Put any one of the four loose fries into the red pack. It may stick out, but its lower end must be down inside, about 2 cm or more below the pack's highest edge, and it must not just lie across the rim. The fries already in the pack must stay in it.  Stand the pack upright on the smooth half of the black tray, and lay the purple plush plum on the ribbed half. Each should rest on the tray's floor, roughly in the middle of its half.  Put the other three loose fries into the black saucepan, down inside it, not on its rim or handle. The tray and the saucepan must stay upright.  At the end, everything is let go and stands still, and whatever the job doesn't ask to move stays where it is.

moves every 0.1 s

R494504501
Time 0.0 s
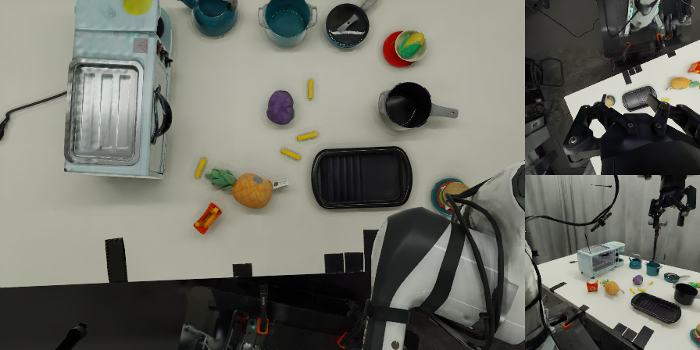C587 R574693229510596472407519532088e520625138

R489509501501501500500
R477518502502502501500
R467525504503503501500
R462527503504504501500
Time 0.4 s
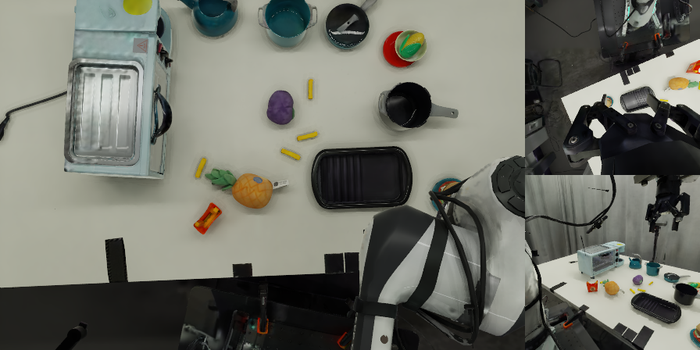C587 R569697230509596472407519532088e519624138

R458528502504504501495
R457528500505504501495
R456528500506505501500
R465522498505504501500
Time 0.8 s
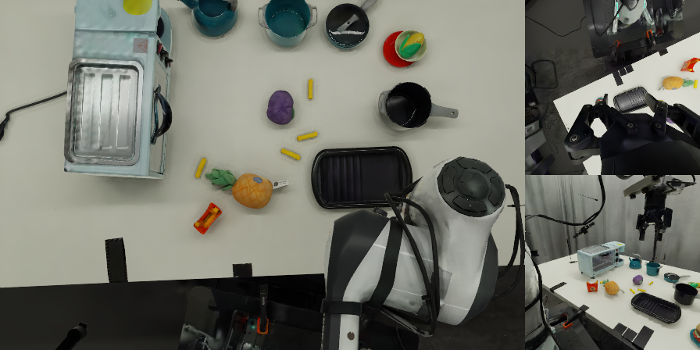C587 R558706232508596474408517535083e517624136

R464523498505504501500
R463524498505504501500
R459527499506505501500
R465522499505504501500
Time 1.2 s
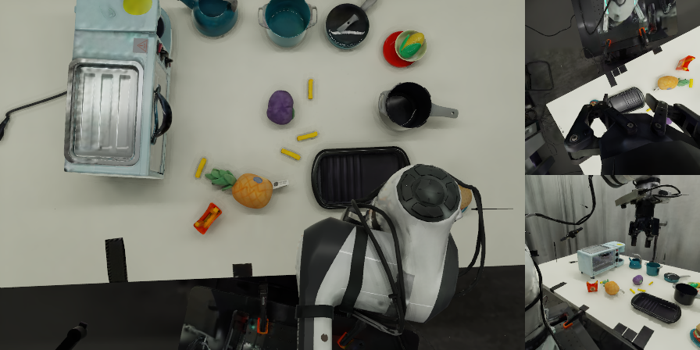C587 R548714233507597476409516538083e516624134

R465523499505504501495
R463523499505505501495
R460526500505505501500
R466521499504504501500
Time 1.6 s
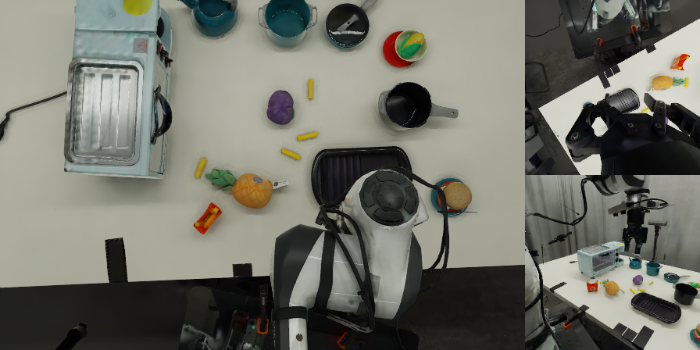C587 R539721233506598479410514541078e515624133

R465522499504504501500
R464523499505505501500
R460526500505505501500
R466521499505504501500
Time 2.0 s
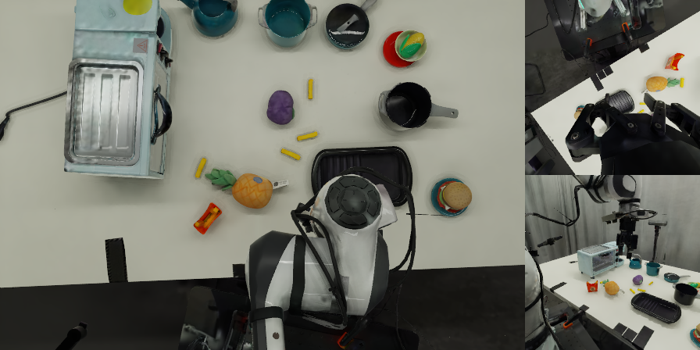C587 R529729234505598481411513544078e514624133

R465522499504504501495
R465523500505505502495
R461526501505505502500
R467522500504505501500
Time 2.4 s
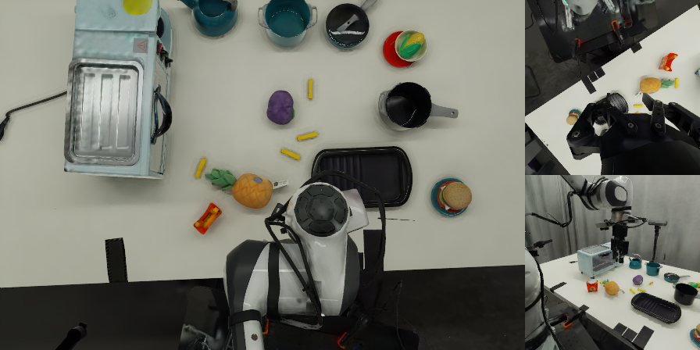C587 R519736235504599485412510547073e513624133

R466524501503505501500
R465526502503505501500
R461529503504505502500
R467525502503504502500
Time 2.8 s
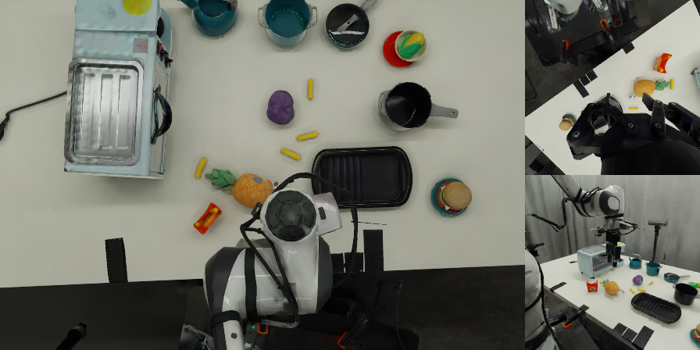C587 R509743235503599488413509549073e512624135

R466525502503504502495
R465526503503505502495
R461528504503505502500
R466524502502505501500
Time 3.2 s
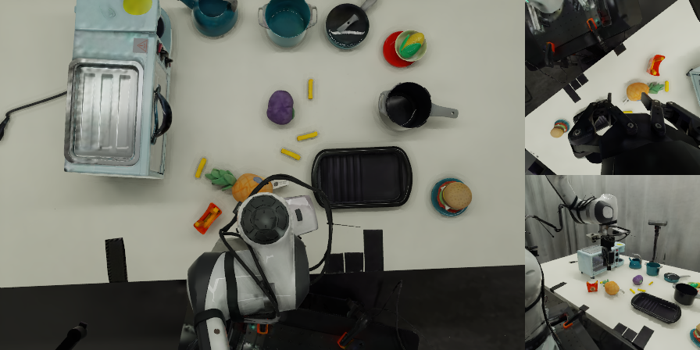C587 R501750236502600490415507552068e512625139

R465525502502505501500
R464526503503505501500
R461529504503505501500
R468525502503504501500
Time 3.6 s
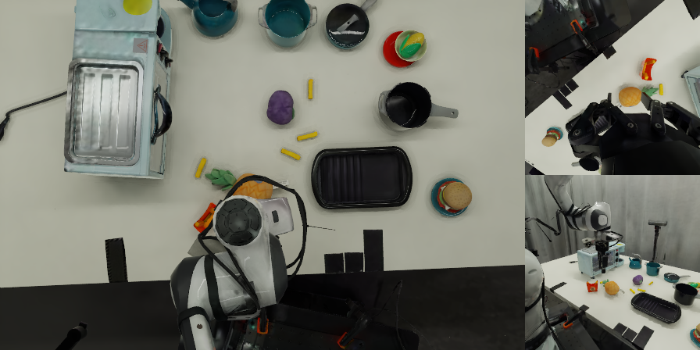C587 R489758237501600493417505555068e511625145

R467526502503504501495
R467527503503504501495
R464529504503504500500
R471525503502503499500
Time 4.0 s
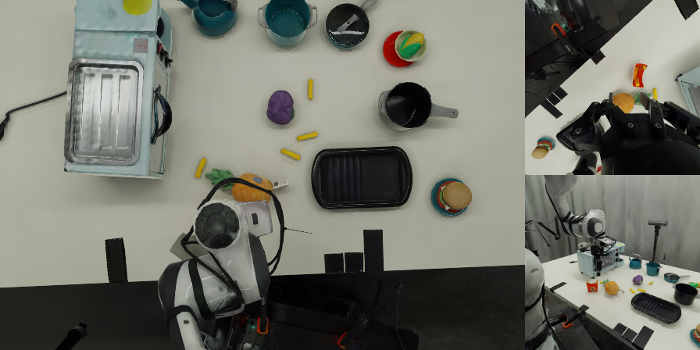C587 R481764238499600495418502558063e510627151

R473523504502503499500
R475520506502503499500
R477517507503503500500
R478515507502502500500
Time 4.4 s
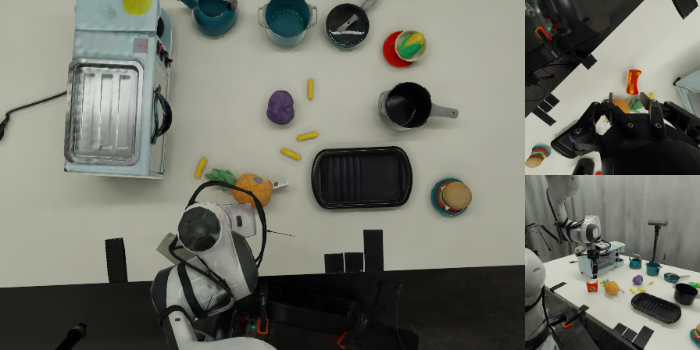C587 R473772238500600498420501560063e509629158

R481513506
R485510506501502499500
R489507506
R490505505
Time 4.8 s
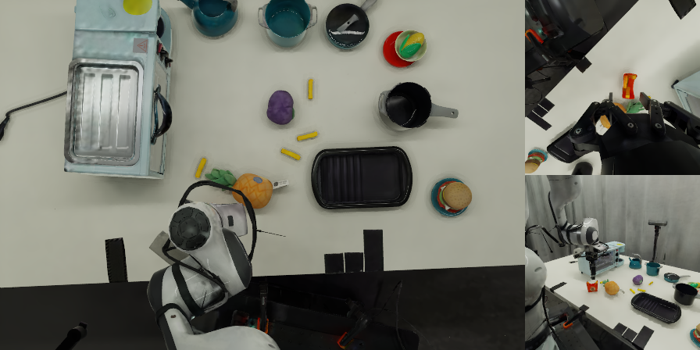C587 R469775238500600498420501561063e508630162

R491505505502501500500
R491505505
R490506504
R491506504
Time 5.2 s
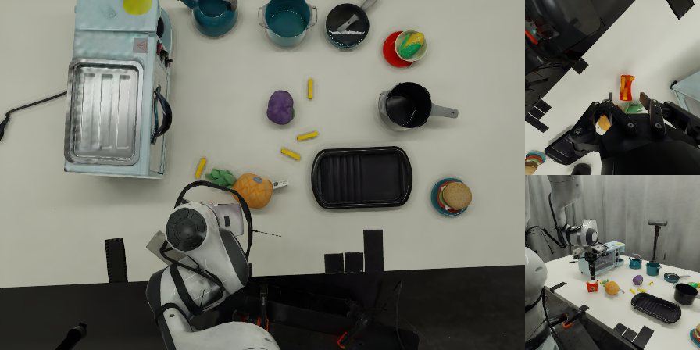C587 R467776239499600499421500561063e508631164

R493504504
R495502504
R497501504
R498500504
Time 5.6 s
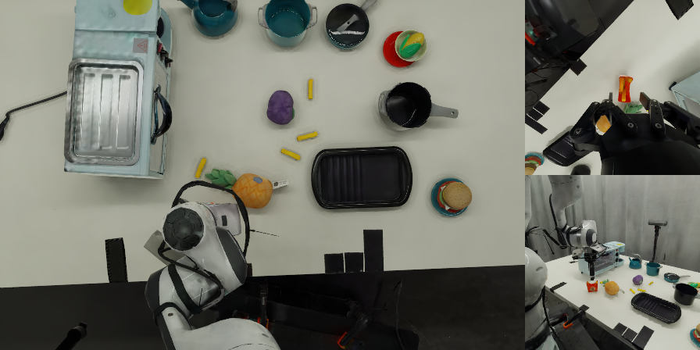C587 R465777239499600499421500561063e508631165

R498500503
R499500502
hold
hold
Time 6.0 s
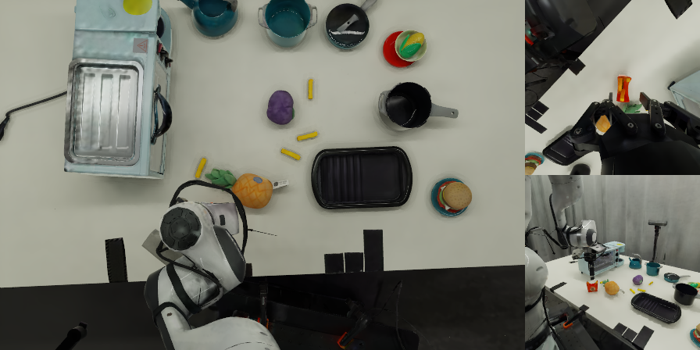C587 R465777239500600500421500561063e507632166

hold
hold
R501510500
R500519500
R500530499
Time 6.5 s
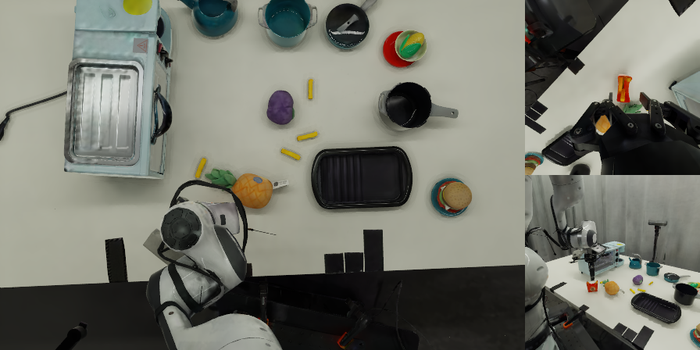C587 R465779240500600500421500561063e507633168

R499538499500499500500
R499538499
R498535500
R498527501
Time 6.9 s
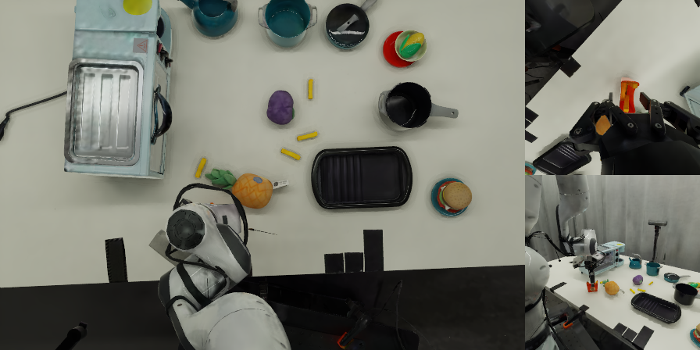C587 R465789239500600500420500560063e506637175

R498520502
R498512502
R499507502
R499502502
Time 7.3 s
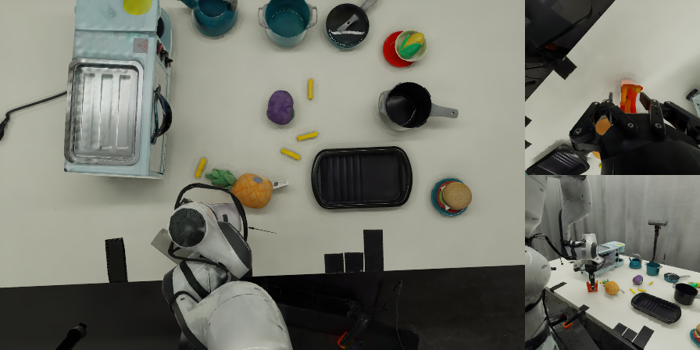C587 R465794239500600500420500560063e505640179

hold
hold
hold
R500499500500500500460
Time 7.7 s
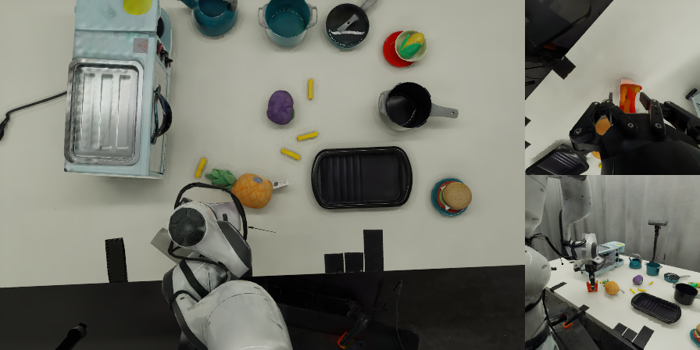C587 R465794239500600500420500560063e505640180

R500499500500500500460
R500500500500500500460
R500500500500500500460
R500500499500500500460
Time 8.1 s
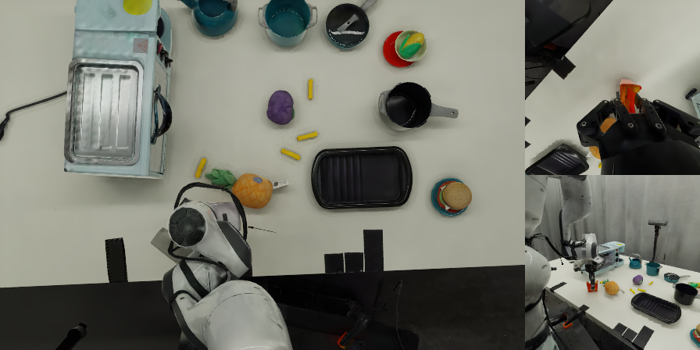C587 R465794240500600500420500560034e505640179

R500500499500500500467
R500500499500500500467
R501500499500500500467
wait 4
R501493499
R501486499
R501466499
R501447499
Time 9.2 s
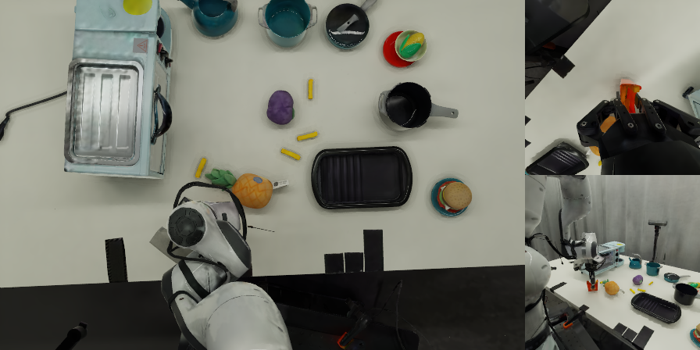C587 R465793240500600501420499561034e505639179

R502427496
R504415493
R510410492
R516410490
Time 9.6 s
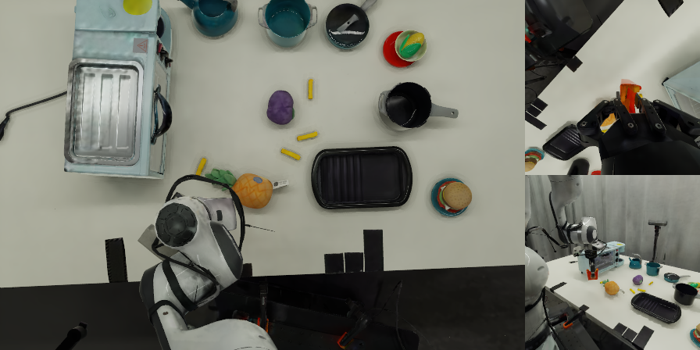C587 R464770243500600501421499562034e507631162

R533422493498494500490
R548435496498490500490
R555459499498488500490
R556480500498488501490
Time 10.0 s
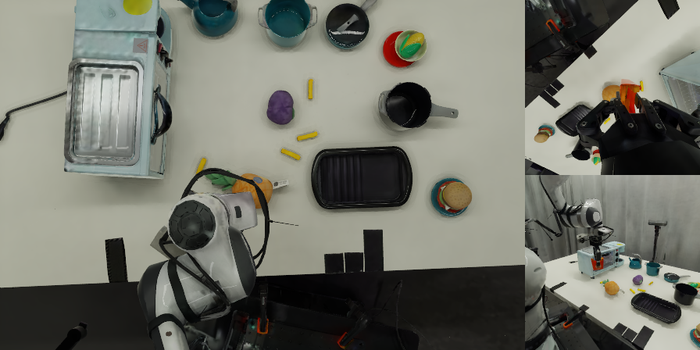C587 R477752245502600503417500555033e509626147

R551495499497488502490
R536501496496490502490
R533503498497490502490
R533503500498490502490
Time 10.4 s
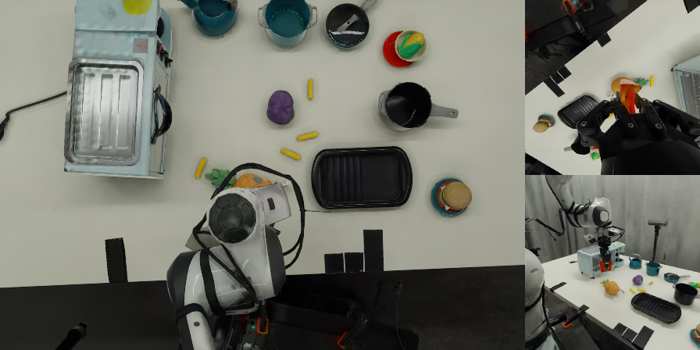C587 R491752246502600501412501548033e511625145

R539505502498489502490
R532504502498491502490
R534506505499491502490
R535508507499490502490
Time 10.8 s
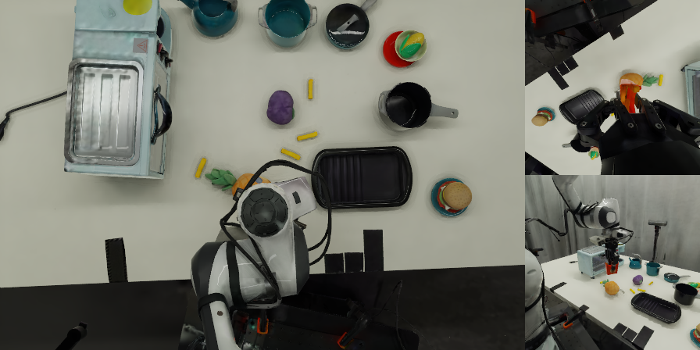C587 R501753247502600500409502542033e513625146

R540509509499489502490
R534508508499491502490
R536508509500490502490
R537508511500489502490
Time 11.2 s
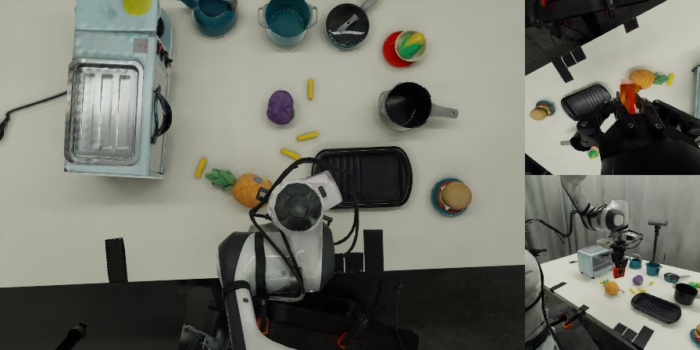C587 R512755249501600500406501535033e515626148

R541508514500488502490
R534507513500491501490
R535507514500491501490
R537508514500490501490
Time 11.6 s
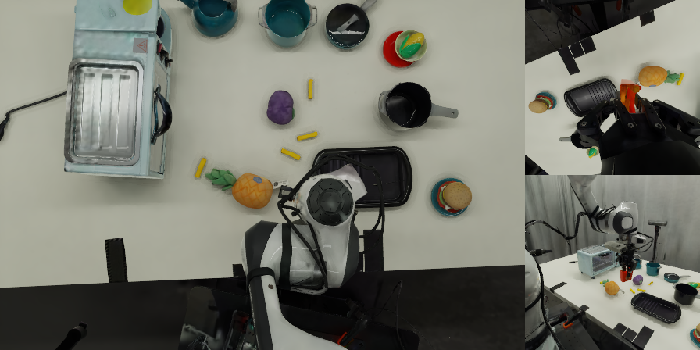C587 R525758251501600500404501527033e518627152

R543509515500488501490
R536507514500490501490
R538508514500490501490
R539508515500489500490
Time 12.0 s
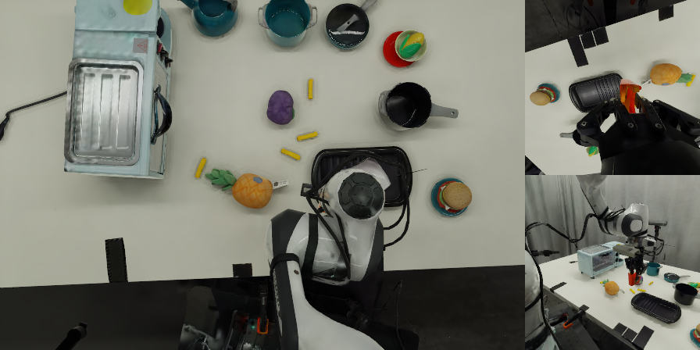C587 R535759253500600500402500520033e520628155

R543509516500488500490
R536508514500490500490
R538509515499490501490
R540509515499489501490
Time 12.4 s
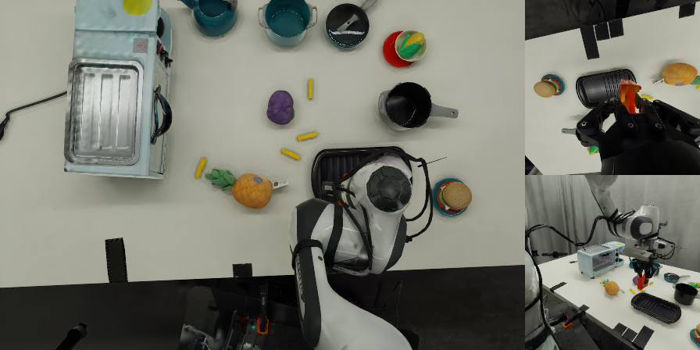C587 R546761256501600500401501512033e523629160

R545510516500488501490
R537509514500490501490
R536514514500490501490
R536518514500488501490
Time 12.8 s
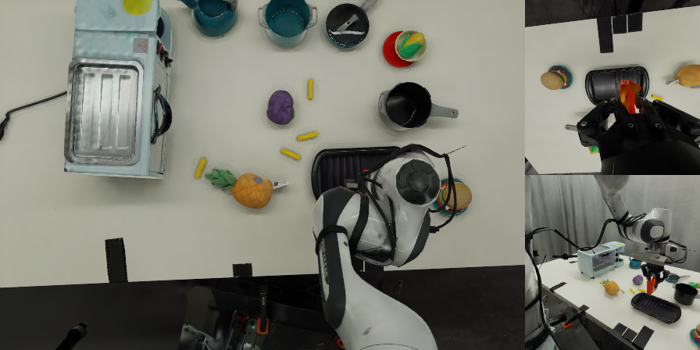C587 R559764258501600500400501503033e527632166

R539522516500487501490
R532519514500489501490
R529527513500492502490
R525533513500493502490
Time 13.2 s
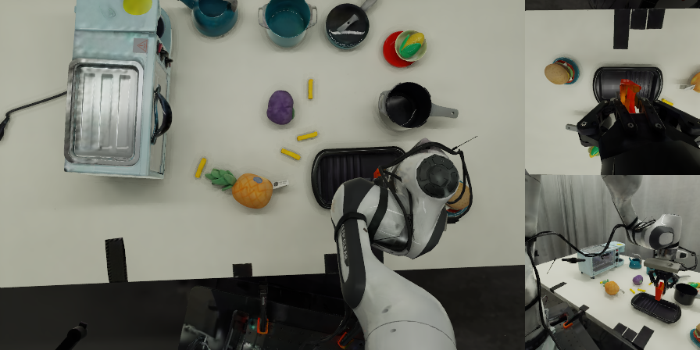C587 R568770260501600499400501495033e531635171

R524540513500494502490
R519534512501495502490
R514534511501497502490
R509530510501497502490
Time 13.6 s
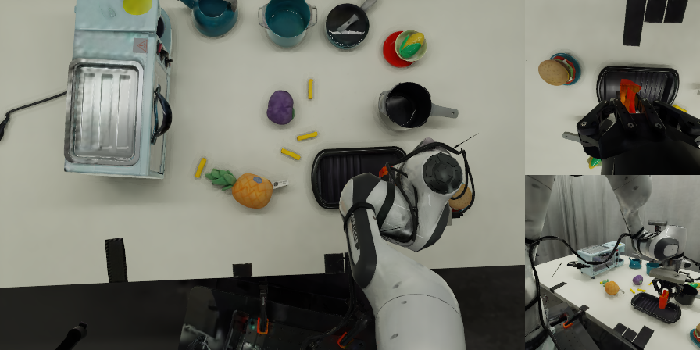C587 R574781261501600499400501491033e536641178

R505528509
R504524508
R504521507
R504517507
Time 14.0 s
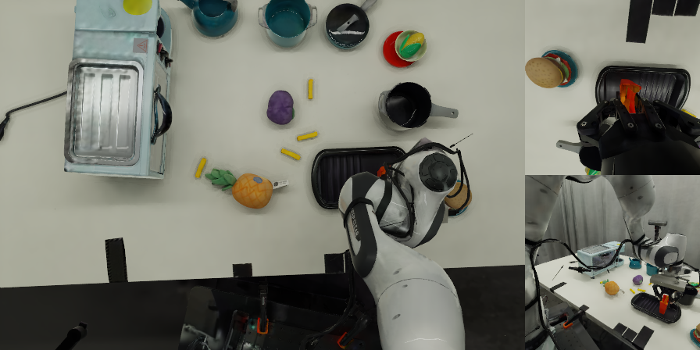C587 R574788262501600499400501491033e538645182

R503511507
R503510506
R502509506
R502510505
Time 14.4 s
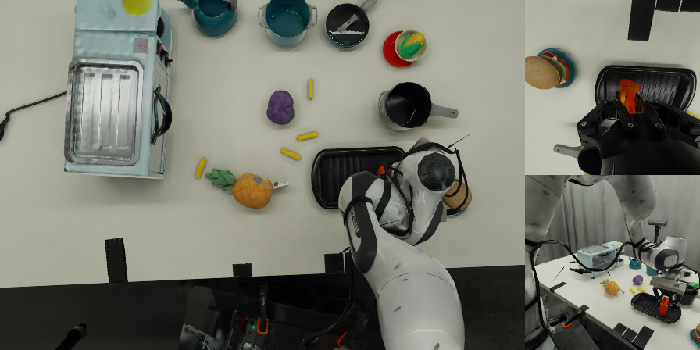C587 R575791262501600499400501491033e539646184

R502511505
R502511505
R502508505
R501505505
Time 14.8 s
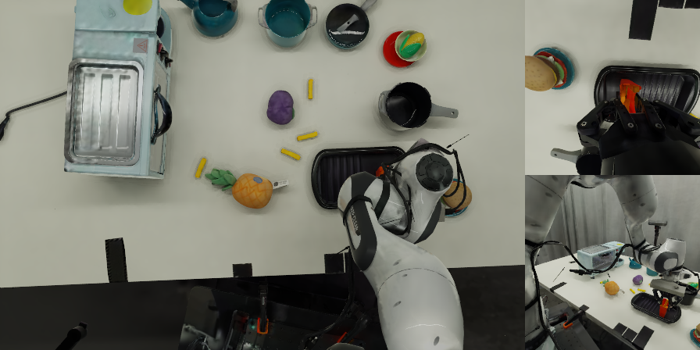C587 R575793262501600499400501491033e539648185

R501503505
R501501505
R501501505
R501501505
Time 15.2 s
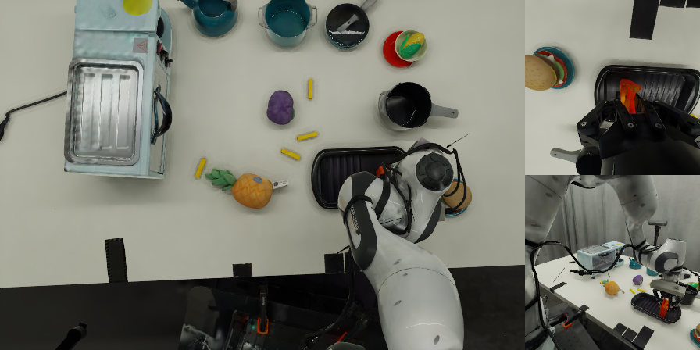C587 R575793262501600499400501490033e540648185

R500502504
R499502503
R498502502
R497501502
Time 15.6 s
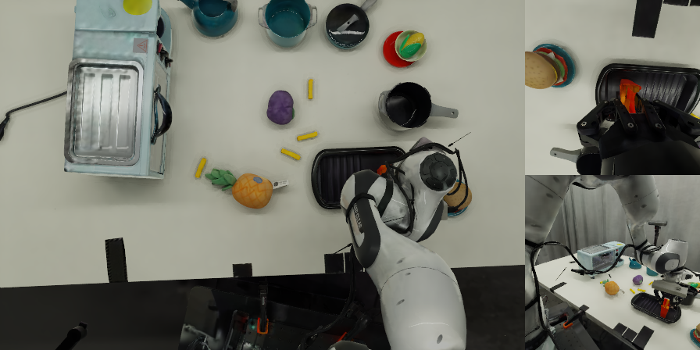C587 R576793263500600500401500489033e540648185

R497501501
R498501500
hold
hold
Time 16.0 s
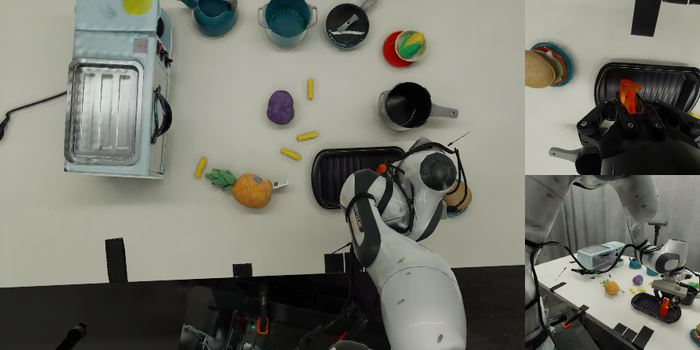C587 R575793264499600500401499489033e541648186

hold
R500500499500500500521
R500500499500500500521
R500500499500500500521
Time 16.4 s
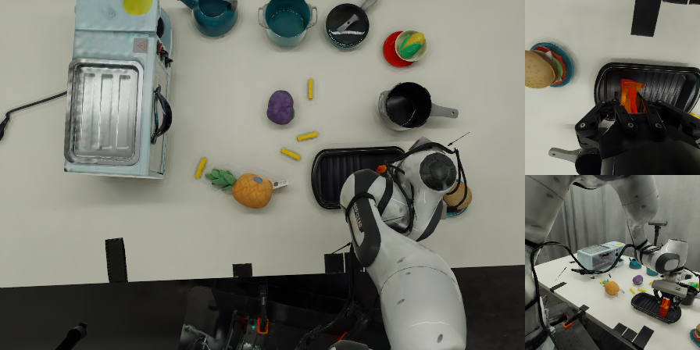C587 R575794264499600500401499489045e541649186

R500500499500500499514
R500499500500500499505
R500498500
R500498500
R500498500
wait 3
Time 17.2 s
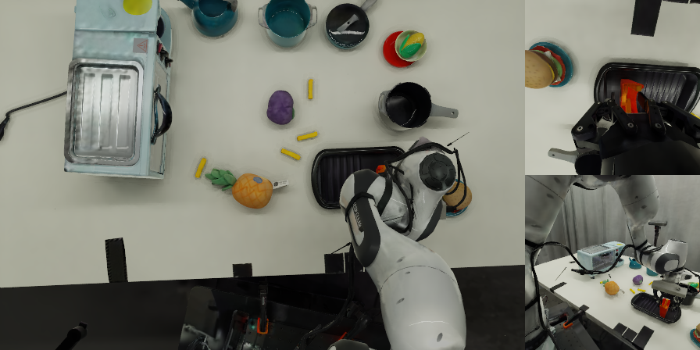C587 R575794264499600500401500489055e541649186

R500498499
R501492499
R501486498
R502467498
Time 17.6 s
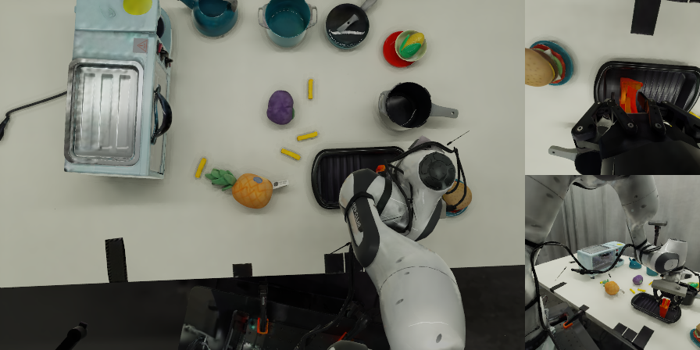C587 R575793264500600501401500489055e540648186

R501450496
R495435499
R490426503
R480446512498502500500
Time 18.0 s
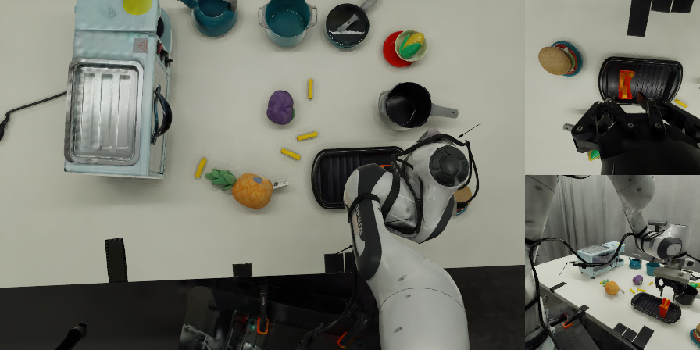C587 R574776267500600502401501489055e537642179

R473470521498503500500
R469493528497504501500
R478505521496503501500
R480513525496503501493
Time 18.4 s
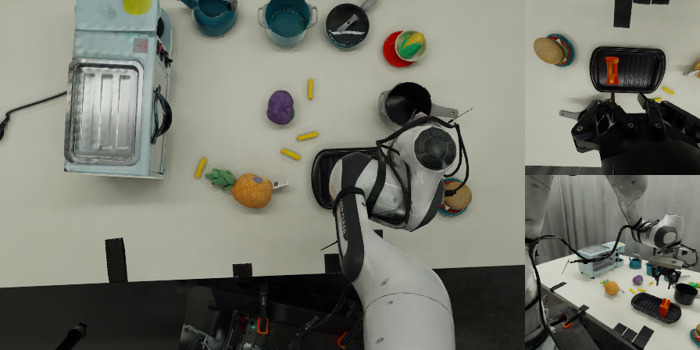C587 R565770274500600502400500491054e533640179

R482516529497503500493
R479518534497503500494
R483516528497502500500
R481516530497502500500
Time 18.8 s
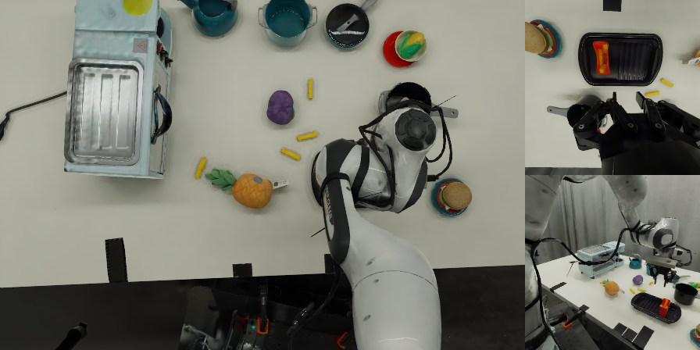C587 R558774282500600502400500494048e532644184

R481516532497503500500
R478517536497503500500
R483515529497502500500
R481516530497502500494
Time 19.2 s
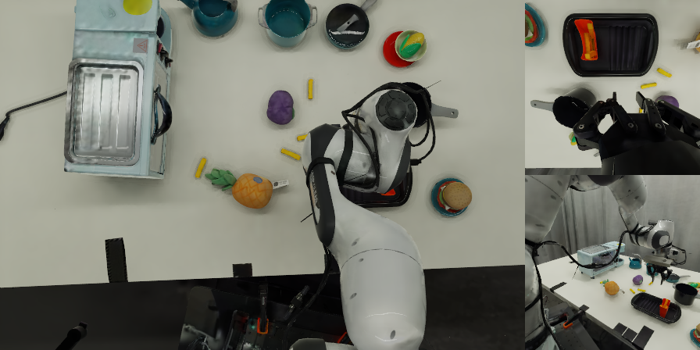C587 R552776290499600503400500495048e530649189

R481517532497503499494
R478518536497503499500
R483516530497502499500
R481517531497502500500
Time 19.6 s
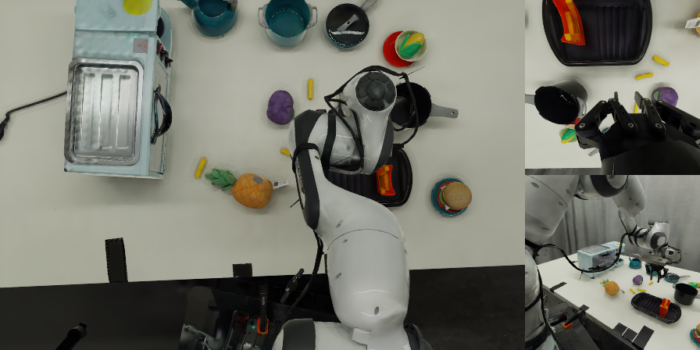C587 R545780299500600503400500497042e528655195

R481518532497503500500
R480518535497503500500
R484516530497503500500
R485516528497503499495
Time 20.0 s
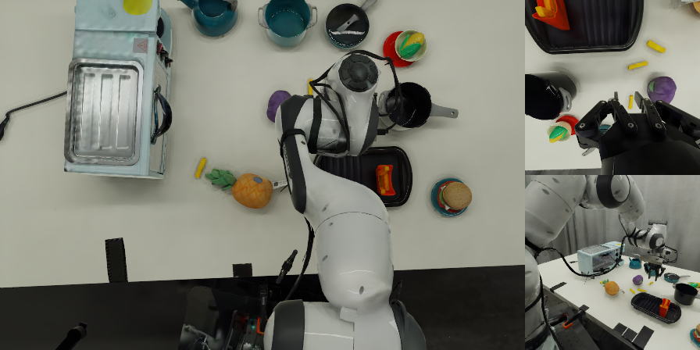C587 R537783308499600502400499499041e526662201

R487515525497503499495
R489514522497502499500
R491513520497502499500
R494512517497502499500
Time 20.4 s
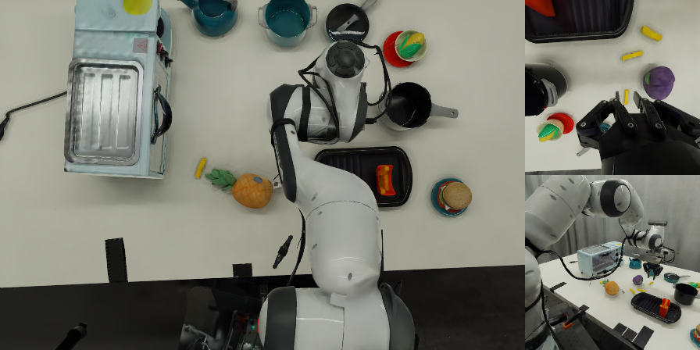C587 R533786314499600502400499501037e524668205

R496510514497502499500
R499509509
R500508507
R500508507
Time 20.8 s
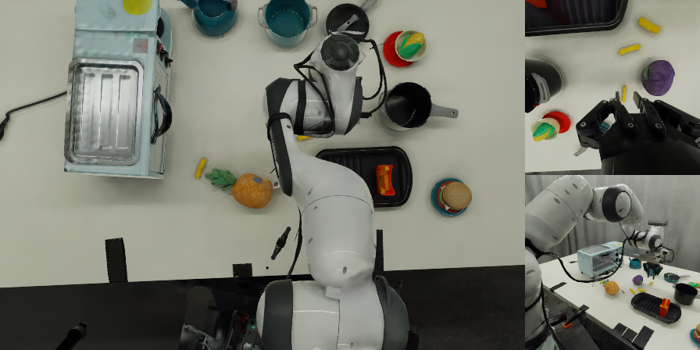C587 R531787317499600502400499501037e524672207

R499508507
R498508507
R498508506
R500508503
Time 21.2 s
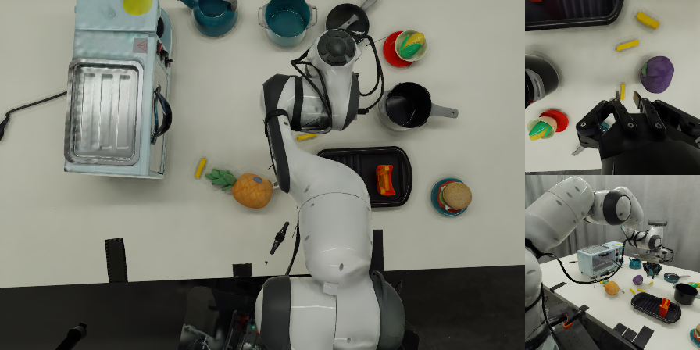C587 R529787319499600502400499502037e523674208

R502507501
R503506500
R504505499
R504505499
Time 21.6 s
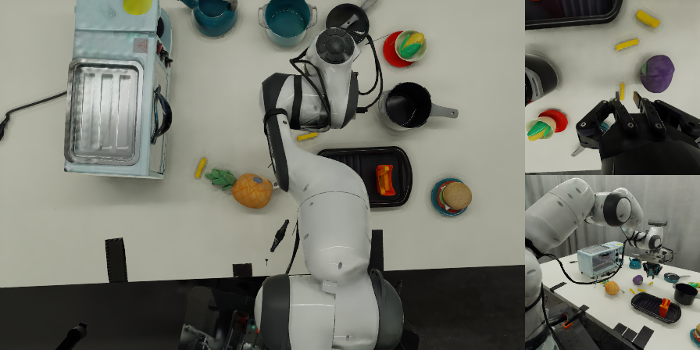C587 R529788320500600501400500502037e523676208

R503505499
R502504500
R501502500
hold
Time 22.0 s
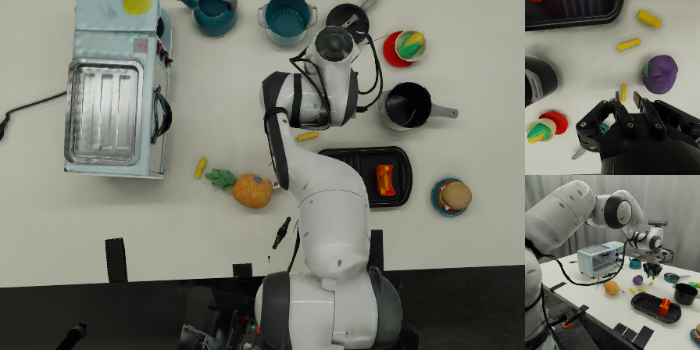C587 R530789320501600499400501502037e523677209

hold
hold
hold
hold
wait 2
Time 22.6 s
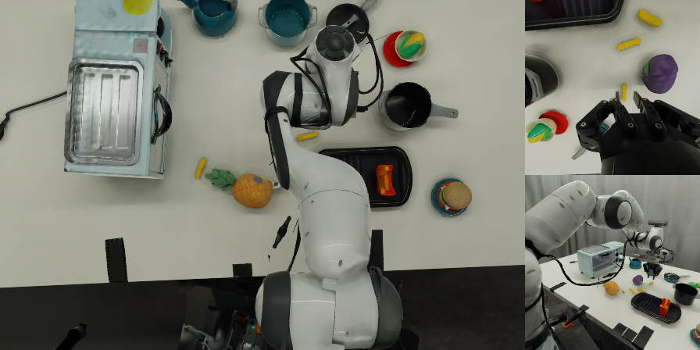C587 R530789320500600499400500503037e523678209

R499508499
R499517500
R499526500
R500532501
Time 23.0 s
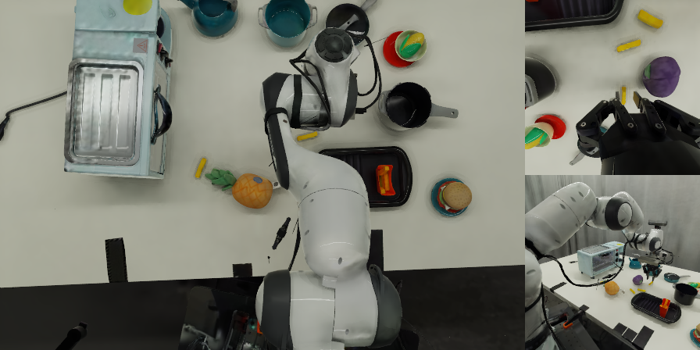C587 R530793318500600498400500502037e523679210

R500530504
R500526507
R501519509503500500500
R501512509503500500500
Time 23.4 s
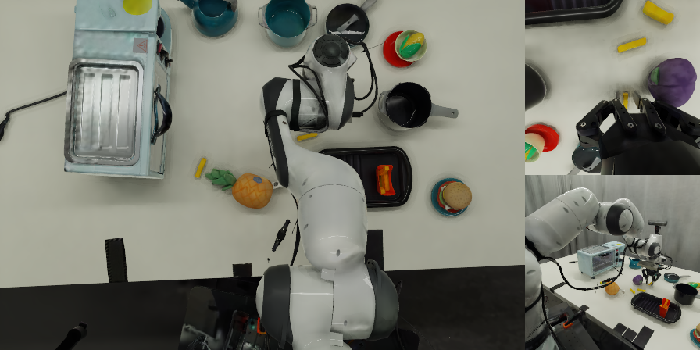C587 R530800318500600497400500502037e523683211

R501507509503500500500
R500504508503500500500
R500503508503500500500
R500503507503500500500
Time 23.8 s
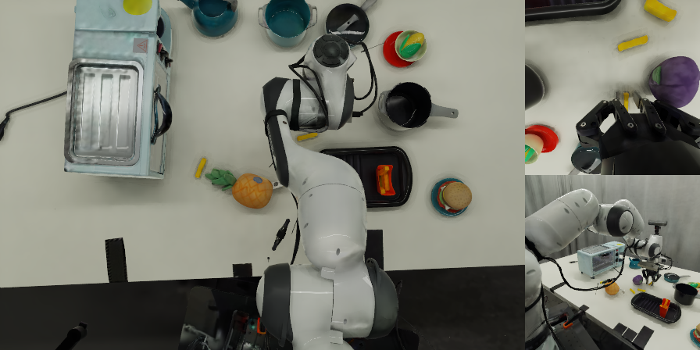C587 R530801318500600497400500502037e523684211

R500503507503500500500
R500503507503500500500
R500503505502500500464
R500502503502500500464
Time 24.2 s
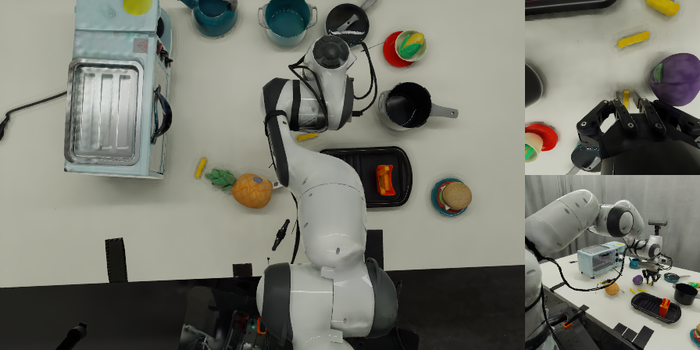C587 R530801319500600499400500502034e523685211

R500501502501500500467
R500500501500500500477
R500500499500500500487
R500500499500500500490
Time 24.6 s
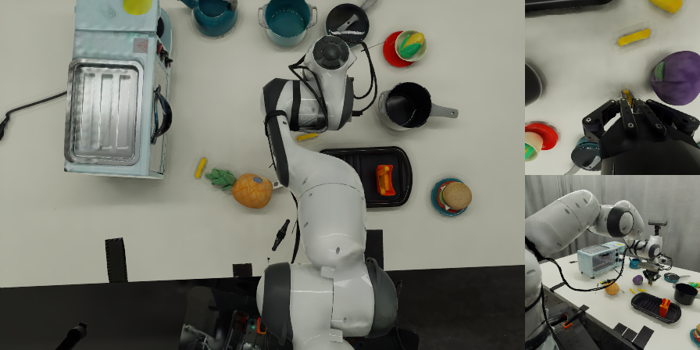C587 R530801320500600500400500502011e524685211

R500500499500500500490
R500500499500500500490
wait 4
R501494497498500500490
R502488495496500500490
R511477484490499500490
R519467472484498500490
R526464464482497500490
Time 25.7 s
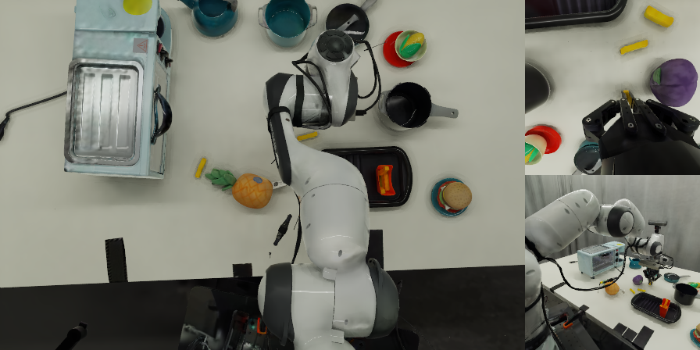C587 R532798316500600491400500503011e524684211

R530465461483497500490
R531469459483496500490
R523477467487496500490
R522478466487496500490
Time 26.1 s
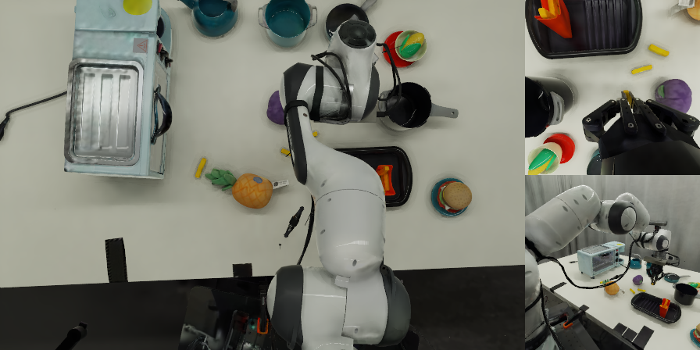C587 R540791306499597477400499502011e528681210

R523477464486496499490
R526475460485496499490
R522477468488496499490
R523475467488496500490
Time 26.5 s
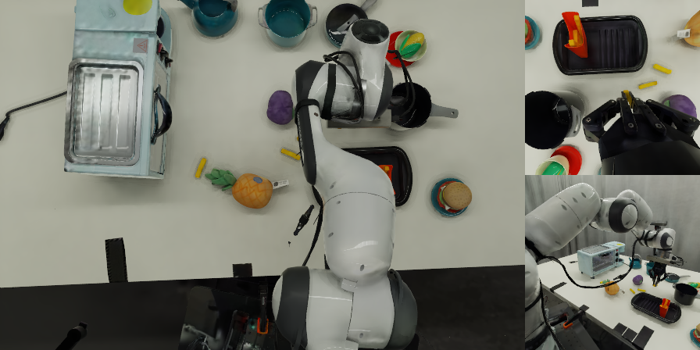C587 R547787297500594466400500500011e530680209

R524474464486496500490
R526472461485496499490
R521476469488496499490
R519477472489497500490
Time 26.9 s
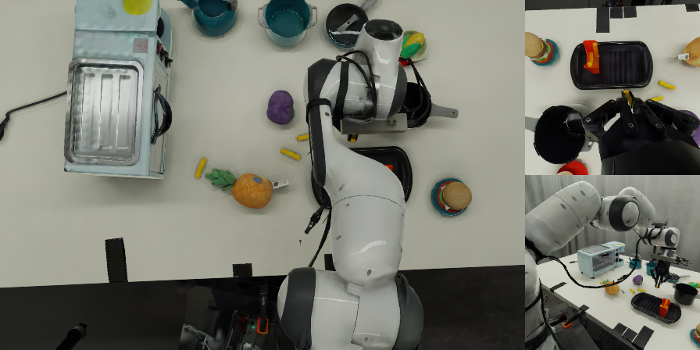C587 R553783288501589455400500498011e531679208

R516478474490497500490
R516479475490497500490
R515480478491497500490
R512481481492497500490
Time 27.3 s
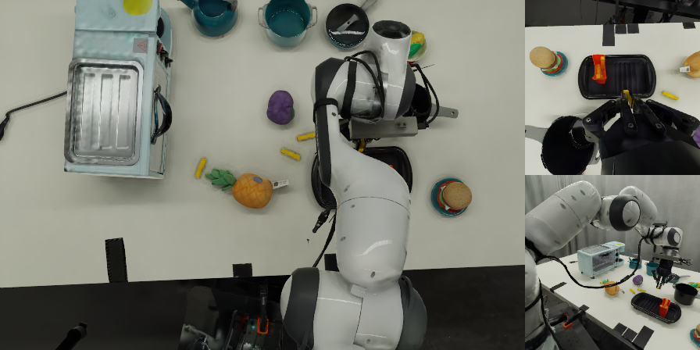C587 R557780282502586449400500497011e532679208

R510483484494497500490
R507485488495497500490
R506485489496498500490
R506485488495498500490
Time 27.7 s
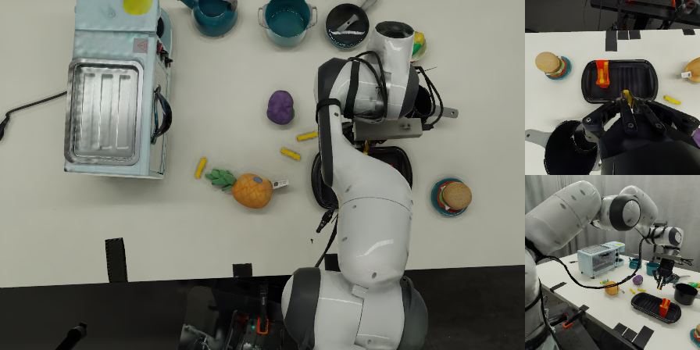C587 R559779280502584445400501496011e533679208

R507484488495498500490
R508484487495498500490
R507485489496498501490
R505486491497498501490
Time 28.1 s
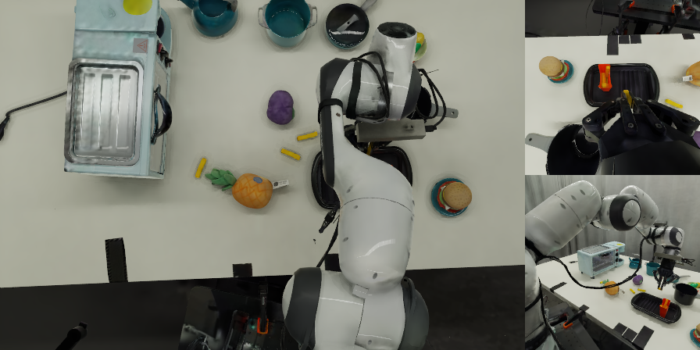C587 R561778278503582443400501496011e533679208

R504486493497498501490
R502487494497498501490
R502487494497498500490
R502488495498498500490
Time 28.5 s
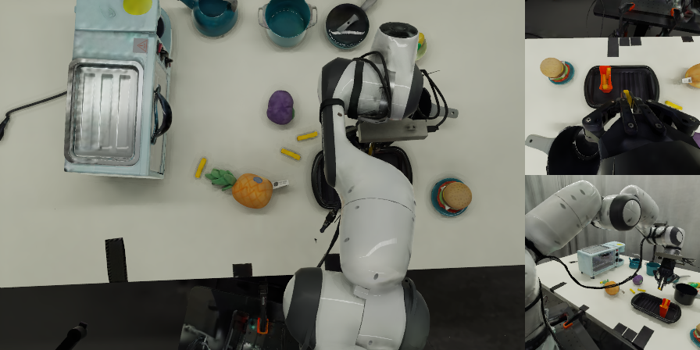C587 R561777277502582442400500496011e533679208

R501490496
R501492498
R500496498
R499499499
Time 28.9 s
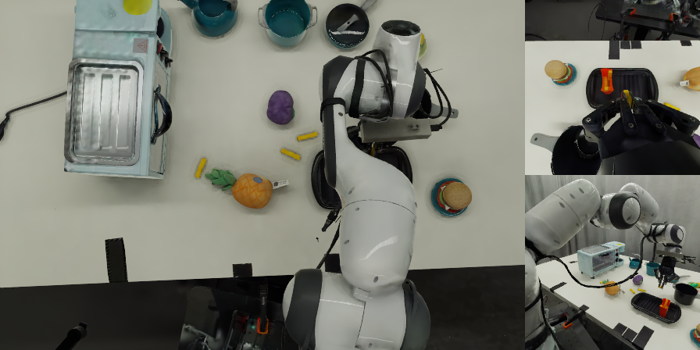C587 R562774276503581442400500495011e533677207

R499501499
R499502499
R500502499
R500502499
R500502499
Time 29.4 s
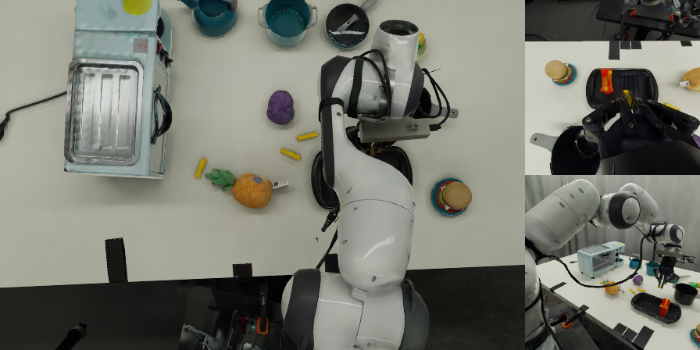C587 R562774276504581441400500494011e533677208

hold
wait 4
R503500497499500500490
R506499494497499500490
R514496482493498500490
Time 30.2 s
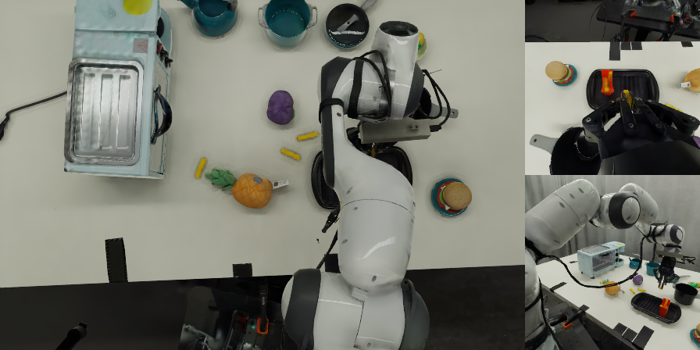C587 R562774275504581441400500494011e533677208

R520494472489498500490
R526493464486497500490
R528493461485497500490
R524495467487497500490
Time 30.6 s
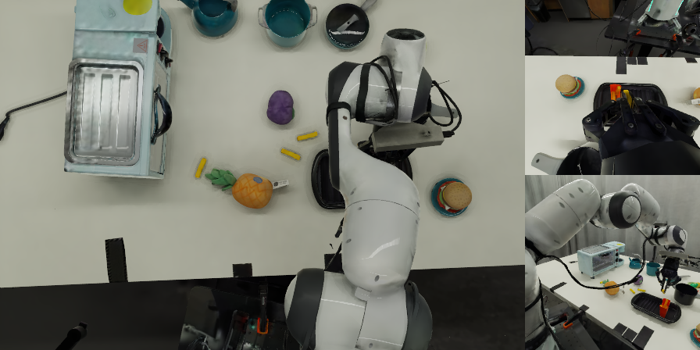C587 R570771265507572431400501491011e534677207

R520500473489498500490
R516504478490498500490
R510512485493499501490
R506518491495499501490
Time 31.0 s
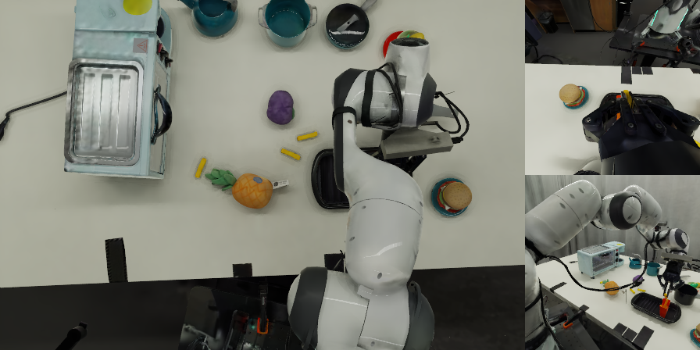C587 R575772258509566425401501489011e535678207

R503517495497500501490
R502517498
R502516501
R502515503
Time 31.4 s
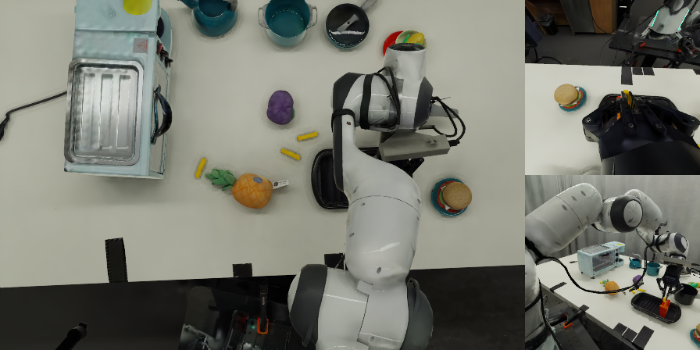C587 R575776256509564423401500489011e535681208

R503515504
R503516505
R503517506
R503517506
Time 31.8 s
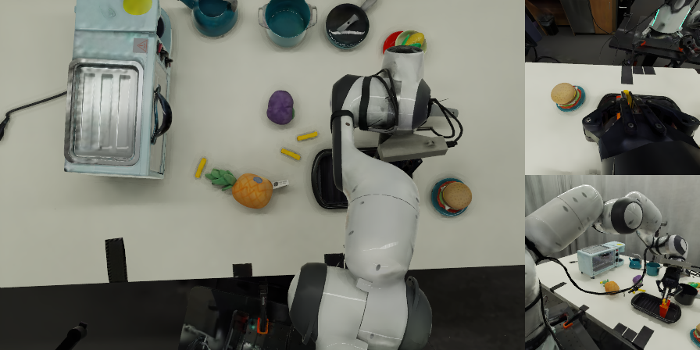C587 R575778256509563423401500489011e535682208

R503514506
R503511507
R503508507
R503507507
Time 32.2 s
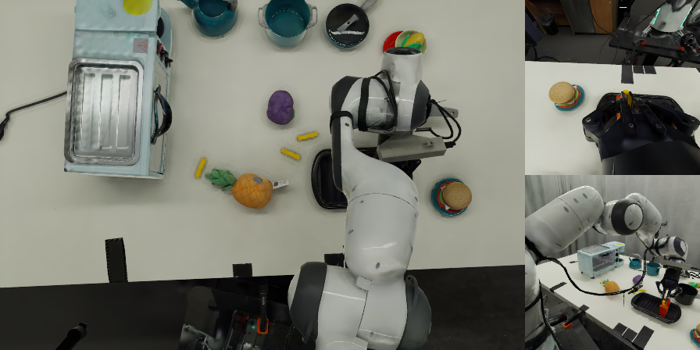C587 R574780256509563423401500488011e535683209

R503507508
R503507508
R502506506
R501505505
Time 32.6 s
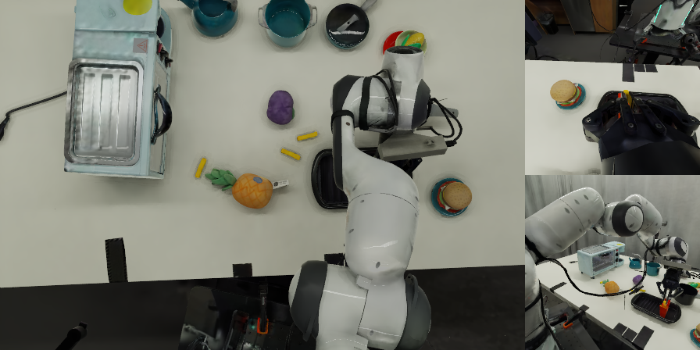C587 R575781257509564424401500489011e536684209

R500504503
R499502502
R498500501
R497499500
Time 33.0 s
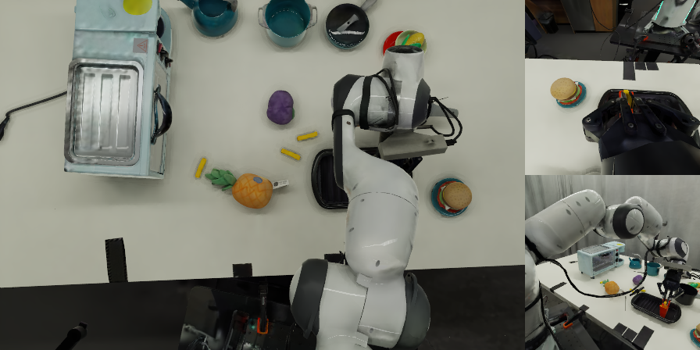C587 R576782258509564424401500489011e536686209

R497498499
R498498498
R499498498
R499498498
R499498498
R499498498
R498498498
R498498498
R499498498
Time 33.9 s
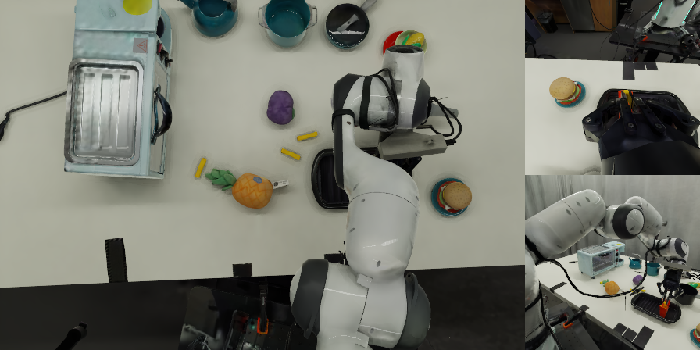C587 R575782258508564424401500489011e536686209

R499498498
R499498499
R499498499
hold
R500499499500500500515
R500499499500500500515
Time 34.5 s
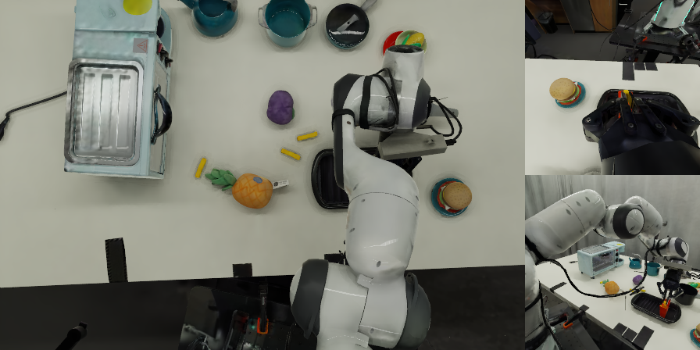C587 R575781258508564424401500489015e536686209

R500499499500500500515
R499500499500500500506
hold
hold
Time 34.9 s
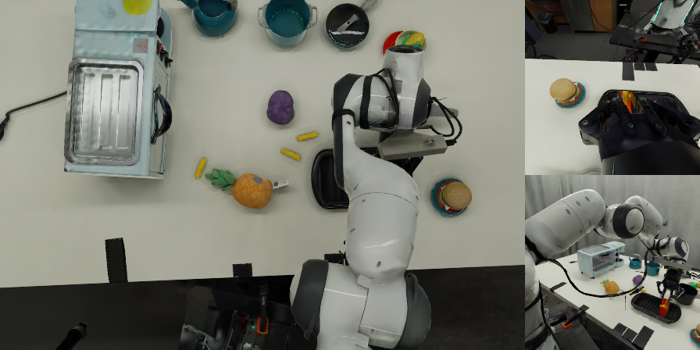C587 R575781257508564424401500489026e536685209

hold
hold
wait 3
R500494501
R500488501
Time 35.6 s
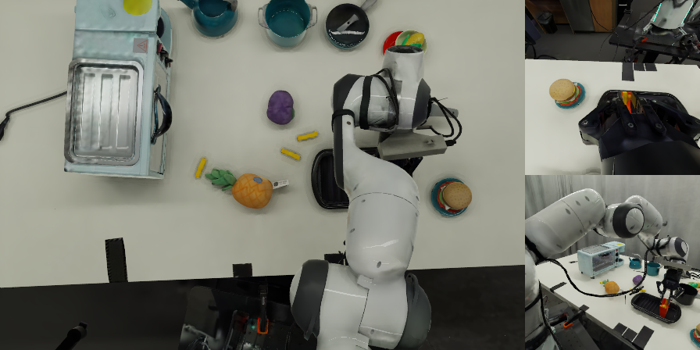C587 R575781257508564424401500489026e536684209

R492475507503500500500
R484465513505500500500
R472469520509501501512
R463478524512501502512
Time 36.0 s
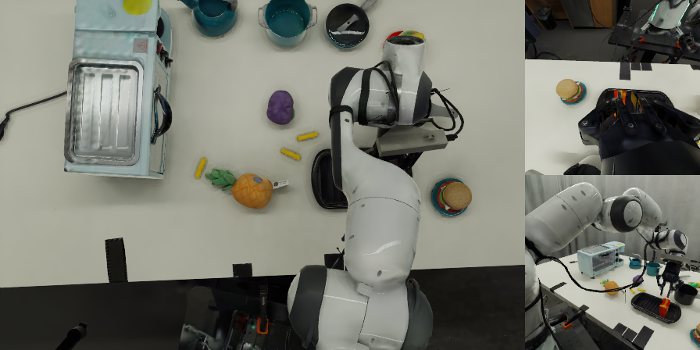C587 R571773262508569428401500489033e535679208

R459489527514502502510
R459499528515502502509
R460505528516502502509
R461507528516502502507
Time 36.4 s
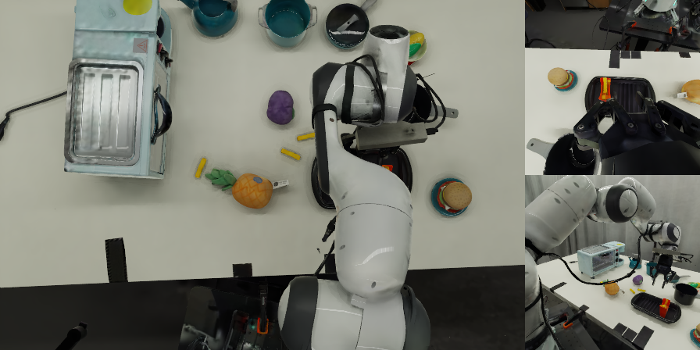C587 R559771271507579439401501490047e531672205

R472505519512502502500
R472504519511502502509
R470504523513502502509
R466505528515502502507
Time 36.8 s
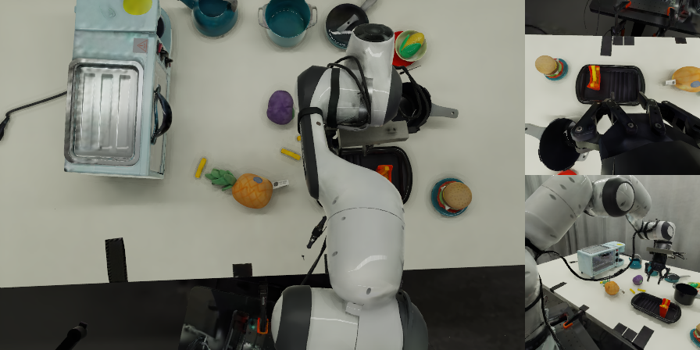C587 R549772278505586449400501491056e529667204

R473504521511502502500
R471503521511502502509
R470503524513502502509
R466504529515502502509
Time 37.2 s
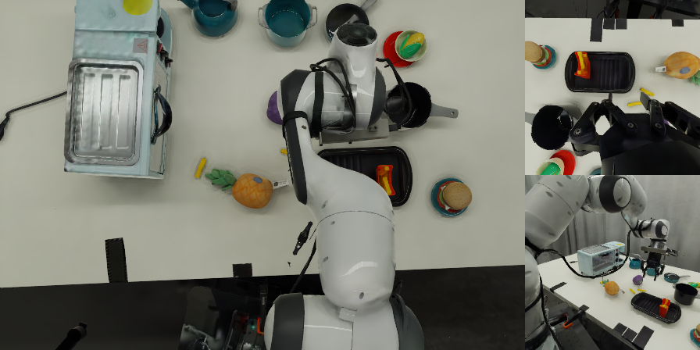C587 R540773286503592460400500492065e526664202

R474503521511502501500
R473502522511502501509
R471503524513502502509
R467504529515502502507
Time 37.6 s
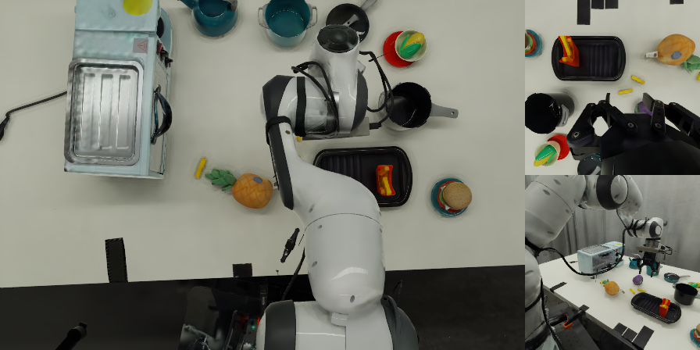C587 R532774292503595470400501494074e524662201

R475503522511501502500
R474503522511501501509
R472503525513502501509
R470504528514502501508
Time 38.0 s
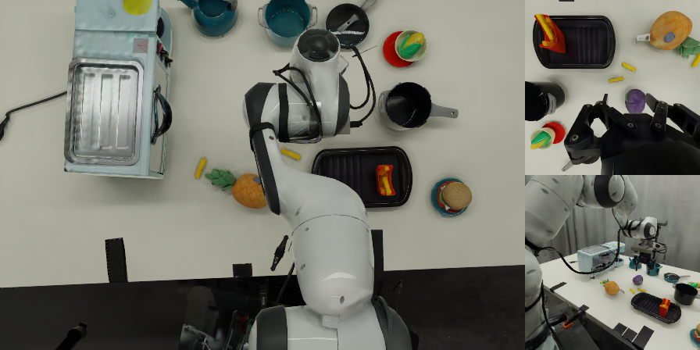C587 R522774299502598482400501495083e521661200

R475503522511502501500
R479506518509501501506
R484508516508501501506
R488510515508501501506
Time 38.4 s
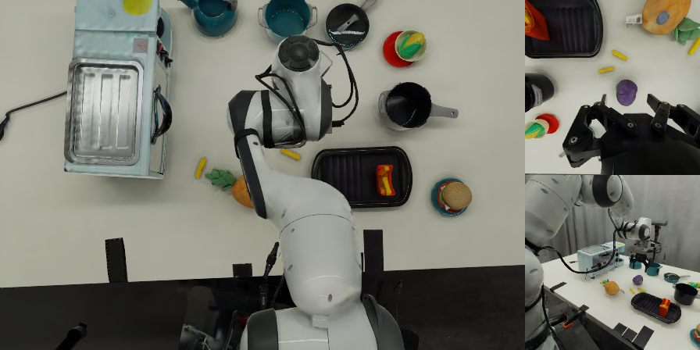C587 R513776305501600493400501496088e518660200

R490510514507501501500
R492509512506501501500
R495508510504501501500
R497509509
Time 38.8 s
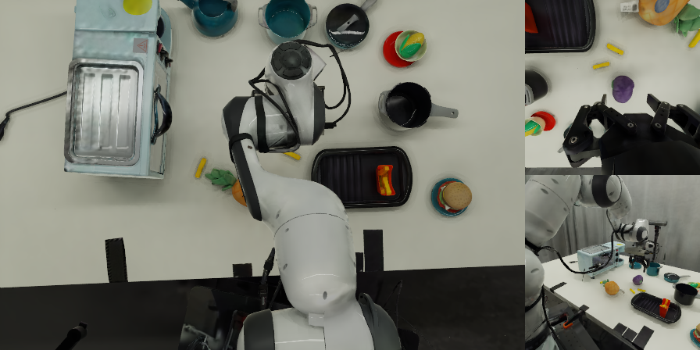C587 R510777307501600498400500497088e517660200

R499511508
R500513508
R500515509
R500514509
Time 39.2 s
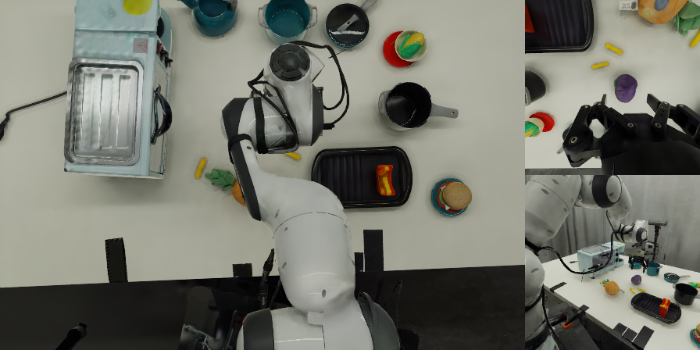C587 R510779307500600499400500497088e517660201

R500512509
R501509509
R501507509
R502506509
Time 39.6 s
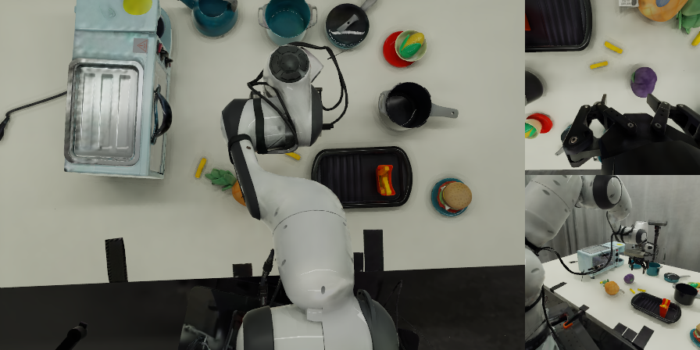C587 R509781308500600499400500497088e517662201

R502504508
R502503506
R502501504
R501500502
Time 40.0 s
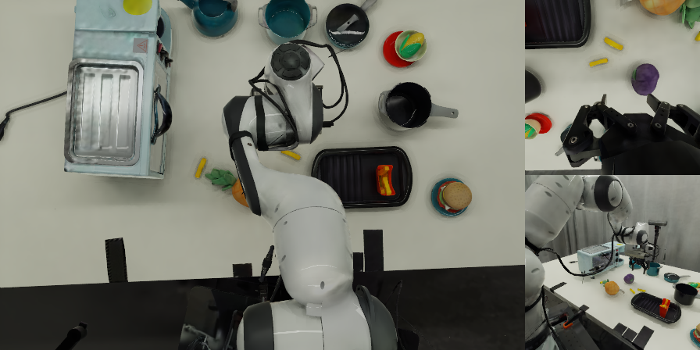C587 R510782310500600500400500498088e517663202

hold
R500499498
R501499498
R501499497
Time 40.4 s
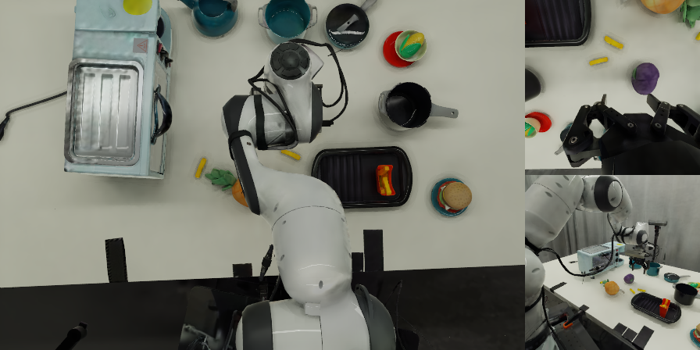C587 R510782310500600500400500498088e517664203

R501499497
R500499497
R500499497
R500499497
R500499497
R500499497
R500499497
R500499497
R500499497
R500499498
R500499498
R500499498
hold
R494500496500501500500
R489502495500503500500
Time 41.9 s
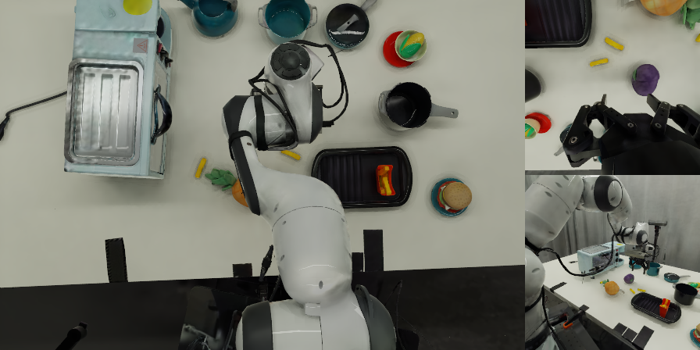C587 R509782309500600499400500497088e516663202

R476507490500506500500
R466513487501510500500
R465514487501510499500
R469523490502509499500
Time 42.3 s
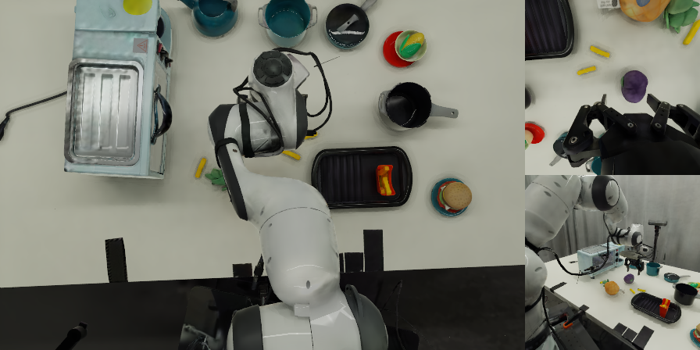C587 R500785305499600497400499503088e513663202

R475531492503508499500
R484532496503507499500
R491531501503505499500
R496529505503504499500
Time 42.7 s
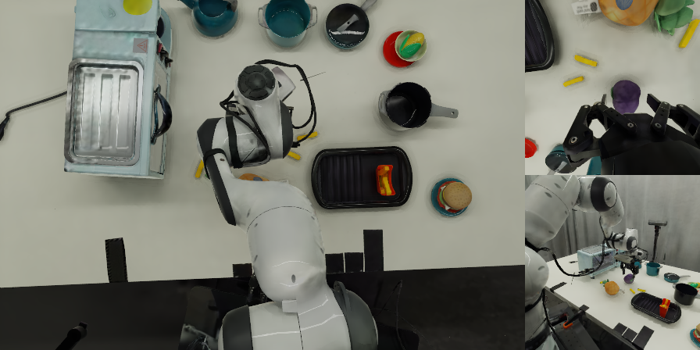C587 R495793301500600497400500507088e511664202

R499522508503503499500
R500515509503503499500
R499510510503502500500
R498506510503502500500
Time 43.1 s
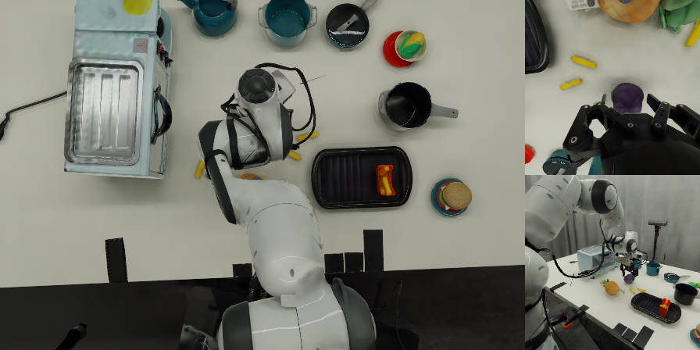C587 R495796301500600497400500508088e510665203

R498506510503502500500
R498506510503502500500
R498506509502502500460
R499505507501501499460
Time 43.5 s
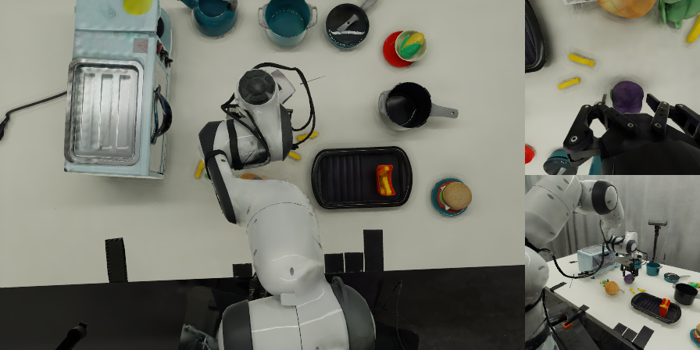C587 R495797302499600499400499510081e510666204

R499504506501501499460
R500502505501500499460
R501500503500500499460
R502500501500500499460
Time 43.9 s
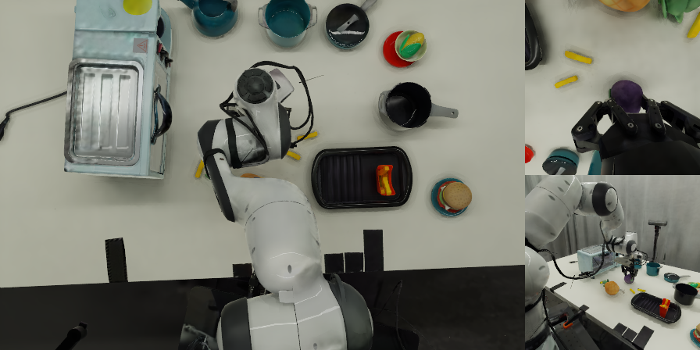C587 R494797303499600500401499510055e510667204

R502500499500500499460
R502500498500499499460
R501500498500499499460
R501500498
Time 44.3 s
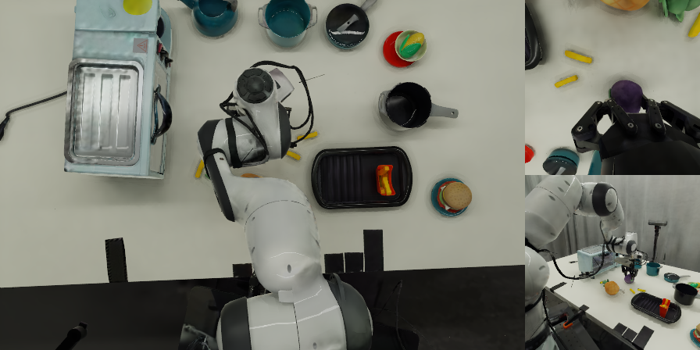C587 R494797304500600500401500510055e510667204

R501500498
R501500498
R501500498
R502494497500502500490
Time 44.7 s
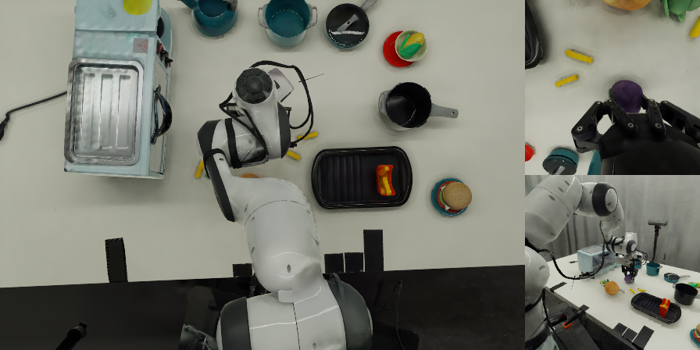C587 R494797304500600500400500510055e510667204

R504488496499503500490
R515479488499507500490
R525470480499510501490
R533469470499513501490
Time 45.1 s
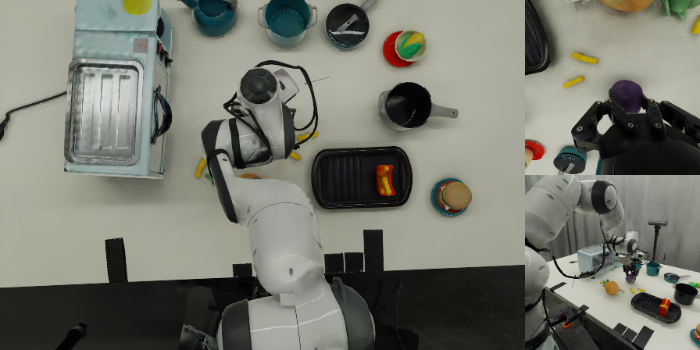C587 R499795303502600501401502516055e511665203

R537470463499515502490
R537473460499516502490
R535478459500515503490
R534481459500514503490
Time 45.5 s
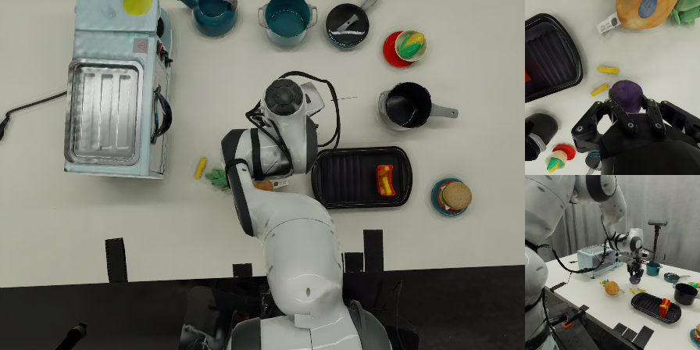C587 R512789295503600499405503530055e514656198

R533483459501514504490
R533484459501514504490
R533483460501514504490
R533483461501513504490
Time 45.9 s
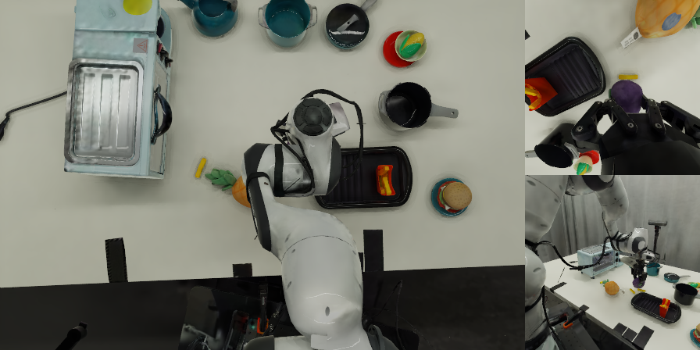C587 R524787285503600499409503542055e518650192

R520485470501510503490
R520486471501510503490
R521487470501511503490
R527487468502513503490
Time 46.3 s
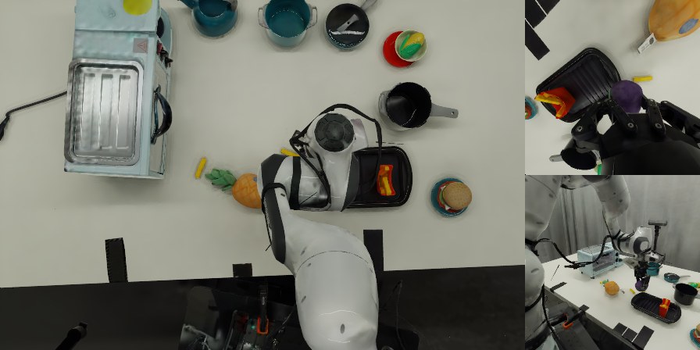C587 R533785278503600498414503550055e520646188

R532493466502515503490
R533498465502516503490
R529502467502515503490
R517500476502511503490
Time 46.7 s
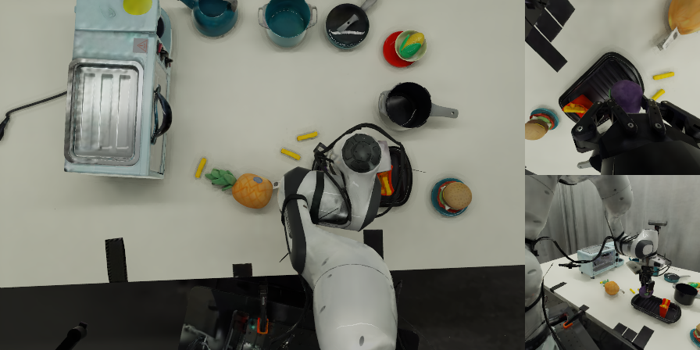C587 R545787269503600499421503562055e523643185

R509505483502507503490
R503508488502504503490
R502511491501502503490
R502512492501502503490
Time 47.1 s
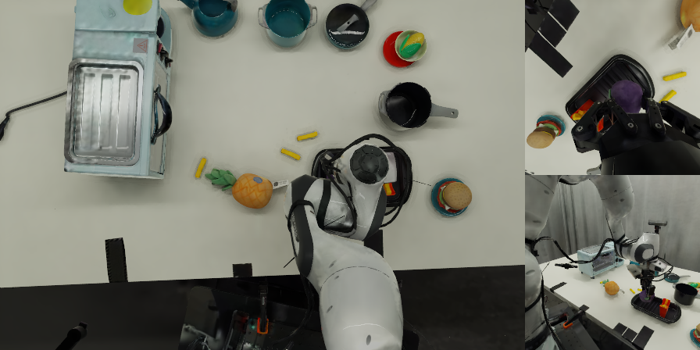C587 R547790265503600499424503565055e524644185

R503512495501501503490
R502511497502501503490
R500507499502500503490
R499507500502500503490
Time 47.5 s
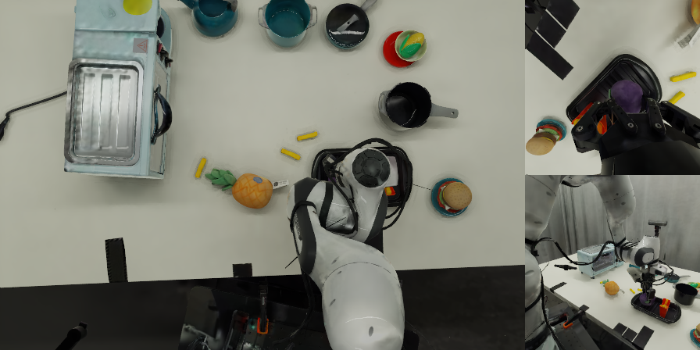C587 R549793264503600498425503566055e525645186

R497507500502499503490
R497508500502499503490
R497509500501499503490
R497506501501499503490
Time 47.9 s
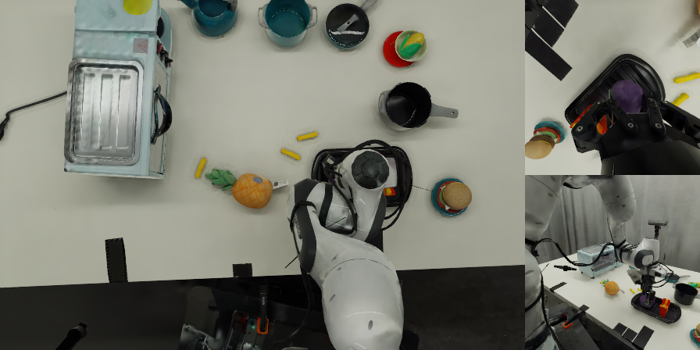C587 R549795264503600499425503566055e525646187

R497503502501499503490
R497501503502500503490
R497500503502500503490
R497500503502500503490
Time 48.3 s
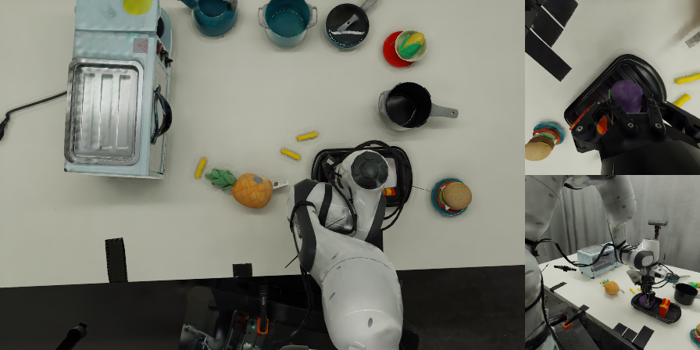C587 R549796263503600499425503566055e526646188

R497500503501499504490
R497500502501499503490
R498499502
R498499502
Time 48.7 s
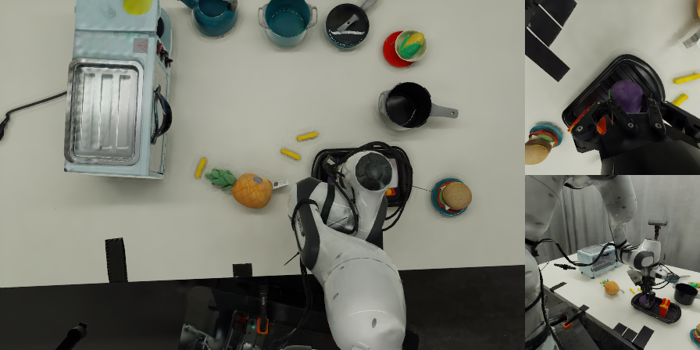C587 R549796264500600500424501565055e526646188

R498499501
R498499501
hold
hold
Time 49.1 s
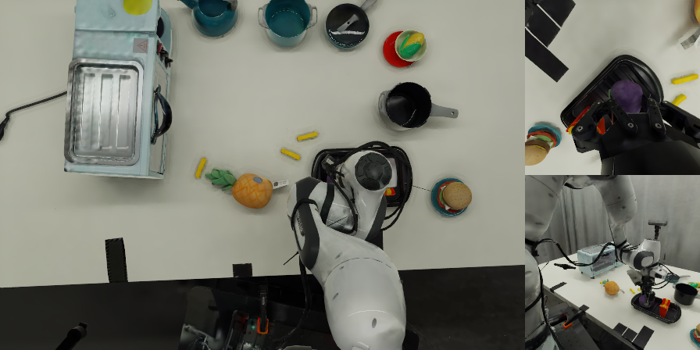C587 R548796264500600500424500565055e526646188

hold
hold
R501499500500500500528
R501500500500500500528
R501500500500500500528
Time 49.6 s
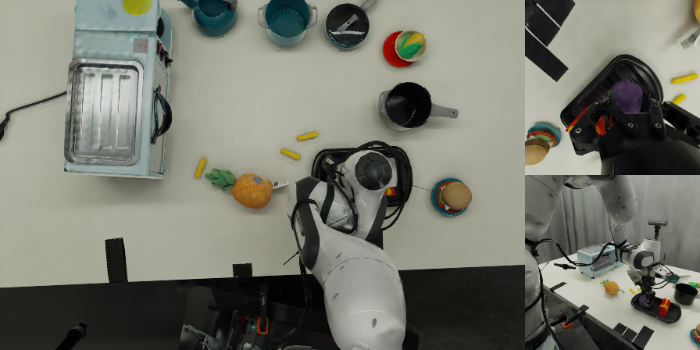C587 R548796264500600500424500565062e526646188

R501500499500500500521
R500500499500500500511
hold
hold
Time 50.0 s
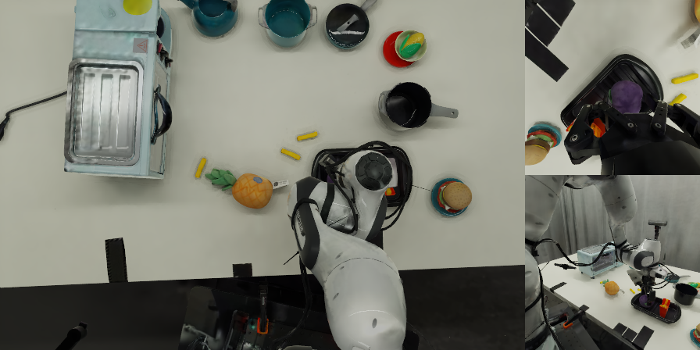C587 R548796264500600500424500565083e526646187

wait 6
R500494499
R500487499
R498469502
R496453504
R489451510499507500492
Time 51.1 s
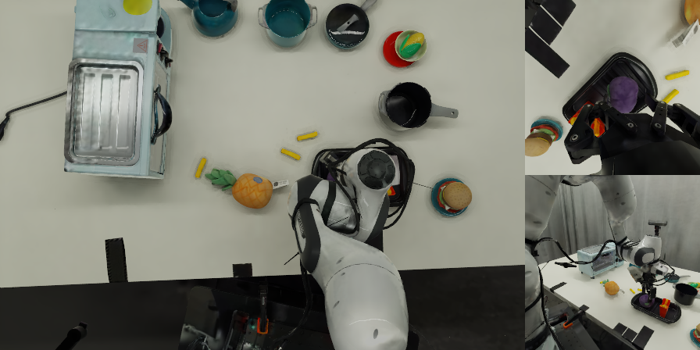C587 R548790266500600501424499565082e526644185

R483455516498514500492
R476471524498521500483
R472485531497525499490
R471497535497527499481
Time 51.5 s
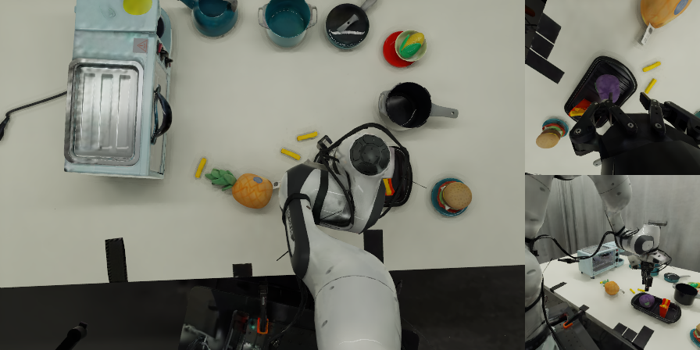C587 R541780273499600502437497578063e522641182

R472503539497528499489
R481507530497521499491
R484510530497521499490
R487510528497521499490
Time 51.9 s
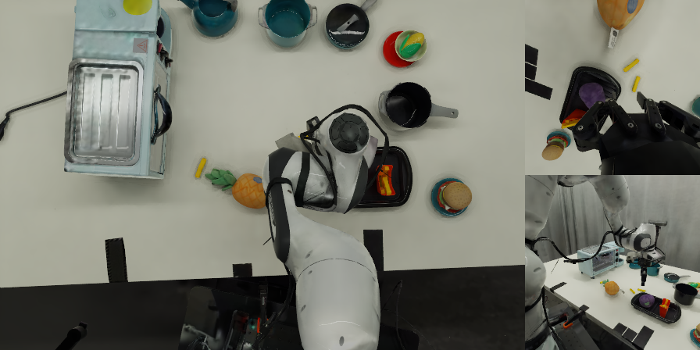C587 R533781282499600502455497589047e519645187

R489508525497519499491
R490510523497516499494
R491512519497513498494
R493513516497511498494
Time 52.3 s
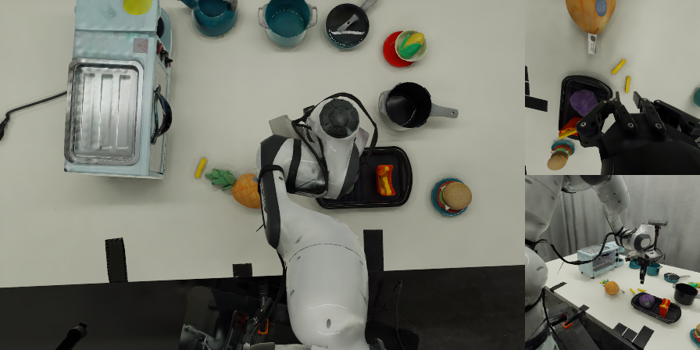C587 R529782288498600502468498595036e517648191

R494512513497510498500
R496510511497508499500
R498510508498506499500
R500510506498504498500
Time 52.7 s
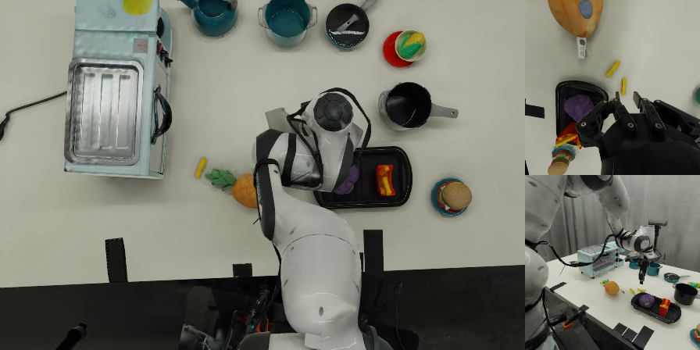C587 R528785291498600502473498596036e516651193

R500511504498503498500
R500512504498503498500
R500510505498503498500
R500508505498503498500
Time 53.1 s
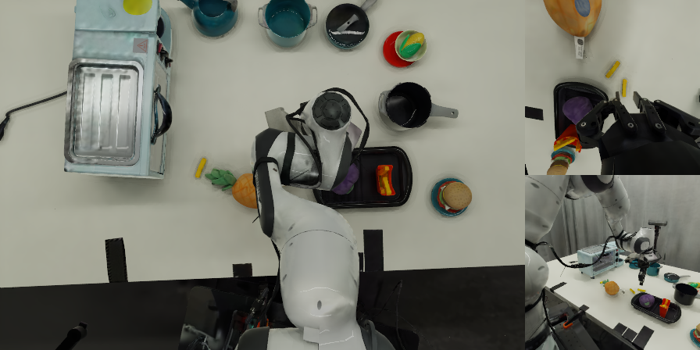C587 R527787291499600501473499596036e516653195

R501505505499503498500
R501503504499503498500
R501503503499503498500
R501502503499502499500
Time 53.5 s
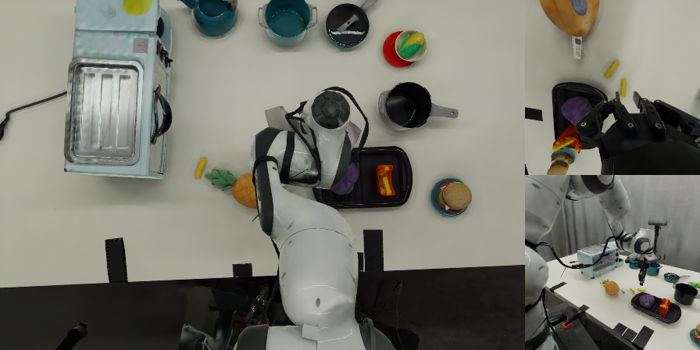C587 R527788291499600501474499597036e515653195

R500503502
R500502501
hold
hold
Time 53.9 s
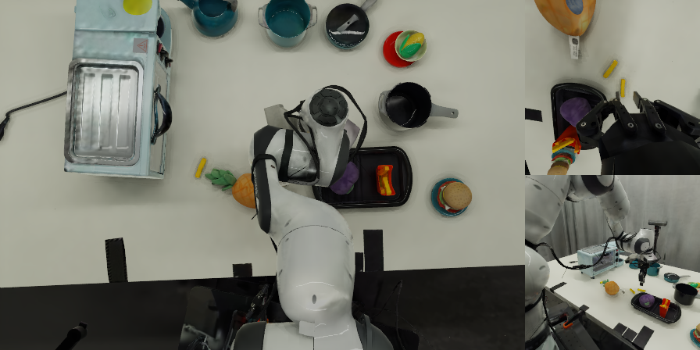C587 R527789292500600500475499597036e515654196

hold
hold
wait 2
R500508499
R499517498
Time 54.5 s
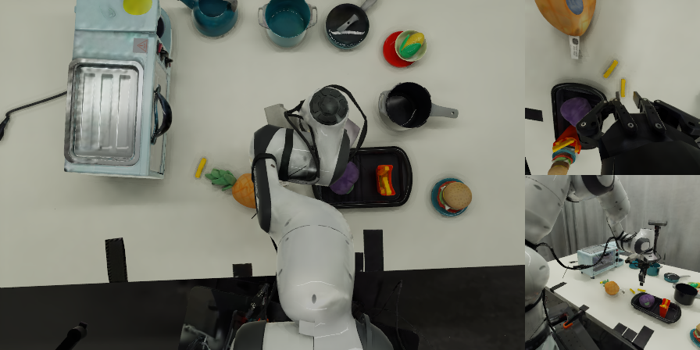C587 R527789292500600500475500597036e515655196

R499526499
R499532500
R499530504
R498526506
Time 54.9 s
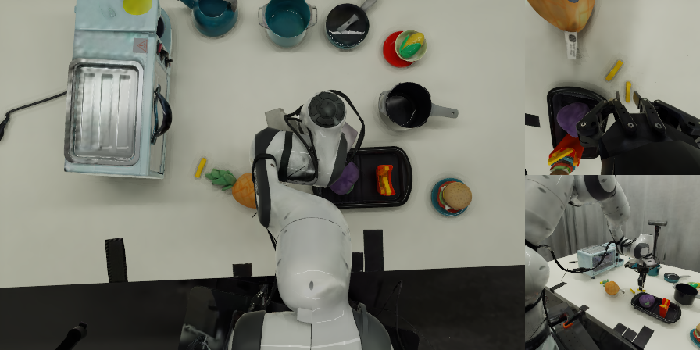C587 R528796290500600498476502597036e514658199

R498519507
R497512507
R497507507
R497503506
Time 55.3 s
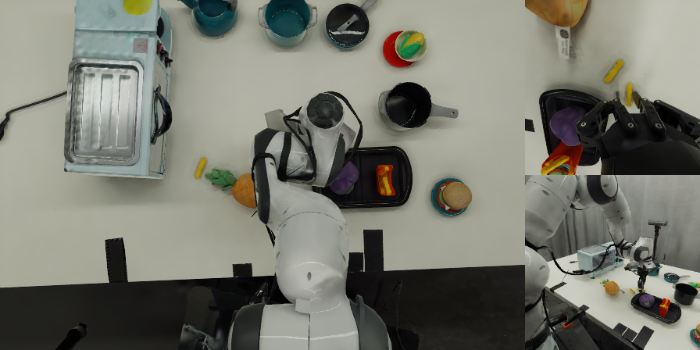C587 R528800290500600498476503597036e514661201

R497502506
R497502506
R497502505
R498502504
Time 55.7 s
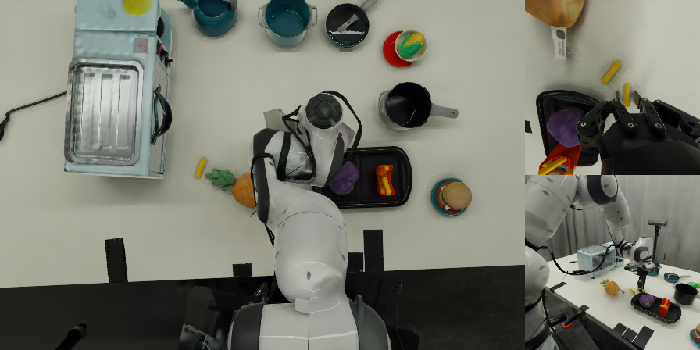C587 R527800291500600499476501597036e514661201

R499502502501499500464
R501501500500499500464
R501500500500500500467
R501499500500500500477
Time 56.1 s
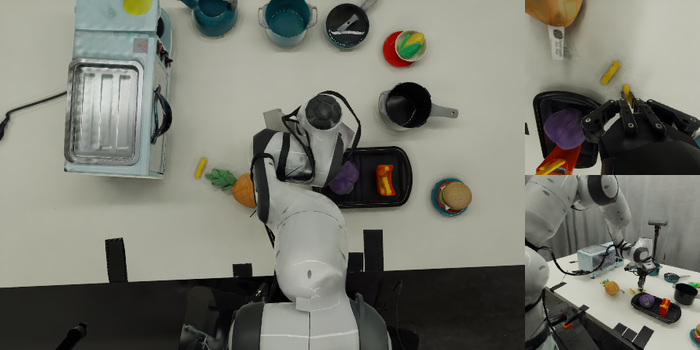C587 R527801292500600500476500597013e514661201

R501499500500500500488
R500499499500500500490
R500499499500500500490
R500499499500500500490
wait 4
R500492499
R500486499
R504466500
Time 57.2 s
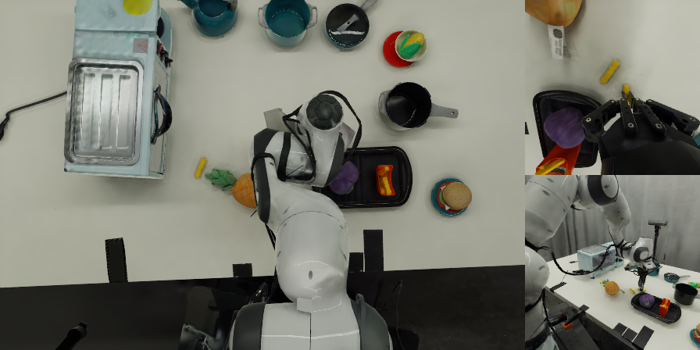C587 R527801292500600500476500597011e515661201

R508449500
R527442502499503500490
R545441504498507499490
R554455505497508499490
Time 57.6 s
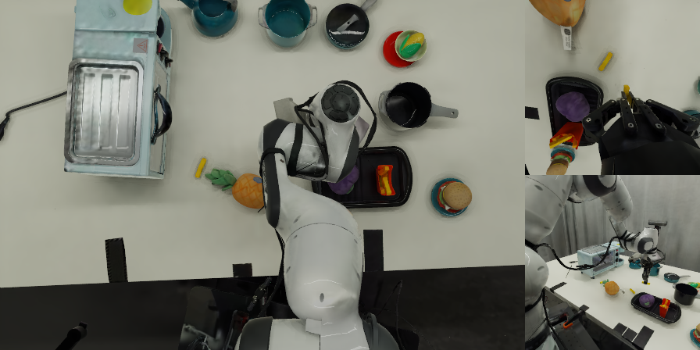C587 R534785296499600503480497598011e517655197

R555470506497508499490
R551482507497507499490
R536491505497505499490
R534493507497505500490
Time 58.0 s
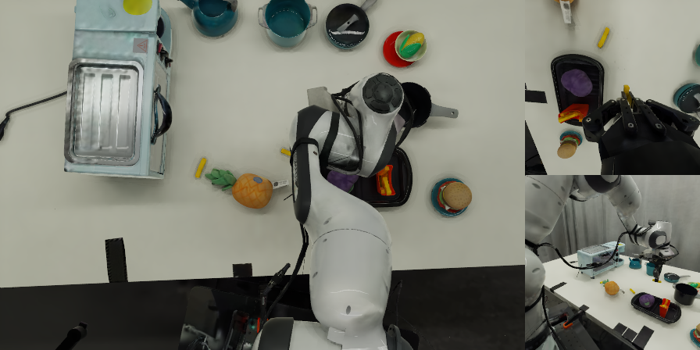C587 R549778298500600503487497599011e522654195

R535493510497506500490
R540492513497507500490
R534494511497506500490
R535494512497506500490
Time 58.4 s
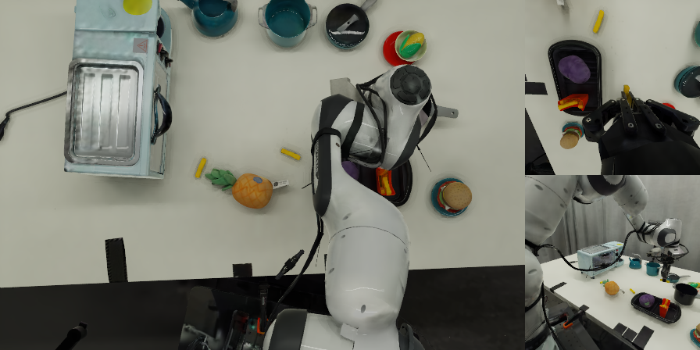C587 R560775300500600502493498600011e526656197

R537494513497506500490
R541492515497507500490
R534494513498506500490
R535495514498507500490
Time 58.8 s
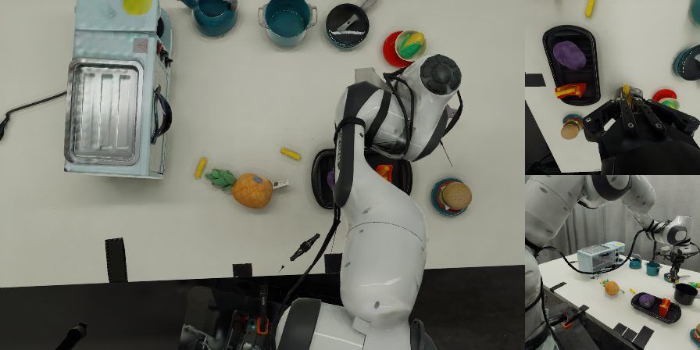C587 R572771303500600502498498600011e530660199

R537497514498508500490
R541497516497509500490
R534499514497507500490
R527515512498506500490
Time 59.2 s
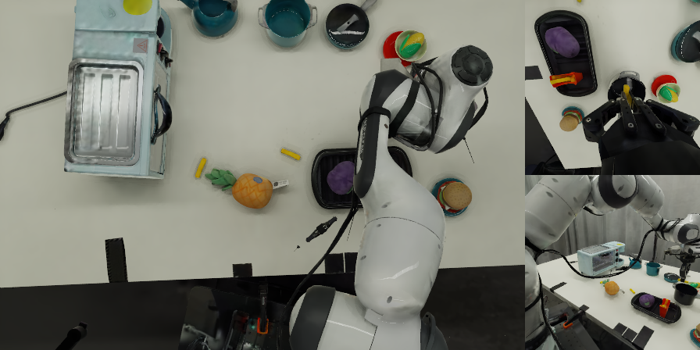C587 R582770306500600502503498600011e534665201

R520530511498505500490
R516542510498504500490
R511535509498504500490
R506534508498503500490
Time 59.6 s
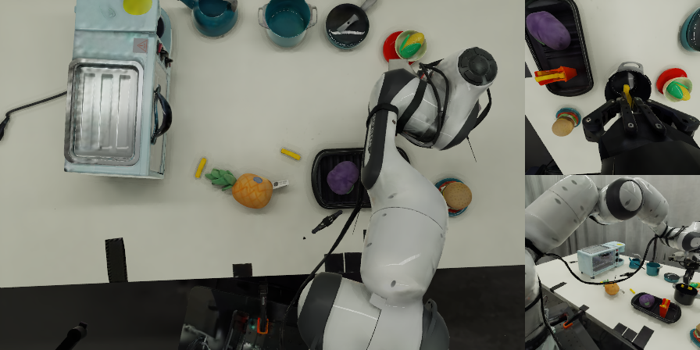C587 R588779307499600500507500600011e538673204

R502530508
R500527508
R499525507
R500522507
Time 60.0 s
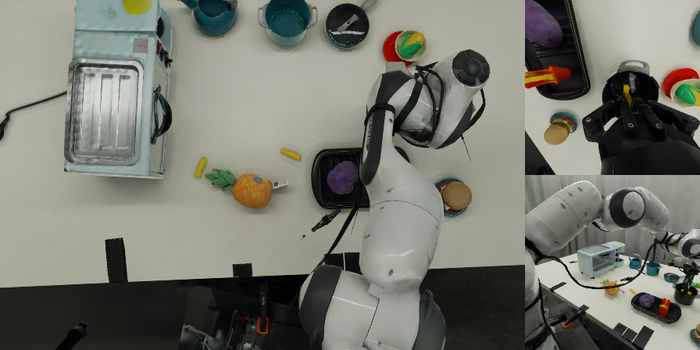C587 R588787307499600499507501600011e539679206

R500518507
R499513506
R499511506
R499510506
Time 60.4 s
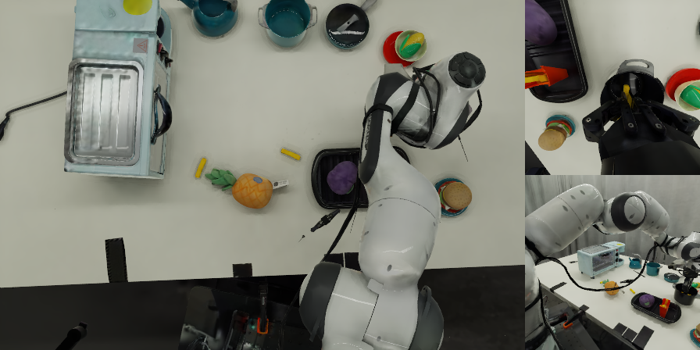C587 R588790308499600499507501600011e539681207

R498511506
R499513505
R498512505
R499510505
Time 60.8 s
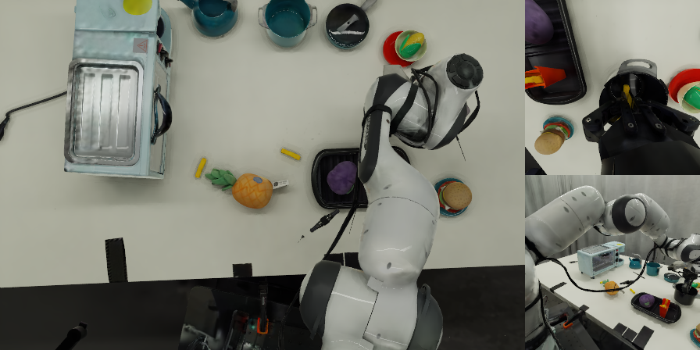C587 R588793308499600499507501600011e539682208

R498507505
R498504506
R498503505
R498503505
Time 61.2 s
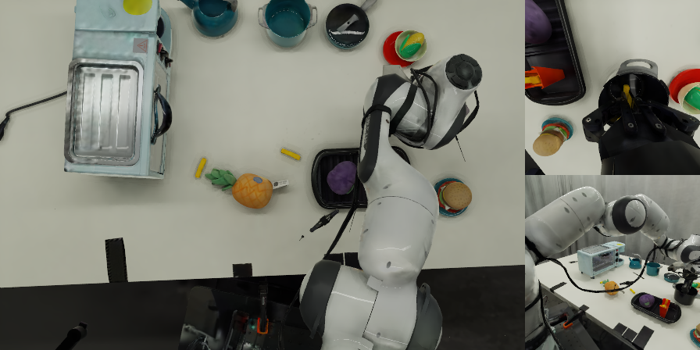C587 R588793308499600499507501600011e540683208

R498503505
R499503504
R499503503
R500502501
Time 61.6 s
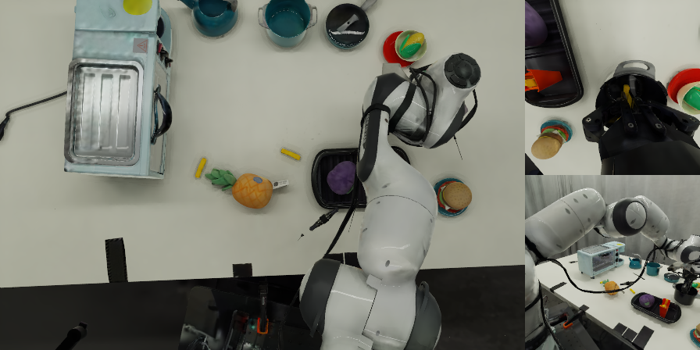C587 R588794309499600500508500600011e540684208

hold
hold
hold
R500498499
R500499498
R500499498
R499499498
R499499498
R499499498
R499499498
R499499498
R500499498
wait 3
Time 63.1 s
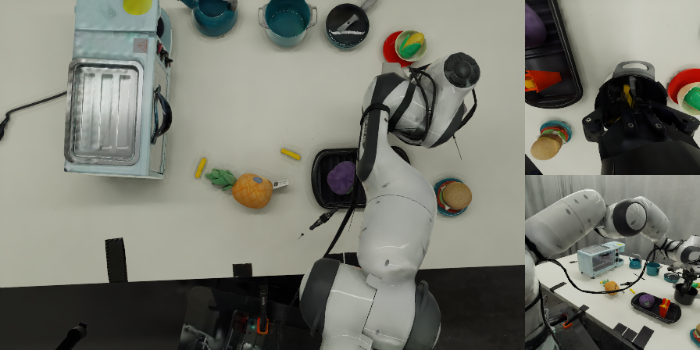C587 R588794309499600500509500600011e540685208

hold
R500499499500500499514
R500499499500500499511
R500499499500500499511
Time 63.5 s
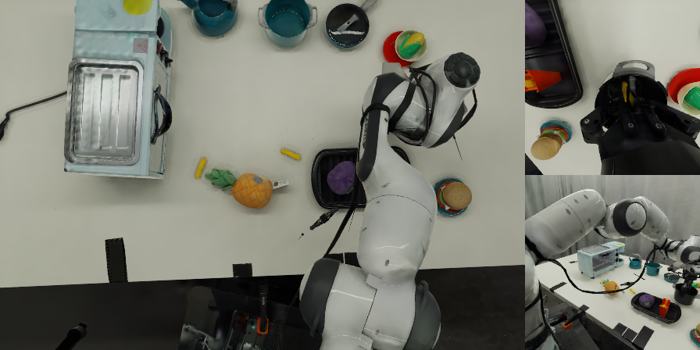C587 R588794309499600500509500600019e540685208

hold
hold
hold
hold
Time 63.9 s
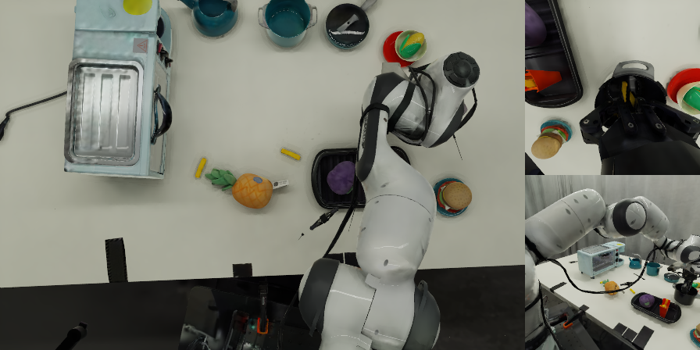C587 R588794309500600499508501600022e539685208

hold
hold
hold
hold
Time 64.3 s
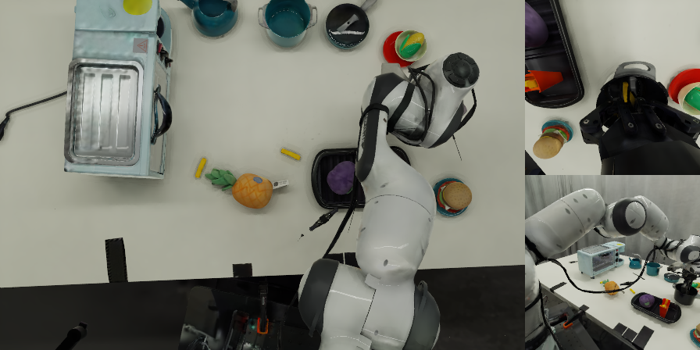C587 R588794309500600499509501600022e539684208

hold
R501493502
R500486501
R500467501
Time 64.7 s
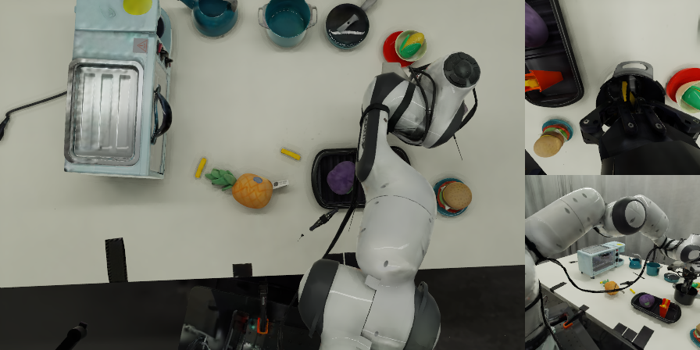C587 R588792309500600500509500600022e539683208

R500450500
R490437494
R480431487498501501500
R467452480497503501500
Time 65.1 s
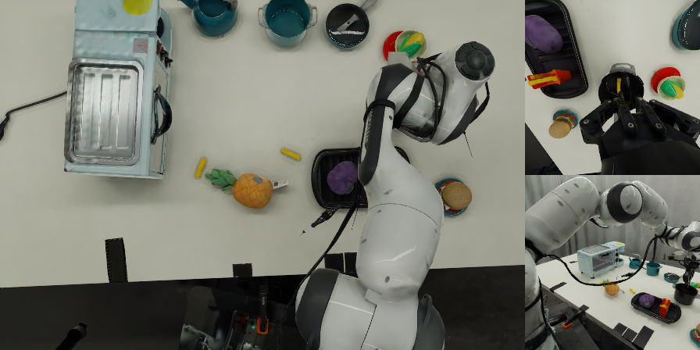C587 R586775311500600503510497599022e536674205

R458476474497505501500
R453498470497506500500
R464508475497504499500
R466511477498504498506
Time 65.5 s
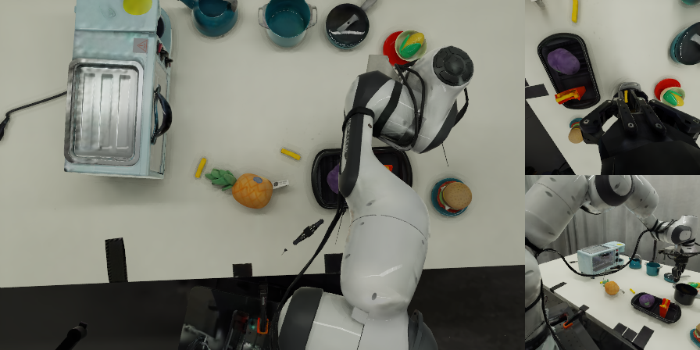C587 R573772305498600501515500599022e530663201

R467510478499504498506
R465510478499505498500
R471506482500504498500
R469506483500504498500
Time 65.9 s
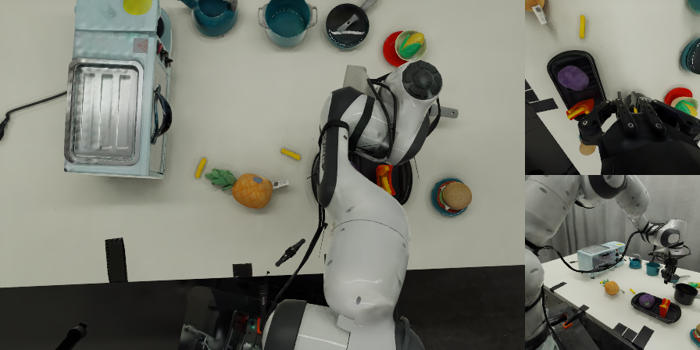C587 R562776299498600500521501598028e525658198

R468506483500504498500
R464507482500505498500
R471505486500503498500
R469505486500503498500
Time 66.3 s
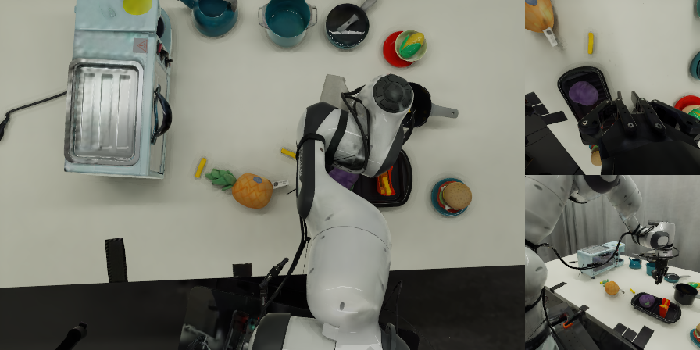C587 R551779294498600499526501597028e520654196

R468505486500504498500
R464507484500505498500
R471505488501504498500
R469505488501503498506
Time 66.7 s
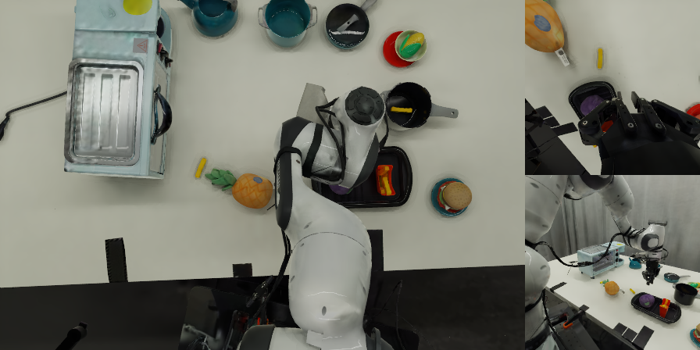C587 R541782290499600499530501595028e516652194

R468505488501504498506
R465506487501505499505
R471504490501504499500
R472504492501503499500
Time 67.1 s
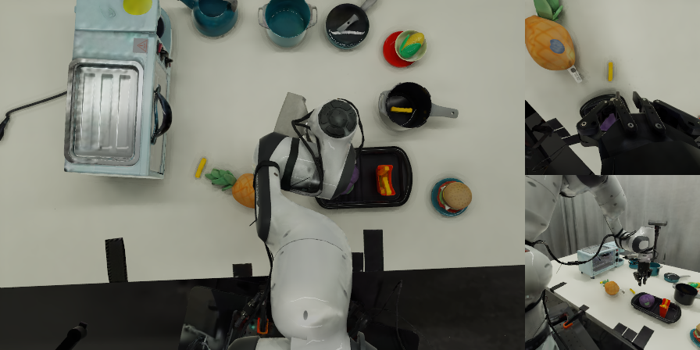C587 R530786285499600499535501594034e512650192

R476502494501503499500
R478502496
R480501497501502499500
R483500499
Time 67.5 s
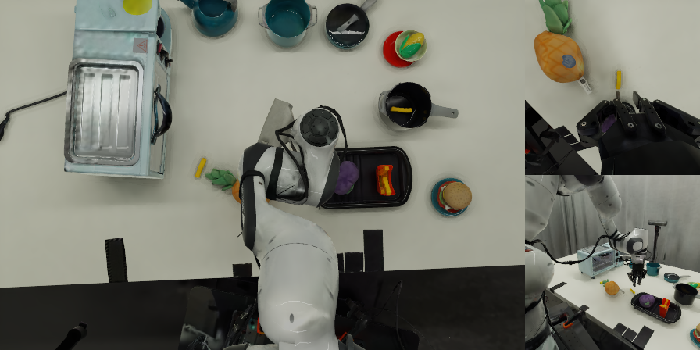C587 R522788281499600499538501592034e509649191

R487499501501502499500
R492498504
R494497505
R494497505
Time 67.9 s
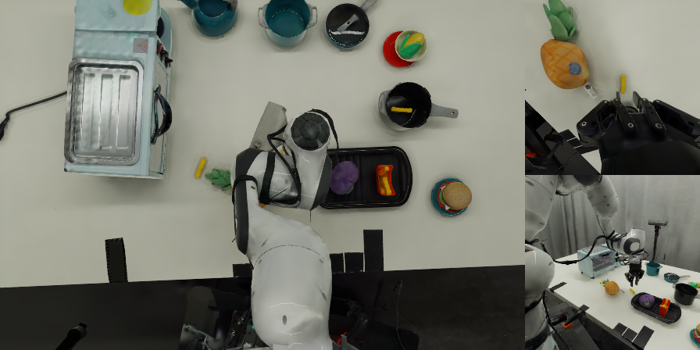C587 R519789279500600498540502592034e507648190

R493498505
R491498505502500500500
R492498505
R494497506
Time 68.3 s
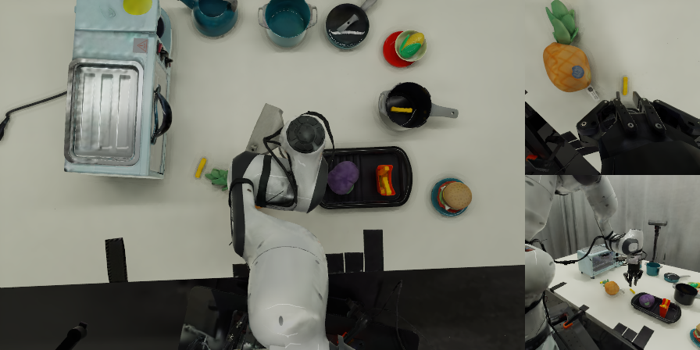C587 R517789278500600499541501591034e507648190

R496497507
R497496508
R497496508
R497496508
R497496509
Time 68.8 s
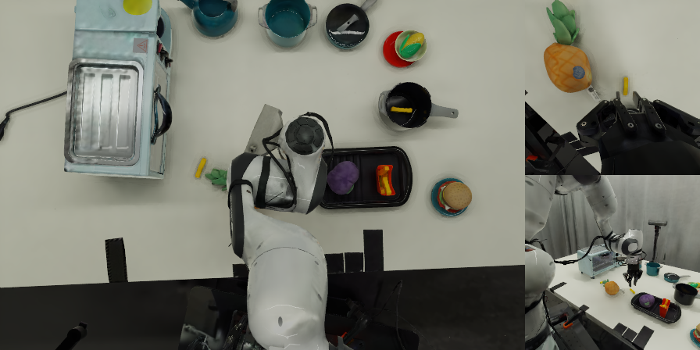C587 R517789278500600499541501591034e506648189

R497497508
R497498507
R498499506
R499500504
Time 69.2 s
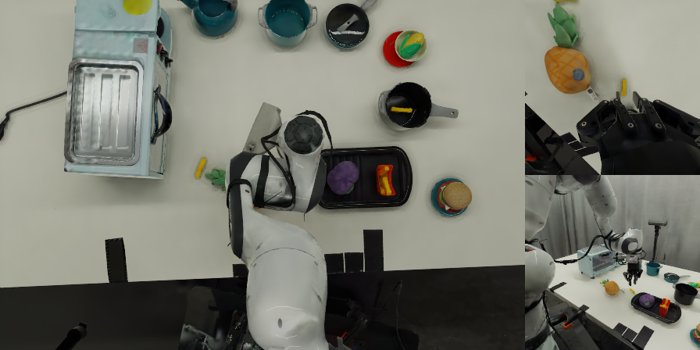C587 R516788280500600501540500592034e506648189

R500501502
R501502501
R502502500
R502502500
R502502500
R501502500
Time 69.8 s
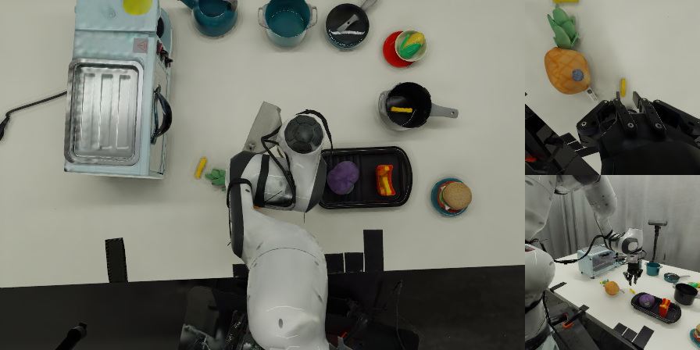C587 R516788280499600501540500591034e507648189

R501502500
R500502500
hold
hold
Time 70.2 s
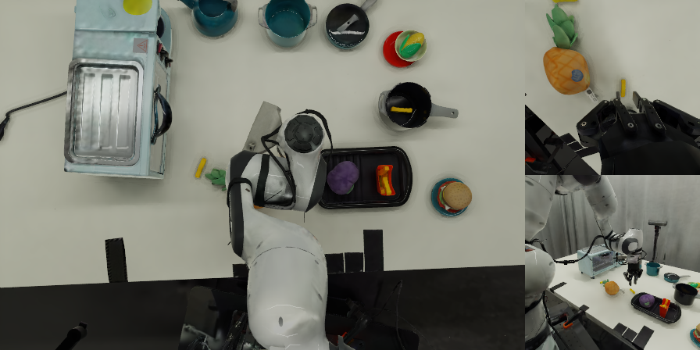C587 R516788280499600501540500591034e507648190

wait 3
R501508500
R500517500
R500526500
R500532502
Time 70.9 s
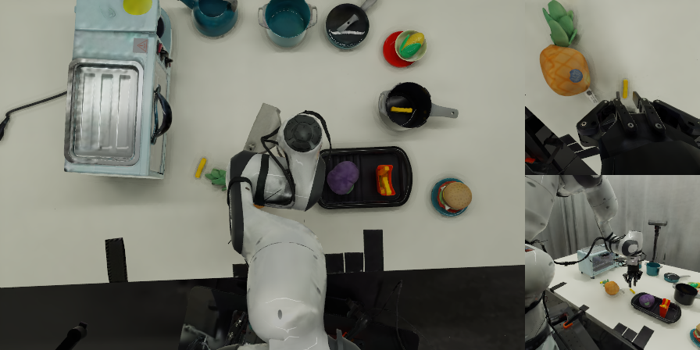C587 R516792279500600498540502592034e506650192

R500530504
R500527506
R500519506
R499512506
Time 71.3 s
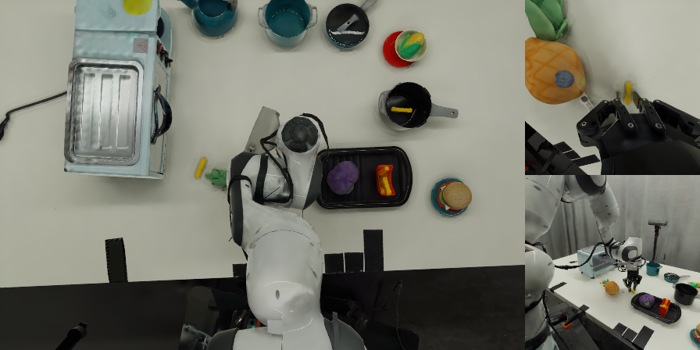C587 R517800279501600497540502592034e506654195

R499506506
R498503506503501501500
R498501505503501501500
R498501505503501501500
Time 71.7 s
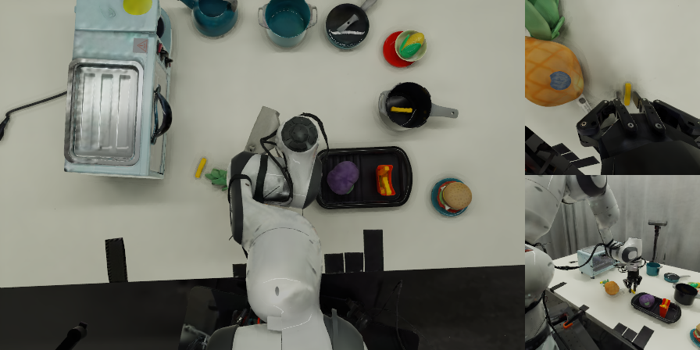C587 R517801279501600498540502592034e506655196

R498501504
R498501504
R498501503502501501467
R499501501501500501467
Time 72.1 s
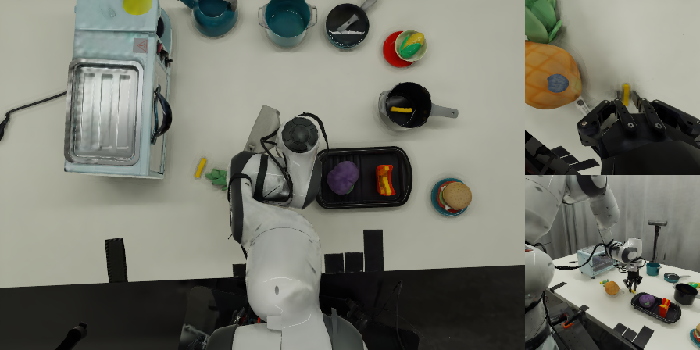C587 R517801280500600499541500591026e506655196

R499501500501499500469
R500500499500499500480
R500500499500499500490
R500500498500499500490
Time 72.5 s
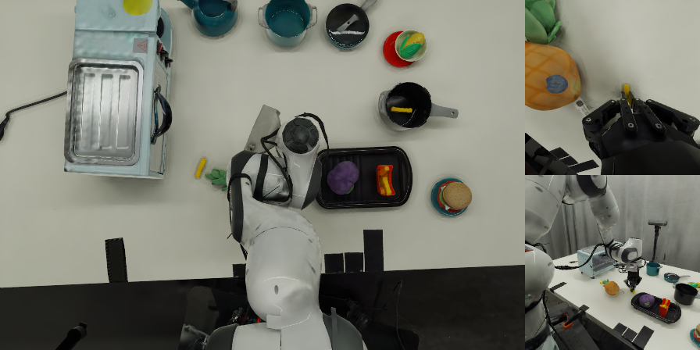C587 R516801281500600500541500591011e506656196

R500500498500499500490
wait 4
R501493498
R501486499
R510470502500498500490
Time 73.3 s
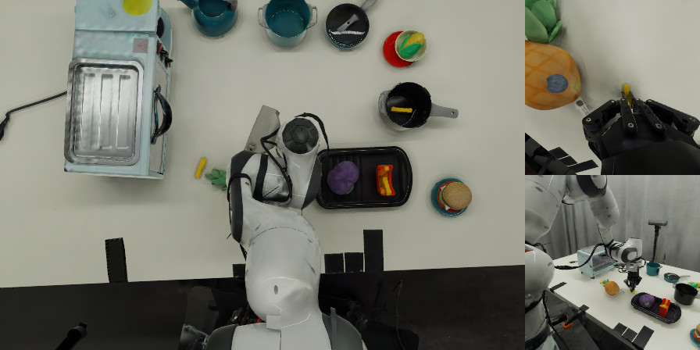C587 R516801281500600500540500592011e506656196

R519454506500496500490
R531452509499491500490
R540456510498488500490
R545464511497485500490
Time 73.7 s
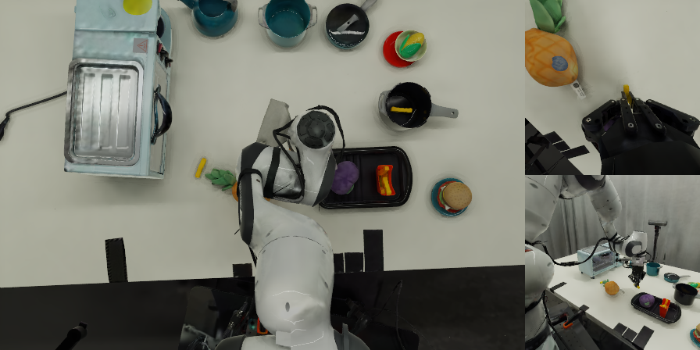C587 R522791284499600502534498594011e508651193

R538475509497488499490
R539480511497488499490
R539482513497487499490
R543482516497485499490
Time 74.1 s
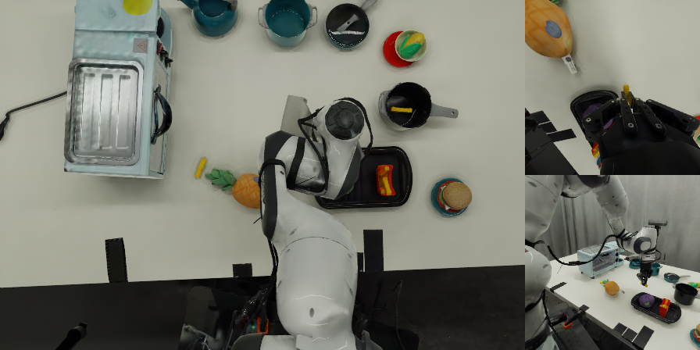C587 R535785288499600502521498598011e514650193

R536485514497488499490
R538487515497488499490
R540488517497487498490
R544487519497485498490
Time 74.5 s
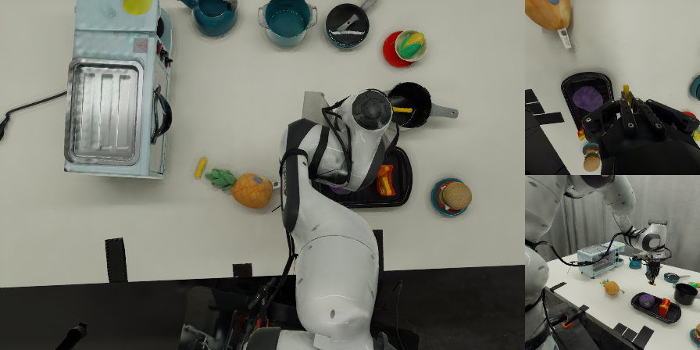C587 R545781291499600502508498600011e518651193

R537490517497488498490
R539489517497488499490
R541489518497487499490
R546487520497486499490
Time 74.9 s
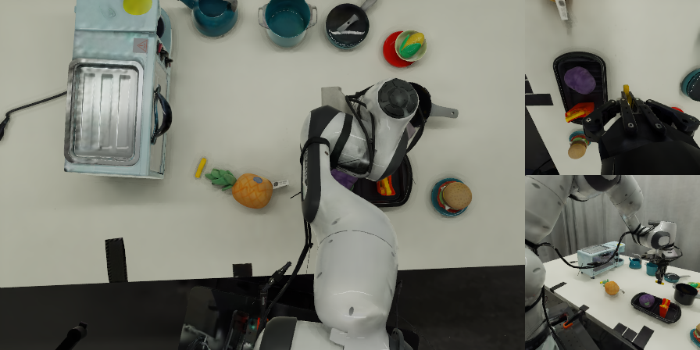C587 R555777296499600502496498600011e523654195

R540489516497488499490
R541489517497488498490
R543489517497487498490
R546487519497486498490
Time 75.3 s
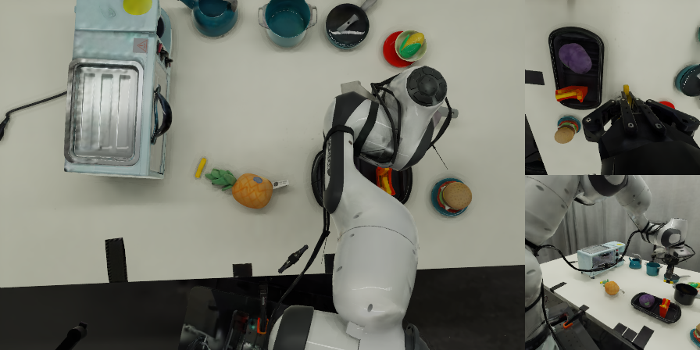C587 R566774300499600503484497599011e528657197

R540490516497489498490
R543491516497488499490
R545493517497486498490
R549494519497484498490
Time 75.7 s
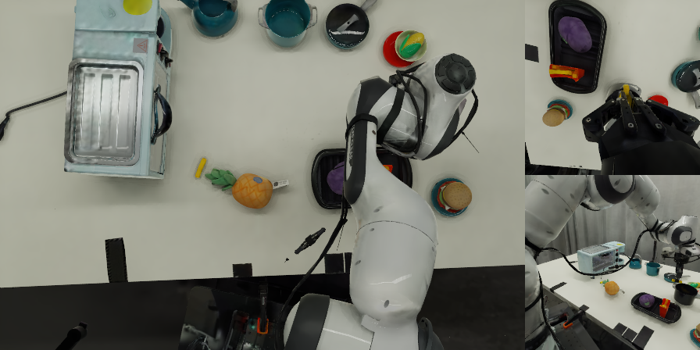C587 R576771305499600503471497596011e533662200

R545510517497487498490
R538526514497491498490
R531538511497494498490
R522542507497497498490
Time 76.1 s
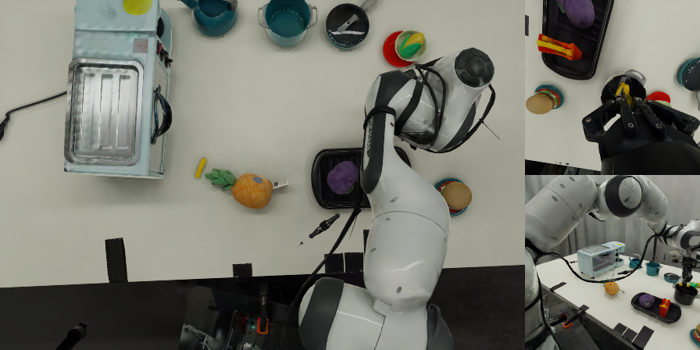C587 R585778308498600502462498592011e538671203

R516537506497498498490
R513529506
R512521506
R513516505
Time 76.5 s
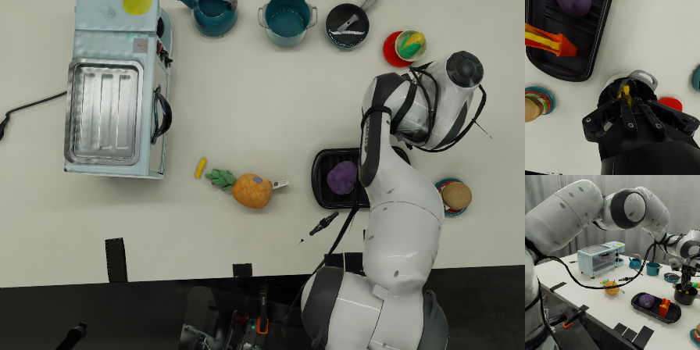C587 R585788308498600500461499592011e540678206

R513512504
R513507503
R512506503
R512506503
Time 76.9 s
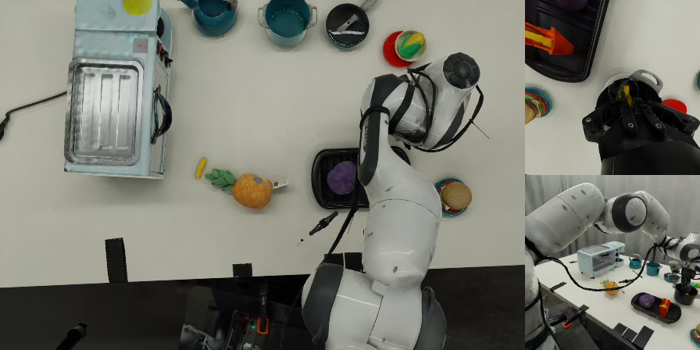C587 R585791309498600500461499592011e540681207

R512507502
R512508502
R511507502
R511504502
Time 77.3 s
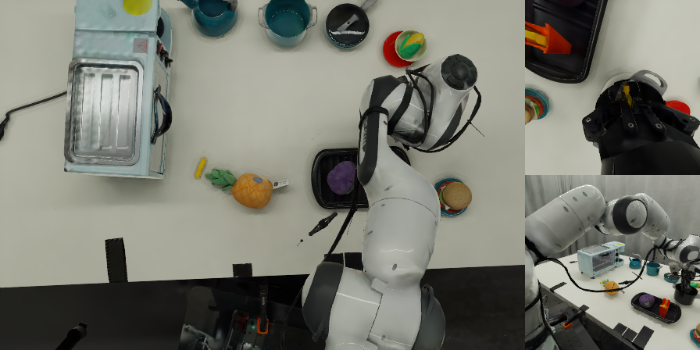C587 R585794309498600500461499592011e540682207

R511502502
R511499502
R511499502
R511498502
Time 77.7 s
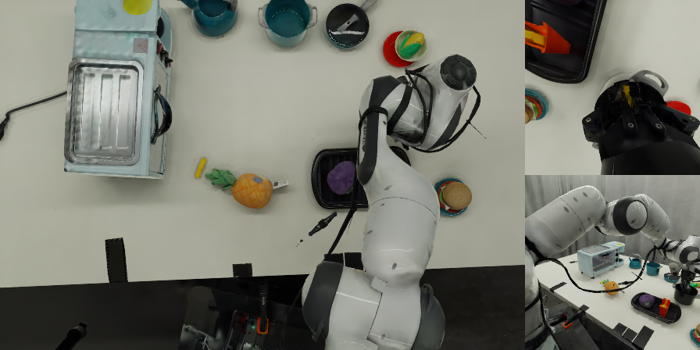C587 R586794309499600500460499592011e541683207

R511499502
R510499501
R507500500
R503500500
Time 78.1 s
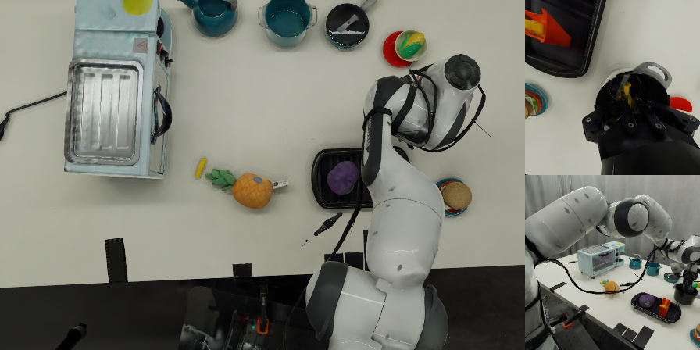C587 R589794309500600501460499592011e542684207

hold
R497500499
R497499498
R498499498
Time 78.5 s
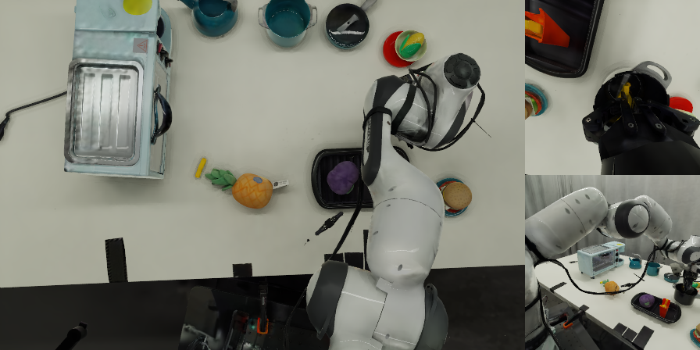C587 R588794310500600500461500592011e542684207

R499499498
R500499498
hold
hold
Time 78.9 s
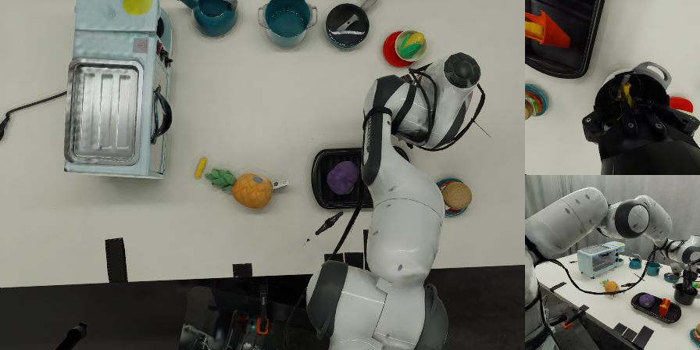C587 R588794309500600500461500592011e542684207

R500499499500500500514
R500499499500500500511
R500499499500500500511
hold
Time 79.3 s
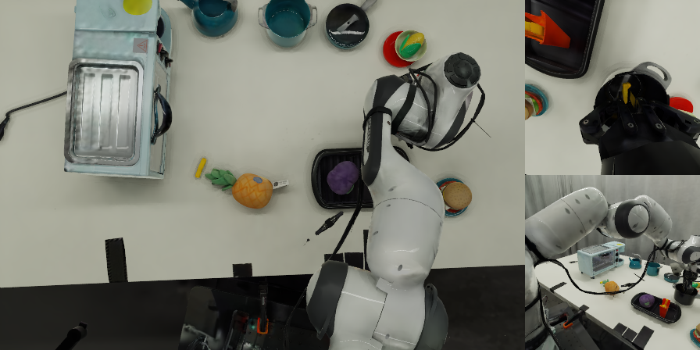C587 R588794309500600500461500592022e542684207

hold
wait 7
R499493499
R499487499
R497469498
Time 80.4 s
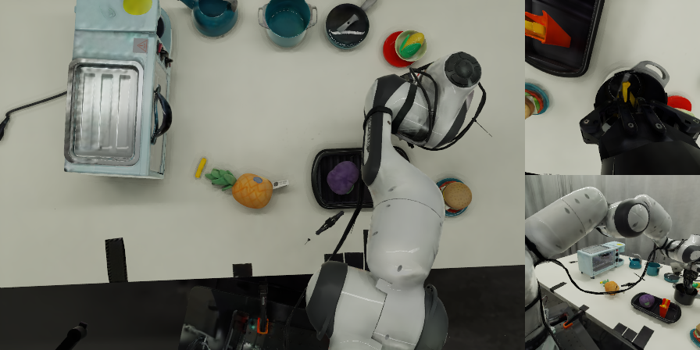C587 R589792310500600500461500592022e542683207

R494454497
R481442492499499501500
R469437488499497501500
R457451483499493502500
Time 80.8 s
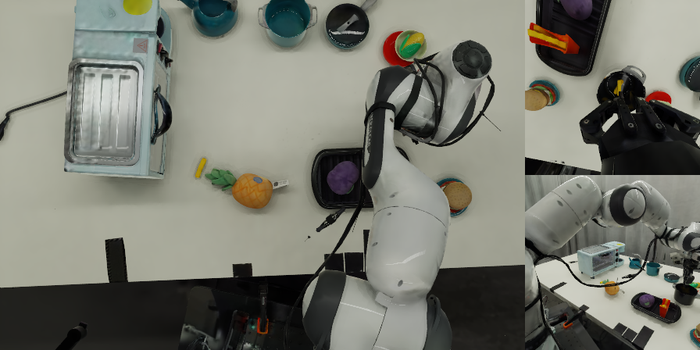C587 R584777310499600501459499591022e539674204

R451468479498490503500
R450483476498487503500
R464494480498489502500
R465500482499489502500
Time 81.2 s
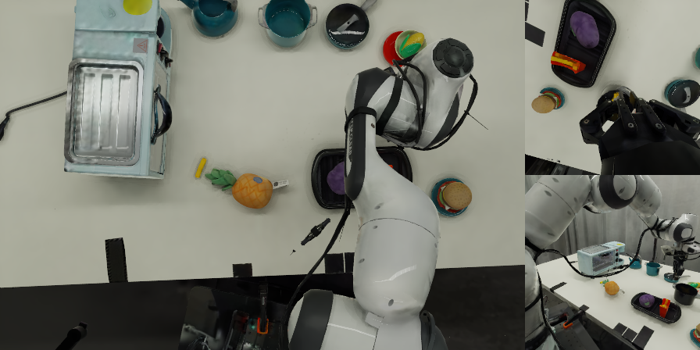C587 R571770306497600498452500588022e534663200

R463503484500489502500
R458505485501488502500
R466504490502490502500
R465503490502490501500
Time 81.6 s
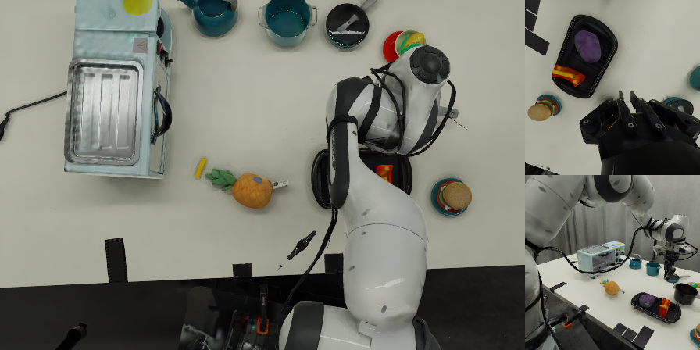C587 R559771302494600496445500583022e531659198

R463502490502489501500
R458503489502488502500
R467502492502490501500
R466502492502490501500
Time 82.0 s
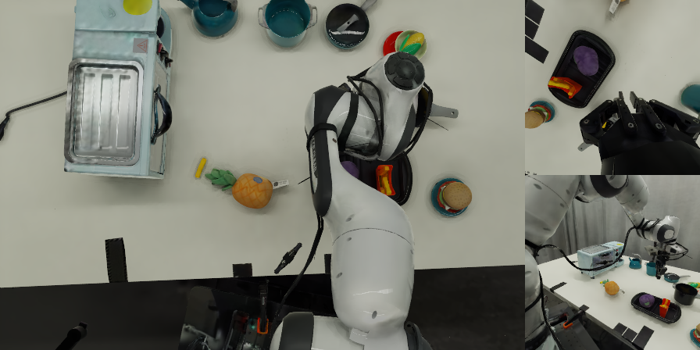C587 R549773299492600495438499579022e528656196

R465502491502489501500
R459503490502488502500
R468501493502490501500
R466501493502490501500
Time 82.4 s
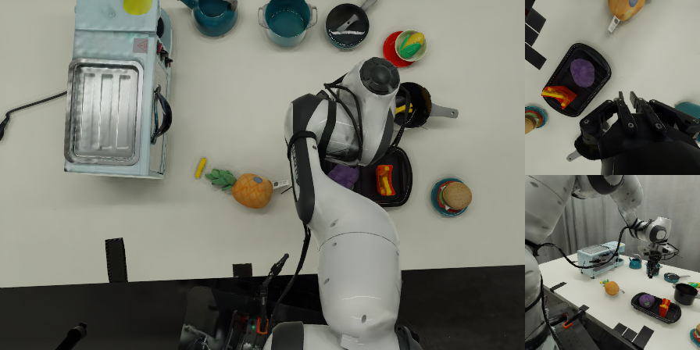C587 R538774295490599493432499573022e525653195

R465501493502489501500
R460503492502488501500
R469502495502490501500
R467502495502490501505
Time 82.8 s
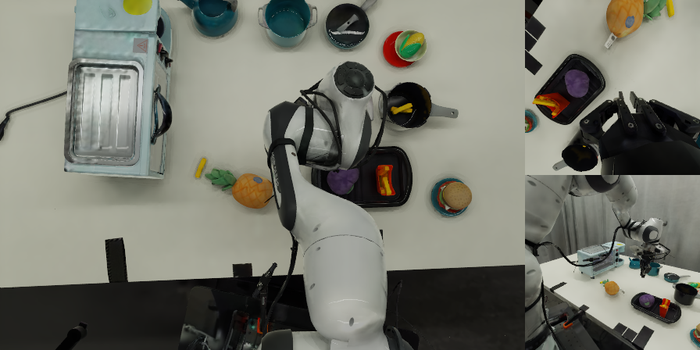C587 R525775292489599490426499567022e522652193

R465502494502490501505
R460503493502489502500
R468502496503491501500
R466502495503490501500
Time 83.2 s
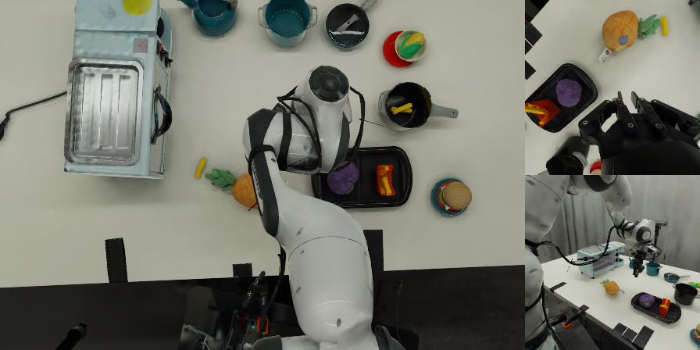C587 R514776288488599488421498561027e519651193

R465501495503489501500
R460502493502488502500
R468501496502490501500
R467501496502490501500
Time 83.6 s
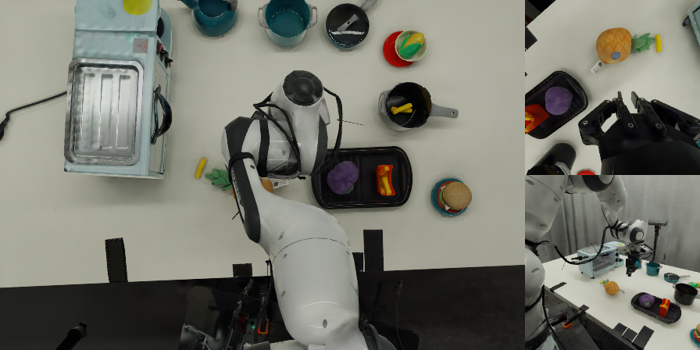C587 R503778285487598485416497554027e516650192

R465502496502490501500
R460502495502489502500
R468501497502491501500
R466502497502490501500
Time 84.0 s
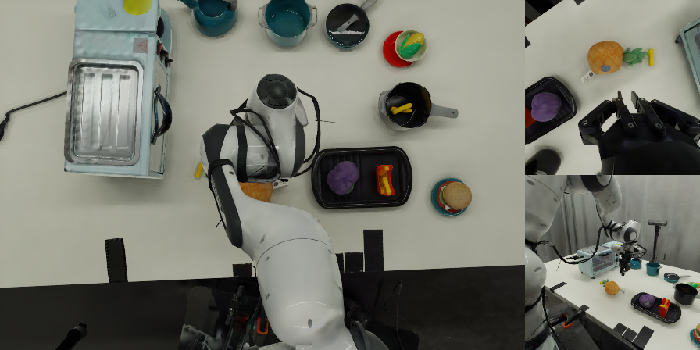C587 R492778282487598483412497547027e514650192

R465503496502490502500
R459504495501489502500
R468503498501491502500
R466505498501489502500
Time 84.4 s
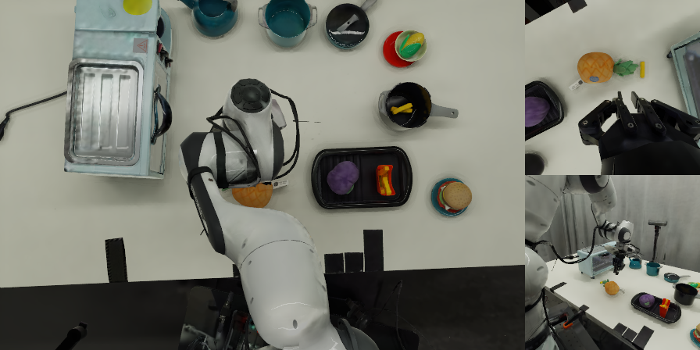C587 R482779279487597482409496540027e511650192

R464507498500488502500
R460510497500487502500
R466509499500489502500
R469511501500491502500
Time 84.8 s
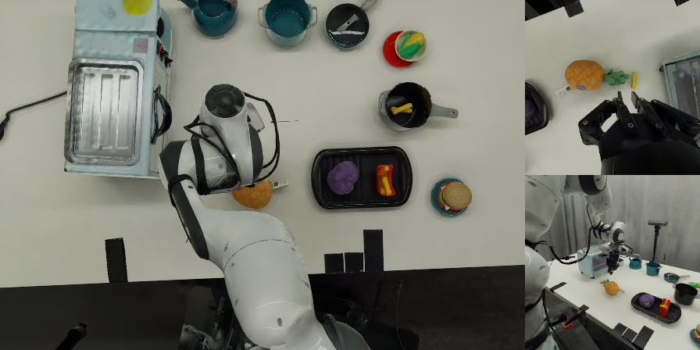C587 R470781275488597479405495530027e508651192

R474511504500493502500
R477512507500493502500
R479512508500494501500
R482510509501495501500
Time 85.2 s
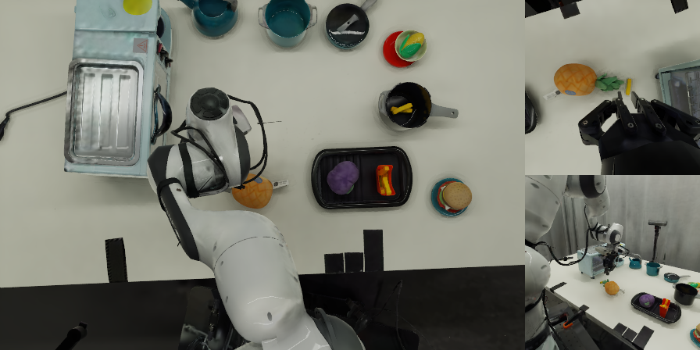C587 R465783273489597477404495526027e506652194

R484509509501496501500
R488506511501497502500
R490507512501497502500
R491508512
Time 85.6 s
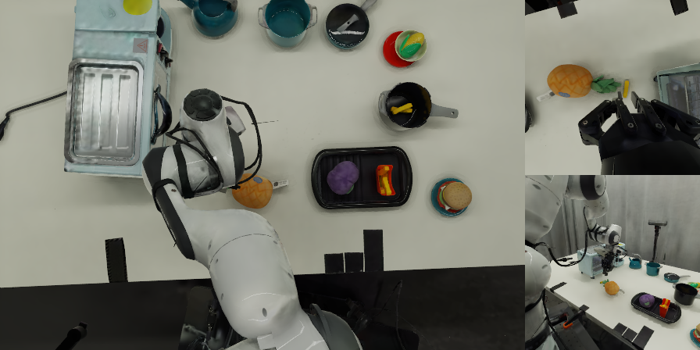C587 R462785272489597477403495524027e505654194

R491511511
R491512511
R491510512
R492507513502498501500
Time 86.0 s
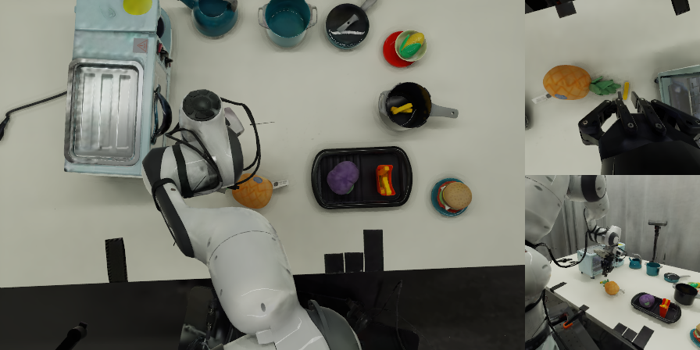C587 R461787271489596475403495524027e504655195

R493505514503498501500
R493504514503499501500
R494503514503499501500
R494503514503499501500
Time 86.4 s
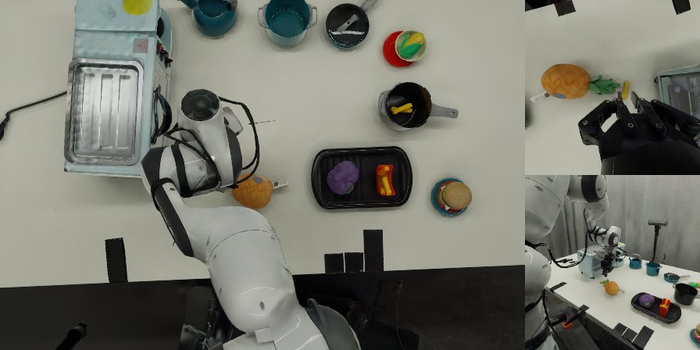C587 R461787272489596476403495523027e504655196

R495504512
R496504508
R498503505
R499501502
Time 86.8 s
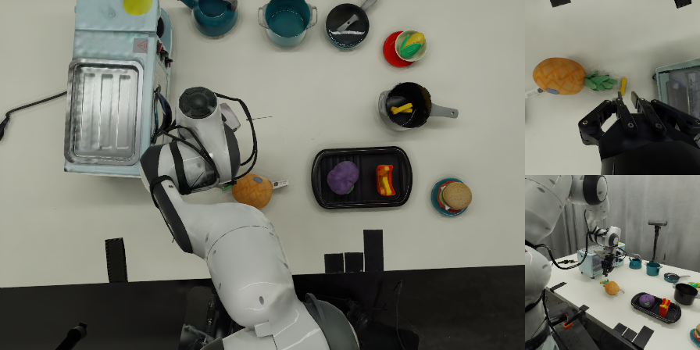C587 R460788275489597478403494522027e504657197

hold
R501498499
R502498499
R502498498
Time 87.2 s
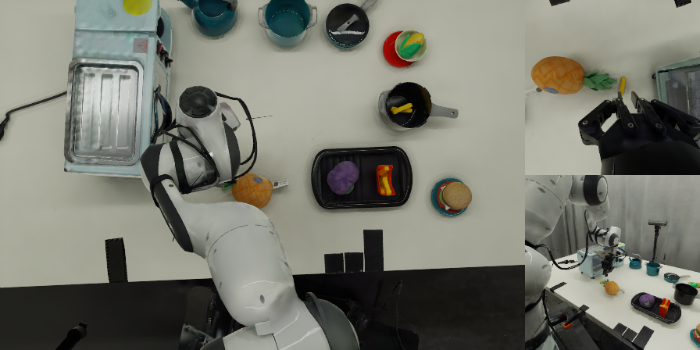C587 R459788275488597478403493522027e504657197

R501499498
R501499498
R500499498
R501499498
R501499498
R501499498
R501499498
R501499498
R501499498
R501499498
R501499498
R501499498
R501498499
hold
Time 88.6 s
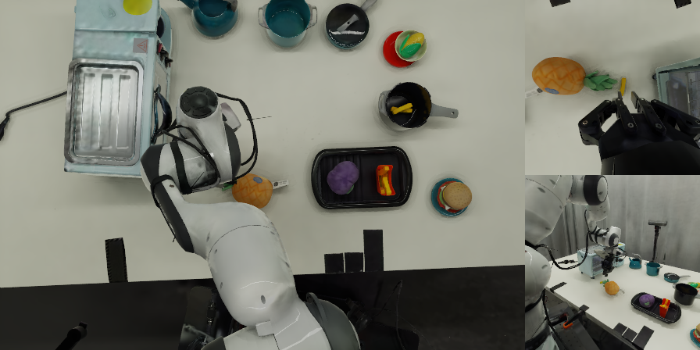C587 R460788275488597478403493522027e504657197

hold
hold
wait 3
R500509500
R500518500
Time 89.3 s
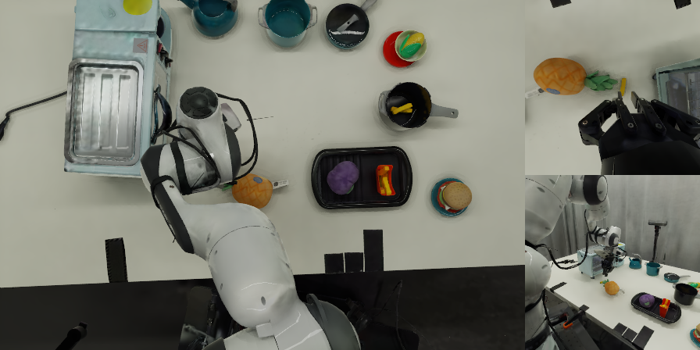C587 R460788275488597478403494522027e504657197

R500527500
R499534503
R499535505
R499532506
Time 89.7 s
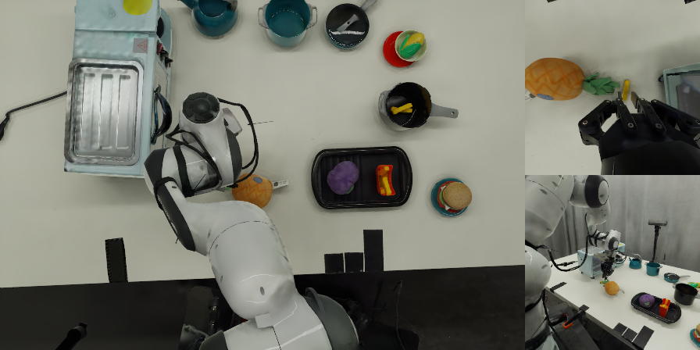C587 R460795273489597477403494522027e504659199

R499525507
R498518508
R498512509
R498509510
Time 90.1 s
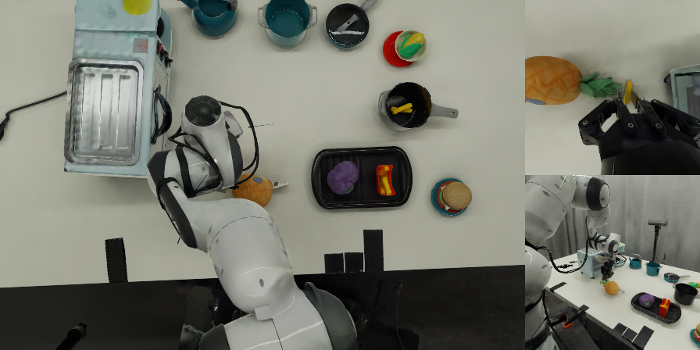C587 R460798272489597477403494523027e504661200

R498508510
R498508510
R498508508
R498506506
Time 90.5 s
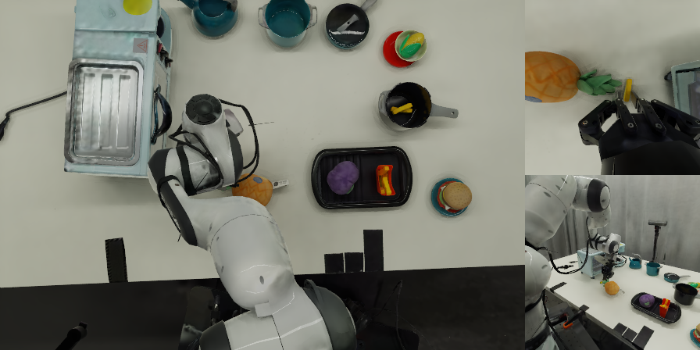C587 R460800274488597478403493523027e504663201

R498504504500499500474
R498501502500500500474
R499499500500500500477
R500498499500500500487
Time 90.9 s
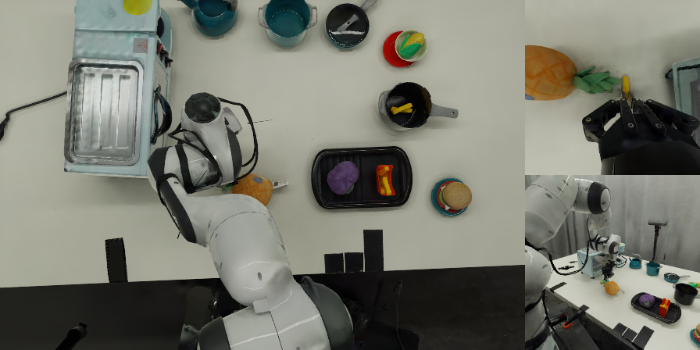C587 R460801275488597478403493522011e503664202

R501498498499500500490
R501498498499500500490
R501498498499500500490
R500498498
R500498497
R500498497
R500498497
R500492498
R500486499
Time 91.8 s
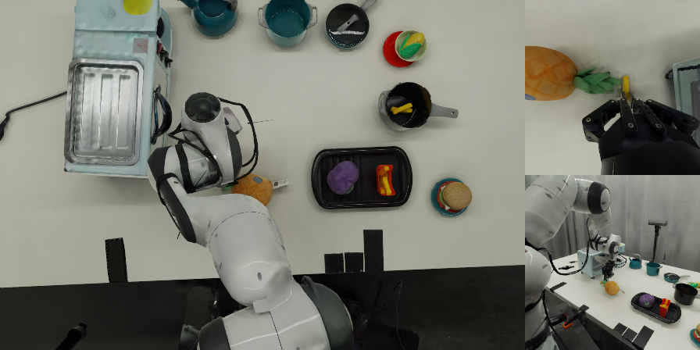C587 R460801275489597477403494522011e503664201

R500467499
R500450499
R501433498
R501422497
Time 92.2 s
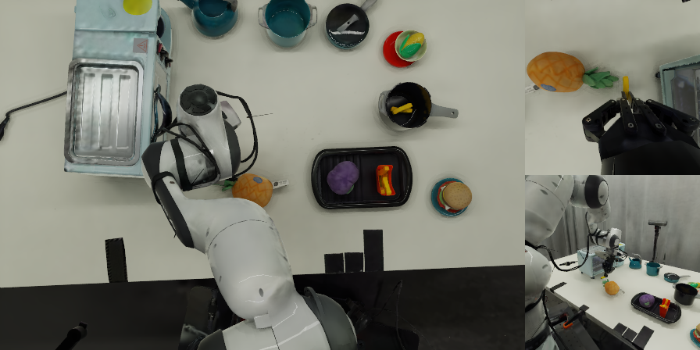C587 R460791276490597477402494521011e503660199

R516426499501502501490
R531435502502503501490
R543458503503504501490
R550478503503504500490
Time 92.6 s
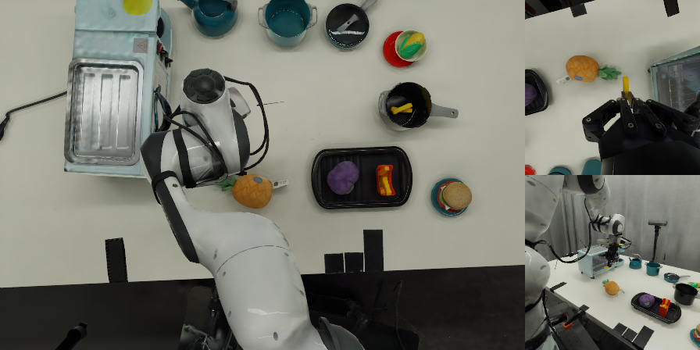C587 R468769280491598481403495522011e507649191

R551493502503503500490
R535500499502502500490
R533501502503502500490
R534499505504502500490
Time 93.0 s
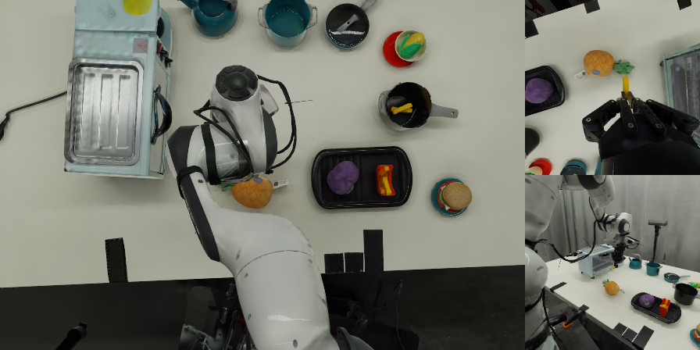C587 R480768281491598481403496524011e511648190

R541498508505502500490
R534497507505502500490
R536497507505502500490
R538498508506501499490
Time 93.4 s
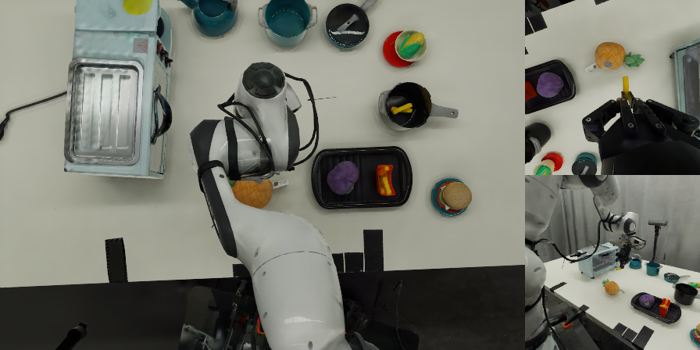C587 R492767285491598484404496526011e514647189

R542498509506501499490
R534499507505501499490
R536499507505501498490
R538498509506501498490
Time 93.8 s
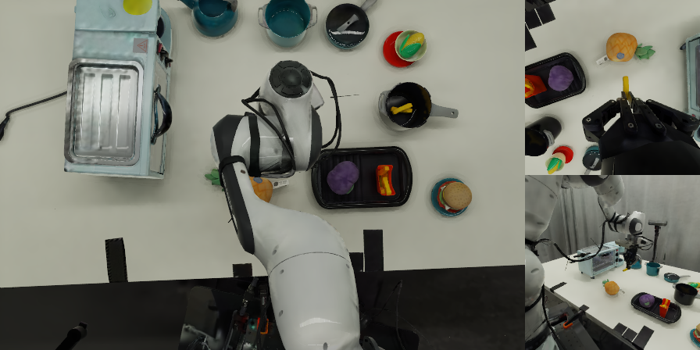C587 R503767288492599487404496528011e517647189

R543498511506501498490
R535498508505501498490
R537498509505501498490
R539498511506501498490
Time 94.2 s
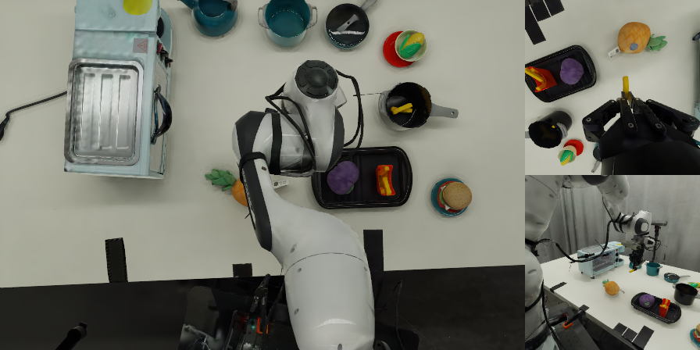C587 R514766290493599491404496529011e520647189

R544497514506501498490
R535498512505500498490
R537498513505501498490
R539499515506501497490
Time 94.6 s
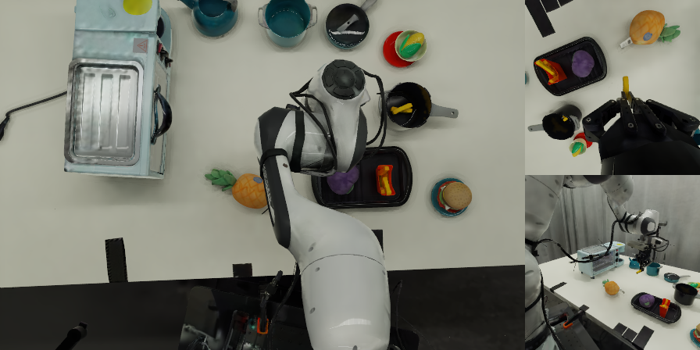C587 R526765292494600494405497531011e522647188

R544499517506501497490
R535501515505500498490
R537502516505500498490
R539504518505501498490
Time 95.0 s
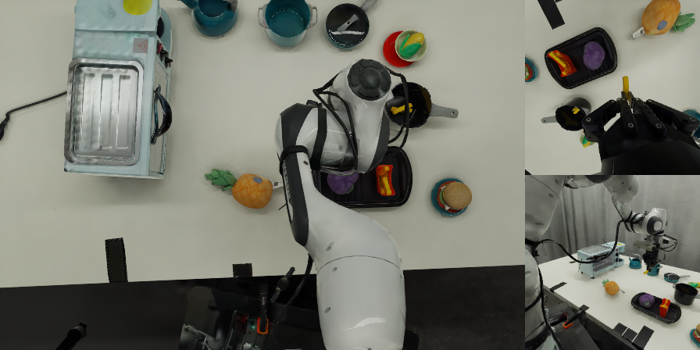C587 R537763295496600497405497532011e525647188

R545504520506501497490
R536505518505501498490
R538505518505501498490
R540505520505501498490
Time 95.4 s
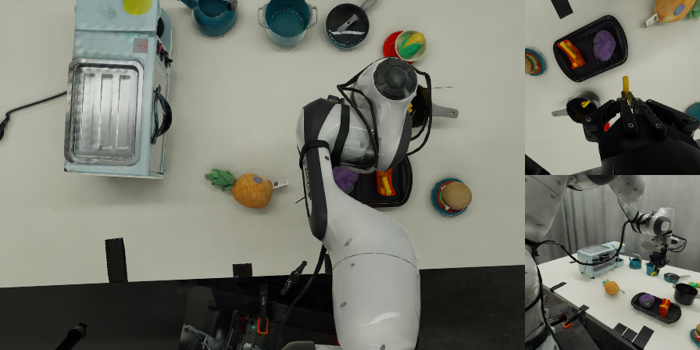C587 R548762298498600500406498533011e528648190

R545504521505501497490
R537505519504500498490
R539505519505500497490
R540505520505501497490
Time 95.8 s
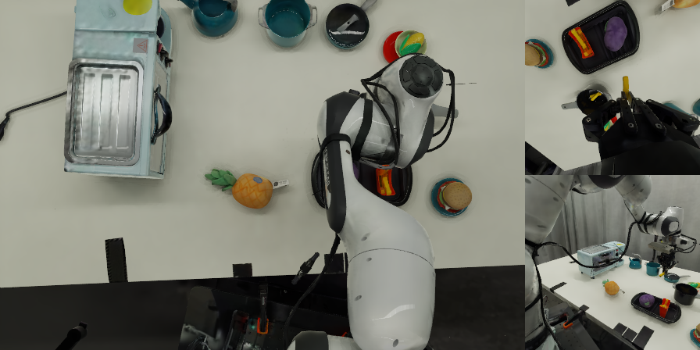C587 R559762301499600503406498534011e531651191

R546504521505501497490
R537505518504501498490
R540505519505501498490
R542505520505501498490
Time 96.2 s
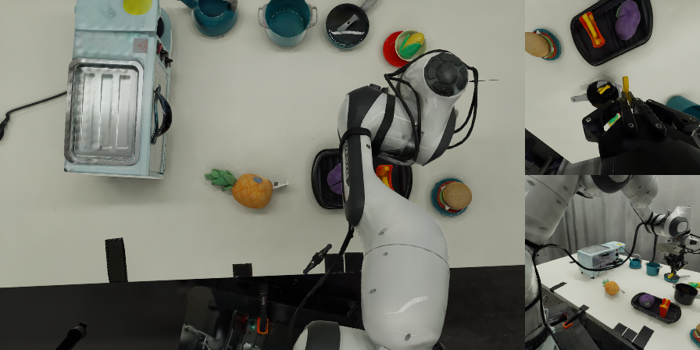C587 R570761304501600506407499536011e535654193

R546504521505501497490
R538505519504500498490
R536515518504500498490
R536525518504501498490
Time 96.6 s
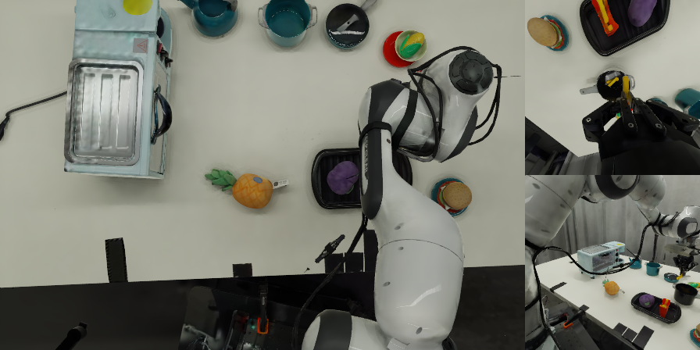C587 R581761307503600509407500537011e539658195

R537532518504501498490
R530542516504501498490
R521549514504500499490
R512553512503500499490
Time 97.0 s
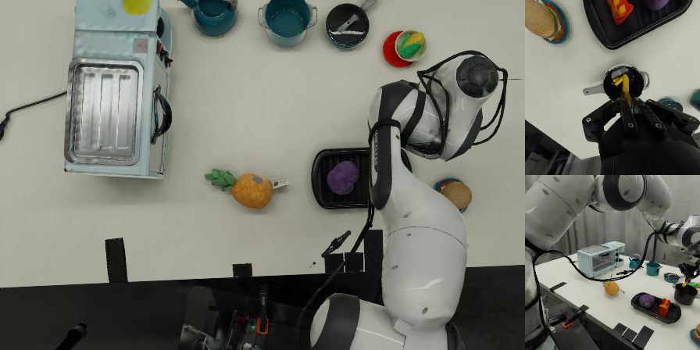C587 R588770309505599510407501538011e542664198

R507542511503500500490
R505537510503500500490
R505531510503500500490
R505528509503500500490
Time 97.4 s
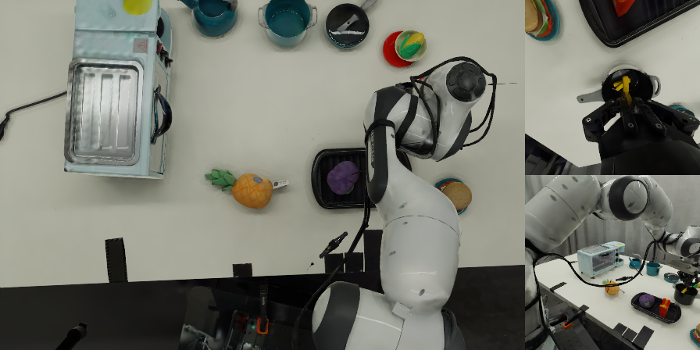C587 R589782310505599510407501537011e543671201

R504526509503500500490
R504524508503500500490
R504521508503500500490
R504516508504500500490
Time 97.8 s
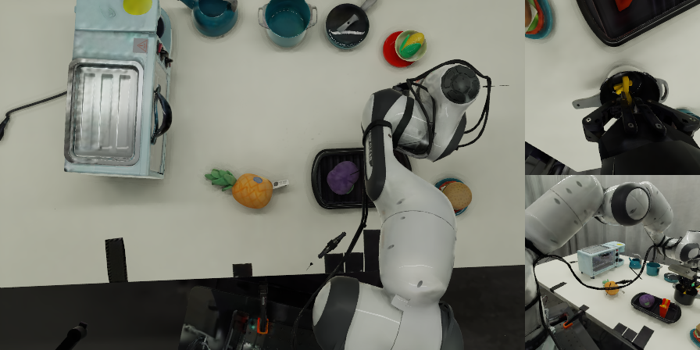C587 R589788310505599510407501537011e544674203

R504514508504500500490
R503513507503500500490
R503514506
R503515506
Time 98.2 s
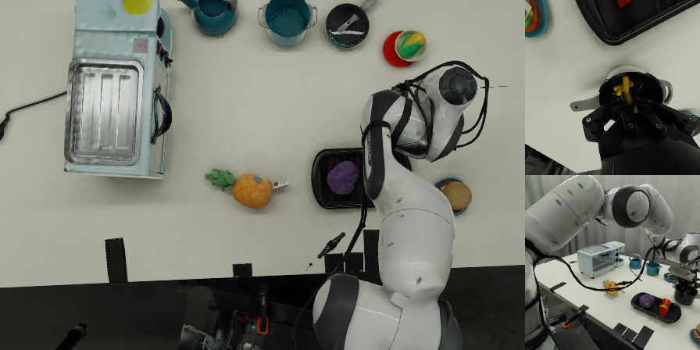C587 R589789310505599510407501537011e544675203

R503514506503500500490
R503512507503500500490
R503509507503500500490
R503507507503500500490
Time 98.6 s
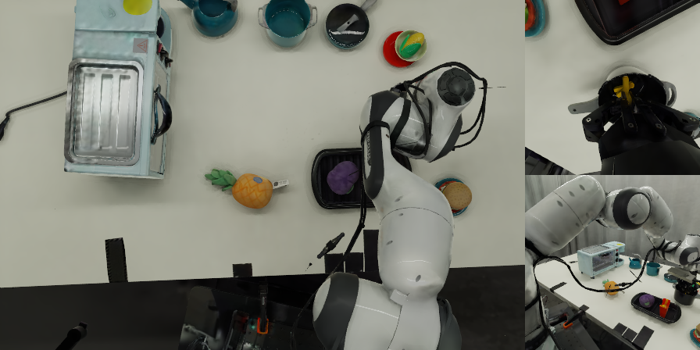C587 R589792310505599510407501537011e544676204

R503506506503500500490
R503506506503500500490
R502506505
R501505503
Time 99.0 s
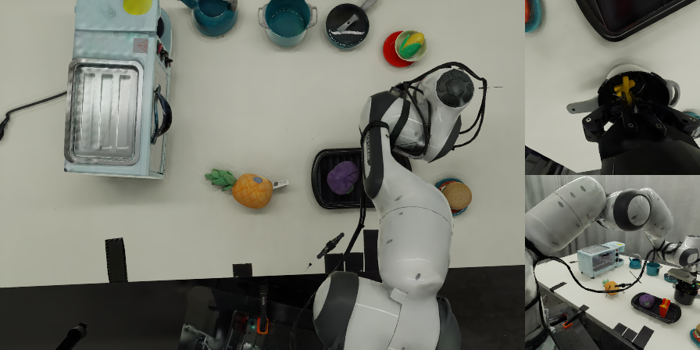C587 R590793311506599512407501537011e544677204

R501502502
hold
hold
hold
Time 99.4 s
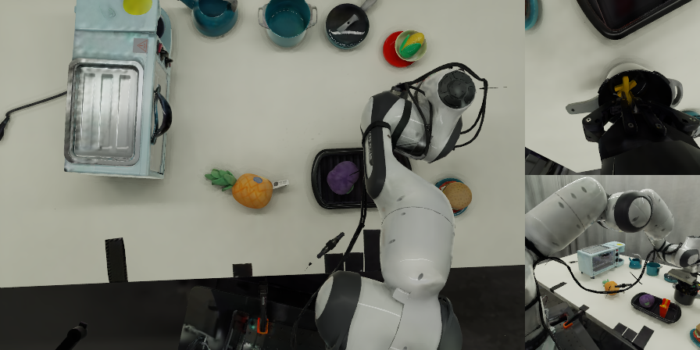C587 R590793312505599513407500537011e545678204

hold
hold
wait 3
R500500499500500500514
R500500499500500500511
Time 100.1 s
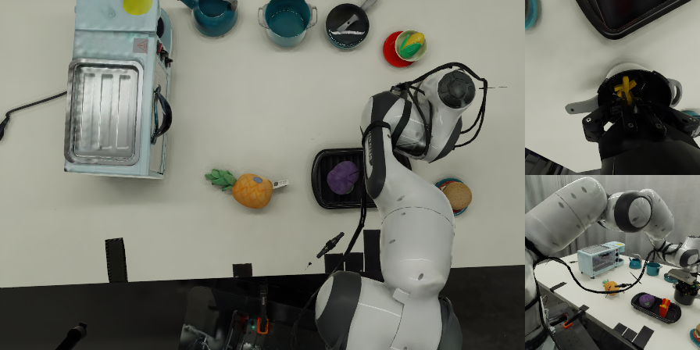C587 R590793312505599513407500537011e545678204

R500500499500500500511
hold
hold
hold
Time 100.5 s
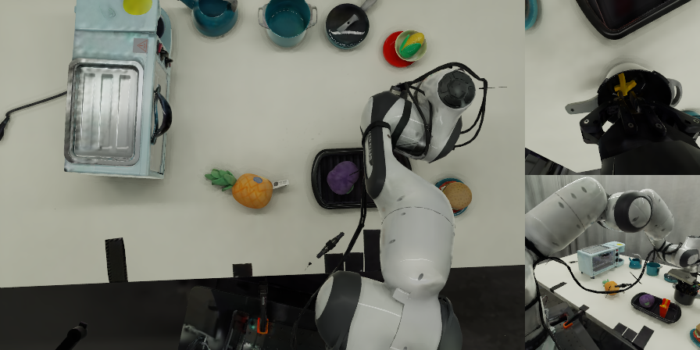C587 R590793312505599513407500537021e545678204

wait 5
R499493499
R499486499
R499467499
R499448498
R497434493499500500540
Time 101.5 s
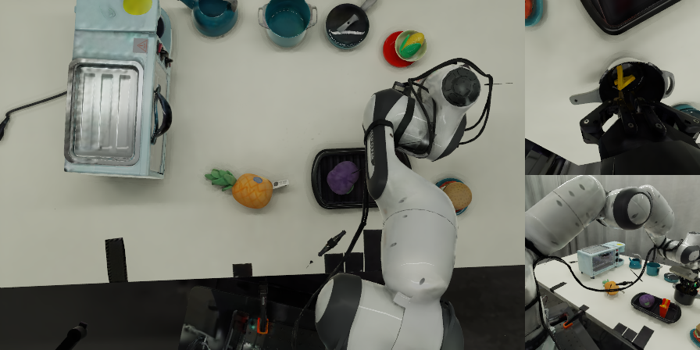C587 R591786314506599515407500537022e545675203

R494427486497500501540
R493439482497500501540
R492454481496500501540
R493475482496500501540
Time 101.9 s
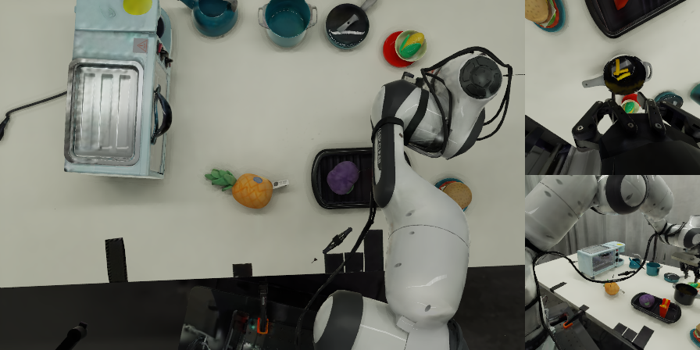C587 R590769314506599516407500537053e543666199

R494490485496500501536
R495498487497500501526
R496499489497500501517
R497498491497500501507
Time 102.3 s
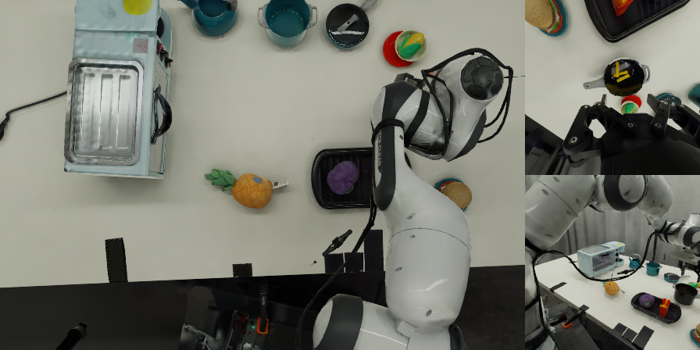C587 R590768312506599515407500537089e543664198

R497496492
R498495493
R498495494
R499497496
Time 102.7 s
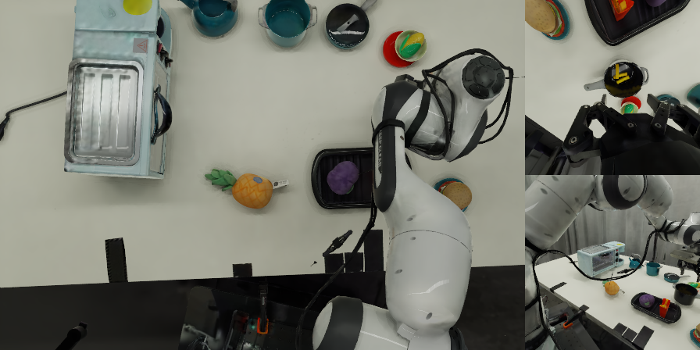C587 R589766310505599513407500537089e542663197

R500499498
hold
hold
hold
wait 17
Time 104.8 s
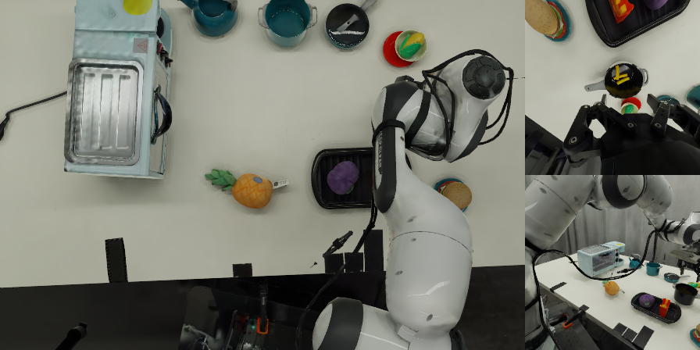C587 R589766310505599512407500537089e542663197

hold
hold
hold
hold
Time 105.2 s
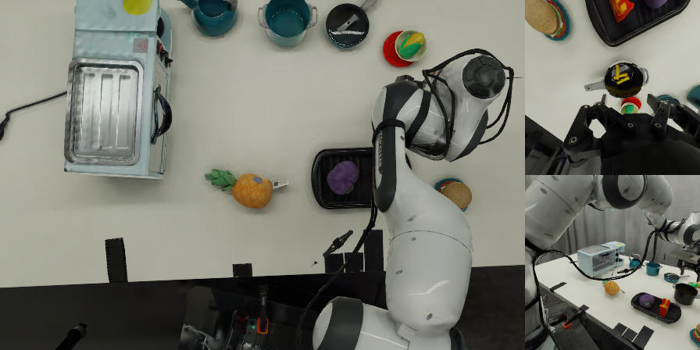C587 R589766310505599512407500537089e542663197

hold
hold
hold
hold
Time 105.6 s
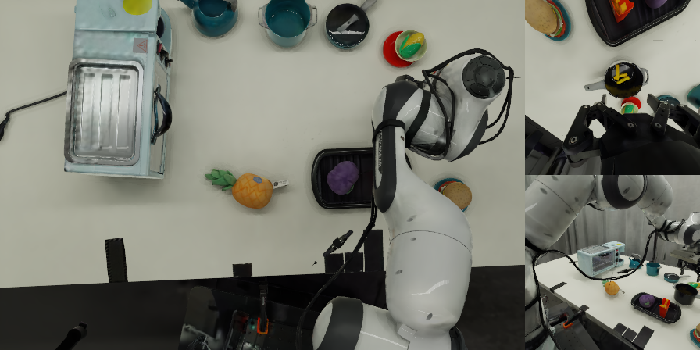C587 R589766310505599512407500537089e542663197

done
